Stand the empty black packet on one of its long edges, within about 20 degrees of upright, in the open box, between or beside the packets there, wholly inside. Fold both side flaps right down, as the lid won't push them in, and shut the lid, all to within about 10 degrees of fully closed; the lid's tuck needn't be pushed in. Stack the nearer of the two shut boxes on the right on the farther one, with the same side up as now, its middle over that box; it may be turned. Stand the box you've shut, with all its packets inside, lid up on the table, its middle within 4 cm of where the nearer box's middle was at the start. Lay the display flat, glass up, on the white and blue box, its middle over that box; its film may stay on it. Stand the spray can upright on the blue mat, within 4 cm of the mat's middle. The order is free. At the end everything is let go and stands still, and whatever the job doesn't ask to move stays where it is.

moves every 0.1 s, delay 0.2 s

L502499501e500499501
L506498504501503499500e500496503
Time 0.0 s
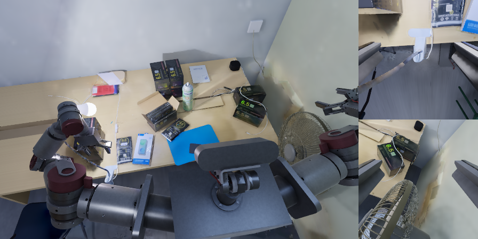C556 R648656383488562578583464542082e701641334 L399730351500600496599500512082e364682323

L513496507502507498500e499491505
L519494509503509498500e498486507
L525492511504511497500e498482509
L530491511504512496500e497478509
L533490508503513495500e497474509
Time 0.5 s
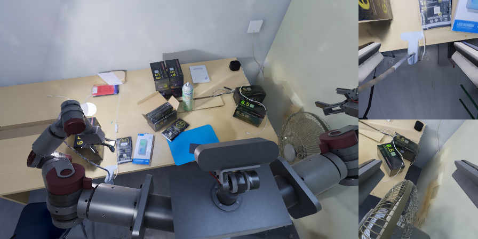C556 R648656383488562578583464542082e701642334 L406729354503600498600497502082e364677325

L535490505503514494500e496472508
L537490502502513493500e496470506
L538491499501511492500e496468504
L538491496501510491500e495467501
L537490494500508490500e495467499
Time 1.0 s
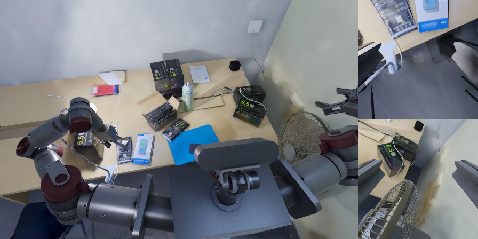C556 R648656383488562578583464542082e701642334 L426725356516599500596485477082e362663329

L537488495499506489500e495468497
L537486496499503487500e495469494
L537484499499500486500e494472491
L536480503500498485500e494475490
L535476508501496484500e494477488
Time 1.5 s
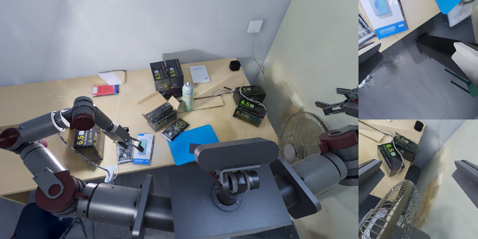C556 R648656383488562578583464542082e701642334 L448720352537593494587463468082e360647328

L533473513501494483500e494480487
L530471518501492483500e494483487
L526469522501491483500e494487488
L522468524502490484500e495489488
L517468525502490486500e495491489
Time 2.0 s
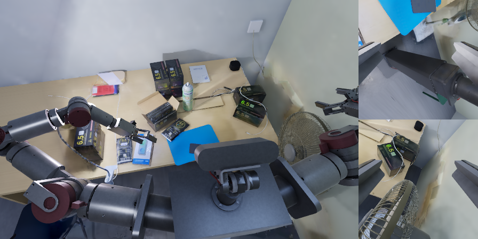C556 R648656383488562578583464542082e701642334 L467707358565576500574437476082e357636322

L513470525503491488500e496494491
L509474522503492489500e496496492
L506479518502494492500e497497494
L503485513501495494500e498497496
L502493506501498497500e499498497
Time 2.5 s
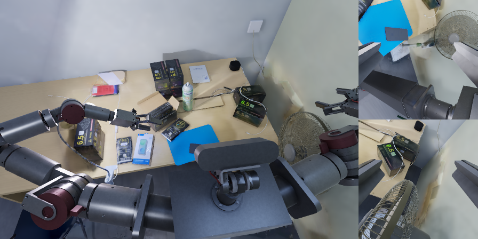C556 R648656383488562578583464542082e701642334 L474692370580558515559421486082e354633317

L501496502e500499499
hold
L500501498
L500502498
L500502498
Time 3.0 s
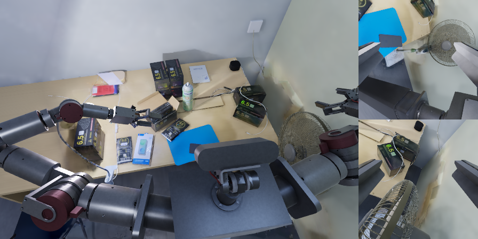C556 R648656383488562578583464542082e701641334 L475688373582553518556418487082e354632316

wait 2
R478512509496496501500
R457525519493493502500
R451530521491492502500
R451531520491492502500
R453531520491493502500
R454531520491493501500
R454532519492493501500
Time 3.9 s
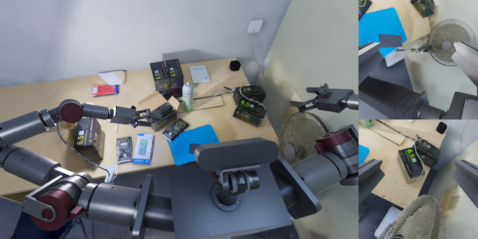C556 R624668393475569567578474556082e700637333 L475689373582553518556418487082e354632316

R455532519493494501500
R456533518493495501500
R456534518494496501500
R454535518495497502500e458459533
R453536517496498502500e451466538
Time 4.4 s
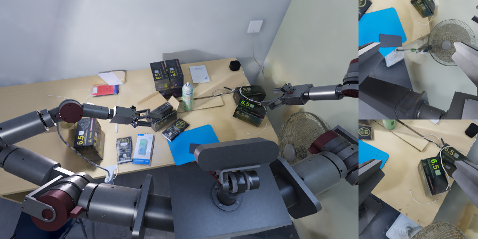C556 R599683404465575556573485567082e691616339 L475689373582553518556418487082e354632316

R453536517498499501500
R451537517498499502500
R449539516499500502500
R449539516500501502500
R449539515502501502500
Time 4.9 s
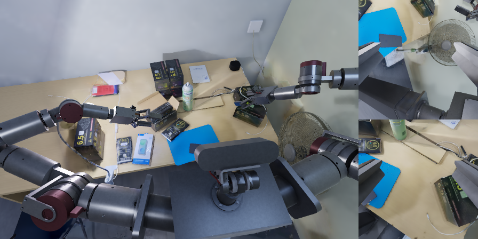C556 R574699415460575553575494566082e665604359 L475689373582553518556418487082e354632316

R449539515502503503500
R449539514502502502500
R450538513501503503500
R451538513501504503500
R451538513502504503500
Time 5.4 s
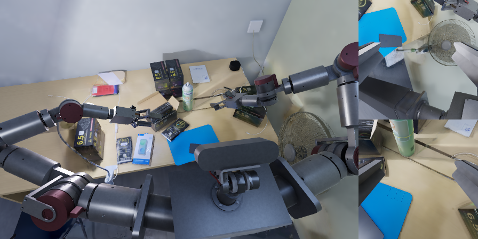C556 R547717426458570558580497560082e634614377 L475689373582553518556418487082e354632316

R455532514501503503500
R460526516501502502500
R469515523
R475507526e485519499
R487503515
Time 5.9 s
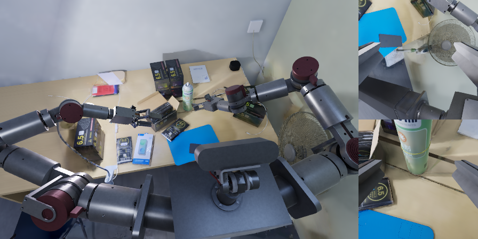C556 R524731438459565564584499555082e612633382 L475689373582553518556418487082e354632316

R496502502
hold
hold
hold
hold
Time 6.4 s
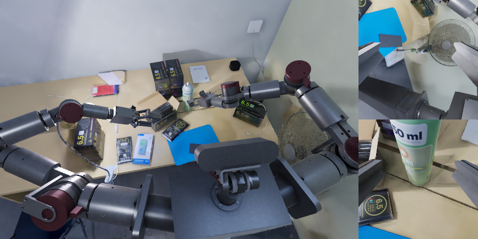C556 R519732444459565564584499555082e608638382 L475689373582553518556418487082e354632316

R494500507
R487500515
R485501517
R486502517
R486501517
R486501517
R487502517
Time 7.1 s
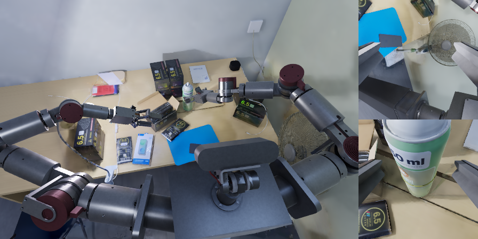C556 R514732452459565564583498555082e604642381 L475689373582553518556418487082e354632316

R487502517
R492502509499501502473
R497502500498501502473
R500500500500500500482
R500500500500500500489
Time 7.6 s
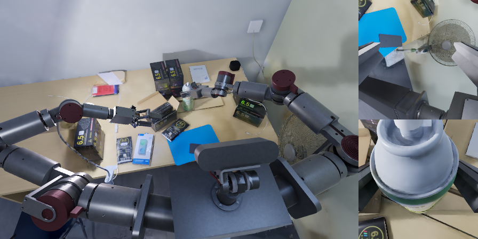C556 R508732460459565564584500554070e599648379 L475689373582553518556418487082e354632316

R500500500500500500489
R500500500500500500489
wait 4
R503491502
R506483505500501500490
R518486515500505502490
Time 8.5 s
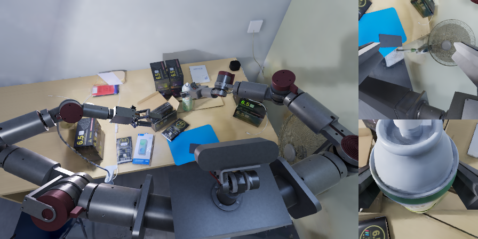C556 R508732459458565563584500555067e599648379 L475689373582553518556418487082e354632316

R528492523499507504490
R521502517500504502490
R509510507
R502512501
R500512499
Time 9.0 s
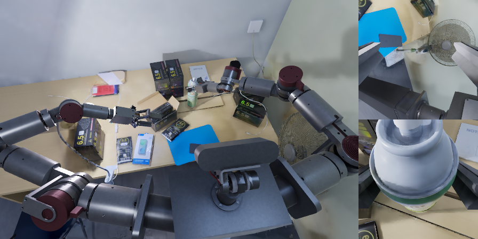C556 R517729466461564566587503549067e605645381 L475689373582553518556418487082e354632316

R500508499
hold
hold
hold
R500501500500500500517 L494517517494495508460
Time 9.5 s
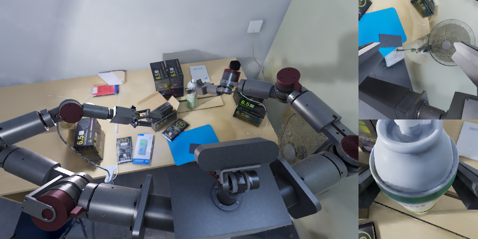C556 R516732466460564566587503549067e604647381 L475689373582553518556418487082e355631317

R500500500500500500517 L488533534488491516460
R510497485499500500513 L489537536489492518460
R519493470 L491537533490491517460
R523488469 L494540529491490517463
R524487469 L496542526492489517477
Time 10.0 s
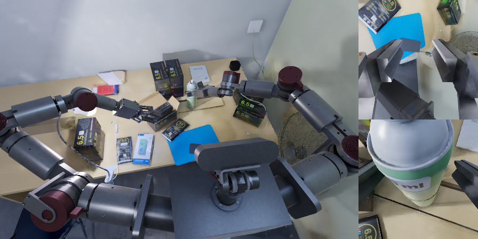C556 R519733460460565565588506548081e607644382 L471701386568571518571430508031e367621328

R522484471499500501460 L499547522494486518500
R521482474496502502460 L500552521496484519500
R520476479489505505470 L503555518498484520500
R518471481483507509489 L505558516498483520500
R518468485481510511500 L506557513499484519500
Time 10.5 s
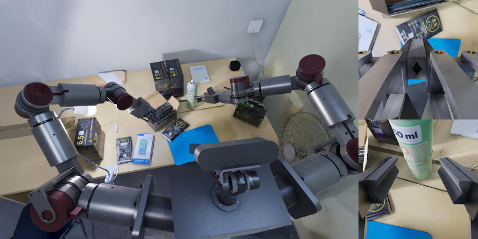C556 R530726443460568561588510546047e620631383 L469726400535591522582459540000e401610343

R517468486480509511500 L507557510499484518500
R517467485480507512500 L505552509499488516500
R519468485479506514500 L504549506498490513500
R520468485479504515500 L501543507498494507500
R522468485479503516500 L499540506
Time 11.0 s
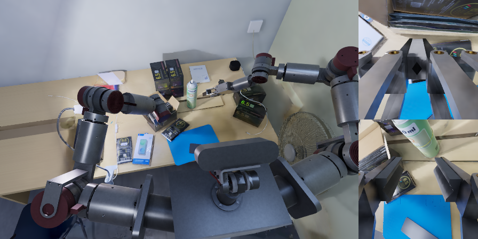C556 R538711433452578540588540526041e640625381 L471753409498596526574483565000e444622348

R523469485479501517500 L497523504
R523470485480500517500 L498508498
R523471484480500517500
R523471484480499517500 Le493501503
R514484492488500510500 Le493501503
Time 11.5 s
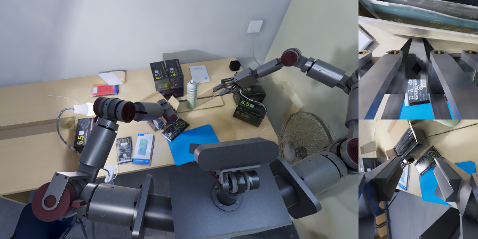C556 R548693422429570511571571507041e662633377 L471765411494597524572487568000e450637351

R505498500496501502500
hold
hold
hold
hold
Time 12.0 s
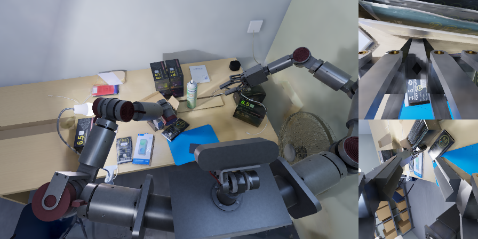C556 R553688419421562501562579496041e668637374 L471765412493597525572487568000e449637351

hold
hold
L501504498
L503508496
L502510497
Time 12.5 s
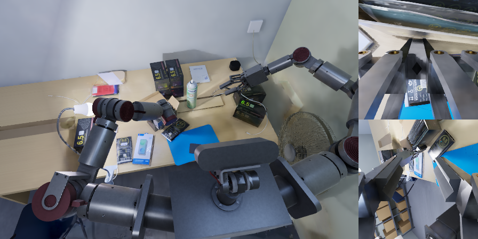C556 R553688419421562501562579496041e668637374 L471765412493597525572487568000e449637351

L501511498
L500506499
L500502499
hold
hold
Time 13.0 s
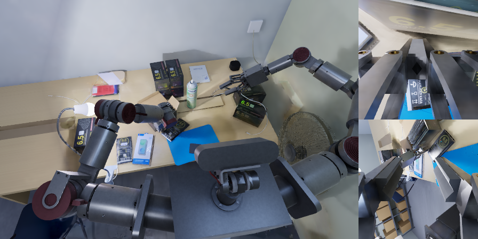C556 R553688419421562501562579496041e668637374 L471769410493597524572488568000e450640351

L501501500
L500502500
L500503500
L500502500
L500502500
L500503500
L500503500
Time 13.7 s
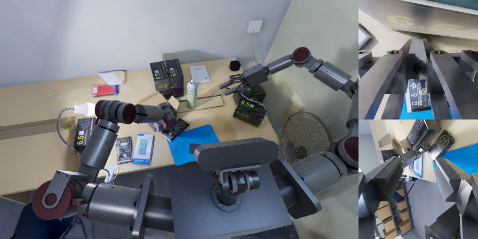C556 R553688419421562501562579496041e668637374 L471770410493597524572488568000e450641351

L500500500
hold
hold
L500499499
L500498499
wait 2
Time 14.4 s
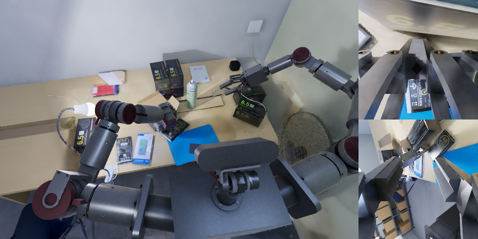C556 R553688419421562501562579496041e668637374 L471770410493597524572488568000e450641351

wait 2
L503500497
L507500493
L509499492
L509499493
L508500493
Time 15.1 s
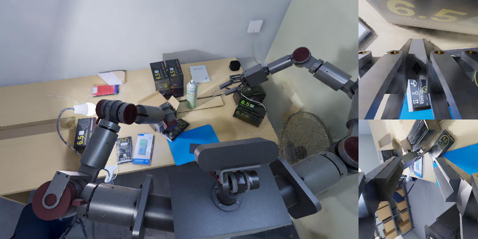C556 R553688419421562501562579496041e668637374 L473770408493597524572488568000e451640350

L509499492
L505499495e498500501
Le495501502
hold
hold
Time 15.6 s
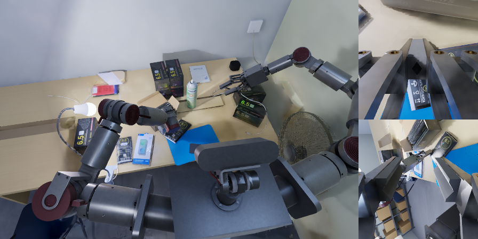C556 R553688419421562501562579496041e668637374 L477769406493597525572487568000e453638349

hold
L498489500500500500540
L497477500500501500540
L503479503497511499540
L508487504495520499540
L508494502494521499540
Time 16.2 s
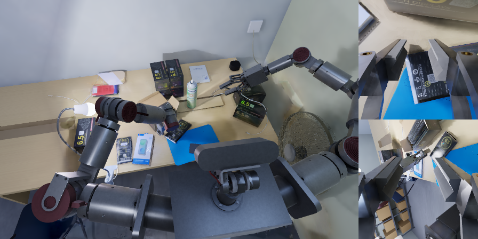C556 R553688419421562501562579496041e668637374 L476764405494597524576489565035e450635350

L509496501493521499527
L509498500494520499510
L509500499495520499500
L510500500497521499500
L512500501498521499500
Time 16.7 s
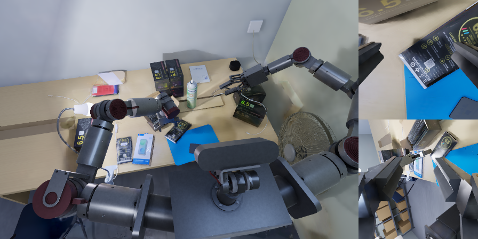C556 R553688419421562501562579496041e668637374 L481760406503599515596493528082e441640354

L513501502500522500500
L515502501501522500500
L516502502502523500500
L516503503504523500500
L518505503505524499500
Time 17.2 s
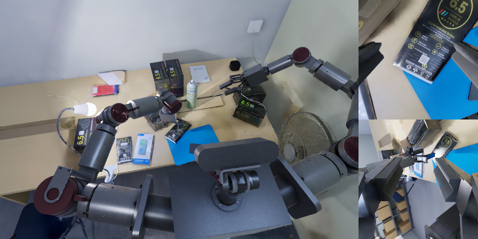C556 R553688419421562501562579496041e668637374 L488760408509599511599493484082e441647354

L519505504506526499500
L515509503505521499500
L511511502503515500500
L506518500501508500500
L503524498
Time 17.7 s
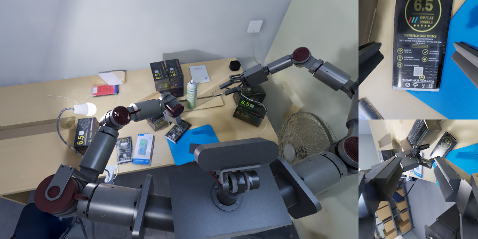C556 R553688419421562501562579496041e668637374 L496763410515598515582497443082e443652353

L501515497
L501505497
hold
hold
L502503501500501500500
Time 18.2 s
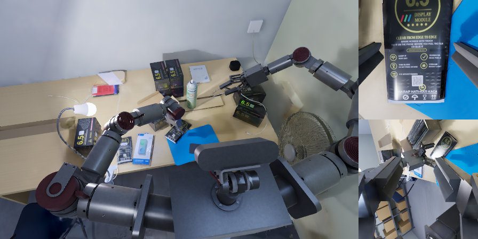C556 R553688419421562501562579496041e668637374 L497770409515598515580496440082e445658352

L504506502
L504509500
L502509498
L501509498
L500509499
L501506498
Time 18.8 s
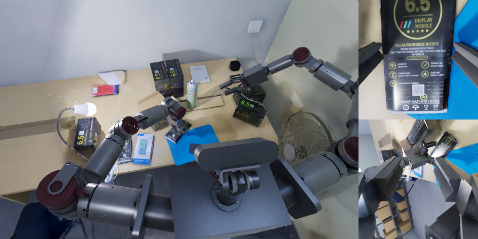C556 R553688419421562501562579496041e668637374 L498772411516597516579497439082e448663350

L501502498
L500501498
L500502498
L500501498
L501501498
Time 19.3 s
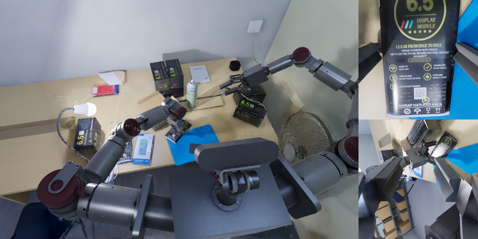C556 R553688419421562501562579496041e668637374 L498773412516597516579497439085e450665349

hold
L501502498
L500502498
hold
L501497498
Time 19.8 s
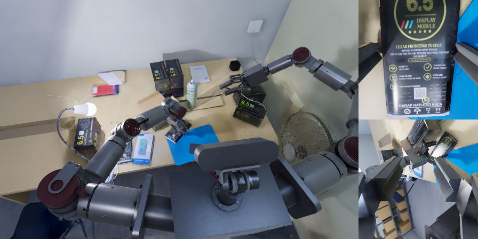C556 R553688419421562501562579496041e668637374 L498773412516597516579497439085e450665349

L500493498
L502495498
L503498499
L502503499
L500507501
L500506499
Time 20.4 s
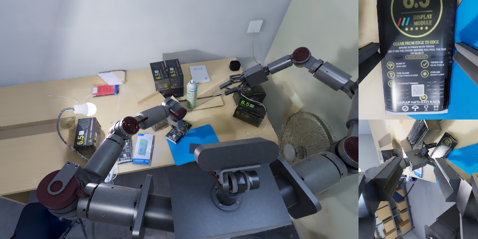C556 R553688419421562501562579496041e668637374 L499773410516598515579496439084e449663350

L501503498
hold
hold
hold
hold
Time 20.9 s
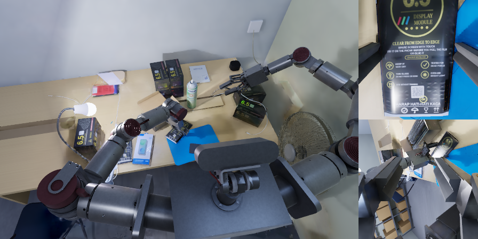C556 R553688419421562501562579496041e668637374 L499774410516598515579497439084e450665349

L500499500500501500482
L500499500500501500482
L500499500500500500484
L500500500500500500484
L500500500500500500484
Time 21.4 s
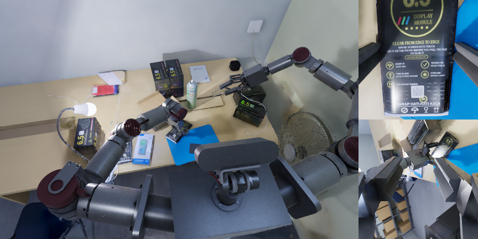C556 R553688419421562501562579496041e668637374 L499774410516598515579497439083e450665349

hold
hold
hold
L500499500
L500498500
hold
L500498500
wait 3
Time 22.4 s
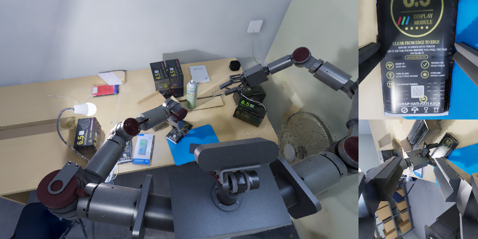C556 R553688419421562501562579496041e668638375 L499774409516598515579496438083e449663349

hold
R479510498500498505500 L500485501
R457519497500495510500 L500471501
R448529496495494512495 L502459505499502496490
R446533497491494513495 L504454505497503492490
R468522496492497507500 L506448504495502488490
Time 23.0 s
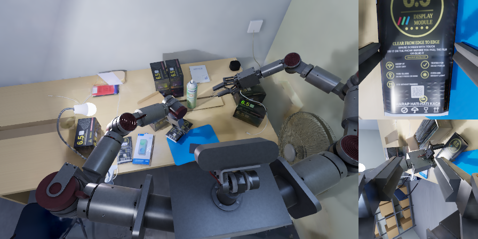C556 R542692419416554498554584500040e663644378 L500766409517598514578495438083e446657352

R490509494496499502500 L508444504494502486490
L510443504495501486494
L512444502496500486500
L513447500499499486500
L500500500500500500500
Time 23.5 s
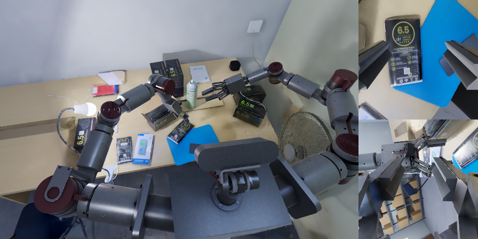C556 R530699418411545491546589495037e653655382 L505738410539592504572472436066e434646355

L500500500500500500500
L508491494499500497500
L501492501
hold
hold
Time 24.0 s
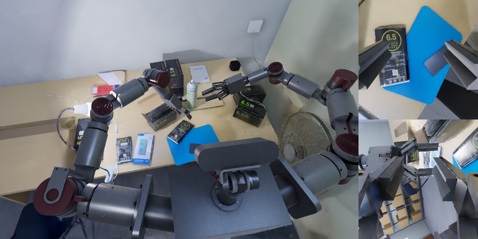C556 R530699419411545491546589495037e653655382 L508730409546589503569466436066e429642356

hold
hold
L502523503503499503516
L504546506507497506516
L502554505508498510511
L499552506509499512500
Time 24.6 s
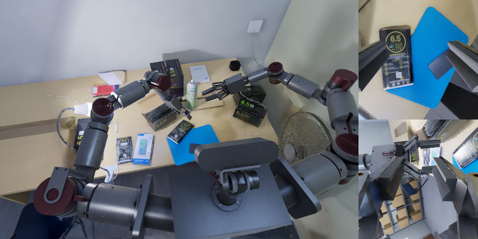C556 R530699419411545491546589495037e653655382 L508736411544590507572470437076e431644356

L498549505509499512500
L497546505508499512500
L499539502504500507500
L502534497
L501520497
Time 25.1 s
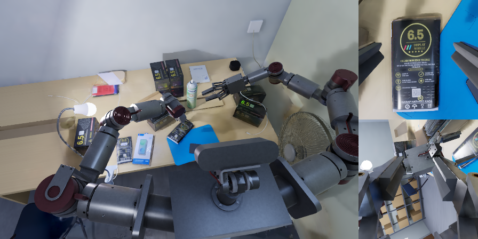C556 R530699419411545491546589495037e653655382 L506762415524594522578495437081e443652353

L501507497
hold
hold
hold
hold
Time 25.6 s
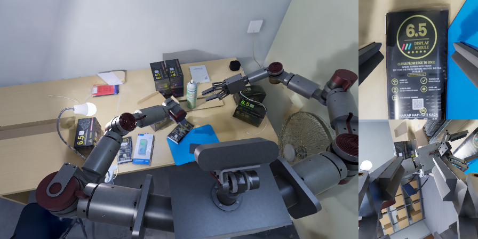C556 R530699419411545491546589495037e653655382 L506768415523595523578496437081e447659351

L501504498501500501500
L502508497
L502508498
L501508499500499500500
L500508499
L500509499
L500505499
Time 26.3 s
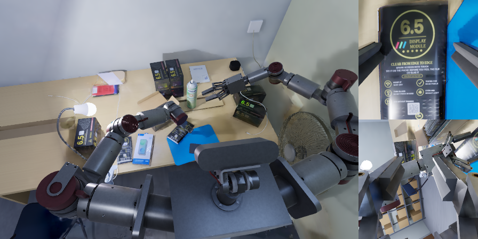C556 R530699419411545491546589495037e653655382 L507772414523595523578497438081e448660350

L500503498
hold
hold
L498496500
L497491501
L498494502
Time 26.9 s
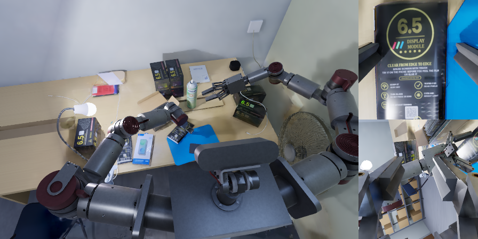C556 R530699419411545491546589495037e653655382 L508773414523594524578497438086e449662350

L499497502
hold
hold
hold
hold
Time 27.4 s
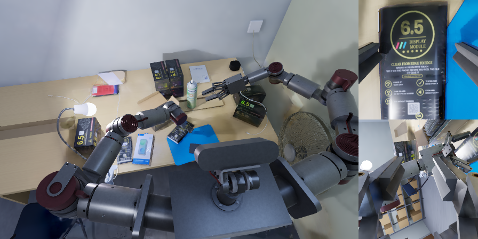C556 R530699419411545491546589495037e653655382 L507771414523594524578497437084e448660351

L500501501
L499502501
L499502500
L499502501
L499502501
L499503500
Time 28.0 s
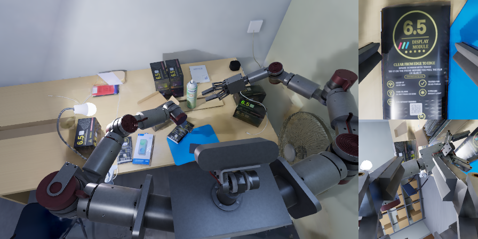C556 R530699419411545491546589495037e653655382 L506771415523594524578497438084e448660351

L500503500
L500502500
L501503499
L500502500
L500500500
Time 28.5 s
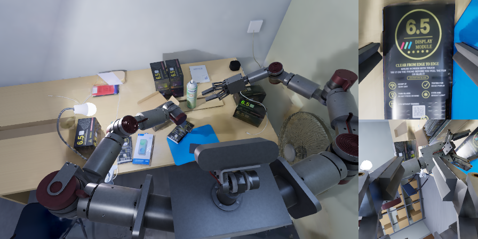C556 R530699419411545491546589495037e653655382 L506773415523594524578497438084e448661350

hold
hold
L499499500
L499498499
L499498500
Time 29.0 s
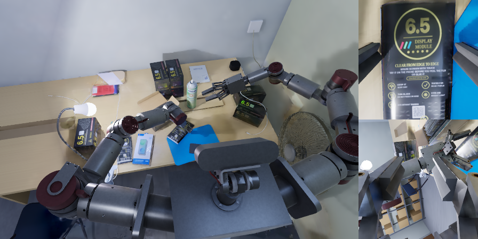C556 R530699419411545491546589495037e653655382 L506773415523594524578497438084e448662350

L499499501
hold
hold
L501499499
L502498499
hold
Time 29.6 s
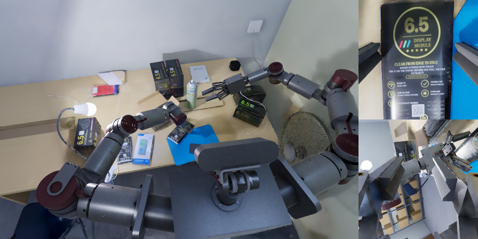C556 R530699419411545491546589495037e653655382 L506773414523595523578497438084e447661351

hold
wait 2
L501501499
L501502499
L501502499
hold
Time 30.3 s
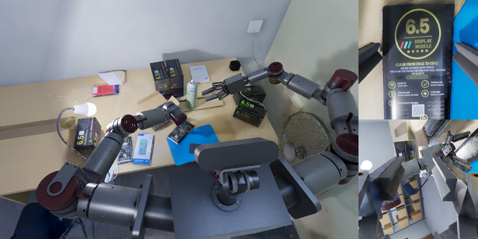C556 R530699419411545491546589495037e653655382 L506772414522595523578497438084e447661351

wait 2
L500501499
L500502499
L500502500
L500500500
hold
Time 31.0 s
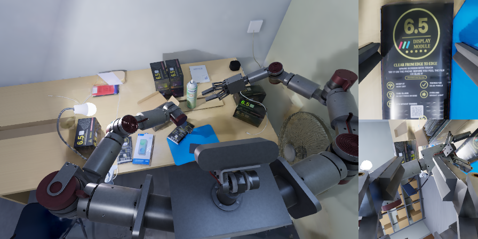C556 R530699419411545491546589495037e653655382 L507773414523595524578497438084e448661351

hold
L500499500
L499498499
hold
hold
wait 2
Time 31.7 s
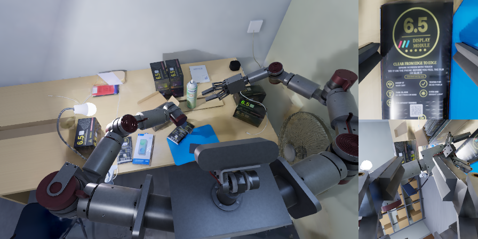C556 R530699419411545491546589495037e653655382 L507773413522595523578497438084e448660351

L500500501502500502500
L500500501504500504500
L500500501504501505500
L499500501504501506500
L499500500503500503500
L500500501
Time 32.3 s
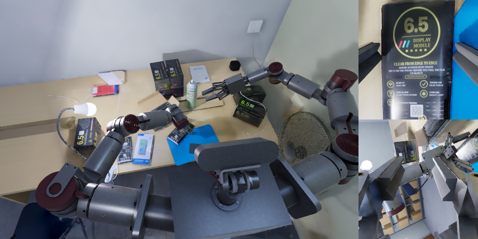C556 R530699419411545491546589495037e653655382 L506773414518594528578504438084e450659350

L499499502
L498500501
L498500502
L497501502e497506500
L498502501499500499500e494508501
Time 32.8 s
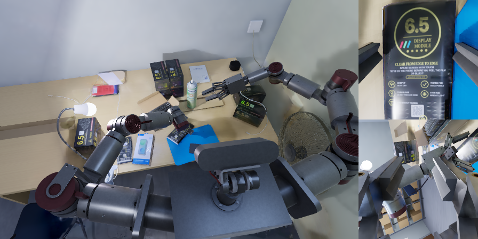C556 R530699419411545491546589495037e653655382 L506772414516594529578506438084e451658350

L498503500498500498500
L498502500
L499502500498499498500
L499502501497499497500
L498503500
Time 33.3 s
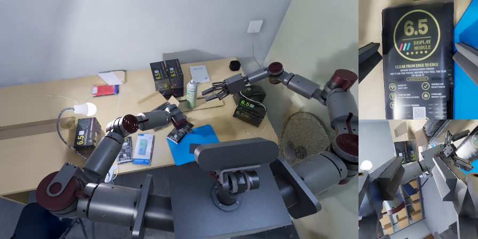C556 R530699419411545491546589495037e653655382 L505773415519594528578503437084e448660350

L499503499499499499500
L499502500498500498500
L499502500
L500502499
hold
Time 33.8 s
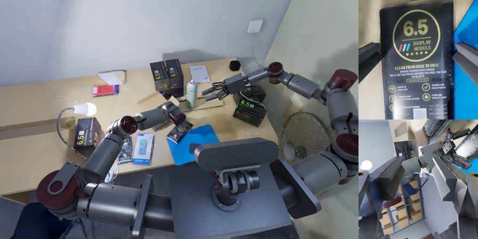C556 R530699419411545491546589495037e653655382 L505773416522594525578498437084e447663351

hold
hold
hold
L500501500
L500502500
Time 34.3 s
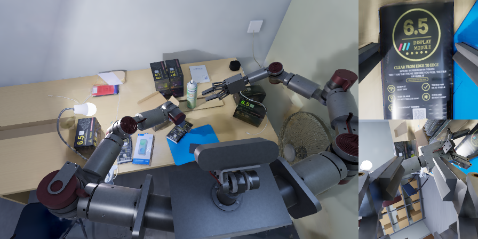C556 R530699419411545491546589495037e653655382 L504773416522594524578497438084e447663350

L500501500500500500482
L500501500500500500482
L500501500500500500484
L500500499500500500484
L500501499500500500484
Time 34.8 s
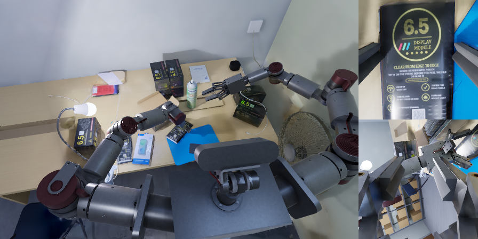C556 R530699419411545491546589495037e653655382 L504774416522594524578497438083e447663350

hold
hold
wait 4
L499494500
L499488500
L499485501
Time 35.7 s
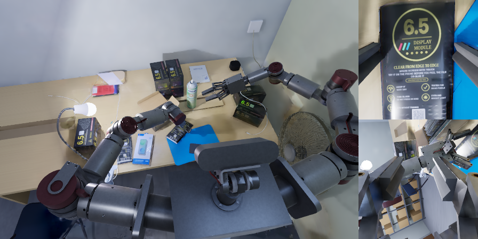C556 R530699419411545491546589495037e653655382 L505774415522594524578497438083e447663351

L499484502
L500490503
L500496502
hold
hold
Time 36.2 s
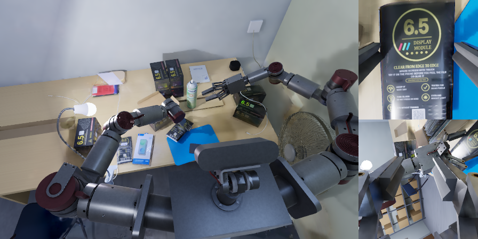C556 R530699419411545491546589495037e653655382 L505768415523594524578497438083e444657352

hold
hold
L500490500500501499490
R499500500 L501479500
L503467503498503496490
L507460502496505493490
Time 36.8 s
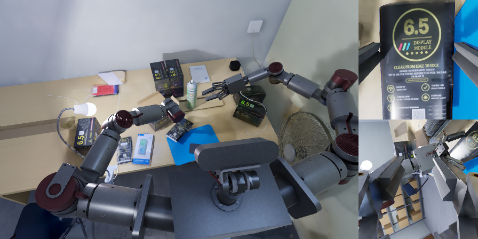C556 R530699419411545491546589495037e653655382 L505766415523594523578496437083e443655353

L507458502495504492490
L507457501495504492490
L508455500496503491490
L509454500496503490490
Re500506499 L508456502498501490490
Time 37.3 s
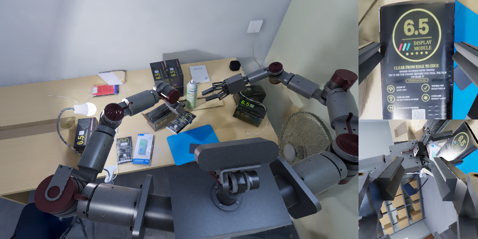C556 R530699419411545491546589495037e653655382 L508745415537592514570483431083e436648355

Re500506499 L509459501499499489490
L507461501500497488490
L507463502501494488490
L506461503503492486490
L507458502504491485490
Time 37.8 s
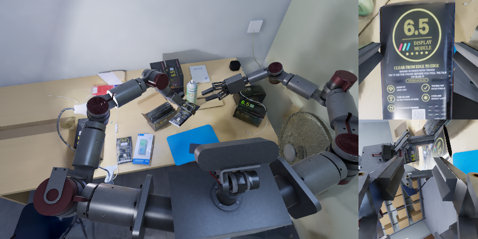C556 R530699419411545491546589495037e653656382 L513723414554583511566466433083e424641356

L501475503503495491490
L498492503
hold
hold
hold
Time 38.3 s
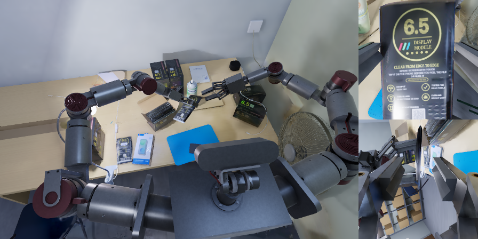C556 R530699419411545491545589495037e653656382 L516710414566573520566458438083e410636356

R492503500498502497490
R484507501497503495490
R480507499499501497494
R481507498
R482509497
R483509497
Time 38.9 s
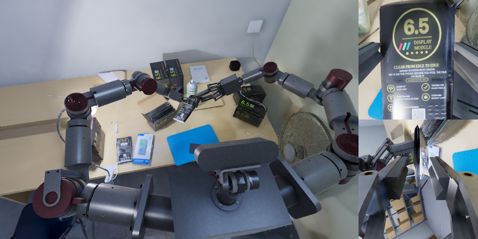C556 R524702419413549492549587491028e649656383 L516710414566573520566458438083e410636356

R490505497500500500473
R497502498500500500473
R500501500500500500486
R499500500500500500494
R499500500500500500494
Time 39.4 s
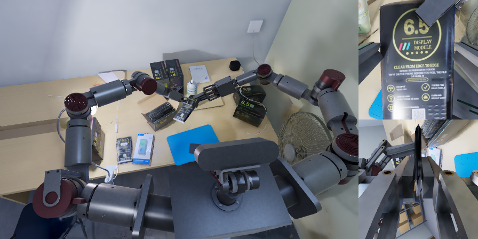C556 R519704418413549492550586491008e644657384 L516710414566573520566458437083e410636356

R500500500500500500494
hold
hold
hold
hold
L500500500500500500514
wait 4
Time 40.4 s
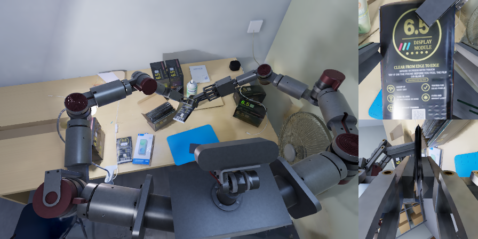C556 R519704418413549492549587491008e644657384 L516710414566573520566458438083e410635355

L489487501500500502460
L478475503499501503460
L464489503498503511460
R503504501 L453508501496504519460
R500500500500500500490 L500500500500500500460
R500500500500500500493 L500500500
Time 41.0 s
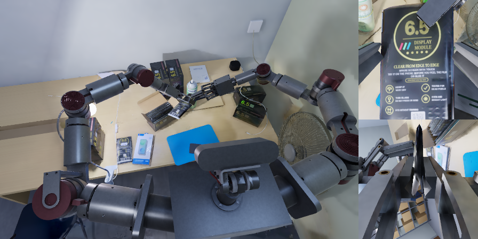C556 R516700418411545492546588488010e643657384 L512704414564575517566459437083e410632355

R497497500500500501494 L503498499
R498499500500500500494 L502499500
hold
hold
hold
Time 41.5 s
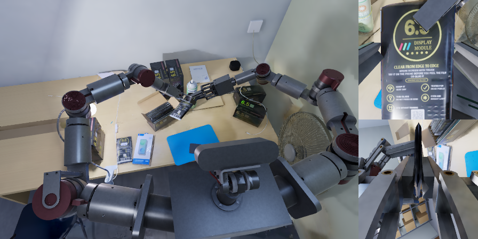C556 R515699417411545491546588488008e643657384 L513704414564575517566459437083e410632355

hold
L501499500499500499514
hold
hold
hold
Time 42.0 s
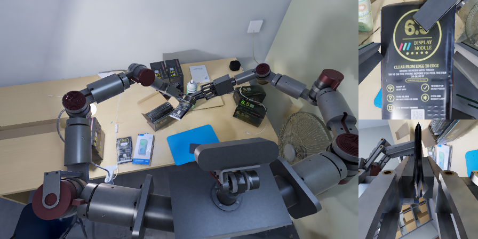C556 R515699417411545491546588487008e643657384 L513704414564575517566458437083e410632355

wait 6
L501499501
L501499502
L501499502
L501499502
L501498502
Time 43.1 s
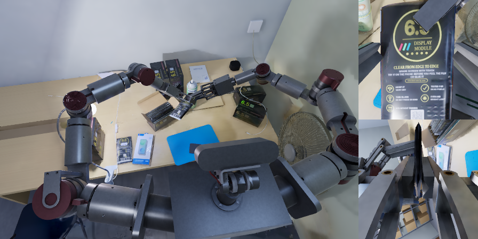C556 R515699418411545492546588487008e643657384 L513704414564575516566458438084e411633355

L501498502
L501499501
L502499501
L502498502
L502498501
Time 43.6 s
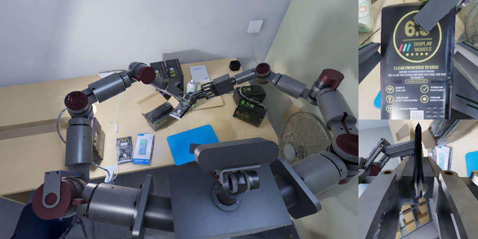C556 R515699418411545492546588487008e643657384 L513704415564575516566458438084e412633355

L502498501
L501498502
L501498502
L502498502
L502498501
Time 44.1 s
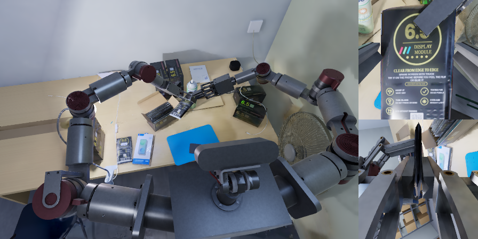C556 R515699418411545492546588487008e643657384 L513703416564575516566458438084e413633355

L502498501
L501498502
L502498502
L502498502
L502498501
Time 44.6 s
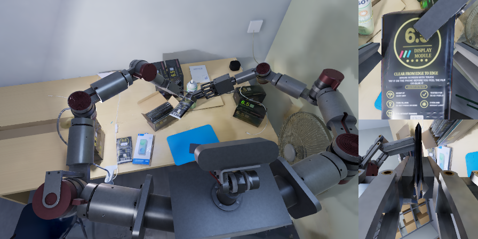C556 R515699419411545492546588487008e643657384 L514703417564575516566458438084e415633355

L502498501
L501498502
L501499501
hold
hold
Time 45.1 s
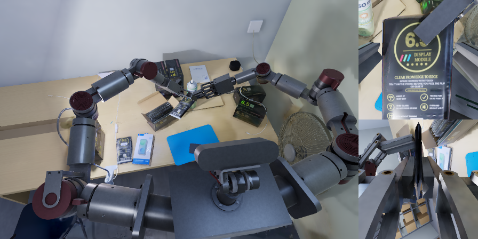C556 R515699419411545492546588487008e643657384 L515702418564575516566458437084e416633355

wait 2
L489491499500500501500
L479482497500500502500
L464494500500502508460
L454509502500504515460
L452518503500504517461
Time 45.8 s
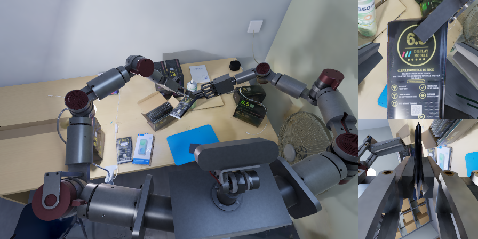C556 R515699418411545492546588487008e643657384 L510698417562577516566460436078e414630355

L453522503500504518480
R501507494491505497494 L458530503501504517494
R503513488482511493494 L465535502502505516500
R504515486481512492494 L470544502504506516500
R504514488482512492494 L475550503505507516500
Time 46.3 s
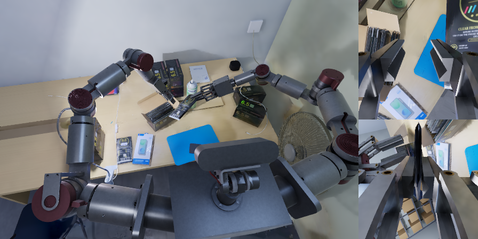C556 R515702416412547492548584474008e643656384 L485709419537592513570482431034e417629355

R503514488482511492494 L480550503504507514500
R503513487482511493494 L484550503504506512500
R502513487481512493494 L492543503503504507500
R503514487481512492494 L499535503501502503500
R502513487481511492494 L500520502
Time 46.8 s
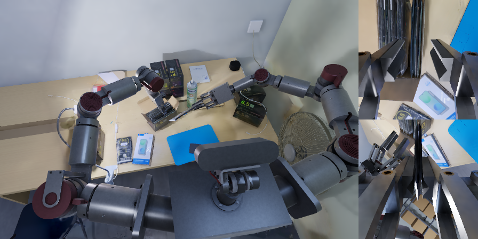C556 R518710409418557492547559435008e644650384 L474734420514597518563505423034e422635356

R502512488481511492494 L500507499
R502512488481511491494
R502512489481512491494
R501512488482512492494
R502512488482511492494
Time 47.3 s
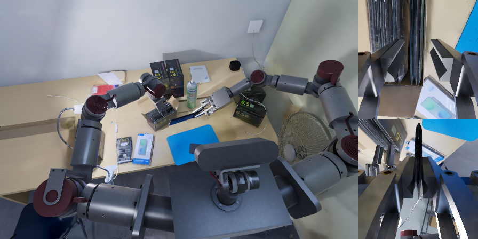C556 R519718402426566487535521409008e640645385 L474741421513598518562506422034e424640357

R501507493489506496494
R499501498
hold
hold
hold
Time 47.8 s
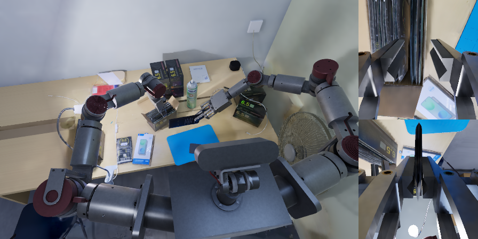C556 R520721399429568483523499403008e637643385 L474741421513598518562506422034e424640357

L501506501
L501513502
L501515501
L501515501
L501514501
L502514501
L501508500
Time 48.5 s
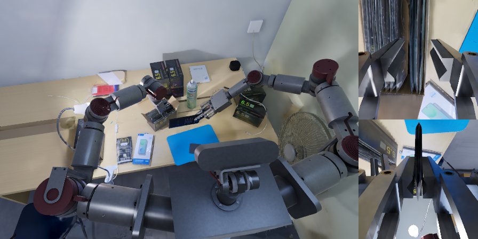C556 R520721399429568483523499403008e637643385 L474747422513597518562506422034e426644357

L501503499
hold
L500502499
hold
hold
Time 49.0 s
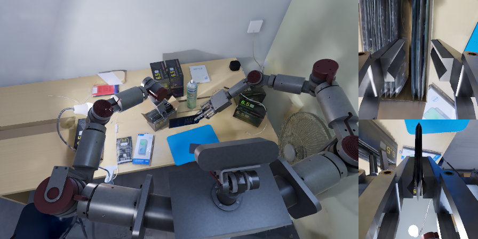C556 R520721399429568483523499403008e637643385 L474749423512597519562507422034e427646357

L500498499
L500496498
L501497498
L502498498
L502501499
L501504499
L501507499
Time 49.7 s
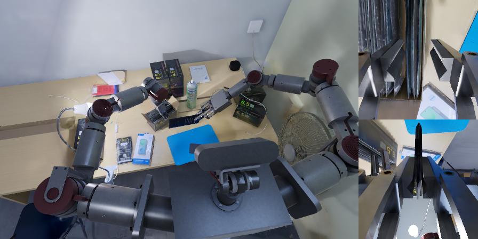C556 R520721399429568483523499403008e637643385 L475749422513598518562506422034e427645357

L500509500
L500507500
L500500500500500500500
L500500500
L501502501
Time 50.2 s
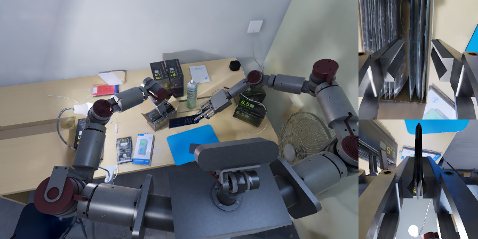C556 R520721399429568483523499403008e637643385 L475750423512597519563507422034e427646357

L500502500
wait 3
L500501500
L500502500
L500503500
L500503501
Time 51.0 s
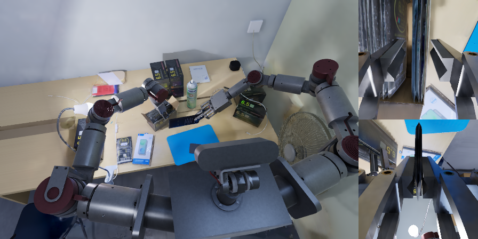C556 R520721399429568483523499403008e637643385 L475750423513597519563507423034e428646357

L500502501
L500502500
L500503500
L500503500
L501502501
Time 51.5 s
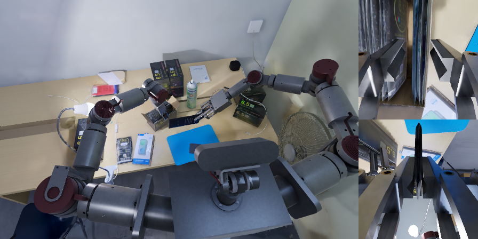C556 R520721399429568483523499403008e637643385 L475752423512597519563507423034e428647357

L500502501
L500503500
L500502500
L501502500
L501503501
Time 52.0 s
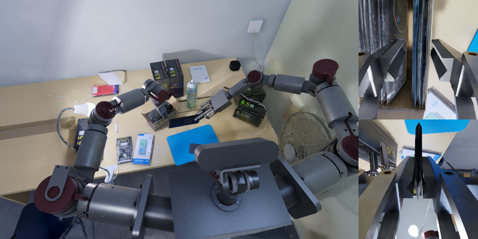C556 R520721399429568483523499403008e637643385 L475753423512597519563507423034e429648357

L500503501
L500502500
L500503500
L500502501
hold
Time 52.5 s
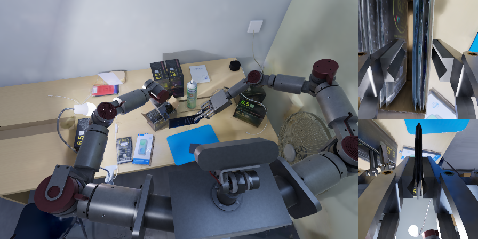C556 R520721399429568483523499403008e637643385 L475754424512597519563507423034e430649357

hold
hold
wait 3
L500500500500501500484
L500500500500501500484
L500500500500500500491
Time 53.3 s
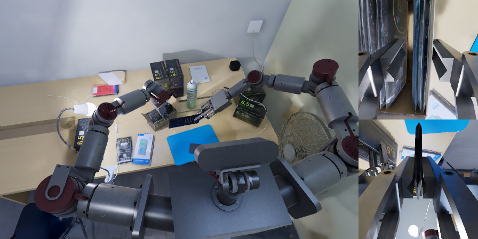C556 R520721399429568483523499403008e637643385 L475754424513597519563507422031e430650356

hold
hold
hold
L508500493500505500500
L516500485500509500500
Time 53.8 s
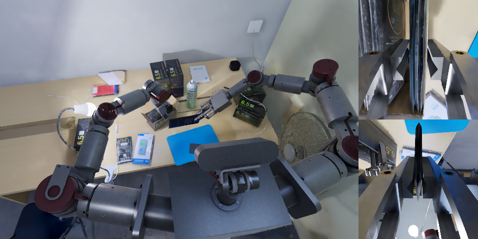C556 R520721399429568483523499403008e637643385 L476754424513597519562507422021e430650356

L516500485500512500500
L514500488500513500500
L512500491500513500500
L509500494500513500500
L507500496499513499500
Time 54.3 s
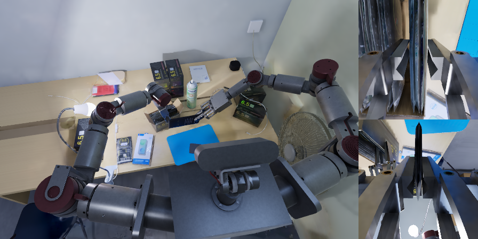C556 R520721399429568483523499403008e637643385 L481754419515597517546508412021e430649357

L505501497499513499500
L503501498500506500500
L502500499
hold
hold
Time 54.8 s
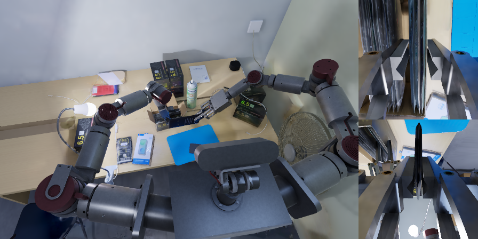C556 R520721399429568483523499403008e637643385 L483754417518597513529508405022e431651356

hold
L501500499499501499513
L501500499499500500513
L500501499500499500509
hold
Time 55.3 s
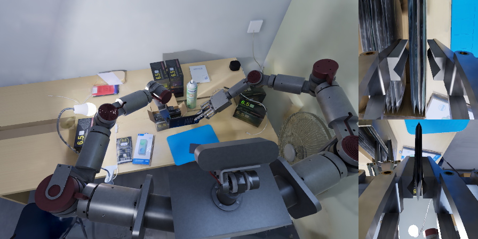C556 R520721399429568483523499403008e637643385 L484754417519597513528508404029e431651356

hold
hold
hold
L497481497
L494462495
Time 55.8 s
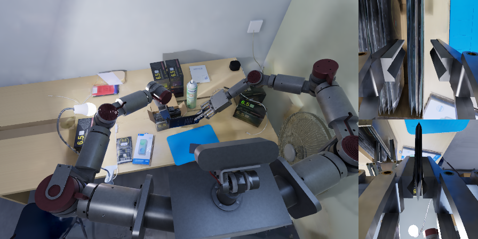C556 R520721399429568483523499403008e637643385 L485755417519597513529507404033e430650356

L499448496499504499500
L505443493498507498500
L511439488497507498500
L514436486497507498500
L519441481498504497500
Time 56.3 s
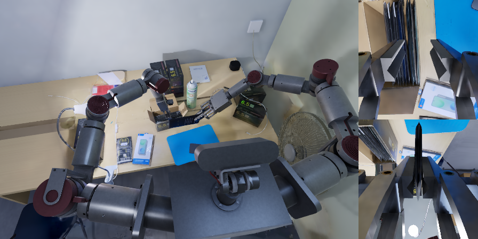C556 R520721399429568483523499403008e637643385 L485733413521597509522504403033e426638356

L520448478499501497500
L523456474500497496500
L527462469501494496500
L521487480502497497500
L515509492502499498500
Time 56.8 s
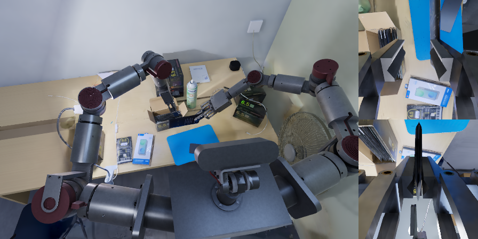C556 R520721399429568483523499403008e637643385 L495706399526596504521499402033e427625353

L507511497
L502503499
hold
hold
hold
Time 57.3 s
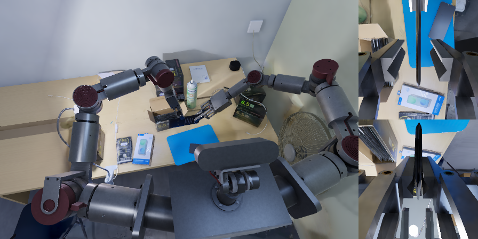C556 R520721399429568483523499403008e637643385 L501706395529596506523500403033e425622352

L503509500499500501491
L506517500499499501491
L507520499499500500494
L506520500
L503512499499500500475
L501504499500500500475
L501501500500500500488
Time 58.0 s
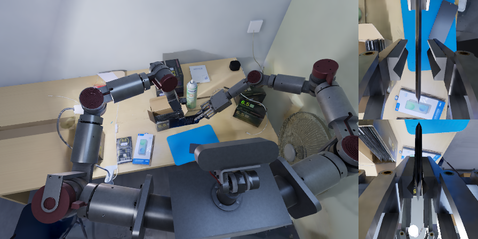C556 R520721399429568483523499403008e637643385 L504714395528596505524498403019e428625353

L500500500500500500494
L500500500500500500494
L500499501500499500494
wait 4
R500500500500500500520
R500500500500500500520
R500500500500500500515
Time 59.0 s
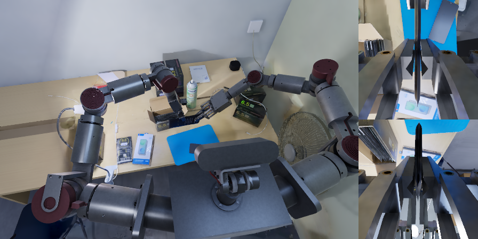C556 R520721399429568483523499403009e637643385 L504715395528596505524498403007e428626353

hold
hold
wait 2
R511490503501499500500
R522479506
R521483511507497500475
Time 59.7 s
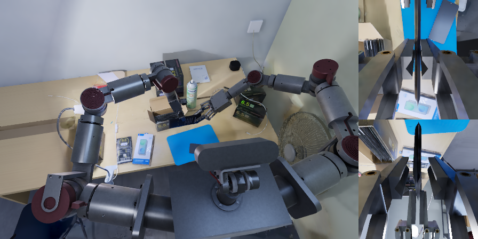C556 R520721398429569482524499403025e637643385 L504715395528596505524498403007e428626353

R515493512512493500475
R510502513517488500487 L485503516501499500494
R508507515523485500494 L470505533502497500494
R507510514523486500493 L463507538502495500494
R500500500500500500493 L500500500500500500492
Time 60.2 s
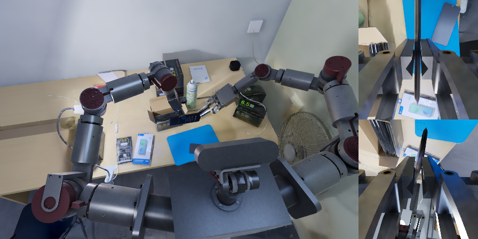C556 R526714404430570488536521409008e643639384 L504714399531595507522500403008e427626353

R500500500500500500500 L500500500500500500494
R501502503508494500500 L495501508501500500494
R501501503 L494502505500499500494
hold
hold
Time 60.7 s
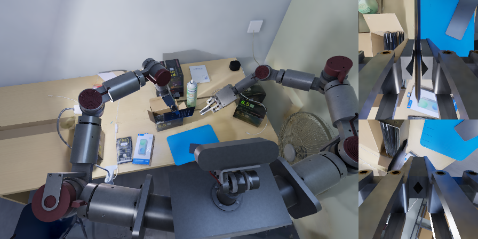C556 R528718406432573491545532417000e643639384 L496716407529595510526502404008e425629354

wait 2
R498503504508493499500 L480505516500497502494
R496505508516485499500 L459509532501494504494
R494506508517483498500 L464512529501495502494
R493506508516484498500 L476512521501498498494
R493506508517483498500 L487518511
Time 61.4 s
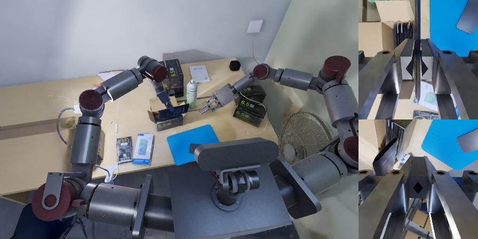C556 R528719408434575493557544430000e641639384 L487718414526596511530503405008e424631355

R494506509517483498500 L494524503
R494506509517484498500 L498516500
R494506509517484498500 L499505500
R494506508517484498500
R494505508517484498500
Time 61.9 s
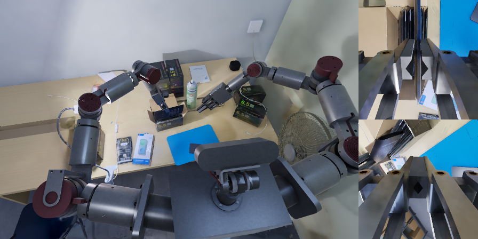C556 R525722414439579498576558470000e634639385 L481726418527596512531503405008e421636356

R495505508517484498500
R495506508517485498500
R495506508518485498500
R495506507518485499500
R496506507519485499500
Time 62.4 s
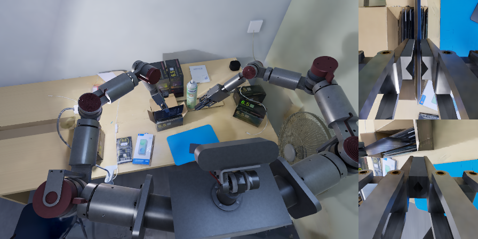C556 R522724419441581507581557514000e630640385 L481726418527596512531503405008e421636356

R497506508519485498500
R497505508519485498500
R497506507519485499500
R498506507520485499500
R499506507520485498500
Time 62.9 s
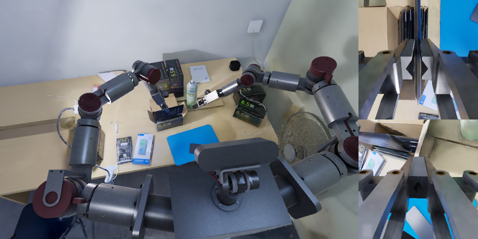C556 R520727423440578519572542556000e631640385 L481726418527596512531503405007e421636356

R498506506520485498500
R498506506520485499500
R499506506520485499500
R499507507519486500500
R498506506519486499500
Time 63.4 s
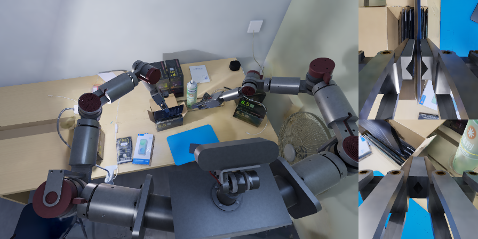C556 R518730427435570530551511585000e633642386 L481726418527596512531503405007e421636356

R499507506519486499500
R498506505520485499500
R499508505519486499500
R500505503511492500500
R501502500
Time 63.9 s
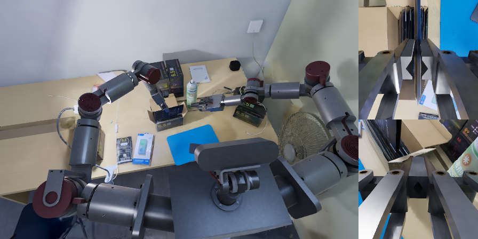C556 R517733430427559535525476594000e634645386 L481726418527596512531503405007e421636356

hold
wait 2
L496500509502500501494
L492501518505500502494
L492502520505500502494
L491501520505500501494
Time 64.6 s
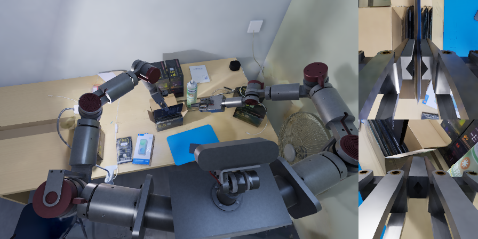C556 R518734430426557535521470593000e635647386 L480726421526595514531506405007e421636356

L494505514503500501494
L496508508
L499506503
L500502500
hold
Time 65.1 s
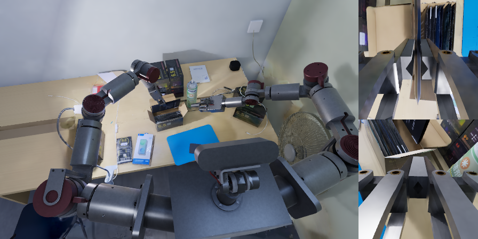C556 R518734430426557535521470593000e635647386 L477727429524595520531512406008e423639356

hold
L500501500
L500503500
L500503500
L500503500
L500502500
L500502500
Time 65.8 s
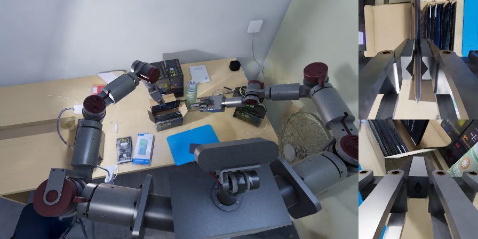C556 R518734430426557535521470593000e635647386 L476729429524595520531512406007e423640357

L500503499
L500503499
hold
L500502501
L500503501
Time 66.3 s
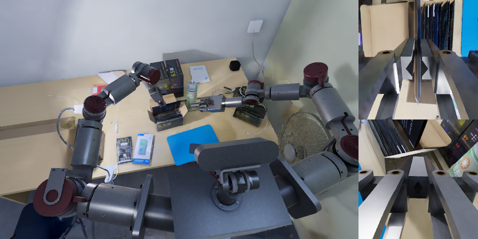C556 R518734430426557535521470593000e635647386 L477730428524595519530512405007e423640357

L500503500e496500500
L500502499e495499500
L500503499e495499500
L500503500
L499502500
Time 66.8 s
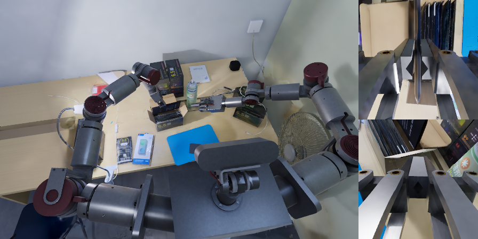C556 R518734430426557535521470593000e635647386 L477731429524595520530512405007e423641357

L500502500
L500500500
L500500500
hold
hold
hold
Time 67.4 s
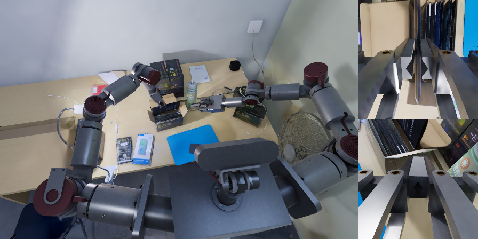C556 R518734430426557535521470593000e635647386 L477731429524595520531512406008e423641357

hold
L501500500
L502499501
L502499501
L503499500
L502499500
L501500500
L500501500
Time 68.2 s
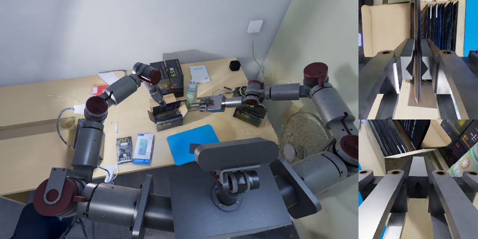C556 R518734430426557535521470593000e635647386 L478731430524595520531512406008e425641357

L500502500
L500502500
L500503500
L500503500
L500502501
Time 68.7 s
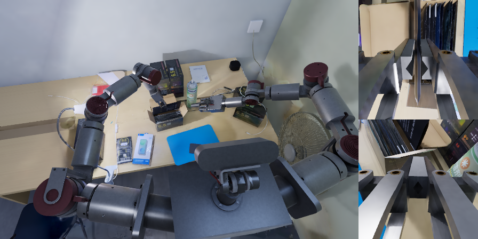C556 R518734430426557535521470593000e635647386 L478732429524595520531512406007e425641357

L500502501
L500502500
L500502500
L500503500
L500503500
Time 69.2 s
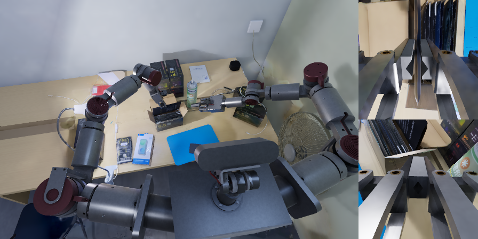C556 R518734430426557535521470593000e635647386 L477733429524595520531512406007e425642357

L500502500
L500502500
L500503500
L500502500
L500502500
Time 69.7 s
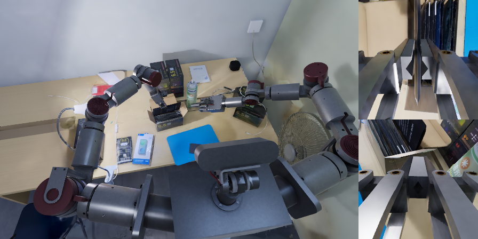C556 R518734430426557535521470593000e635647386 L478734429524595520531512406007e425643357

L500502501
L500503501
L500503500
L500503500
L500502500
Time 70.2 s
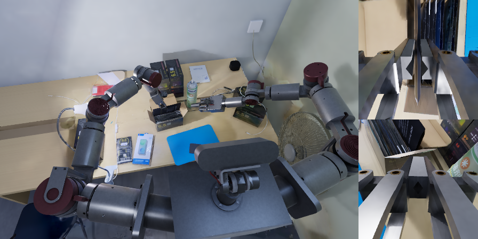C556 R518734430426557535521470593000e635647386 L478736429524595520531512406007e425644357

L500502500
L500502500
L500502500
L500502501
L500503501
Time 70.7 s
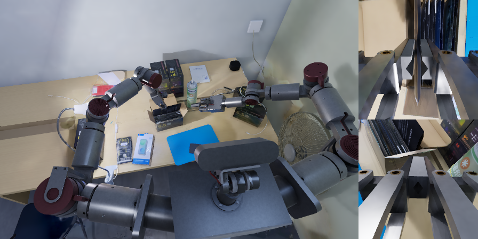C556 R518734430426557535521470593000e635647386 L478737429524595520531512405007e425644357

L500503500
L500503499
L500502500
L500502500
L500503500
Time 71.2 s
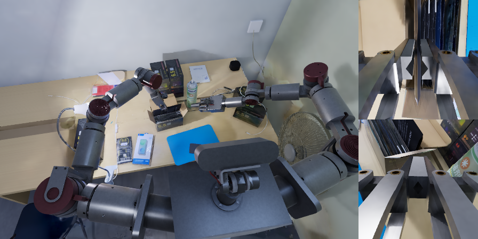C556 R518734430426557535521470593000e635647386 L478738429524595520530512405007e425645357

L500502501
L500503499
L500503500
L500502500
L500503499
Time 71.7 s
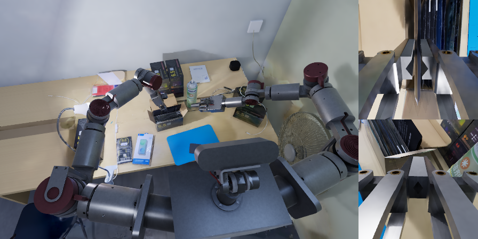C556 R518734430426557535521470593000e635647386 L478739429524595520530512405008e425645357

L500502500
L500502500
L500502500
L500503500
L500503500
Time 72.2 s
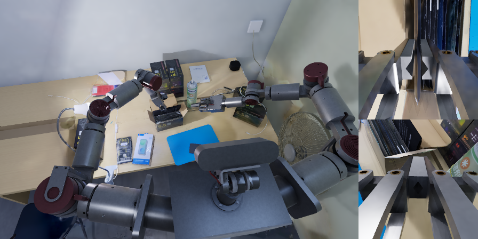C556 R518734430426557535521470593000e635647386 L478740429524595520530512405008e425646357

L500503500
L501503500
L501503500
L501502499
L500502499
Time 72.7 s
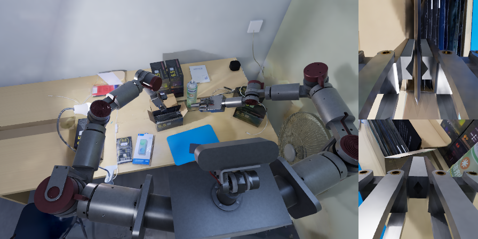C556 R518734430426557535521470593000e635647386 L477741430524595520531512406008e426647357

L500502500
L500503500
L500503500
L500503500
L500503499
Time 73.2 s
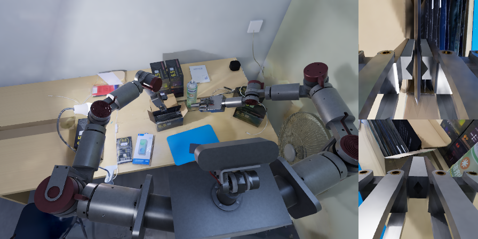C556 R518734430426557535521470593000e635647386 L478742430524595521530513406007e426648357

L501503499
L500502500
L500502500
L500502500
L501503500
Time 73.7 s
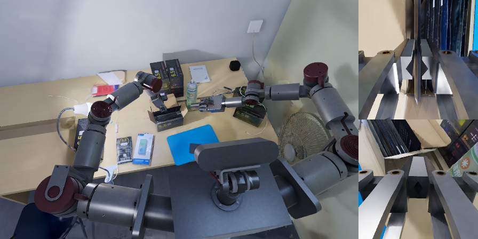C556 R518734430426557535521470593000e635647386 L478744430524595521531513406007e426648357

L501503500
L500503499
L500503499
L500500500
L500500500
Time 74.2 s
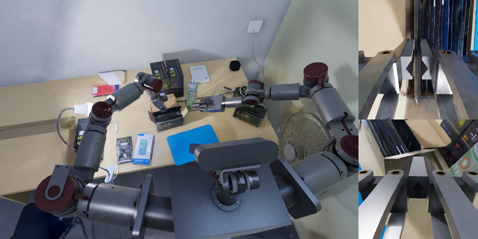C556 R518734430426557535521470593000e635647386 L478745430524595521531513406007e426649357

hold
hold
hold
L500500500500500500514
L500500500500500500514
L500500500500500500511
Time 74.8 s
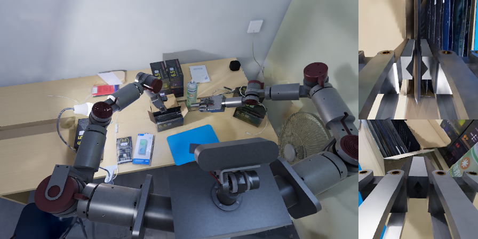C556 R518734430426557535521470593000e635647386 L478745430524595521531513406008e426649357

hold
hold
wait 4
L501494499
L501488497
L501485497
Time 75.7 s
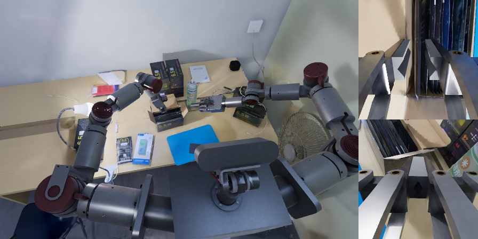C556 R518734430426557535521470593000e635647386 L478745430524595520531512406019e426649357

L500484499
L499490500
L499497501
hold
hold
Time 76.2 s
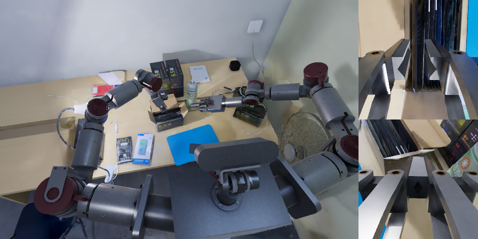C556 R518734430426557535521470593000e635647386 L478740428524595520531512406019e424645357

hold
L503501502500500500481
L506503505500500500481
L507506505500500500492
L508506504
L506508502
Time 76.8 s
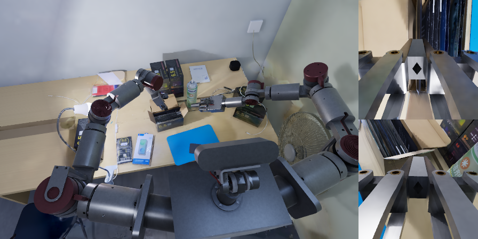C556 R518734430426557535521470593000e635647386 L479740430524595521531513406000e427647357

L504512499
L501510499
L500508499
L500506500
L500506500
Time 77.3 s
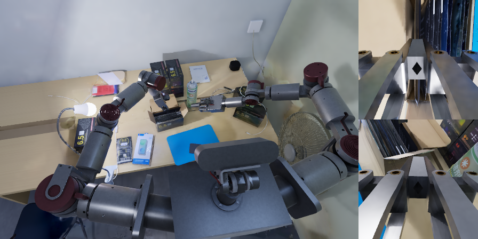C556 R518734430426557535521470593000e635647386 L481744431524595520531512406000e433651356

L500506500
L500506500
L500506500
L500506500
L500503499
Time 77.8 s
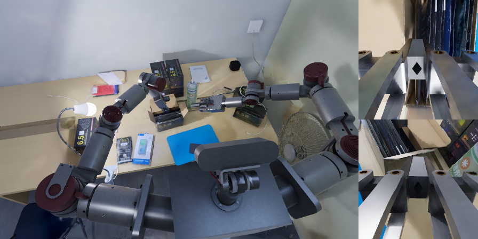C556 R518734430426557535521470593000e635647386 L481747431524595520531512406000e434653355

hold
hold
hold
hold
hold
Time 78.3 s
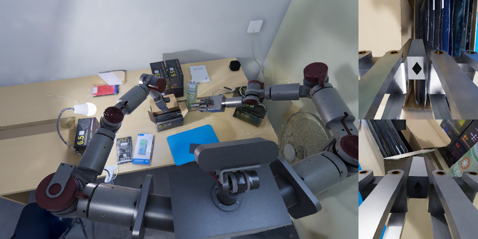C556 R518734430426557535521470593000e635647386 L481748431524595520530512405000e434653355

L500487500
L499473499500498500500
L494469495499490501500
L488472491497483501500
L485476488497480501500
L484479486496478502500
L482481486496477502500
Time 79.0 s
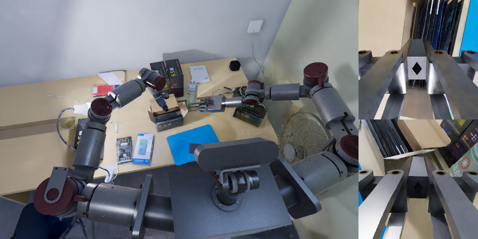C556 R518734430426557535521470593000e635647386 L478737426520596520549508413000e427642356

L482483484497476501500
L480488486497476500500
L478491489498476500500
L475498489499477499500
L473502490499478499500
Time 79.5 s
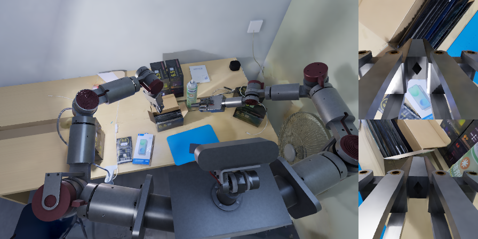C556 R518734430426557535521470593000e635647386 L469730418509598519584503445000e419630355

L470507493500477498500
L469510494501477497500
L467512494501477497500
L466513494501476498500e483490494
L480507496501487499500e493492496
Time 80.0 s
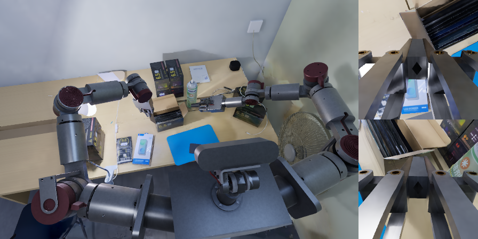C556 R518734430426557535521470593000e635647386 L454734413504598521599499488000e409624353

L495500500
hold
hold
hold
R499513500 L501511501
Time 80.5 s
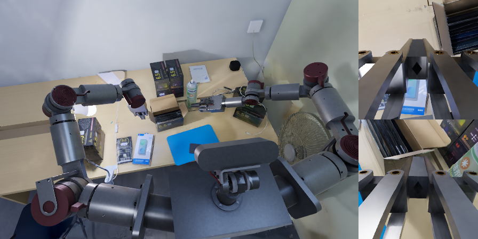C556 R518734430426557535521470593000e635648386 L447736411501598522600497505000e406622351

R499526499 L502523503
R492522494 L513515505
R486513492 L524501507
R479504491 L530495508
R474497490 L530495507
R473494490 L528499507
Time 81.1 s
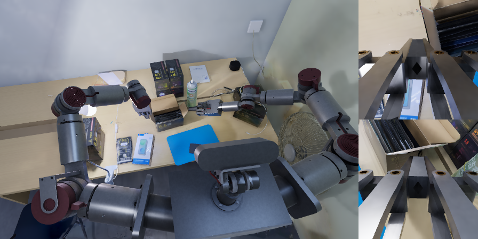C556 R513741429426557535522471593000e632656385 L453740415502597523600497505000e412625354

R474495491 L527502507
R475499490 L522507504
R476503490 L518511503
R482508492e481505497 L510516502
R486510494e484505497 L506520499
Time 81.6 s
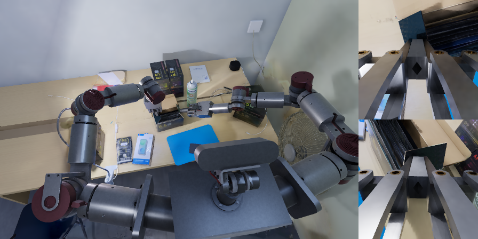C556 R500740425426557535522470593000e624660385 L466740420502597523600497505000e425630355

R491513496 L502512499
R495516497 L500504499
R498510498 L497484498
R499504498 L493467497
R505485498 L479467495
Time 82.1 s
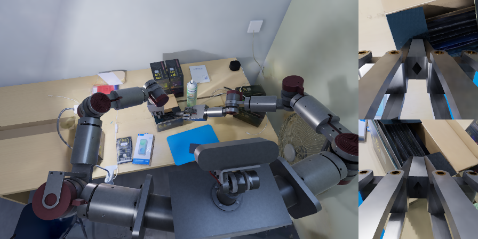C556 R495745423426557535522471593000e618664383 L468745419502598522600497505000e427633355

R510467496 L467473491
R526467496 L462475491
R539474495 L461476491
R546478495 L477485495
R546479495 L494494501
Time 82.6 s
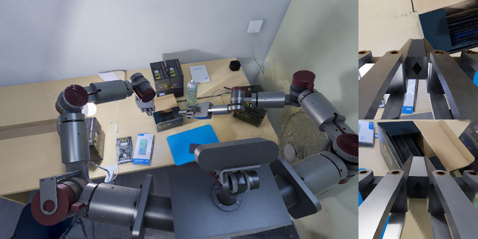C556 R502736419426557534521471593000e626658385 L455731414502598522600497504000e414622352

R527487500
R509496504
hold
hold
hold
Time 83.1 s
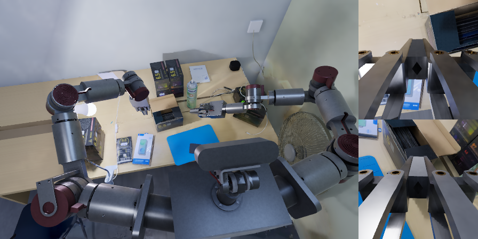C556 R516729417426557535521471593000e641653385 L451728413502597522600497505000e408619351

L500502501e501501501
L500507503e503502501
L499513506501501500500e505504503
L499519510e507505504
L497524514503501500500e510508505
L496528516504501500500e511508505
L493531519504503500500e513511506
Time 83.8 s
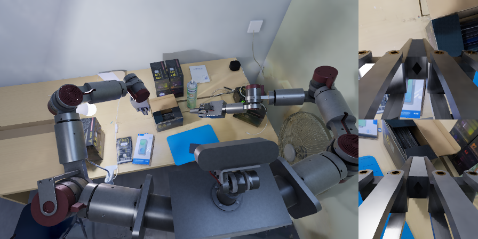C556 R516729417426557535521471593000e641653385 L450734417502597524600497504000e411621352

L491533522505503501500e515513506
L487534524507503501500e516515506
L485533526508505502500e517516506
L482530528509506503500e518518506
L481527529510507503500e518520505
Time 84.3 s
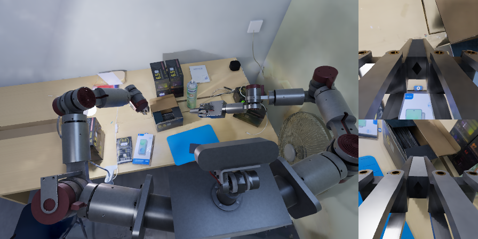C556 R516729417426557535521471593000e641653385 L445751430503594535600498498000e418628355

L480522530511508504500e518521505
L480517530511509505500e517522504
L482512529512512505500e517523503
L485506528512513505500e516523502
L489501526512513506500e516522501
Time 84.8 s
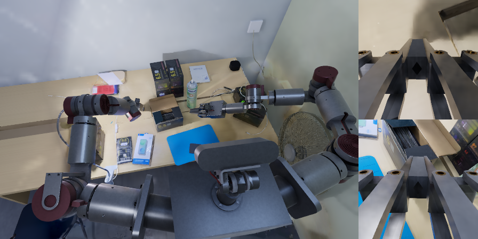C556 R516729417426557535521471593000e641653385 L435762446504585553598507482000e427638358

L495497523512517507500e515522500
L500493521512515505500e513522499
L504491517511517506500e512521498
L508489513510516505500e511520498
L512490508508516505500e510517498
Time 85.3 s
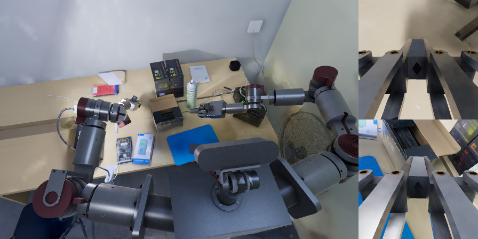C556 R516729417426557535521471593000e641653385 L431760460513571569588524459000e435650358

L515490506507515505500e508515497
L515490503507514505500e507513497
L515491500506512503500e506512498
L513493499504510502500e504510498
L510496499502507502500e503507498
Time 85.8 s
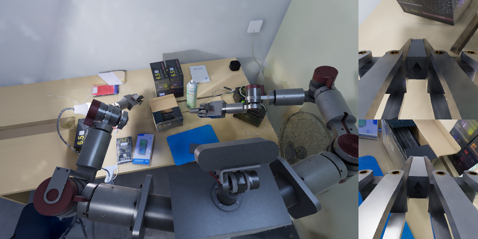C556 R516729417426557535521471593000e641653385 L437754464527562574571539441000e439658357

L506498499501504501500e502504499
L503499499e500502500
L500501500
hold
hold
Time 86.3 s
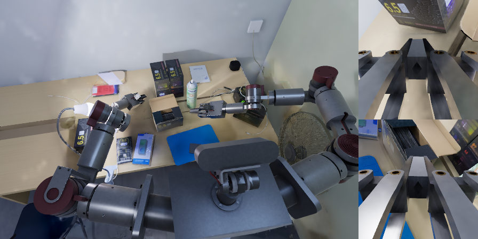C556 R516729417426557535521471593000e641653385 L441752464532560573565542437000e441661356

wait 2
L502508483
L505516466
L509517464
L510515467
L517510483
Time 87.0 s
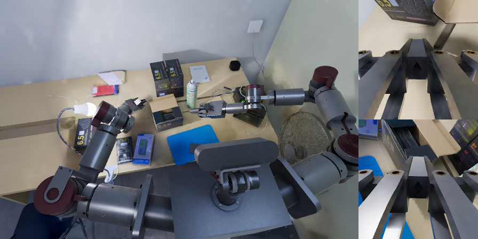C556 R516729417426557535521471593000e641653385 L442756455532560573565542437000e445661354

L525506497e509493497
L523496503501499497500e501486501
L518485505501497493500
L510473502502495488500
L504465498502493484500
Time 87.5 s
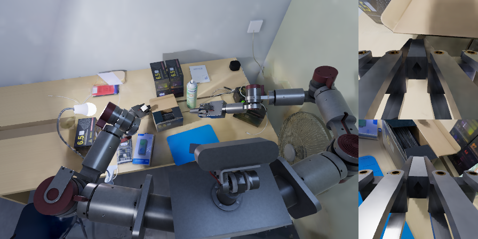C556 R516729417426557535521471593000e641653385 L452758449534558574566540437000e450659352

L502463493502493484500e484468508
L504463489502494484500e483467507
L505464485501493484500
L506467481502494486500
L509475474502495488500
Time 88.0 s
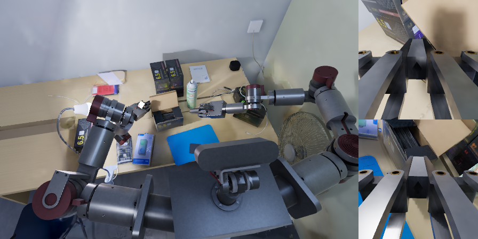C556 R516729417426557535521471593000e641653385 L455742445539547579582521447000e446647355

L511484469501496490500e493486500
L513493467498499495500e493484500
L512498468495500498500
L513502471493502501500
L515505473492503503500
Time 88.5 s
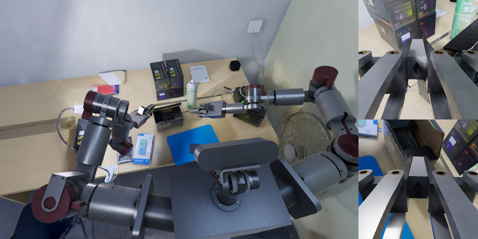C556 R516729417426557535521471593000e641653385 L460734429541541581588506452000e445638354

L516509478492504504500e501481495
L517513482491505504500e498483496
L513514488493503502500
L509515493495502502500
L505518496497501502500
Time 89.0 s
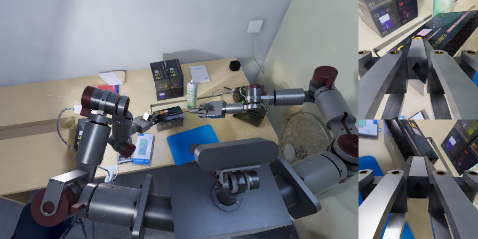C556 R516729417426557535521471593000e641653385 L468738417544555572584503446000e448630351

L502518499e493513506
L500512499e491508506
L498504500
L500485500
L500470500
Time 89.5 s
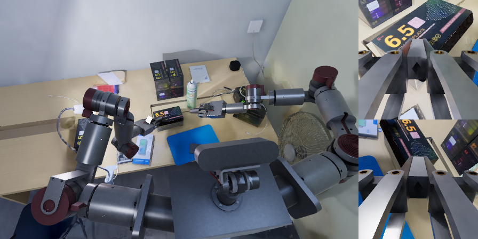C556 R516729417426557535521471593000e641653385 L470745415544558569583503444000e447632352

L500477502
L500491502
hold
hold
hold
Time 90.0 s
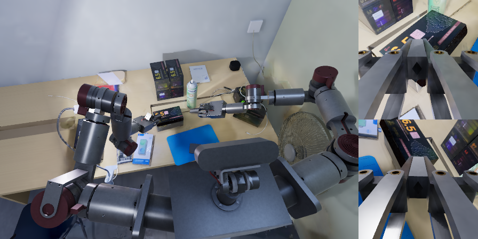C556 R516729417426557535521471593000e642653385 L470738415544558569583503445000e448625349

R519498506496510499540 L513498511501507508540
R538496512492521499540 L525496521502515516540
R545494516492523499540 L531492524504518518540
R547495515492523499540 L531493523504517519521
R546495515492523499536 L532493518504518518508e503488492
R546495515492523499522 L531492515504519517500e494489498
R547496514491523499508 L529491510504517514500
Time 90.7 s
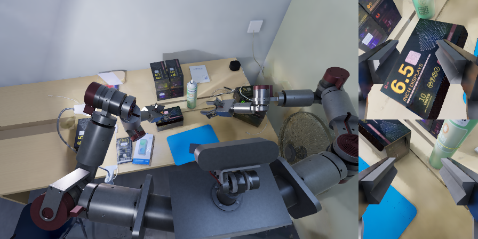C556 R536728423443565551555484582063e648653383 L483736424542568560561527426048e455620343

R547498513491523499500 L529491505506518513500
R548500513491523499500 L530491501506520513500
R549502512492523499500 L530491500506520513500e487495504
R550505511492523500500 L517494500504511507500e488497505
R550507510491523500500e508490497 L503499500
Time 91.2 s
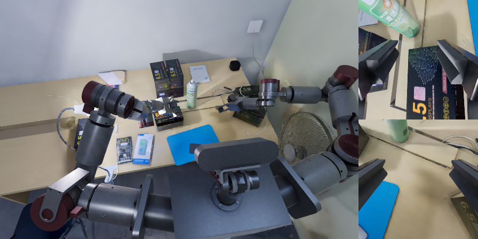C556 R562727429469575558586495552077e652649382 L499732428543574552522547414049e454617342

R551509509491523500500e509491497
R551509509492522499500
R553512508492523499500
R554514508491524500500
R553514507491523501500 Le493500503
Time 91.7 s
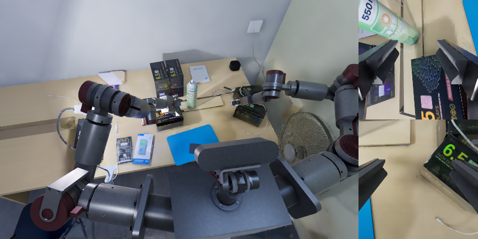C556 R589732434494584554599500511077e657647381 L503731428543574551515550415049e452616343

R552515506492523501500 Le492500504
R534523504495514500500
R515530502497506500500
R506519500
R502506499
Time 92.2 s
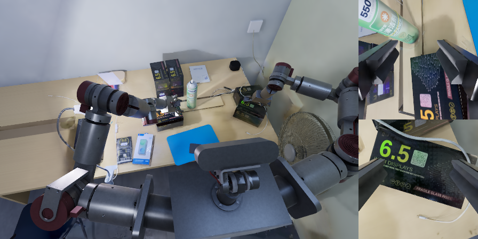C556 R612741437510590542597501475077e662648379 L502731427543575551515549414049e450616344

Re498496501
Re498496501
hold
hold
hold
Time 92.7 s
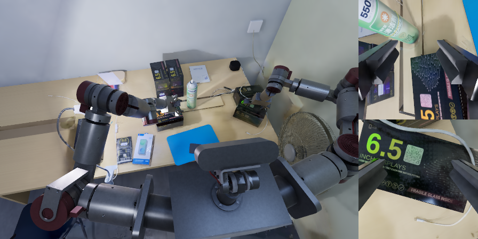C556 R613745437511591540597500474077e662649379 L502731428543575551515550414049e450616344

hold
hold
hold
R499507502
R498514504500499499500
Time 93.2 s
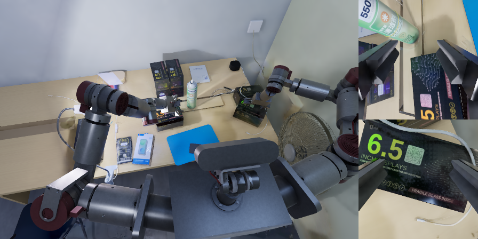C556 R613745437511591540597500474077e661650379 L502731428543575551515550414049e450616344

R498514502
R499512500
R500507499
R500503499
hold
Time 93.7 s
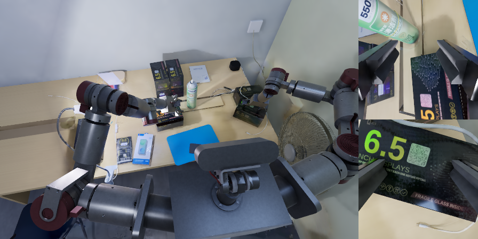C556 R612749438511591541597500475077e660652380 L502731428543575551515550414049e450616344

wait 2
R495500500500498500500
R489501500500497500500
R485501500500496500500
R484501500500495500500
R484501500500495500500
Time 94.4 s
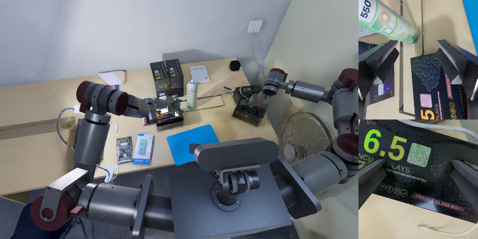C556 R610749439511590542597499477078e658652380 L502731428543575551515550414049e450616344

R485501499500496500500
R484501499500496500500
R484501500500495500500
R484501500500495501500
R485501499499496501500
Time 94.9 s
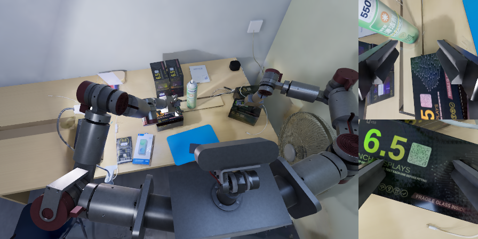C556 R603750440508590543599499484079e654653382 L502731428543575551515550414049e450616344

R485501499499496500500
R484501499500495500500
R484501498500495500500
R484501498500496500500
R484501499500496500500
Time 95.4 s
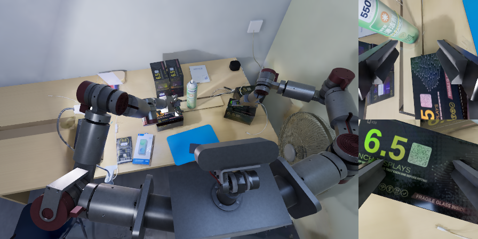C556 R595750440504590543600500492079e651654383 L502731428543575551515550414049e450616344

R484501499499495500500
R484501499499495500500
R484501499500496500500
R485501498500496500500
R485501498500495500500
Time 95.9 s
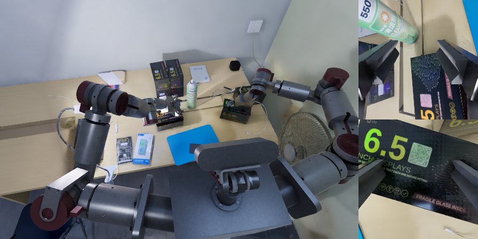C556 R588750441501590543600499500079e646655384 L502731428543575551515550414049e450616344

R484501499500495501500
R484501498499496501500
R485501498499496500500
R485501498500495500500
R484501498500495500500
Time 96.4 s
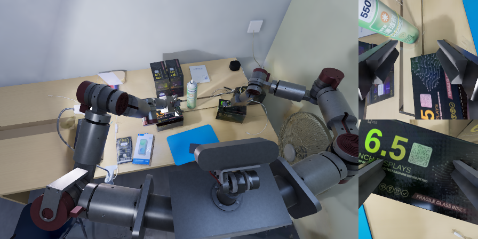C556 R580750441497590543600500508079e642655385 L502731428543575551515550414049e450616344

R485501498500496500500e489497502
R484501498500496500500
R484500499499495500500
R484501498499495500500
R485501498500496500500
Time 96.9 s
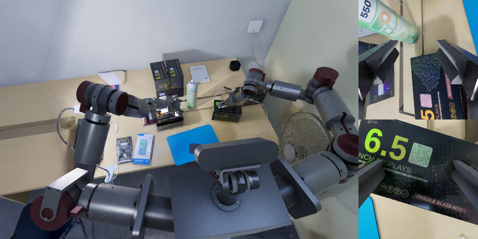C556 R572750441494590543599499516079e638655385 L502731428543575551515550414049e450616344

R484501497500496500500
R484501498500496500500
R485501498500495500500
R485501497499495500500
R485501497499496500500
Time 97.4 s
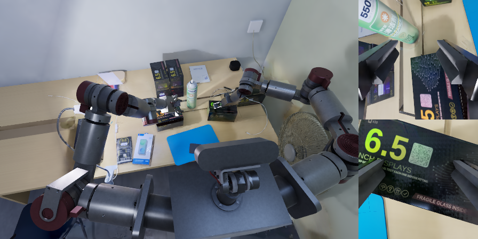C556 R565750441491590542597499523079e633656385 L502731428543575551515550414049e450616344

R484502497500496501500
R484502497500495501500
R485501498500496500500
R485501497499496500500
R484501496499495500500
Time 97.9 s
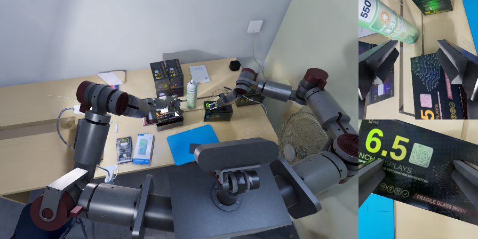C556 R557750440487590541595499531080e629657385 L502731428543575551515550414049e450616344

R485502497500496500500
R485502497500496500500
R486501497500496500500
R485501496499496500500
R485501496499496500500
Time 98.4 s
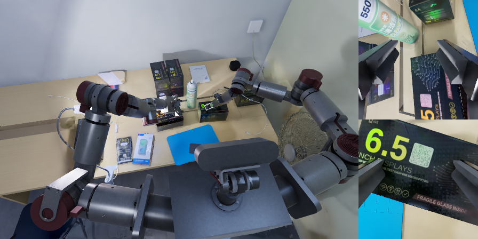C556 R550750440484590540592499538080e623658385 L502731428543575551515550414049e450616344

R486502496500497500500
R487502496500497500500
R487501496500497500500
R489501497499497500500
R494501497
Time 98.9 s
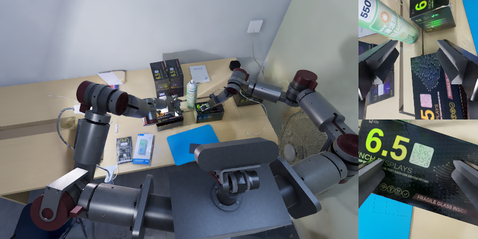C556 R543750439482590539590499544080e619658384 L502731428543575551515550414049e450616344

R498484498
R499466499
R499476500
R500493502
R501502500
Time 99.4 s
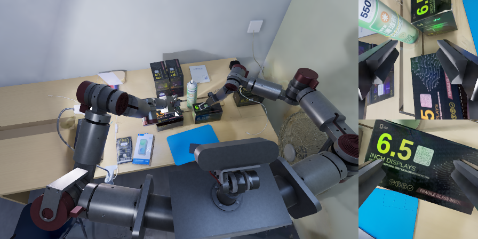C556 R540743437481591537589500546080e617655384 L502731428543575551515550414049e450616344

hold
R500500500
hold
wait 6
R510496503505491495471 L518517510504498500500
R520492506510483491471 L535535520508496500500
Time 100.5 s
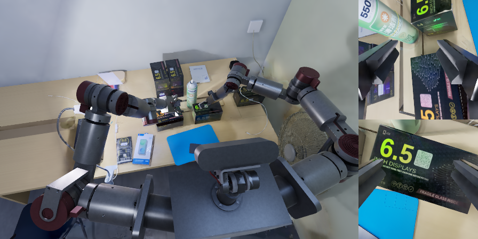C556 R540742438481591537589500546080e618654385 L502731428543575551515550414049e451617344

R524489508511482490482 L533545508503498504500
R526489509511482490500 L522546498497500506500
R525491508511481490500 L511544499497500504500
R524492508511481490500 L505545499
R523495507511481491500 L502528497
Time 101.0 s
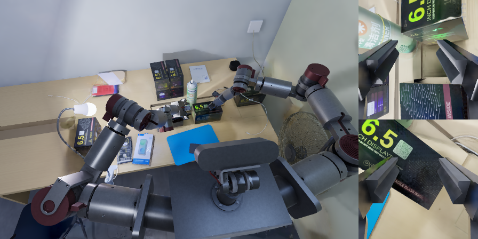C556 R550739439482587546568477570051e627650386 L514747434538573556516555418049e465635342

R523497507510481491500 L500511496
R523501506510481491500
R521504504510480492500
R521508503509479491500
R522510504509478491500
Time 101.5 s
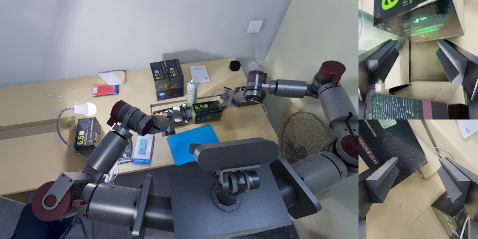C556 R561738442478580555531452582051e641646385 L515757433537574555516554417049e465645343

R519514503508480493500
R518517502507483494500
R512521501505488495500e509502497 Le495499503
R507523500503493497500e501505500 Le495499503
R500528499502496498500
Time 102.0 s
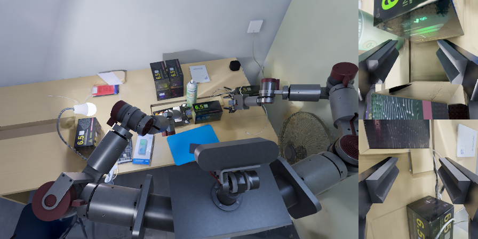C556 R570744444467575557492438578051e653646382 L515757434537574556515554417049e465645343

R497534498
R497522497
R498507497
hold
hold
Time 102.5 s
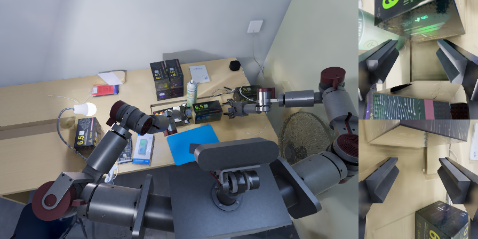C556 R571757443467575557486437576051e652652383 L515757434537574556515554417049e464645343

hold
hold
R493498500 L507500500
R487497501 L513501500
R486497500 L512501501
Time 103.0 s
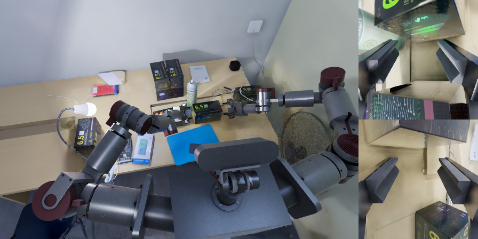C556 R570757443467575557486437576051e651652383 L515757434537574556516554417049e464645344

R489499498 L510502501
R490500498 L509501501
R490500498 L509501500
R493500498 L506501500
R497500499 L502501499
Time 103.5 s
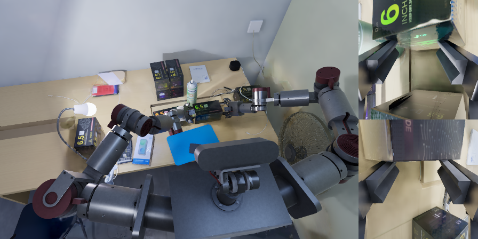C556 R565756443468575557486436576051e647653384 L520757435536575556516554417050e464648344

R498499499
R497499499
R497499499 L502500500
R498500499 L502500500
R498500499 L502500499
R498500499
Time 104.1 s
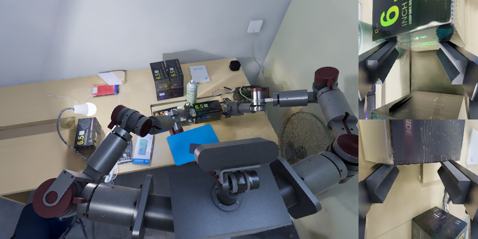C556 R565756444468575558486436576051e646653384 L520757435535575556516554417050e464649344

R497499499
R494492498 L502493499
R492486498 L503486499
R491476499 L502475500
R492468499 L500467501
R492463500 L500461502
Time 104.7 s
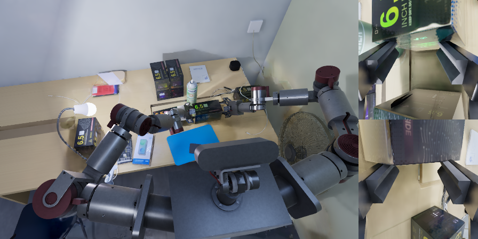C556 R564753443469576557486437576051e646651384 L520755434535576555517553417050e463645344

R493460500 L500459501
R491461500 L498459501
R488462500 L496460501
R481468498500499502500 L489467499
R475475496 L483474497
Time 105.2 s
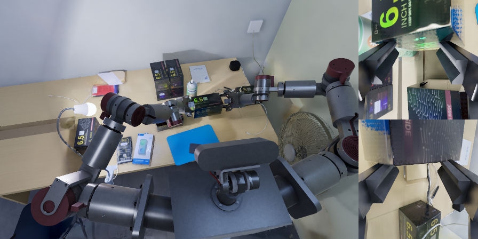C556 R562735442469576557485437576051e646641384 L517737434535576555517553417050e460629343

R466485493 L474483495501500499500
R459492492500499501500 L468489493
R453497489 L463493492501499499500
R451499488499498501500 L461495492
R450499487499497501500e458500498 L460496491501499500500
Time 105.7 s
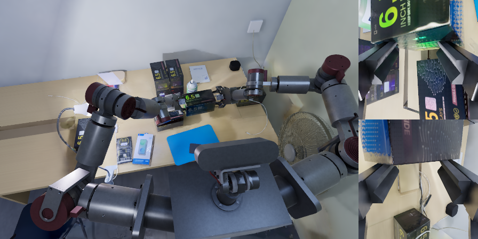C556 R547727440468576557485437576051e636638385 L503729430535576555518552417050e455616341

R451499488e457501496 L460496491
R450498488500498501500 L460496491501499500500
R450499487500498501500 L460496491
R454500488500497501500 L464497491501498499500
R456500488500497502500 L467497491
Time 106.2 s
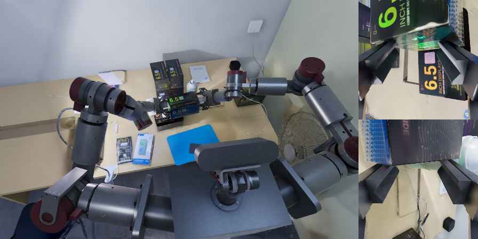C556 R524727436467576556483437576051e615640384 L480729424533576557521553418050e450608340

R463501490499497502500 L472498492500498499500
R467502491499497501500 L477500494
R478506494 L486504496501499500500
R485510494 L493509498
R491512496 L500512499
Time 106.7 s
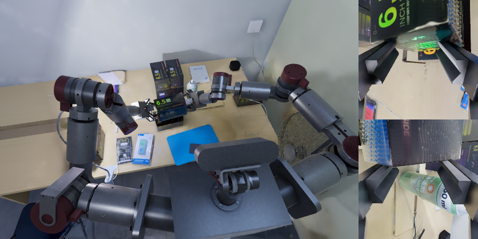C556 R506728434464576555479437574051e600644379 L463730420531575558525553419050e443606341

R495513496 L502513499
R497507497 L503507499
R496501497 L503501500
R496499498 L503499500
R496499498 L503500500
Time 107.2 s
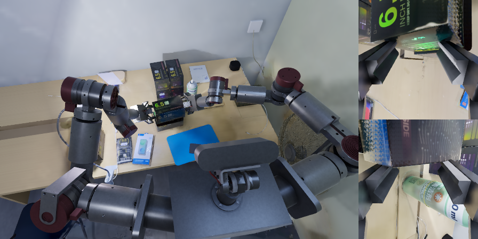C556 R504733434464576555479437574051e598648379 L461734420530575559525553419050e445609343

R496499497 L503500500
R496499497 L504499500
R496499498 L504499500
R496499497 L503499500
R511499501 L493506497499500502500
R525499505 L484513494499498504500
R541498502502503499504 L484526497502501502510
R552498496504506497500 L486536500505505499510
R556496491505507496500 L487539503511507497506
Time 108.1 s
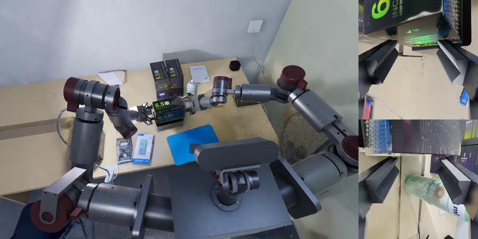C556 R509732432462575554481437575052e603646381 L459737419529575559523555419052e445614345

R559496488506509496500 L489536508517509496500
R560496488506508495500 L490541502513504496500
R559496487506508495500 L491544496509499496500
R559496487506509496500 L496527495504499498500
R559497486505508495500e506488499 L498512495
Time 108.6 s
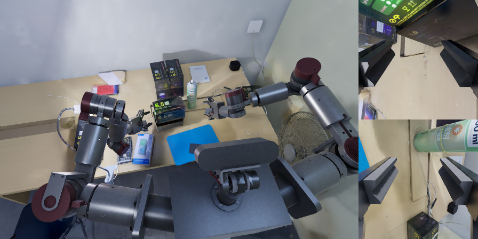C556 R539732425477573565488432572054e614638383 L454755423539558572517572433059e441642356

R559497485505508495500e503490499
R558496485506508496500
R558498485505508496500
R558499484505508495500 Le494497502
R533499491503505497500 Le494497502
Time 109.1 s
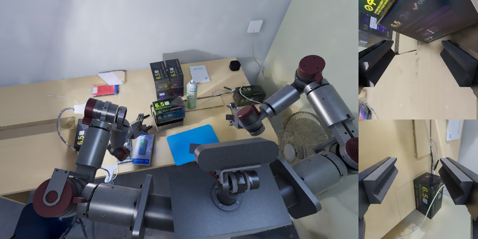C556 R571730417493567574495425566054e617634383 L453760422540556573519573434059e440651356

R507500497
hold
hold
hold
L504500501
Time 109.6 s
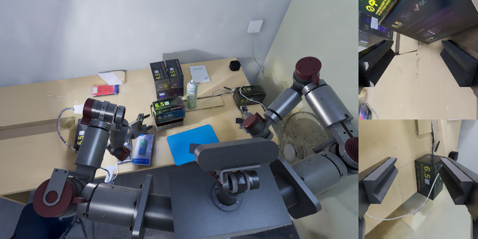C556 R583729413500564577496423564054e617636384 L453759422540555573519573434059e439651357

L509500502
L512499504
L513499504
L513500504
L513500505
L514500506500502500500
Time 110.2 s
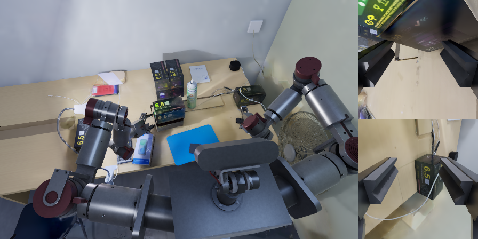C556 R583729413500564577496423564054e617636384 L457759424539556573519573434059e442650356

L516500506500504499500e496498501
L518500507499504499500e495498502
L518500508499504500500
L521499508500505500500
L523500508500505499500
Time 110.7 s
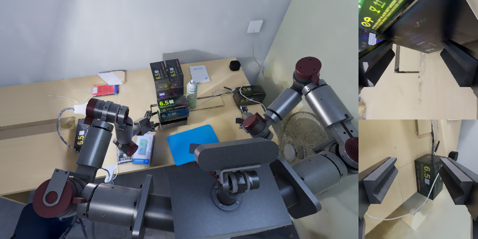C556 R583729413500564577496423564054e617636384 L465759428543556571516573433059e443649355

L525501508500505499500
L525501508500504500500
L526500507499504500500
L526500506499504499500e500501500
L526500506500504499500
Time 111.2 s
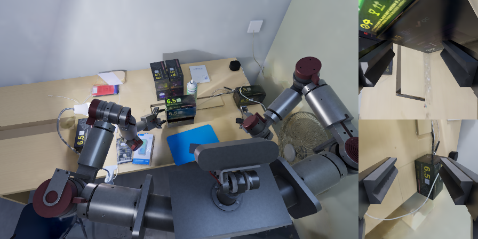C556 R583729413500564577496423564054e617636384 L477759433548556567511572432059e445650355

L525501506500503499500
L526501505499503500500
L526501504499503500500
L526501504500503499500
L526501503500503499500
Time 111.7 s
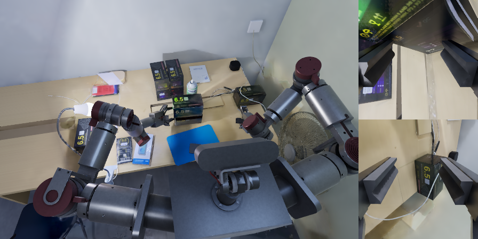C556 R583729413500564577496423564054e617636384 L490759436552556564508571430060e447652354

L527501503
L527501503499502500500e500506499
L527501503e497506500
L524501504499501499500
L525501503499502499500
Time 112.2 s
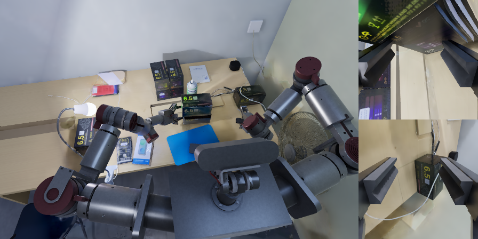C556 R583729413500564577496423564054e617636384 L504760439555556561506571430060e449655352

L526501502
L526501502
L527501502499502499500
L526501501e499516497
L522502501
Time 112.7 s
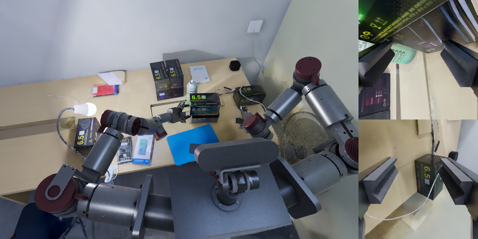C556 R583729413500564577496423564054e617636384 L517760441557556559505570429060e451660350

L521502501
L521503500500502500500
L519503500e496523494
L515504500
L508503499
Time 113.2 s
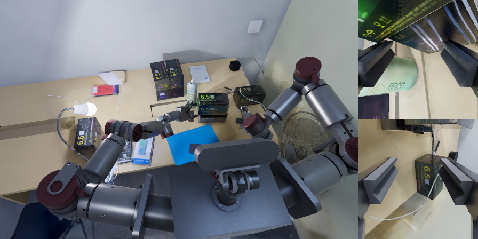C556 R583729413500564577496423564054e617636384 L529759443559556558505570428060e452669348

L502503498
hold
hold
hold
R493503499498500500500 L484495496498500500500
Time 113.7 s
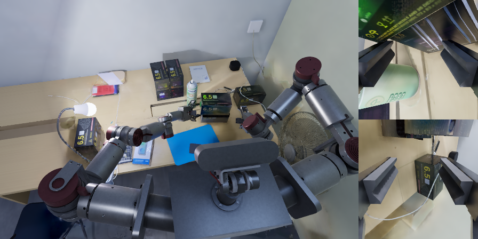C556 R583729413500564577496423564054e617636384 L532759443559556558504570429060e451672346

R485505498496500501500 L468490493497499500500
R466509495492501502500 L471481479490493498520
R451514493488502502500 L481479463485491499520
R443515492487502503500 L488478459484491499513
R441516492486502504500 L489479461485492499500
R438517493487502504500 L484478467485490497500
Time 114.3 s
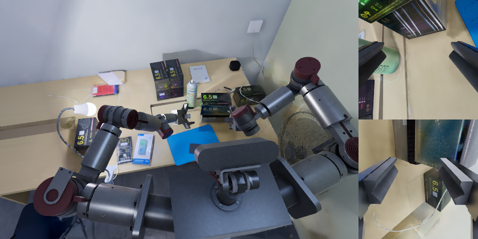C556 R567734412500574568499432574054e612637383 L521756428556566551509556418078e450647351

R437517495489502503500 L478476473484487496500
R445515500494502501500 L469472482484485494500
R453512505e459514480 L464469488484483491500
R461508513506501498500 L460469494485481490500e458467499
R466503520512500497500 L458470498486480491500e457471496
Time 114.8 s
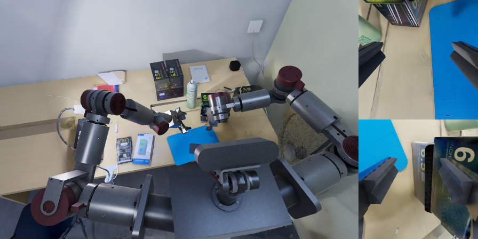C556 R536741412499584554504446584054e596646377 L510746411551576541533526409079e441624350

R473508524512499496500 L460470499488483492500
R480514529512500496500 L461470499486480490500
R492523529507500498500 L477482500492489494500
R500531526e497530491 L495492502499497498500
R507533528e500530493 L500499501
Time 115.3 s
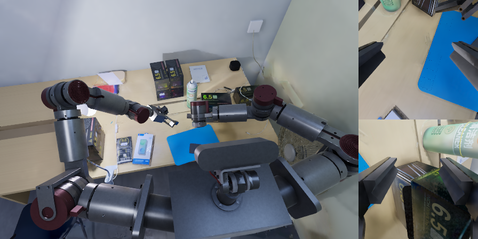C556 R523746426504573569501431573054e578656364 L489732408550578538564496423079e419612349

R510535528
R506521515
R502508500
hold
hold
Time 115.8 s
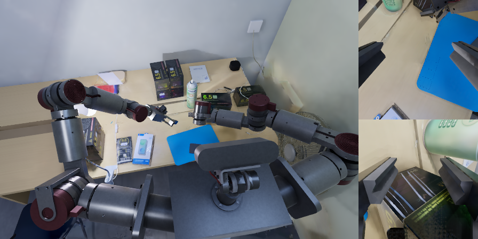C556 R526760439505572569500431572054e577667360 L489731408551578537564495424079e417611348

hold
R504500499
R509501498
R514502500
R515502500
R515501500e517508512
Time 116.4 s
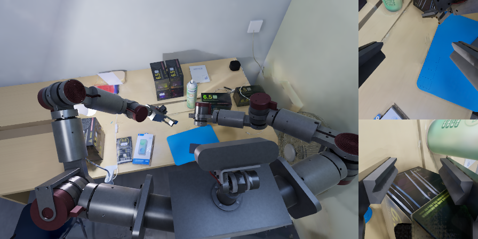C556 R527760437504572569501431572054e580667363 L489731408551578537564495424079e417611348

R515501501e517509511
R518502503
R518501502
R522500503501501499500
R525500503
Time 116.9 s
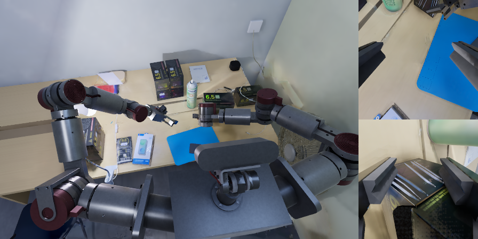C556 R533760437502572569500431572054e589669370 L489731408551578537564495424079e417611348

R528500503
R531500504500501499500
R534500504
R534500504500500498500
R534500504
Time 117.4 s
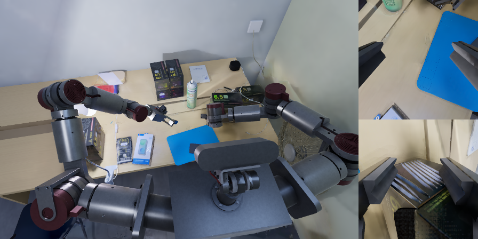C556 R546760437503572570500430572054e600668376 L489731408551578537564495424079e417611348

R533499504
R534499504500499499500
R534500504
R535500504
R534500503500499499500
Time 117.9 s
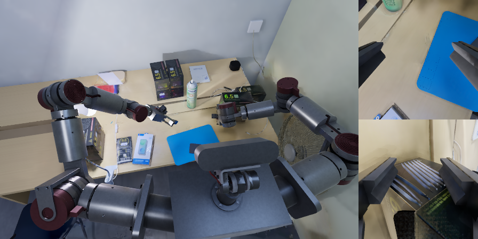C556 R562760437503572569498431572054e614665382 L489731408551578537564495424079e417611348

R533500504
R534500504500499499500
R532499504500498499500
R531499504
R527499503501499499500
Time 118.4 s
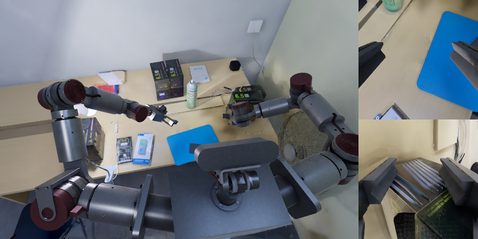C556 R578761438502572569495431572054e628661385 L489731408551578537564495424079e417611348

R523500503
R520500503500499499500
R520500502500498499500
R513500502
R505499502e500495501
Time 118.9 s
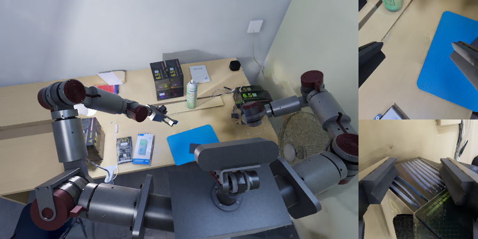C556 R589761439501572570492431572054e638658385 L489731408551578537564495424079e417611348

Re497496501
hold
hold
hold
R486498498500500500460
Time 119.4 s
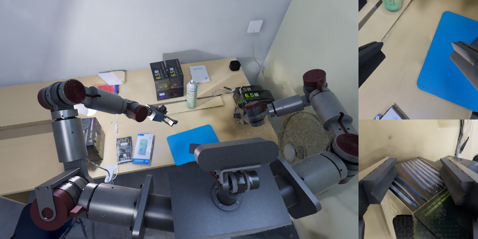C556 R592761439501572570492431572054e639656385 L489731408551578537564495424079e417611348

R471495496500500500460
R478472496500500500460
R492450498500500500477
R500438503500501501494
R501435503
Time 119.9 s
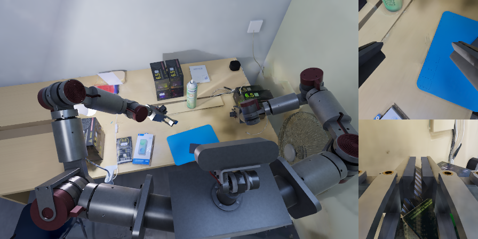C556 R585753438502572569491431572003e635653385 L489731408551578537564495424079e417611348

R505437502501503500500
R509441500500505498500e503460493
R524455501502505498500e513466491
R538466503505504499500
R554476505506502499500
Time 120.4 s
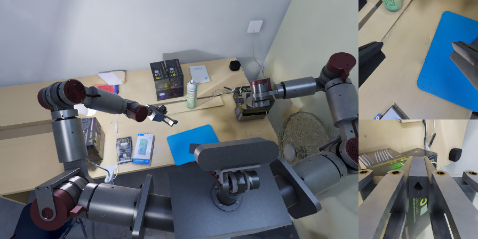C556 R589722438506572569493431572000e642633383 L489731408551578537564495424079e417611348

R564482508507501499500
R549498506506502500500
R529512503504501501500
R512511501
R504504500e499498500
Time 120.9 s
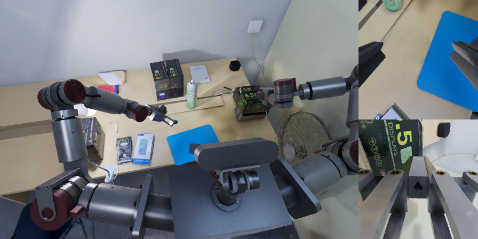C556 R614715440510564576494424565000e660627376 L489731408551578537564495424079e417611348

Re497496500
hold
hold
hold
R500507500
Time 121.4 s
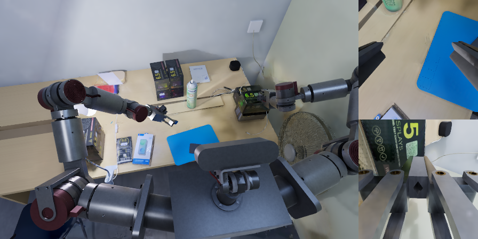C556 R616717440510564576493424565000e662628376 L489731408551578537564495424079e417611348

R500513500
R500514499
R499512499
R499507499
R500502500
hold
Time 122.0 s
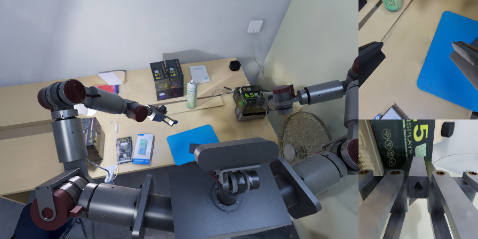C556 R616722440510564576494424564000e660630377 L489731408551578537564495424079e417611348

hold
R500502500
R500503500
R500502500
hold
hold
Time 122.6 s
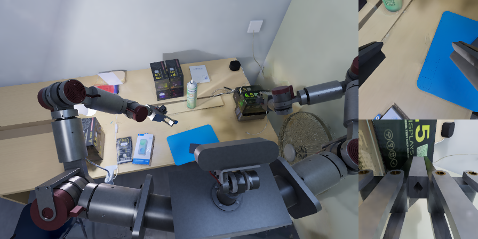C556 R616722440509564577494424564000e660630377 L489731408551578537565495424079e417611348

hold
R494502499
R488502499
R485503498
R482503497
R481502497
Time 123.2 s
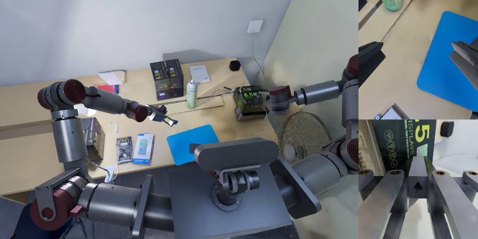C556 R614722441511563577494423564000e657631379 L489731408551578537565495424079e417611348

R481502496
R489503497
R496502498
R499502499
R499502499
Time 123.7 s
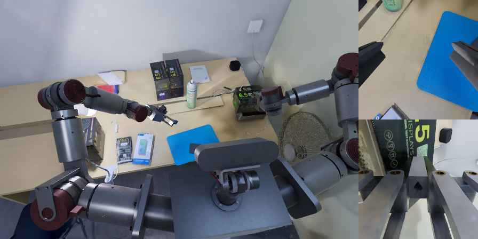C556 R607722441510563577494423563000e649632382 L489731408551578537565495424079e417611348

R499501498
R499501498
R499502499
R499502499
R492486498499503499500
R485470497500506498500
R469467497503510496500
R457470497505514495500
R454492495506510496500
R460511496508507496500
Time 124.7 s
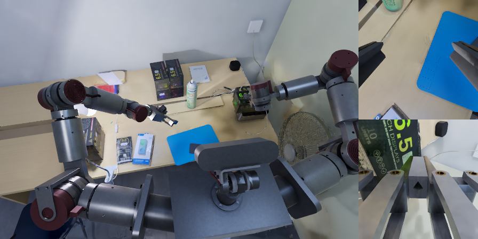C556 R598712440523561576499422563000e635631383 L489731408551578537565495424079e417611348

R469535497511502496500
R473552498514498497500
R480559498513497497500
R483559498511496497500
R491556497507497498500
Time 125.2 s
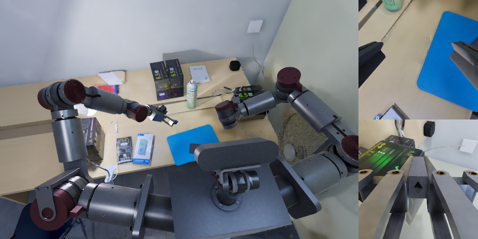C556 R582724440533542584501411545000e603650380 L489731408551578537565495424079e417611348

R498554496503498499500
R503549497
R506546498
R504527498
R501508497
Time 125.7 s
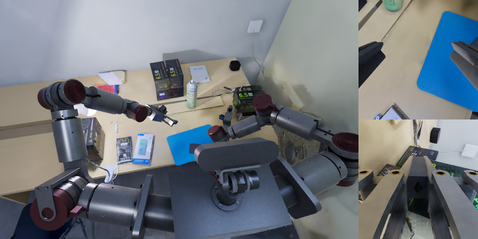C556 R580751441531533589497406535000e595675372 L489731408551578537565495424079e417611348

hold
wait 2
R509500505
R517501509
R518497508
R513492506
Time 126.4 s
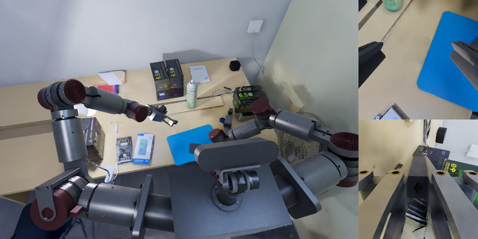C556 R583756441531533589497407536000e596679371 L489731408551578537565495424079e417611348

R507486504
R503482502
R501481503e507491507
R500482505e507491507
R501490512501499501500
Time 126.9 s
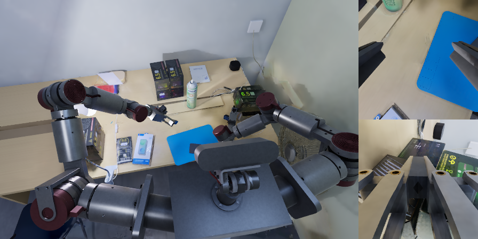C556 R587751442531534589497407536000e601674375 L489731408551578537565495424079e417611348

R500496518
R500498521501498501500
R500498522
R501499521500498500500
R500499520500498501500
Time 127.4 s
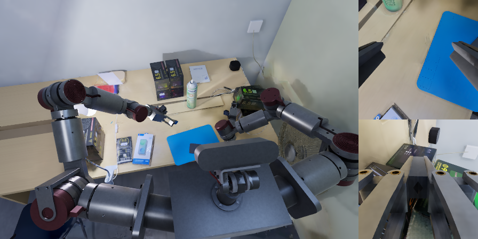C556 R586748449528534590497407536000e604671378 L489731408551578537565495424079e417611348

R500505514
R501512508
R501517502
R499519499
R491514495
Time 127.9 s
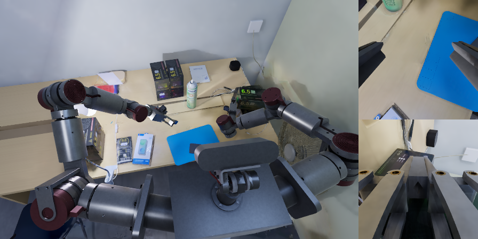C556 R587750458526533591498406534000e605672378 L489731408551578537565495424079e417611348

R483508492
R476505490
R474503489
R483502492
R494501497
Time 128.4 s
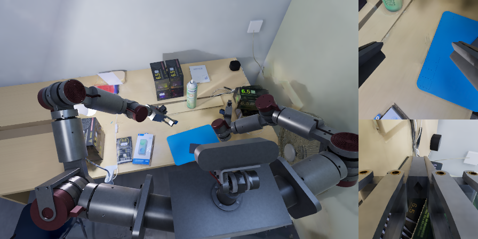C556 R580755455526533591497406534000e600677373 L489731408551578537565495424079e417611348

hold
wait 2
R500500500500499500540
R500500500500499500540
R501500500500500500540
R500500500500500500540
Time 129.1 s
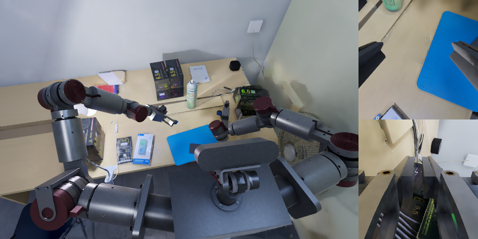C556 R577755454526533591497406535018e597678371 L489731408551578537565495424079e417611348

R500500500500500500528
R500500500500500500515
hold
hold
hold
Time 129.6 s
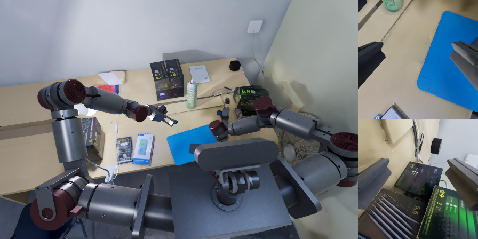C556 R577755454525533591497406535069e597678372 L489731408551578537565495424079e417611348

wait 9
R499494490498506509500
R499488481496513517500
R499483481496515519500
R498483480496514519500
R498483480496514519500
R499483480495515520500
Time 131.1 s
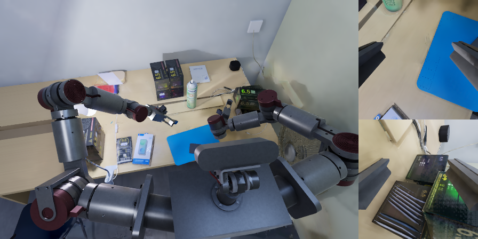C556 R576751446531544584526411537069e598672374 L489731408551578537565495424079e417611348

R502483479495516521500
R505483479495517522500
R511486481495516521500
R516487484496515520500
R521490486496515520500
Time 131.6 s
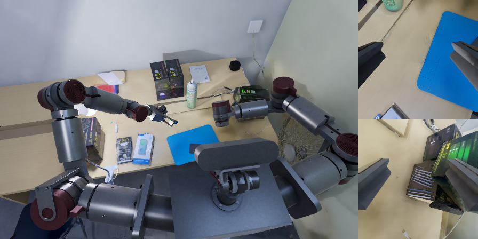C556 R577744433532565569569434530069e607662380 L489731408551578537565495424079e417611348

R526493488497514519500
R533496491498513517500
R537498492497512516500
R545501494497513517500
R553503495498514518500
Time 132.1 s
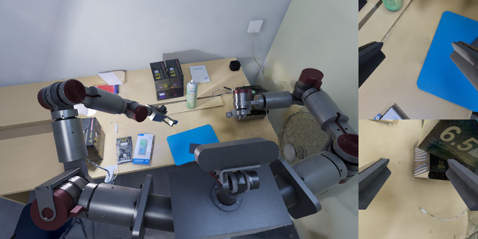C556 R588740425522578558593465511069e630656384 L489731408551578537565495424079e417611348

R558504497499514518500
R558504499499514518500
R541505513499509510500
R525505526499505504500e522491487
R509503517500502502500e507494496
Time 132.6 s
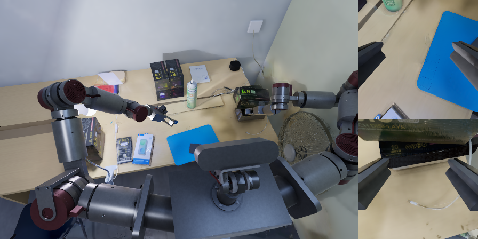C556 R612741424507585552600497490069e666651376 L489731408551578537565495424079e417611348

R505500505
hold
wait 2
R500499505
R500499509
R501500511
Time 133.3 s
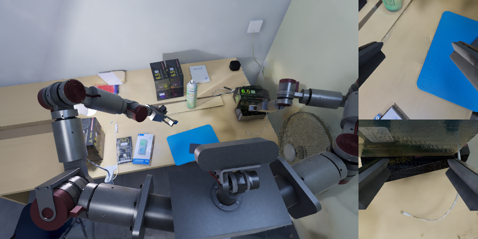C556 R617743429507585552599500488069e671650373 L489731408551578537565495424079e417611348

R501500511500499500500
R501499511
R501499511
R501500506
hold
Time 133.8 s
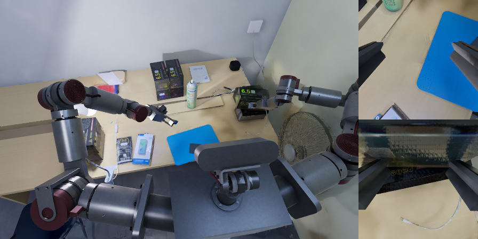C556 R617743434506586551599499489070e671650373 L489731408551578537565495424079e417611348

hold
hold
R500500504
R500500507
R501500507
R500500507
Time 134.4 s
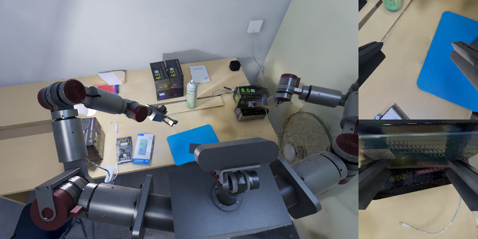C556 R617743436506586551599499489070e671650373 L489731408551578537565495424079e417611348

R500500504
hold
hold
hold
R500501500
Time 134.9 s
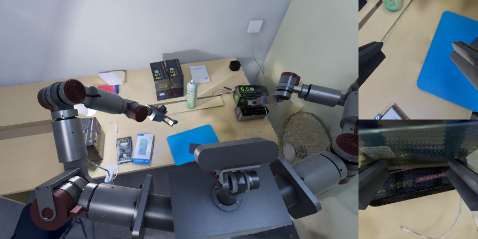C556 R617742439506585552599500489070e671650374 L489731408551578537565495424079e417611348

R500502499
R500502499
R500503499
R500503496
R500501494
R500500492
R500500490
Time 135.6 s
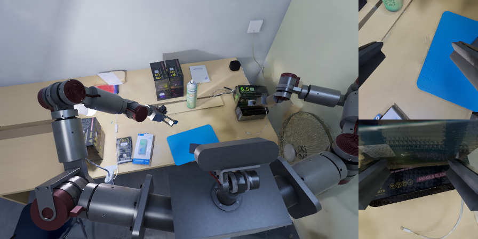C556 R617743438506585552599500488070e671650374 L489731408551578537565495424079e417611348

R500500494
hold
hold
hold
R501484499499500500480
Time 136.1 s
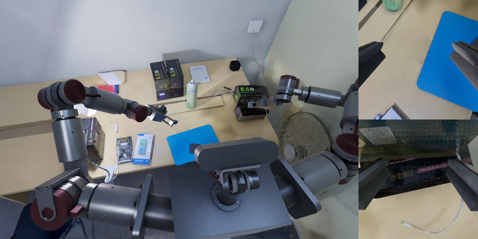C556 R617743435506585552599500489070e671650373 L489731408551578537565495424079e417611348

R500466498499500500480
R499457500501500501488
R499457500
R494459507
R486461514
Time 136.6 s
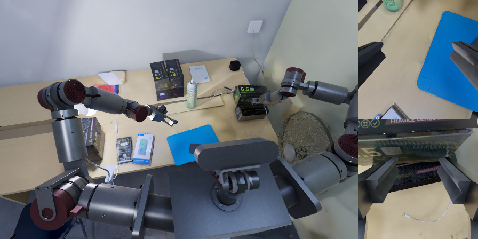C556 R617731434506586551599500489051e672645373 L489731408551578537565495424079e417611348

R475471523499500500500
R467482529
R470501523499500501500
R478516516e477504510
R489513508e488501505
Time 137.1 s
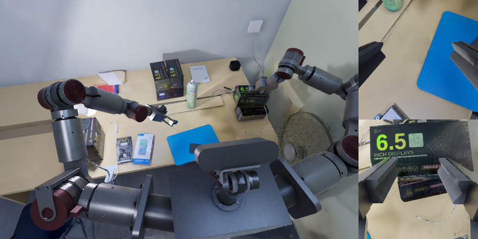C556 R607716444506586550599500488051e663641378 L489731408551578537565495424079e417611348

R496503501
hold
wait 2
R498506502
R497511503
R498512501
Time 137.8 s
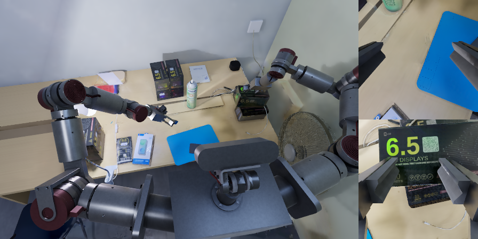C556 R603720447505586550599500489051e658642380 L489731408551578537565495424079e417611348

R500511499
R500506499
hold
hold
hold
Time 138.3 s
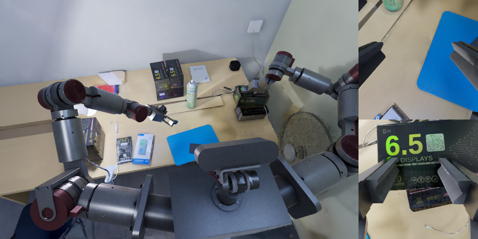C556 R603724448505586550599501489051e657644381 L489731408551578537565495424079e417611348

R505502499
R509503499
R514502499
R517501498
R518501498
R518501498
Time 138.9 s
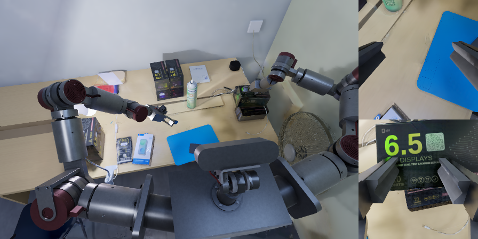C556 R605724448504586551599501490051e660644379 L489731408551578537565495424079e417611348

R519502498
R519501498
R518501498
R518501498
R511501498
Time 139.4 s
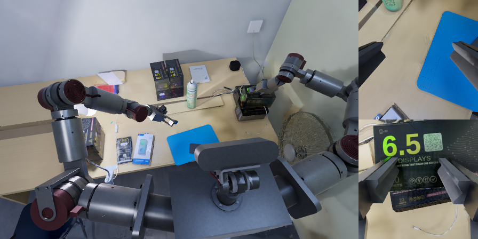C556 R613724447504586551599501490051e667643376 L489731408551578537565495424079e417611348

R505501499
hold
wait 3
R504501498
R507501496
R507492497
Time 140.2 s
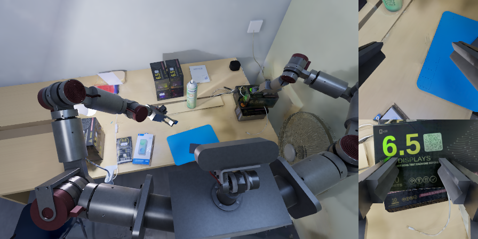C556 R617724447505586551599501490051e670642374 L489731408551578537565495424079e417611348

R504483499
R513480501499500500460
R523480502500500500460
R541487503500500500463
R554494504500499500481
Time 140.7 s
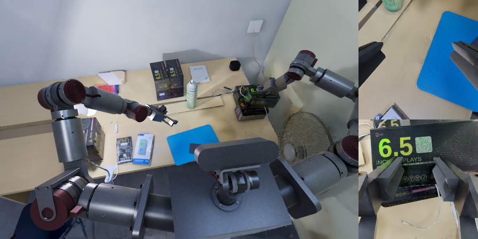C556 R623720445506587549599500490029e674641371 L489731408551578537565495424079e417611348

R552504504
R544512503
R524509500
R508503499
hold
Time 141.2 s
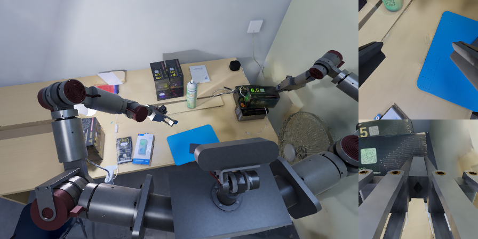C556 R645719447505587550600499491000e686640359 L489731408551578537565495424079e417611348

hold
R494503501500498501500
R489506503500497501500
R493509502
R497510500
R500507499
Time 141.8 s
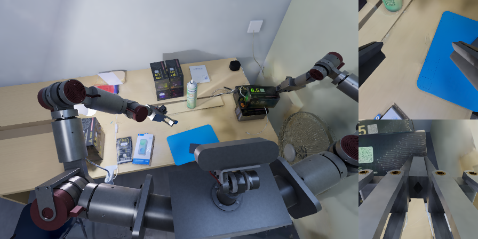C556 R643721447503587550600501493000e687640359 L489731408551578537565495424079e417611348

hold
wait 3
R502501500
R505502501
R506503501
R507503500
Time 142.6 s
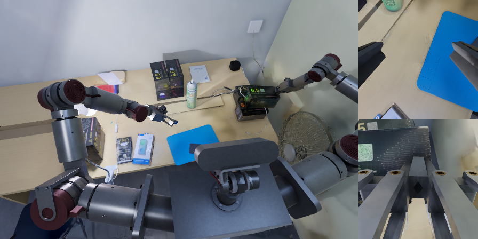C556 R643723448503586550600501493000e687640359 L489731408551578537565495424079e417611348

R507503500
R507503500
R504502499
R502501499
hold
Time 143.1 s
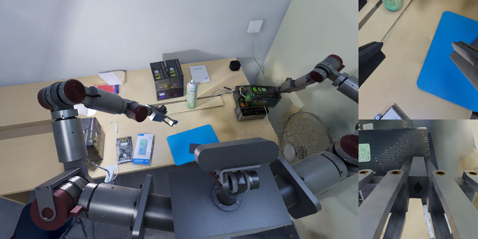C556 R646724449503586551600501493000e688641358 L489731408551578537565495424079e417611348

hold
R501501496
R501501494
R502501494
R503501493
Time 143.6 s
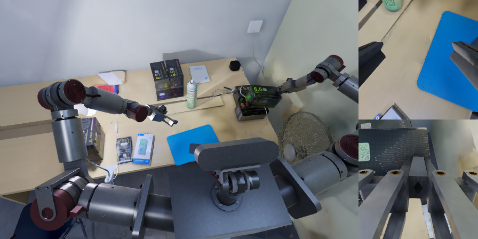C556 R647724448503586551600501493000e688640357 L489731408551578537565495424079e417611348

R503501493
R502502493
R501501495
R501501498
hold
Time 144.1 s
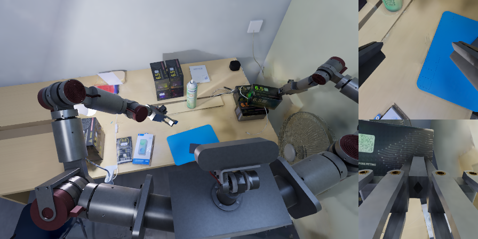C556 R647724445503586551600501492000e690640355 L489731408551578537565495424079e417611348

R500501498
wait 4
R500502496
R500502492
R500501491
R500502491
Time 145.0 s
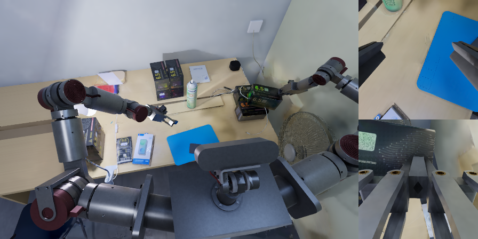C556 R647724445503586551600501492000e690640355 L489731408551578537565495424079e417611348

R500502494
R500501497
R500501498
R500502498
R499502498
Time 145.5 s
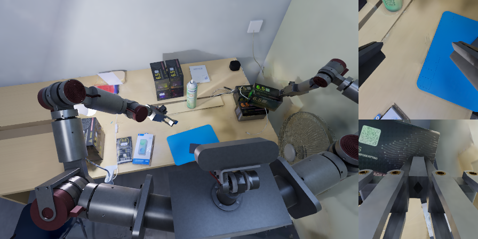C556 R648724442503586551600501492000e691640353 L489731408551578537565495424079e417611348

R499501498
R500501498
R500502498
R497501498
R495499498
R493499499
R492499499
R492499499
R492499499
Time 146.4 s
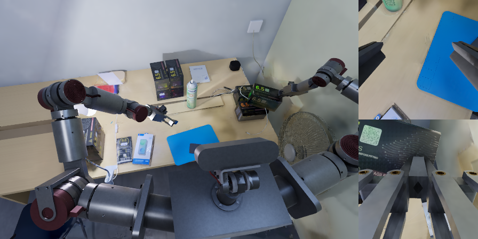C556 R647724442504586551600500492000e690640354 L489731408551578537565495424079e417611348

R493498499
R493496499
R495493499
R496491498
R498487494
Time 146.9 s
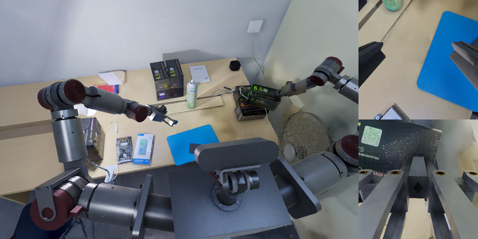C556 R644723441504587550600500492000e689640356 L489731408551578537565495424079e417611348

R500483490
R501489494
R501496500
hold
hold
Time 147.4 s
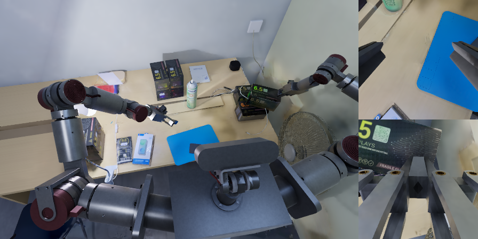C556 R642718438503587549600500493000e690639355 L489731408551578537565495424079e417611348

hold
hold
hold
hold
hold
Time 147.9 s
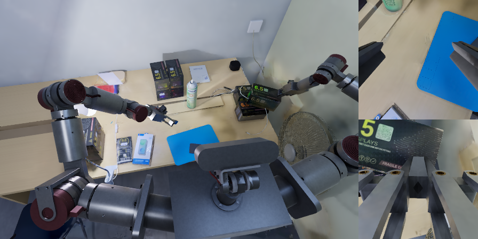C556 R642718438503587550600500493000e689639356 L489731408551578537565495424079e417611348

hold
R477504493494509499540
R453507487489519499540
R447515486492514498540
R456523485496510498540
R477538484504504498528
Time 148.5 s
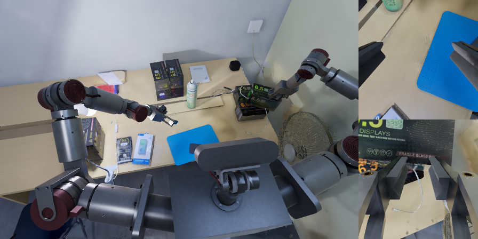C556 R632720434512591540597499474035e679640367 L489731408551578537565495424079e417611348

R493551484511498498515
R505546497509497498500
R509536511505497498500
R507520509e500503500
R503507501e499497500
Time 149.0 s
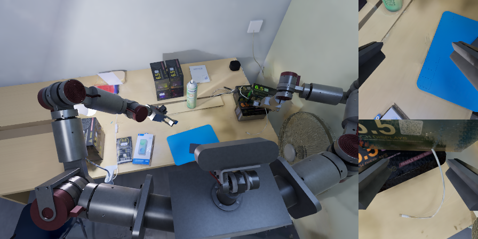C556 R624739431516586549595500469069e670646374 L489731408551578537565495424079e417611348

hold
hold
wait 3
R502499506
R504499511
R503499514502500500500
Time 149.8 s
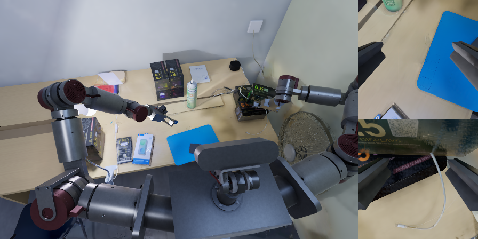C556 R626743433517585550595499469069e670647374 L489731408551578537565495424079e417611348

R502500515
R502500516503500499500
R501500517504501499500
R500501517503500499500
R500501516503500499500
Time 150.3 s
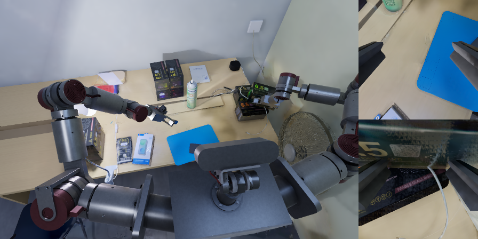C556 R627742440517583553595500469069e669647375 L489731408551578537565495424079e417611348

R500500509
R499500502
hold
hold
hold
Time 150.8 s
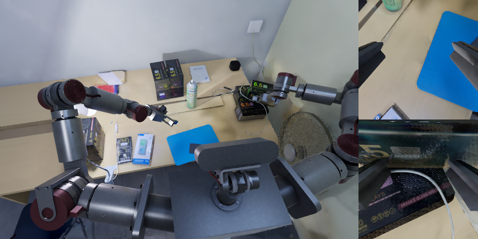C556 R628743445519581555595500469070e668649376 L489731408551578537565495424079e417611348

hold
R501500508502496500500
R502500516503492499500
R504500518504491499500
R503500518504492499500
R504500518504492499500
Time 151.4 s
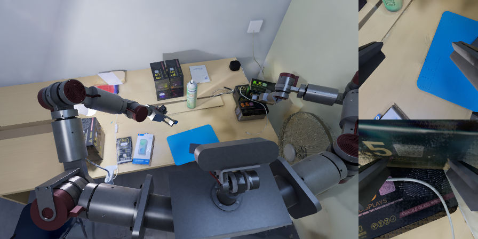C556 R627743450514579559597500476070e670649374 L489731408551578537565495424079e417611348

R502500518504491500500
R502500518504491500500
R502501518504492500500
R501501518504492500500
R500501518504491500500
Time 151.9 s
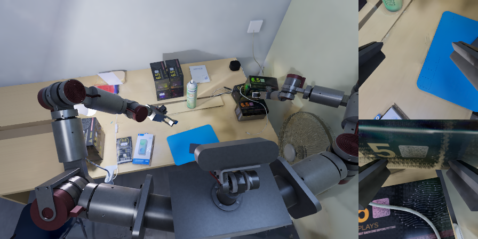C556 R628743460504574567600501493070e674649371 L489731408551578537565495424079e417611348

R500501510502495500500
R502500502
hold
hold
hold
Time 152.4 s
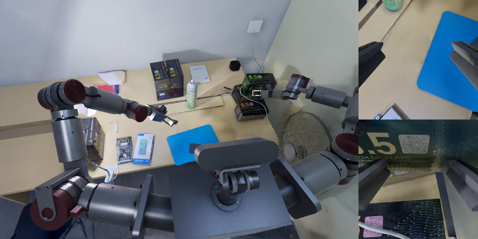C556 R627742466497571570600500503070e676649370 L489731408551578537565495424079e417611348

hold
R501492490500501500480
R501483480500500500480
R501464489500500500487
R502450499
R499447510
R500450517
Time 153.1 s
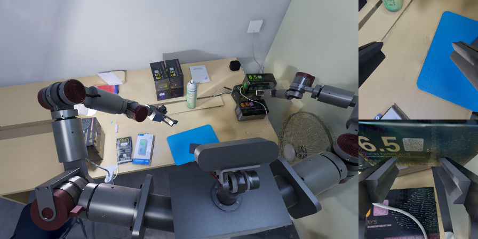C556 R628733460498572569600499503051e679645367 L489731408551578537565495424079e417611348

R500465532502500501500
R499480546503500501500
R497500542
R496515533
R497513516
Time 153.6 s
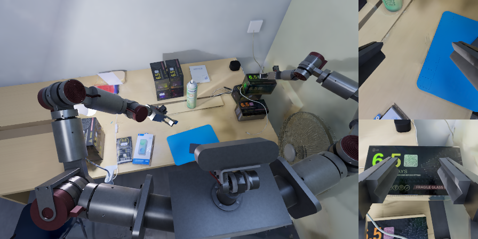C556 R629714476498570572600500503051e677641368 L489731408551578537565495424079e417611348

R497505503
hold
hold
hold
hold
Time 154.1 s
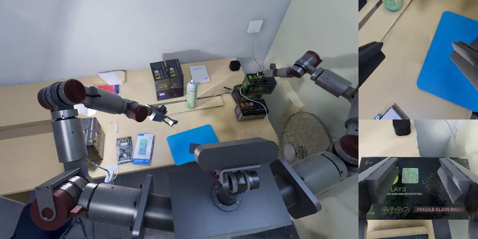C556 R629718482498570572600500502051e673644372 L489731408551578537565495424079e417611348

R495504499501500500500
R490507499
R492509499
R495509499
R498508500
R499508500
R500505500
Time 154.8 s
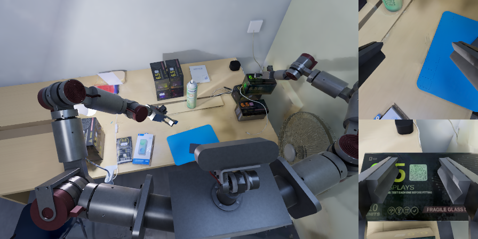C556 R626721482498569572600501502051e671645373 L489731408551578537565495424079e417611348

R500502499
hold
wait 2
R500502499
R499504497
R497503495
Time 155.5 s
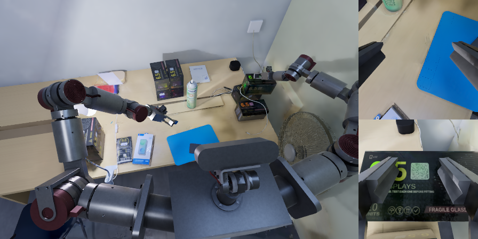C556 R625723482498569573600500503051e671645374 L489731408551578537565495424079e417611348

R496502494
R495502493
R495502493
R497501496
R499501498
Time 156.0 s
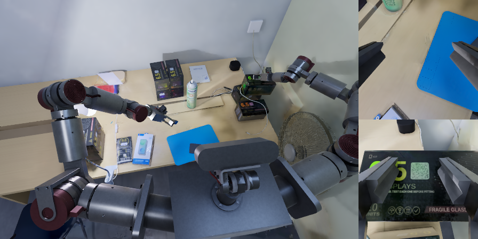C556 R624723481498568573600500502051e671645374 L489731408551578537565495424079e417611348

R499502498
R499502499
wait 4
R494501499
R488502499
R484502500
R483501499
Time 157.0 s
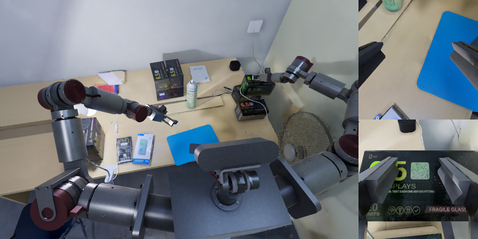C556 R622723480499568573600500502051e670646374 L489731408551578537565495424079e417611348

R483502499
R483502499
R481502499
R482502499
R483502499
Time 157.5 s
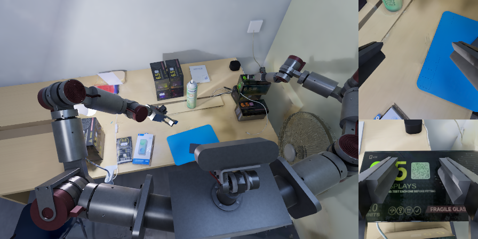C556 R615723481499568573600499502051e665646377 L489731408551578537565495424079e417611348

R482502499
R482502499
R483502499
R489503498
R495503498
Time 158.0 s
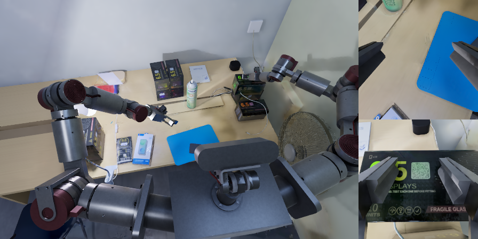C556 R607723482499568573600500502051e659647380 L489731408551578537565495424079e417611348

R498502498
R499502498
R499502498
R499502498
R499502499
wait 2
R500488499500499499500
R501476499
R511478501500493493460
R520485502500487487460
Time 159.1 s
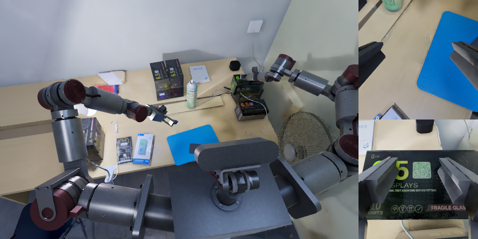C556 R605721480498569572600499503051e658646380 L489731408551578537565495424079e417611348

R525490503500486485463
R527492504500484483481
R529493503500483482500
R530493503501483482500
R529494502501483483500
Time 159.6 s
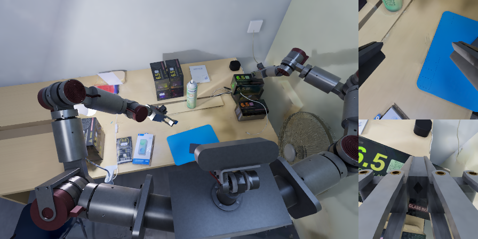C556 R615715481498571571590471532000e665642377 L489731408551578537565495424079e417611348

R527496501501482484500
R525498500501482485500
R523499499502483487500
R519501498502484490500
R518503497502485491500
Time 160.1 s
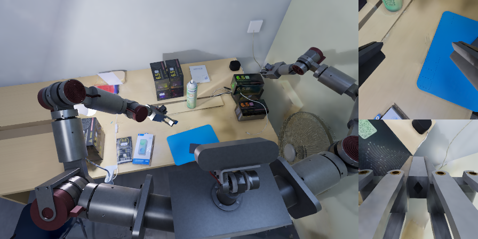C556 R628713481495570571559445559000e674640371 L489731408551578537565495424079e417611348

R516508495503484492500
R515512494503482492500
R513517495502486494500
R510521496501491497500
R504526497500495498500
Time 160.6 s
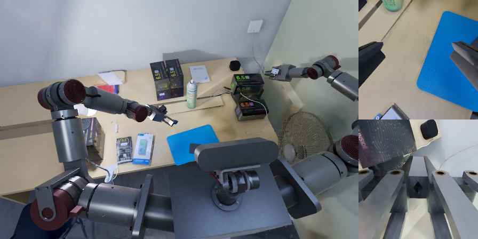C556 R634716479483568571525433570000e682641364 L489731408551578537565495424079e417611348

R501530499499499499500
R498532500
R496534500
R495535500
R495536499
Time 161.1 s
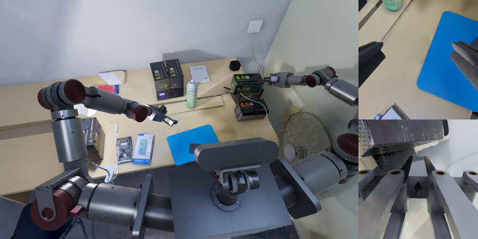C556 R636729479480568570518432571000e682645364 L489731408551578537565495424079e417611348

R497522499
R499507498
Re499496501
hold
R498499501
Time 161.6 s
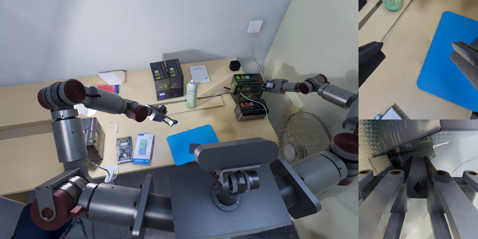C556 R635741479481569570517433572000e680650367 L489731408551578537565495424079e417611348

hold
hold
hold
hold
hold
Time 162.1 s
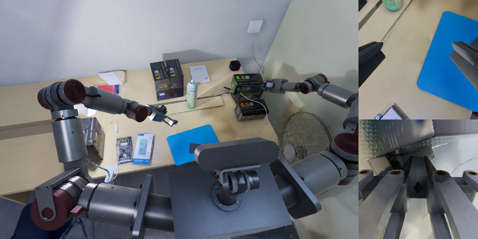C556 R634741479480569570518432572000e679649367 L489731408551578537565495424079e417611348

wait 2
R499501505504495493500
R498501509508490487500
R496503509508490487500
R496505507506492489500
R497507504503495494500
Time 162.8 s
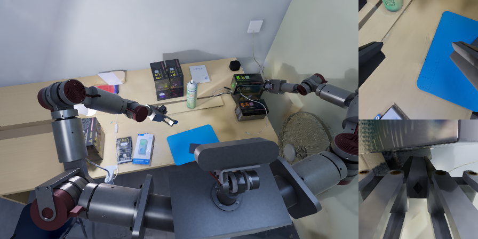C556 R634741481482566573503426568000e678649369 L489731408551578537565495424079e417611348

R499509501
R500510499
R500509499
R500505500
R500502499
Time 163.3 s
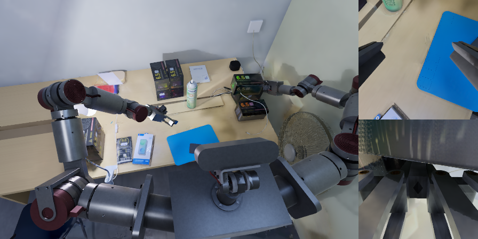C556 R633744483483564575494424564000e676651370 L489731408551578537565495424079e417611348

hold
hold
R500502500
R500503500
R500502500
hold
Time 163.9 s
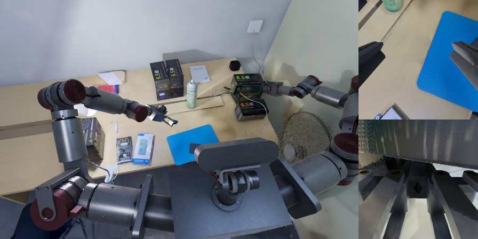C556 R633745483483564575494423564000e675652371 L489731408551578537565495424079e417611348

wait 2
R500502497
R500504494
R502503492
R503502490
R504502490
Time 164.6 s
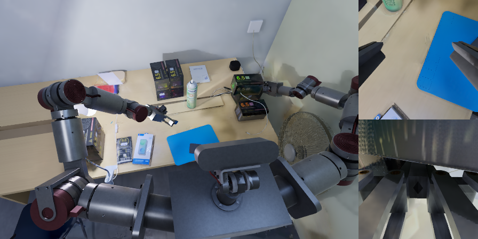C556 R634745483483563576494423563000e676652370 L489731408551578537565495424079e417611348

R504502490
R503502494
R502502497
R501502498
R501502499
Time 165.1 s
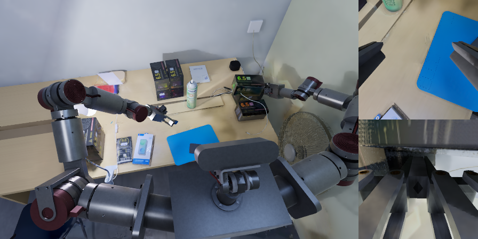C556 R635745479483563576494423563000e678652368 L489731408551578537565495424079e417611348

R500502499
R500502498
R501502498
R501502499
R501502499
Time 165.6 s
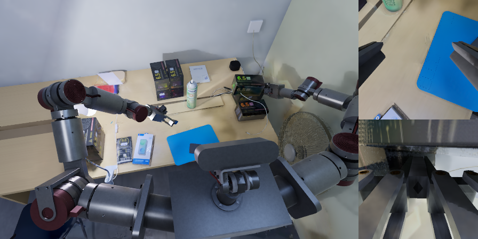C556 R635746479483563576494423563000e678652368 L489731408551578537565495424079e417611348

R500502498
R500501498
R501502499
hold
hold
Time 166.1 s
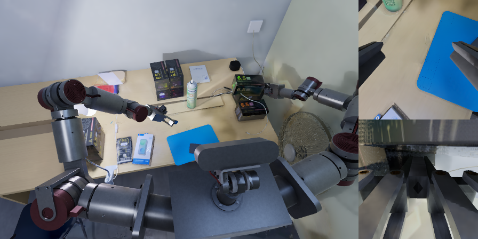C556 R635746479483563576494423563000e678652368 L489731408551578537565495424079e417611348

R500501498
R500501498
R501502499
R501502499
hold
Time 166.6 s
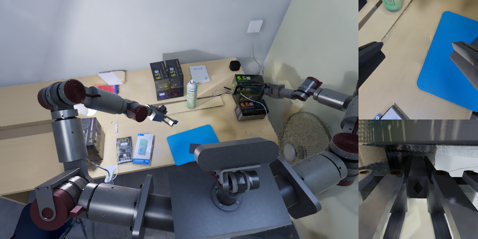C556 R635746479483563576494423563000e678652368 L489731408551578537565495424079e417611348

hold
R501502496498503500500
R501502493496506501500
R501501493496506501500
R501501493496506502500
R501502492496506502500
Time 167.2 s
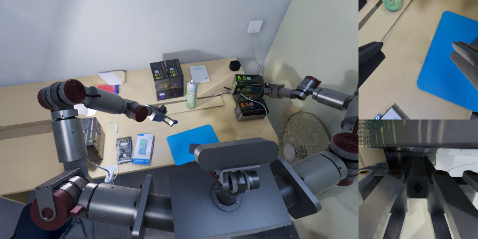C556 R635746478486565574499425566000e678651368 L489731408551578537565495424079e417611348

R501502492496506501500
R501502492496506501500
R501502492496506502500
R500502494497503501500
R499502497
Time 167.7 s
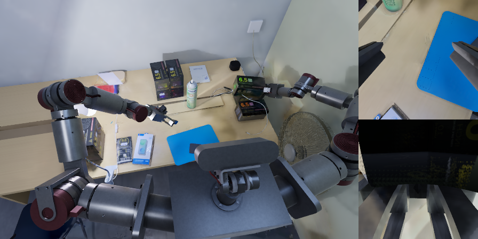C556 R636745475492569572509429570000e678651368 L489731408551578537565495424079e417611348

R500503498
R500503498
R500503497
R499503497
R500503498
R500502498
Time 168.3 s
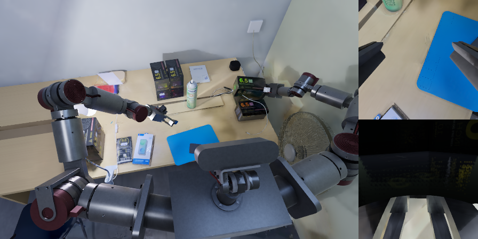C556 R636745474493570571510430571000e678650369 L489731408551578537565495424079e417611348

R499502500
R499502502
R498502503
R498501504
R499501504
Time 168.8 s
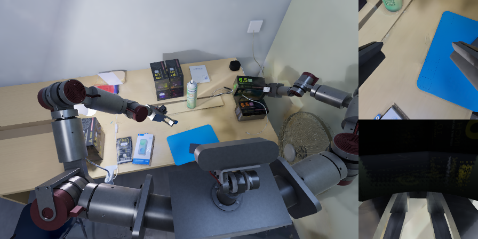C556 R636745475493571570510430571000e677651369 L489731408551578537565495424079e417611348

R499500503
R499499503
R499499503
R500496501
R501494500
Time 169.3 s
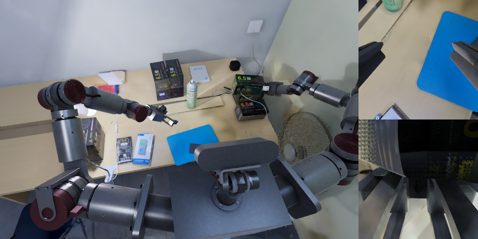C556 R635745477493571570510431572000e676651370 L489731408551578537565495424079e417611348

R505491497
R508490493
R510489491
R511488491
R508492495
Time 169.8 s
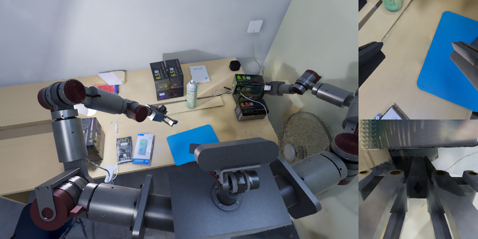C556 R637743475493572569510432572000e678649368 L489731408551578537565495424079e417611348

R503497499
hold
hold
R499500505500496500500
R498500510500493501500
R499500511499493503500
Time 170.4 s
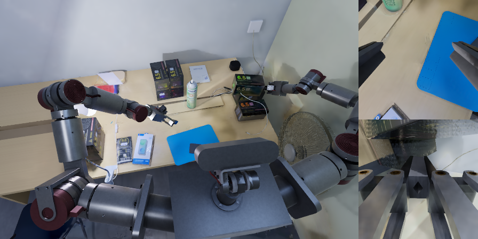C556 R638740473492572569509431572000e681647366 L489731408551578537565495424079e417611348

R498500511499493502500
R498501511499494503500
R498501510499493503500
R498502509499493503500
R498504509499493502500
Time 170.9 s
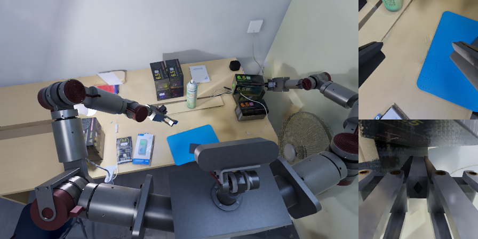C556 R637739479480572567497432573000e680650367 L489731408551578537565495424079e417611348

R497507506499496502500
R495509504499497502500
R494511501
R494513499
R496512499
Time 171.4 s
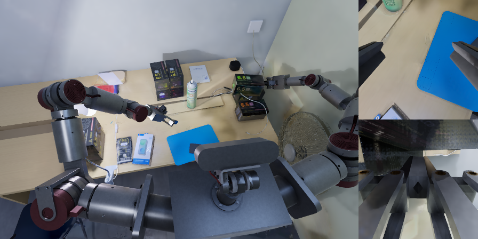C556 R636741483471572564490432573000e677657368 L489731408551578537565495424079e417611348

R498510499
R499506499
R500502499
hold
hold
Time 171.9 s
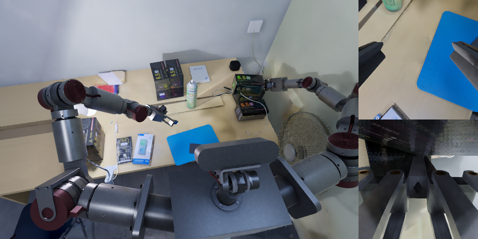C556 R635745483471572563491432573000e676660369 L489731408551578537565495424079e417611348

R500502498500501500500
R500504497499502500500
R501503496499502500500
R501501494500503500500
R502501492500503499500
R502501493500502499500
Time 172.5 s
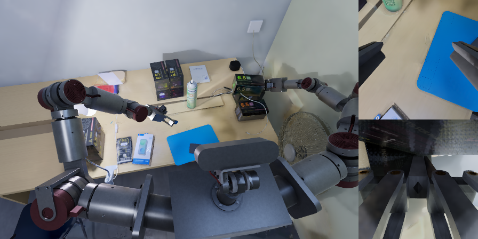C556 R635746483473571565495432573000e677659369 L489731408551578537565495424079e417611348

R502500493500502499500
R502501492499503499500
R501501496
hold
hold
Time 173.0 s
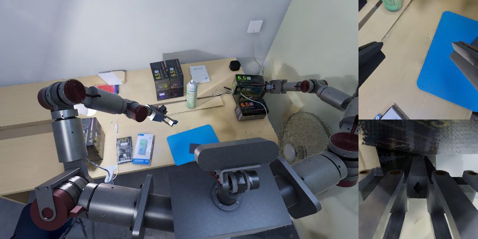C556 R635745480477572566499432573000e678655368 L489731408551578537565495424079e417611348

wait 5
R500495500
R500490502
R499492508501497500500
R498498513501495500500
R499503511500497502500
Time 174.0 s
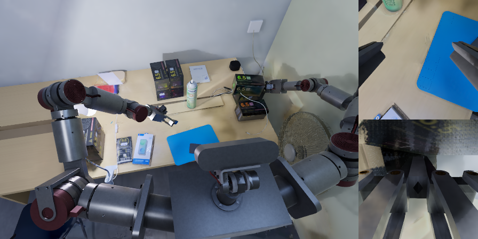C556 R635744480476572565496433574000e678654368 L489731408551578537565495424079e417611348

R497506508499497502500
R499507502
R499507498
R500507496
R501506495
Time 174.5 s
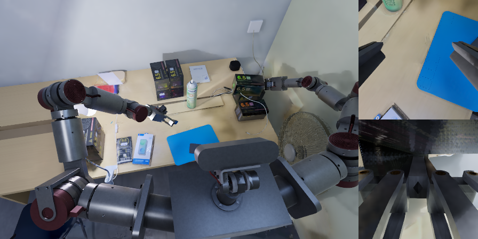C556 R635745484472572564493432573000e676659369 L489731408551578537565495424079e417611348

R501505493500501500500
R501505492500502499500
R502504491499502499500
R501502490499503499500
R502503489499503499500
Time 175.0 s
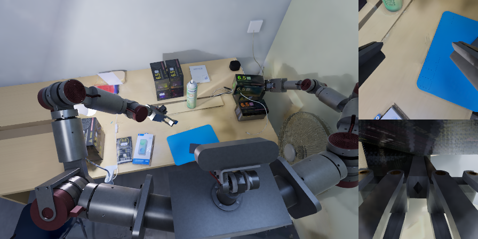C556 R635746483473570566496431572000e677658368 L489731408551578537565495424079e417611348

R501502490499502499500
R501503493
R500503496
R500504496
R500504496
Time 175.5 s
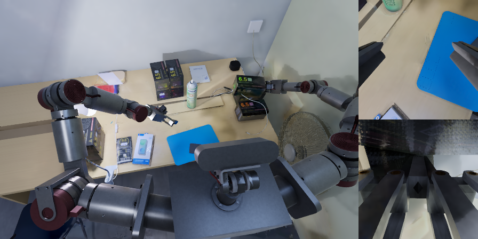C556 R635745480477570567499431572000e679655367 L489731408551578537565495424079e417611348

R501504496
R501504496
R500505496
R500504497
R500504499
R500504501499498500500
R499504502
R500504502499499500500
R499503503
R499503503499499500500
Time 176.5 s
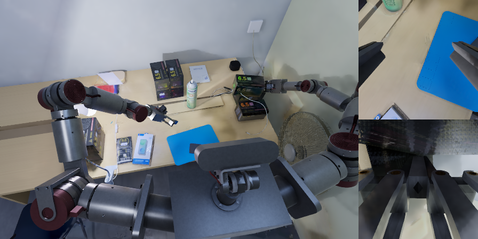C556 R635745481475571566497431572000e678656368 L489731408551578537565495424079e417611348

R499502503
R499503503500499501500
R498502504
R498503504499499500500
R498502502
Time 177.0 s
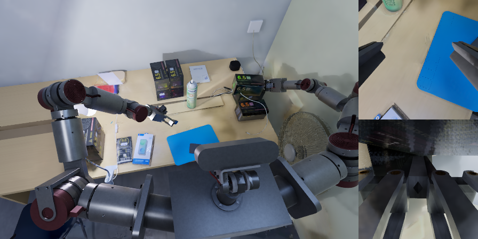C556 R635746483474571566495431572000e676659369 L489731408551578537565495424079e417611348

R498502499
R499502498
R499502498
R500502499
R501502499
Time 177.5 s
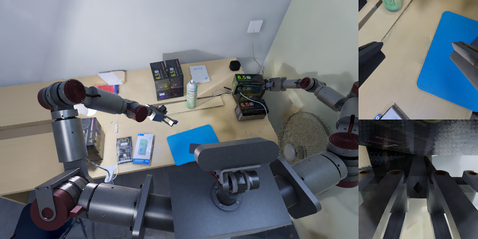C556 R635746485473571565494431572000e675660370 L489731408551578537565495424079e417611348

R500502498
R499502498
R500502499
R502502486499503500500
R504502473498506500500
R504501482499503498500
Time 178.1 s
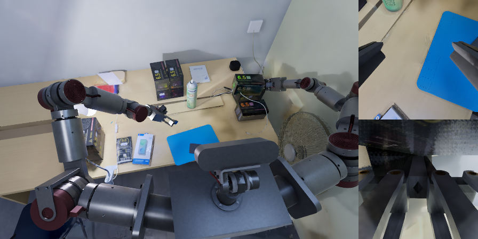C556 R635746484474571566496431573000e676659369 L489731408551578537565495424079e417611348

R502501494
R501502497
R501503498
R501503498
R501503497
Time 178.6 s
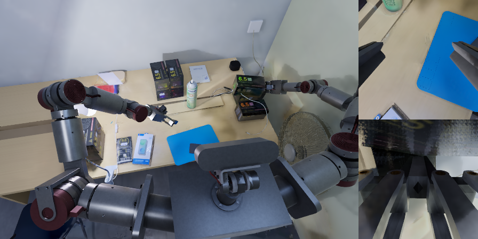C556 R635745479477571566499432573000e679654367 L489731408551578537565495424079e417611348

R501503497
R501503498
R501502499
R500501500
R500500501
R500499501
R501497500
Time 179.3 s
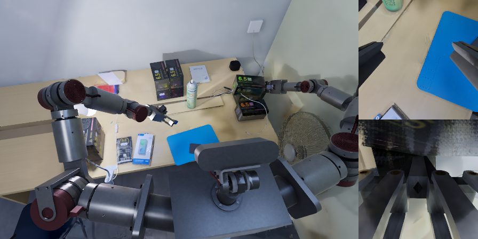C556 R635745479477572566499432573000e679654368 L489731408551578537565495424079e417611348

R501495500
R503492498
R506489496
R508486496
R509485496
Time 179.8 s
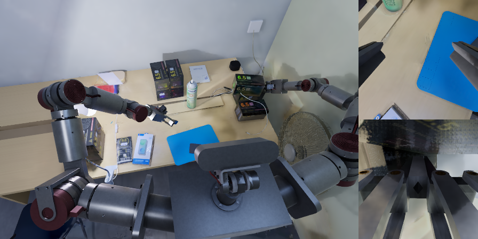C556 R636744478477573564498433575000e679653367 L489731408551578537565495424079e417611348

R506491498
R502497500
hold
hold
R499501507501498500500
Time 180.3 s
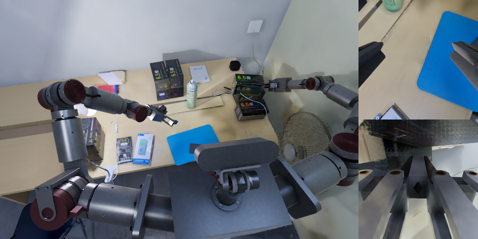C556 R638740477477573565498433575000e682650365 L489731408551578537565495424079e417611348

R497502515501496500500
R496504516500497500500
R494505514500497500500
R493509508
R492513503499499501500
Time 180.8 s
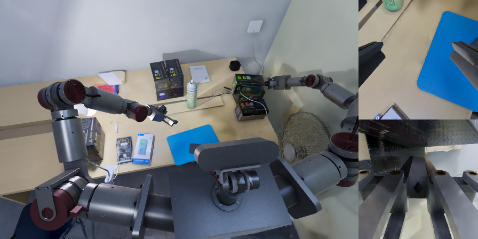C556 R638740482475572565492432573000e679654367 L489731408551578537565495424079e417611348

R495514500
R496512500
R498509502
R498505505
R497504506499500500500
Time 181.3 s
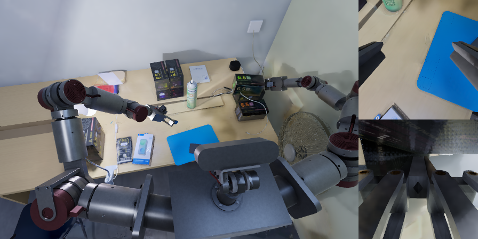C556 R635745484473572564491432573000e675659370 L489731408551578537565495424079e417611348

R497503506498500499500
R497502504
R497501501
R498501499
hold
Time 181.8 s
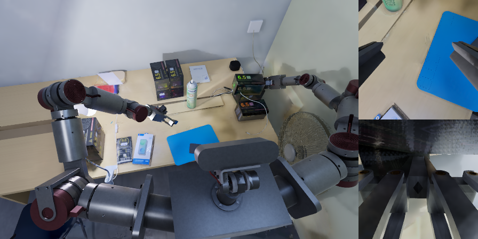C556 R635746488474573563492433574000e672660372 L489731408551578537565495424079e417611348

hold
R503500479500502500500
R507500459500504500500
R510500472
R507500493
R502502498
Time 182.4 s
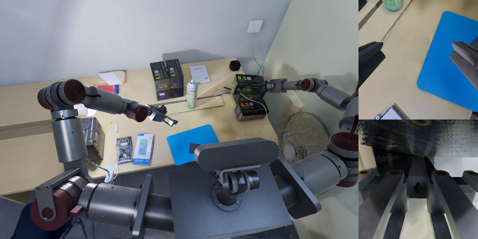C556 R635745479475572565496433574000e678655368 L489731408551578537565495424079e417611348

R501502498
R500502499
hold
R501501499
R500501499
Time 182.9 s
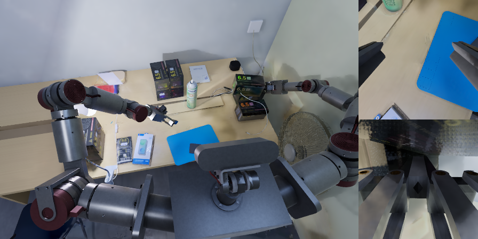C556 R635745478476573564494433574000e679654367 L489731408551578537565495424079e417611348

R500501498
R500496500
R501490502
R500492507500499501500
R499496512501498501500
R499499514501499502500
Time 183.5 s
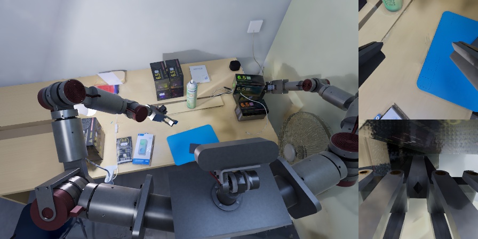C556 R636744478476573563493433574000e679654367 L489731408551578537565495424079e417611348

R497501513500498502500
R498505508
R498508503
R499507499
R499506497
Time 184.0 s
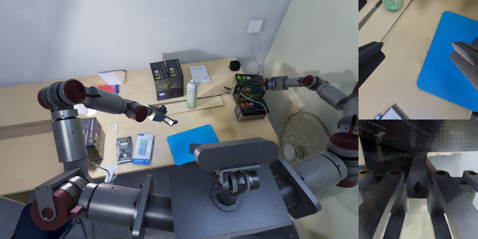C556 R636744484472572564492432573000e676658369 L489731408551578537565495424079e417611348

R500506497
R499506496
R498504496
R497502497
R496502497
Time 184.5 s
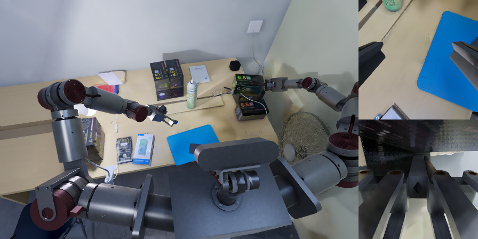C556 R636746484472571565493432573000e676659369 L489731408551578537565495424079e417611348

R496502497
R497502498
R497502498
R498502498
R498502498
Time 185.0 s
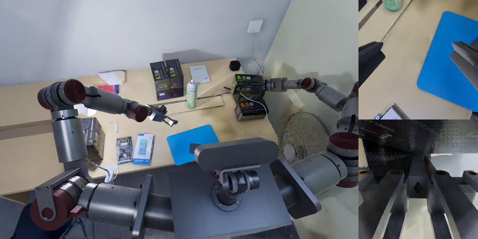C556 R635746484473571565493431573000e676659369 L489731408551578537565495424079e417612349

R498502498
R498502498
R498502498
R498502498
R499500495 L519513487499509499500
R500499493 L538526475499517499500
R502495493 L542533469498518500500
R505491494 L543532468498518501500
R507483487 L544531466499519504500
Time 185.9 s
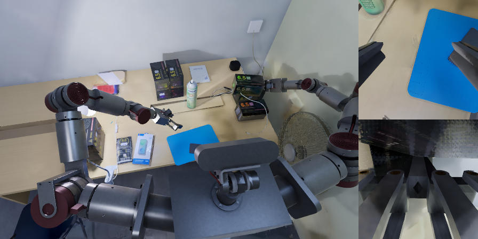C556 R634745482472571564493432573000e678657368 L499737402557577529552494415079e417619352

R509476481 L545531465500520507500
R508474475499502501540 L546529464500522510500
R505474472497504503540 L547527463500523511500e544537498
R498478467494509508540 L543527466501521510500e545539494
R491482463491514512540 L537529469501518509500
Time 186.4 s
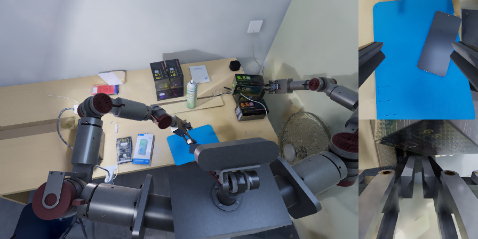C556 R636737470472573562497435576018e685648361 L523752386554584508517499401079e431637355

R488483462491514512540 L522533479500510506500
R486483462491514513527 L510537487499503502500
R481484465490513513511 L502523494
R477485468490512514500 L500507496
R469486471491511514500
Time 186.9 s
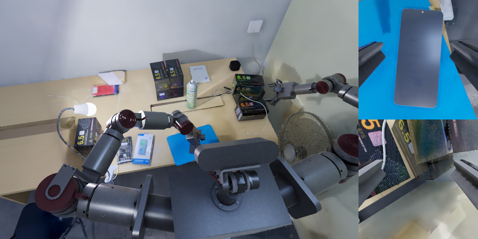C556 R629729450469577556532453582081e692641352 L535767377545589499496501400079e448654351

R463487473491510514500
R455487477491509515500
R449488480491508515500
R444489482491507515500
R442489483491506515500
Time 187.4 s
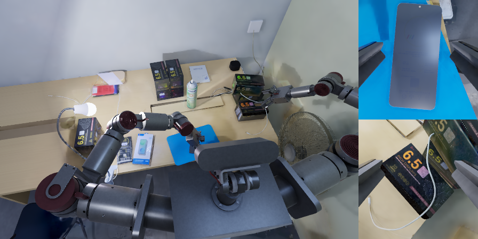C556 R609723435458577549560483578081e693639350 L535768376545590499496501400079e448655351

R441490484492506515500 Le497506500
R441490484492506516500 Le497506500
R465494490496502508500e488495513
R491499497e495494504
R498497501
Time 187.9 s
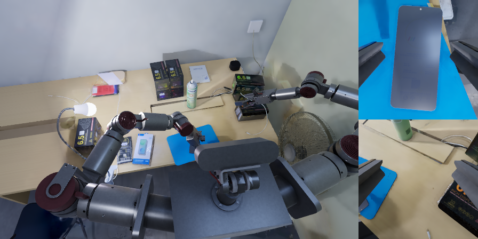C556 R580717427444570544571514569081e686640359 L535768376545589499496501400079e447656351

hold
hold
hold
hold
hold
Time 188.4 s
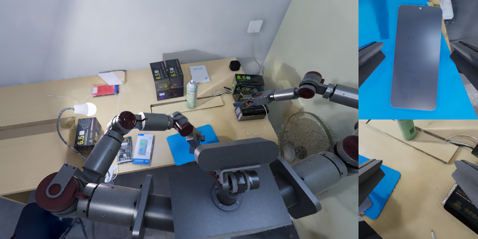C556 R579717426444570543571514570081e685639360 L535768377545589499496501400079e447656351

L498507501500501500500
L495514501
L496515500499501500500
L498513500
L499507499
L500502498
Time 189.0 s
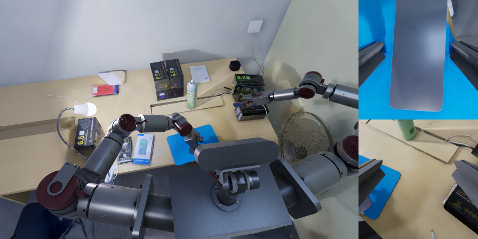C556 R579717426444570543571514570081e685639360 L533773378545589499494501400079e447660351

L501501498
L500501498
L500501498
L501500498
L500501498
hold
L500498498500500500491
L499496498500500500491
L498496500500500500479
L499497500500500500483
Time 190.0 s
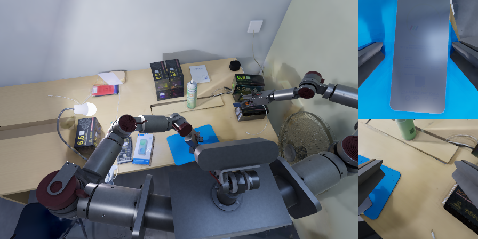C556 R579717426444570543571514570081e685639360 L534773378545589499494501400078e446661351

L499498500500501500488
L498498501500500501494e499499501
L499498499500500500494
L500499500500500500494
L500500501500500500504
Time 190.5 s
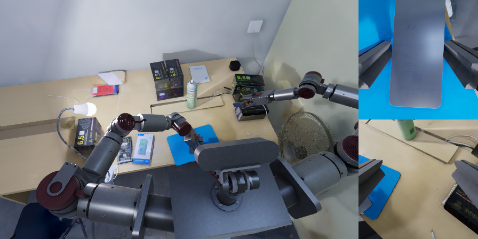C556 R579717426444570543571514570081e685639360 L533772377544590498494500400065e445660351

hold
hold
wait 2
L499486500
L497471500
L480473507501495500500
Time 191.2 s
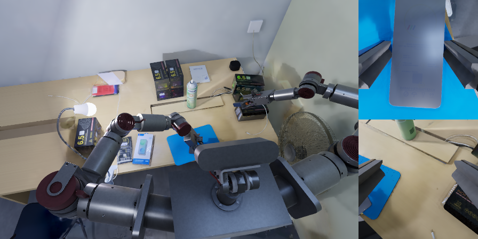C556 R579717426444570543571514570081e685639360 L532771376544590497494500400064e444658352

L463481512501490499500
L448485515500488499500
L441486518500486499500
L440488517501485498500
L440488515501485498500
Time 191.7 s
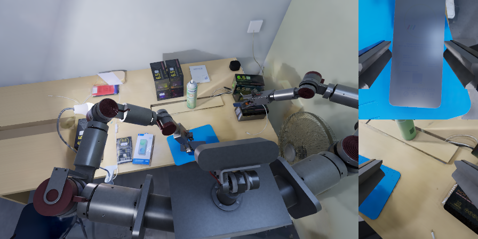C556 R579717426444570543571514570081e685639360 L516761378545589502509498400064e431641356

L439489512501485500500
L440491509501485500500
L440493505501485500500
L439494502501484501500
L439496499501483501500
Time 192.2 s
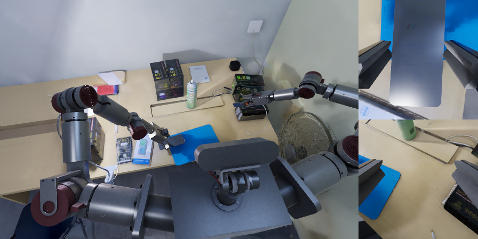C556 R579717426444570543571514570081e685639360 L483757382544589515536498407064e420622353

L439497498501483501500
L442500496500485501500
L445502495500485501500
L466514497500490501500e483511504
L486525500500495500500
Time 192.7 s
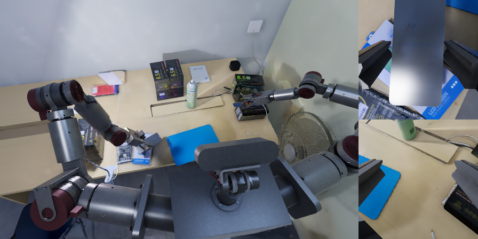C556 R579717426444570543571514570081e685639360 L451757380536589527561500421064e413615351

L495518498
L498506497
hold
hold
L503505500
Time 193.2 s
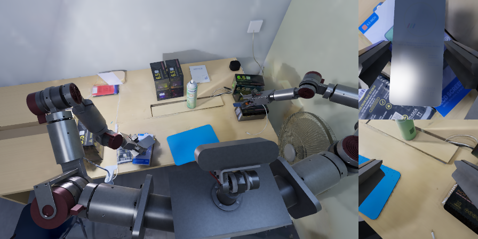C556 R579717426444570543571514570081e685639360 L444763380533590530567500426064e410621353

L506510500
L504511499
L501510499
L501505499500499500514
L500501499500499500514
L500500500500500500511e496500500
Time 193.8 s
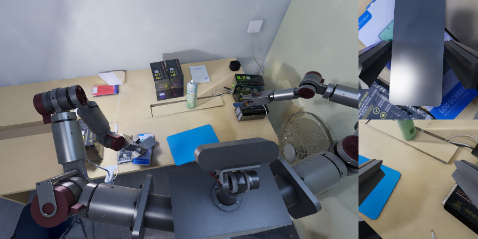C556 R579717426444570543571514570081e685639360 L446767380533590530567500426066e412624355

hold
hold
hold
hold
hold
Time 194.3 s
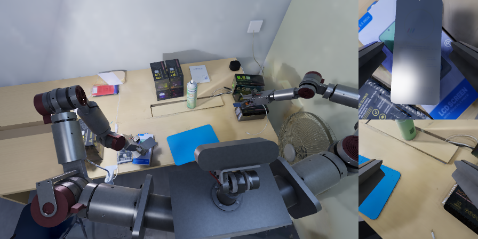C556 R579717426444570543571514570081e683639362 L446767380533589531567500426077e412623354

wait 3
R480507509502501499500 L500485500
R460515519503502497500 L500469499
R450517518504500496500 L507465508501498502506
R449516516505500497500 L514469515502496503506
R448516513506502499500 L513467517504500503500
R446517510507503500500 L509463519505503503500
R446517506508503500500 L505476513503502502500
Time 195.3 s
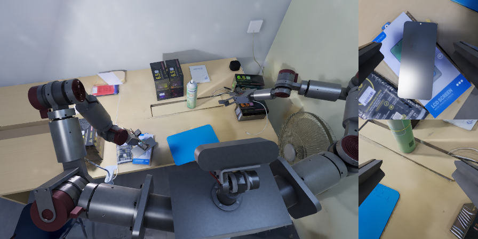C556 R559723437448569551575508565081e665643376 L449753383530590533570503428081e417611349

R446516503508504501500 L502492505
R452513507507503501500
R459510511505502501500
R468506517
R474503522e473500501
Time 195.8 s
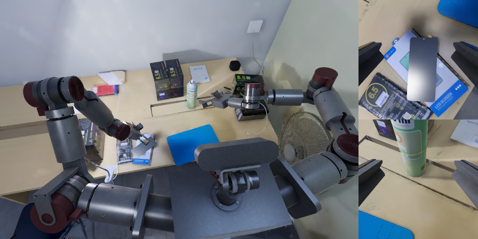C556 R534730444452560564581500559081e639656385 L451746387529589535568507427081e420604344

R486501513e485496500
R494498502
R499499499
hold
hold
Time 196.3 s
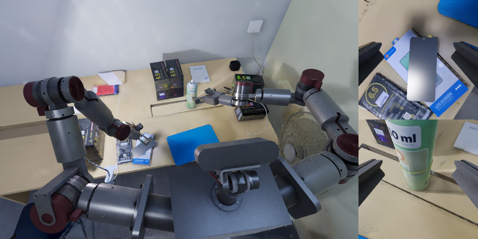C556 R527732451453559566581500558081e628658385 L451746387529589535568507427081e420604344

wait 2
R492499505
R484499510
R482499513
R483499514
R484499516
R485500516
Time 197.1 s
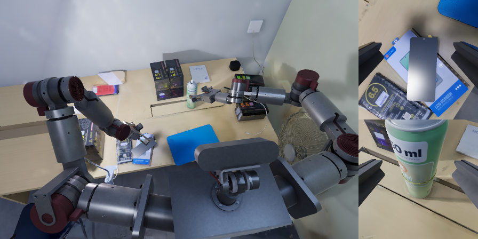C556 R521732455453559565581499559081e623658385 L451746387529589535568507427081e420604344

R485500515
R485500515
R490500508499500501473
R495500500499500501473
R499500499500500500482
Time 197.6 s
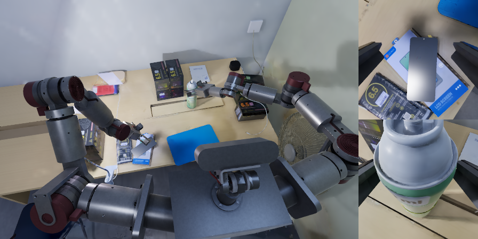C556 R515731465453559566581499559077e614659383 L451746387529589535568507427081e420604344

R500500500500500500489
R500500500500500500489
R500500500500500500489
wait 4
R500489499
R500478498
R500480486500496500490
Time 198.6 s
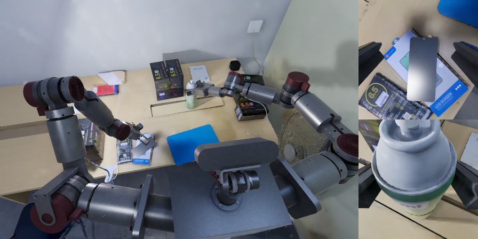C556 R514731464453560565581500559066e614659383 L451746387529589535568507427081e420604344

R501486474500492500490
R503493463500489500490
R504497456499486501490
R505499455499486501490
R505499455499487501490
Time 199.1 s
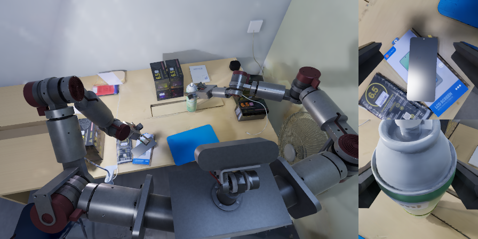C556 R513724450444560557572500570066e623654385 L451746387529589535568507427081e420604344

R503498454500486501490
R503498454500486501490
R503498454499486500490
R503498453499486500490
R502498453499486501490
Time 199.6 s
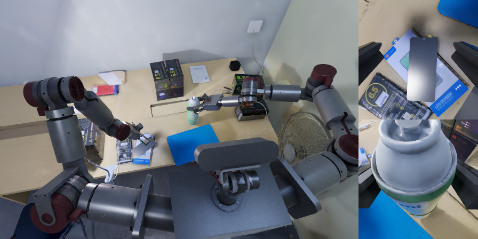C556 R514724424430560539550502587066e637651385 L451746387529589535568507427081e420604344

R502499453499486501490
R502498453499486501490
R502498452499486501490e505486499
R502503462498490501490e501491500
R500507472499492501490
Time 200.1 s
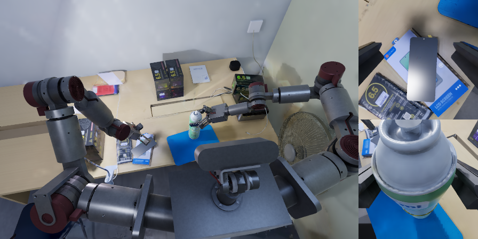C556 R514724397422560517523503597066e643647385 L451746387529589535568507427081e420604344

R500513485499496501490
R500517496
R500516499
R500513499
R500507499
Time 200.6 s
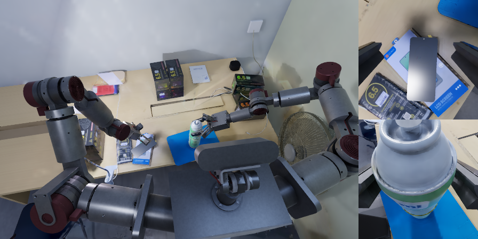C556 R514729387419559508514505599066e643647385 L451746387529589535568507427081e420604344

R500503499
hold
hold
hold
R500500500500500500518
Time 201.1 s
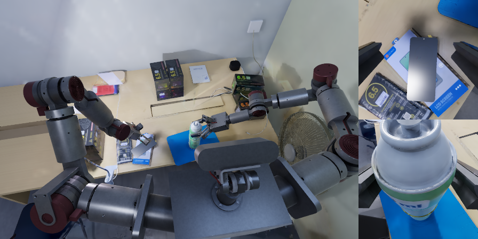C556 R514731387419558508514505599066e643649385 L451746387529589535568507427081e420604344

R500500500500500500518
R500500500500500500514
hold
hold
hold
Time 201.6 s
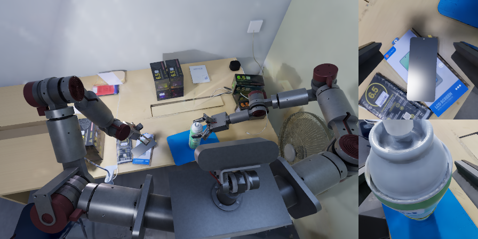C556 R514731387419558508514505599082e644649385 L451746387529589535568507427081e420604344

hold
R517497499
R533493497
R540492500
R540491501
R540491500
R540492500
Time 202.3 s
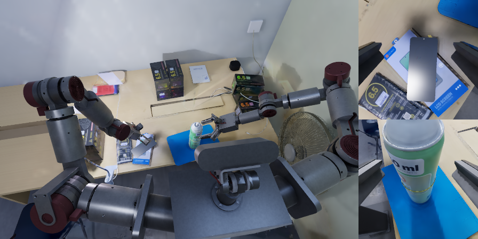C556 R527729385419558508512504599082e653645382 L451746387529589535568507427081e420604344

R524497502498502500500
R509501503497503500500
hold
hold
hold
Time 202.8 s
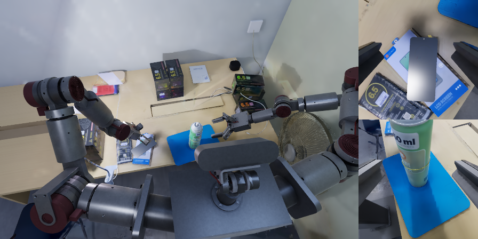C556 R539726385419558508513504599082e668646376 L451746387529589535568507427081e420604344

hold
hold
hold
hold
hold
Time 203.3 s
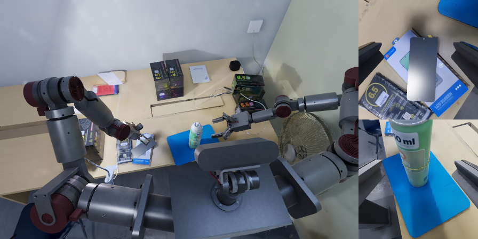C556 R539726385419558509514504599082e668646375 L451746387529589535568507427081e420604344

hold
hold
hold
hold
hold
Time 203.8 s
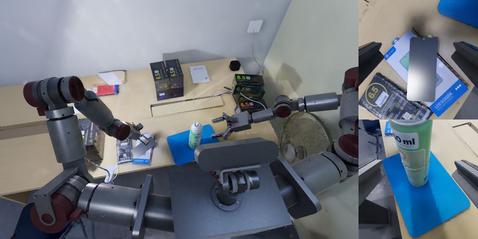C556 R539726385419558509514504599082e668646375 L451746387529589535568507427081e420604344

hold
hold
hold
hold
hold
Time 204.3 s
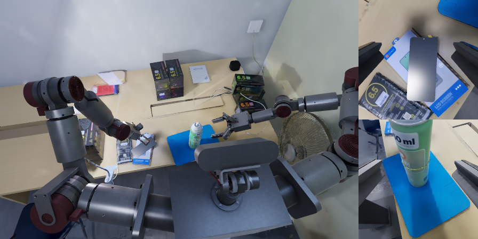C556 R539726385419558509514504599082e668646375 L451746387529589535568507427081e420604344

done
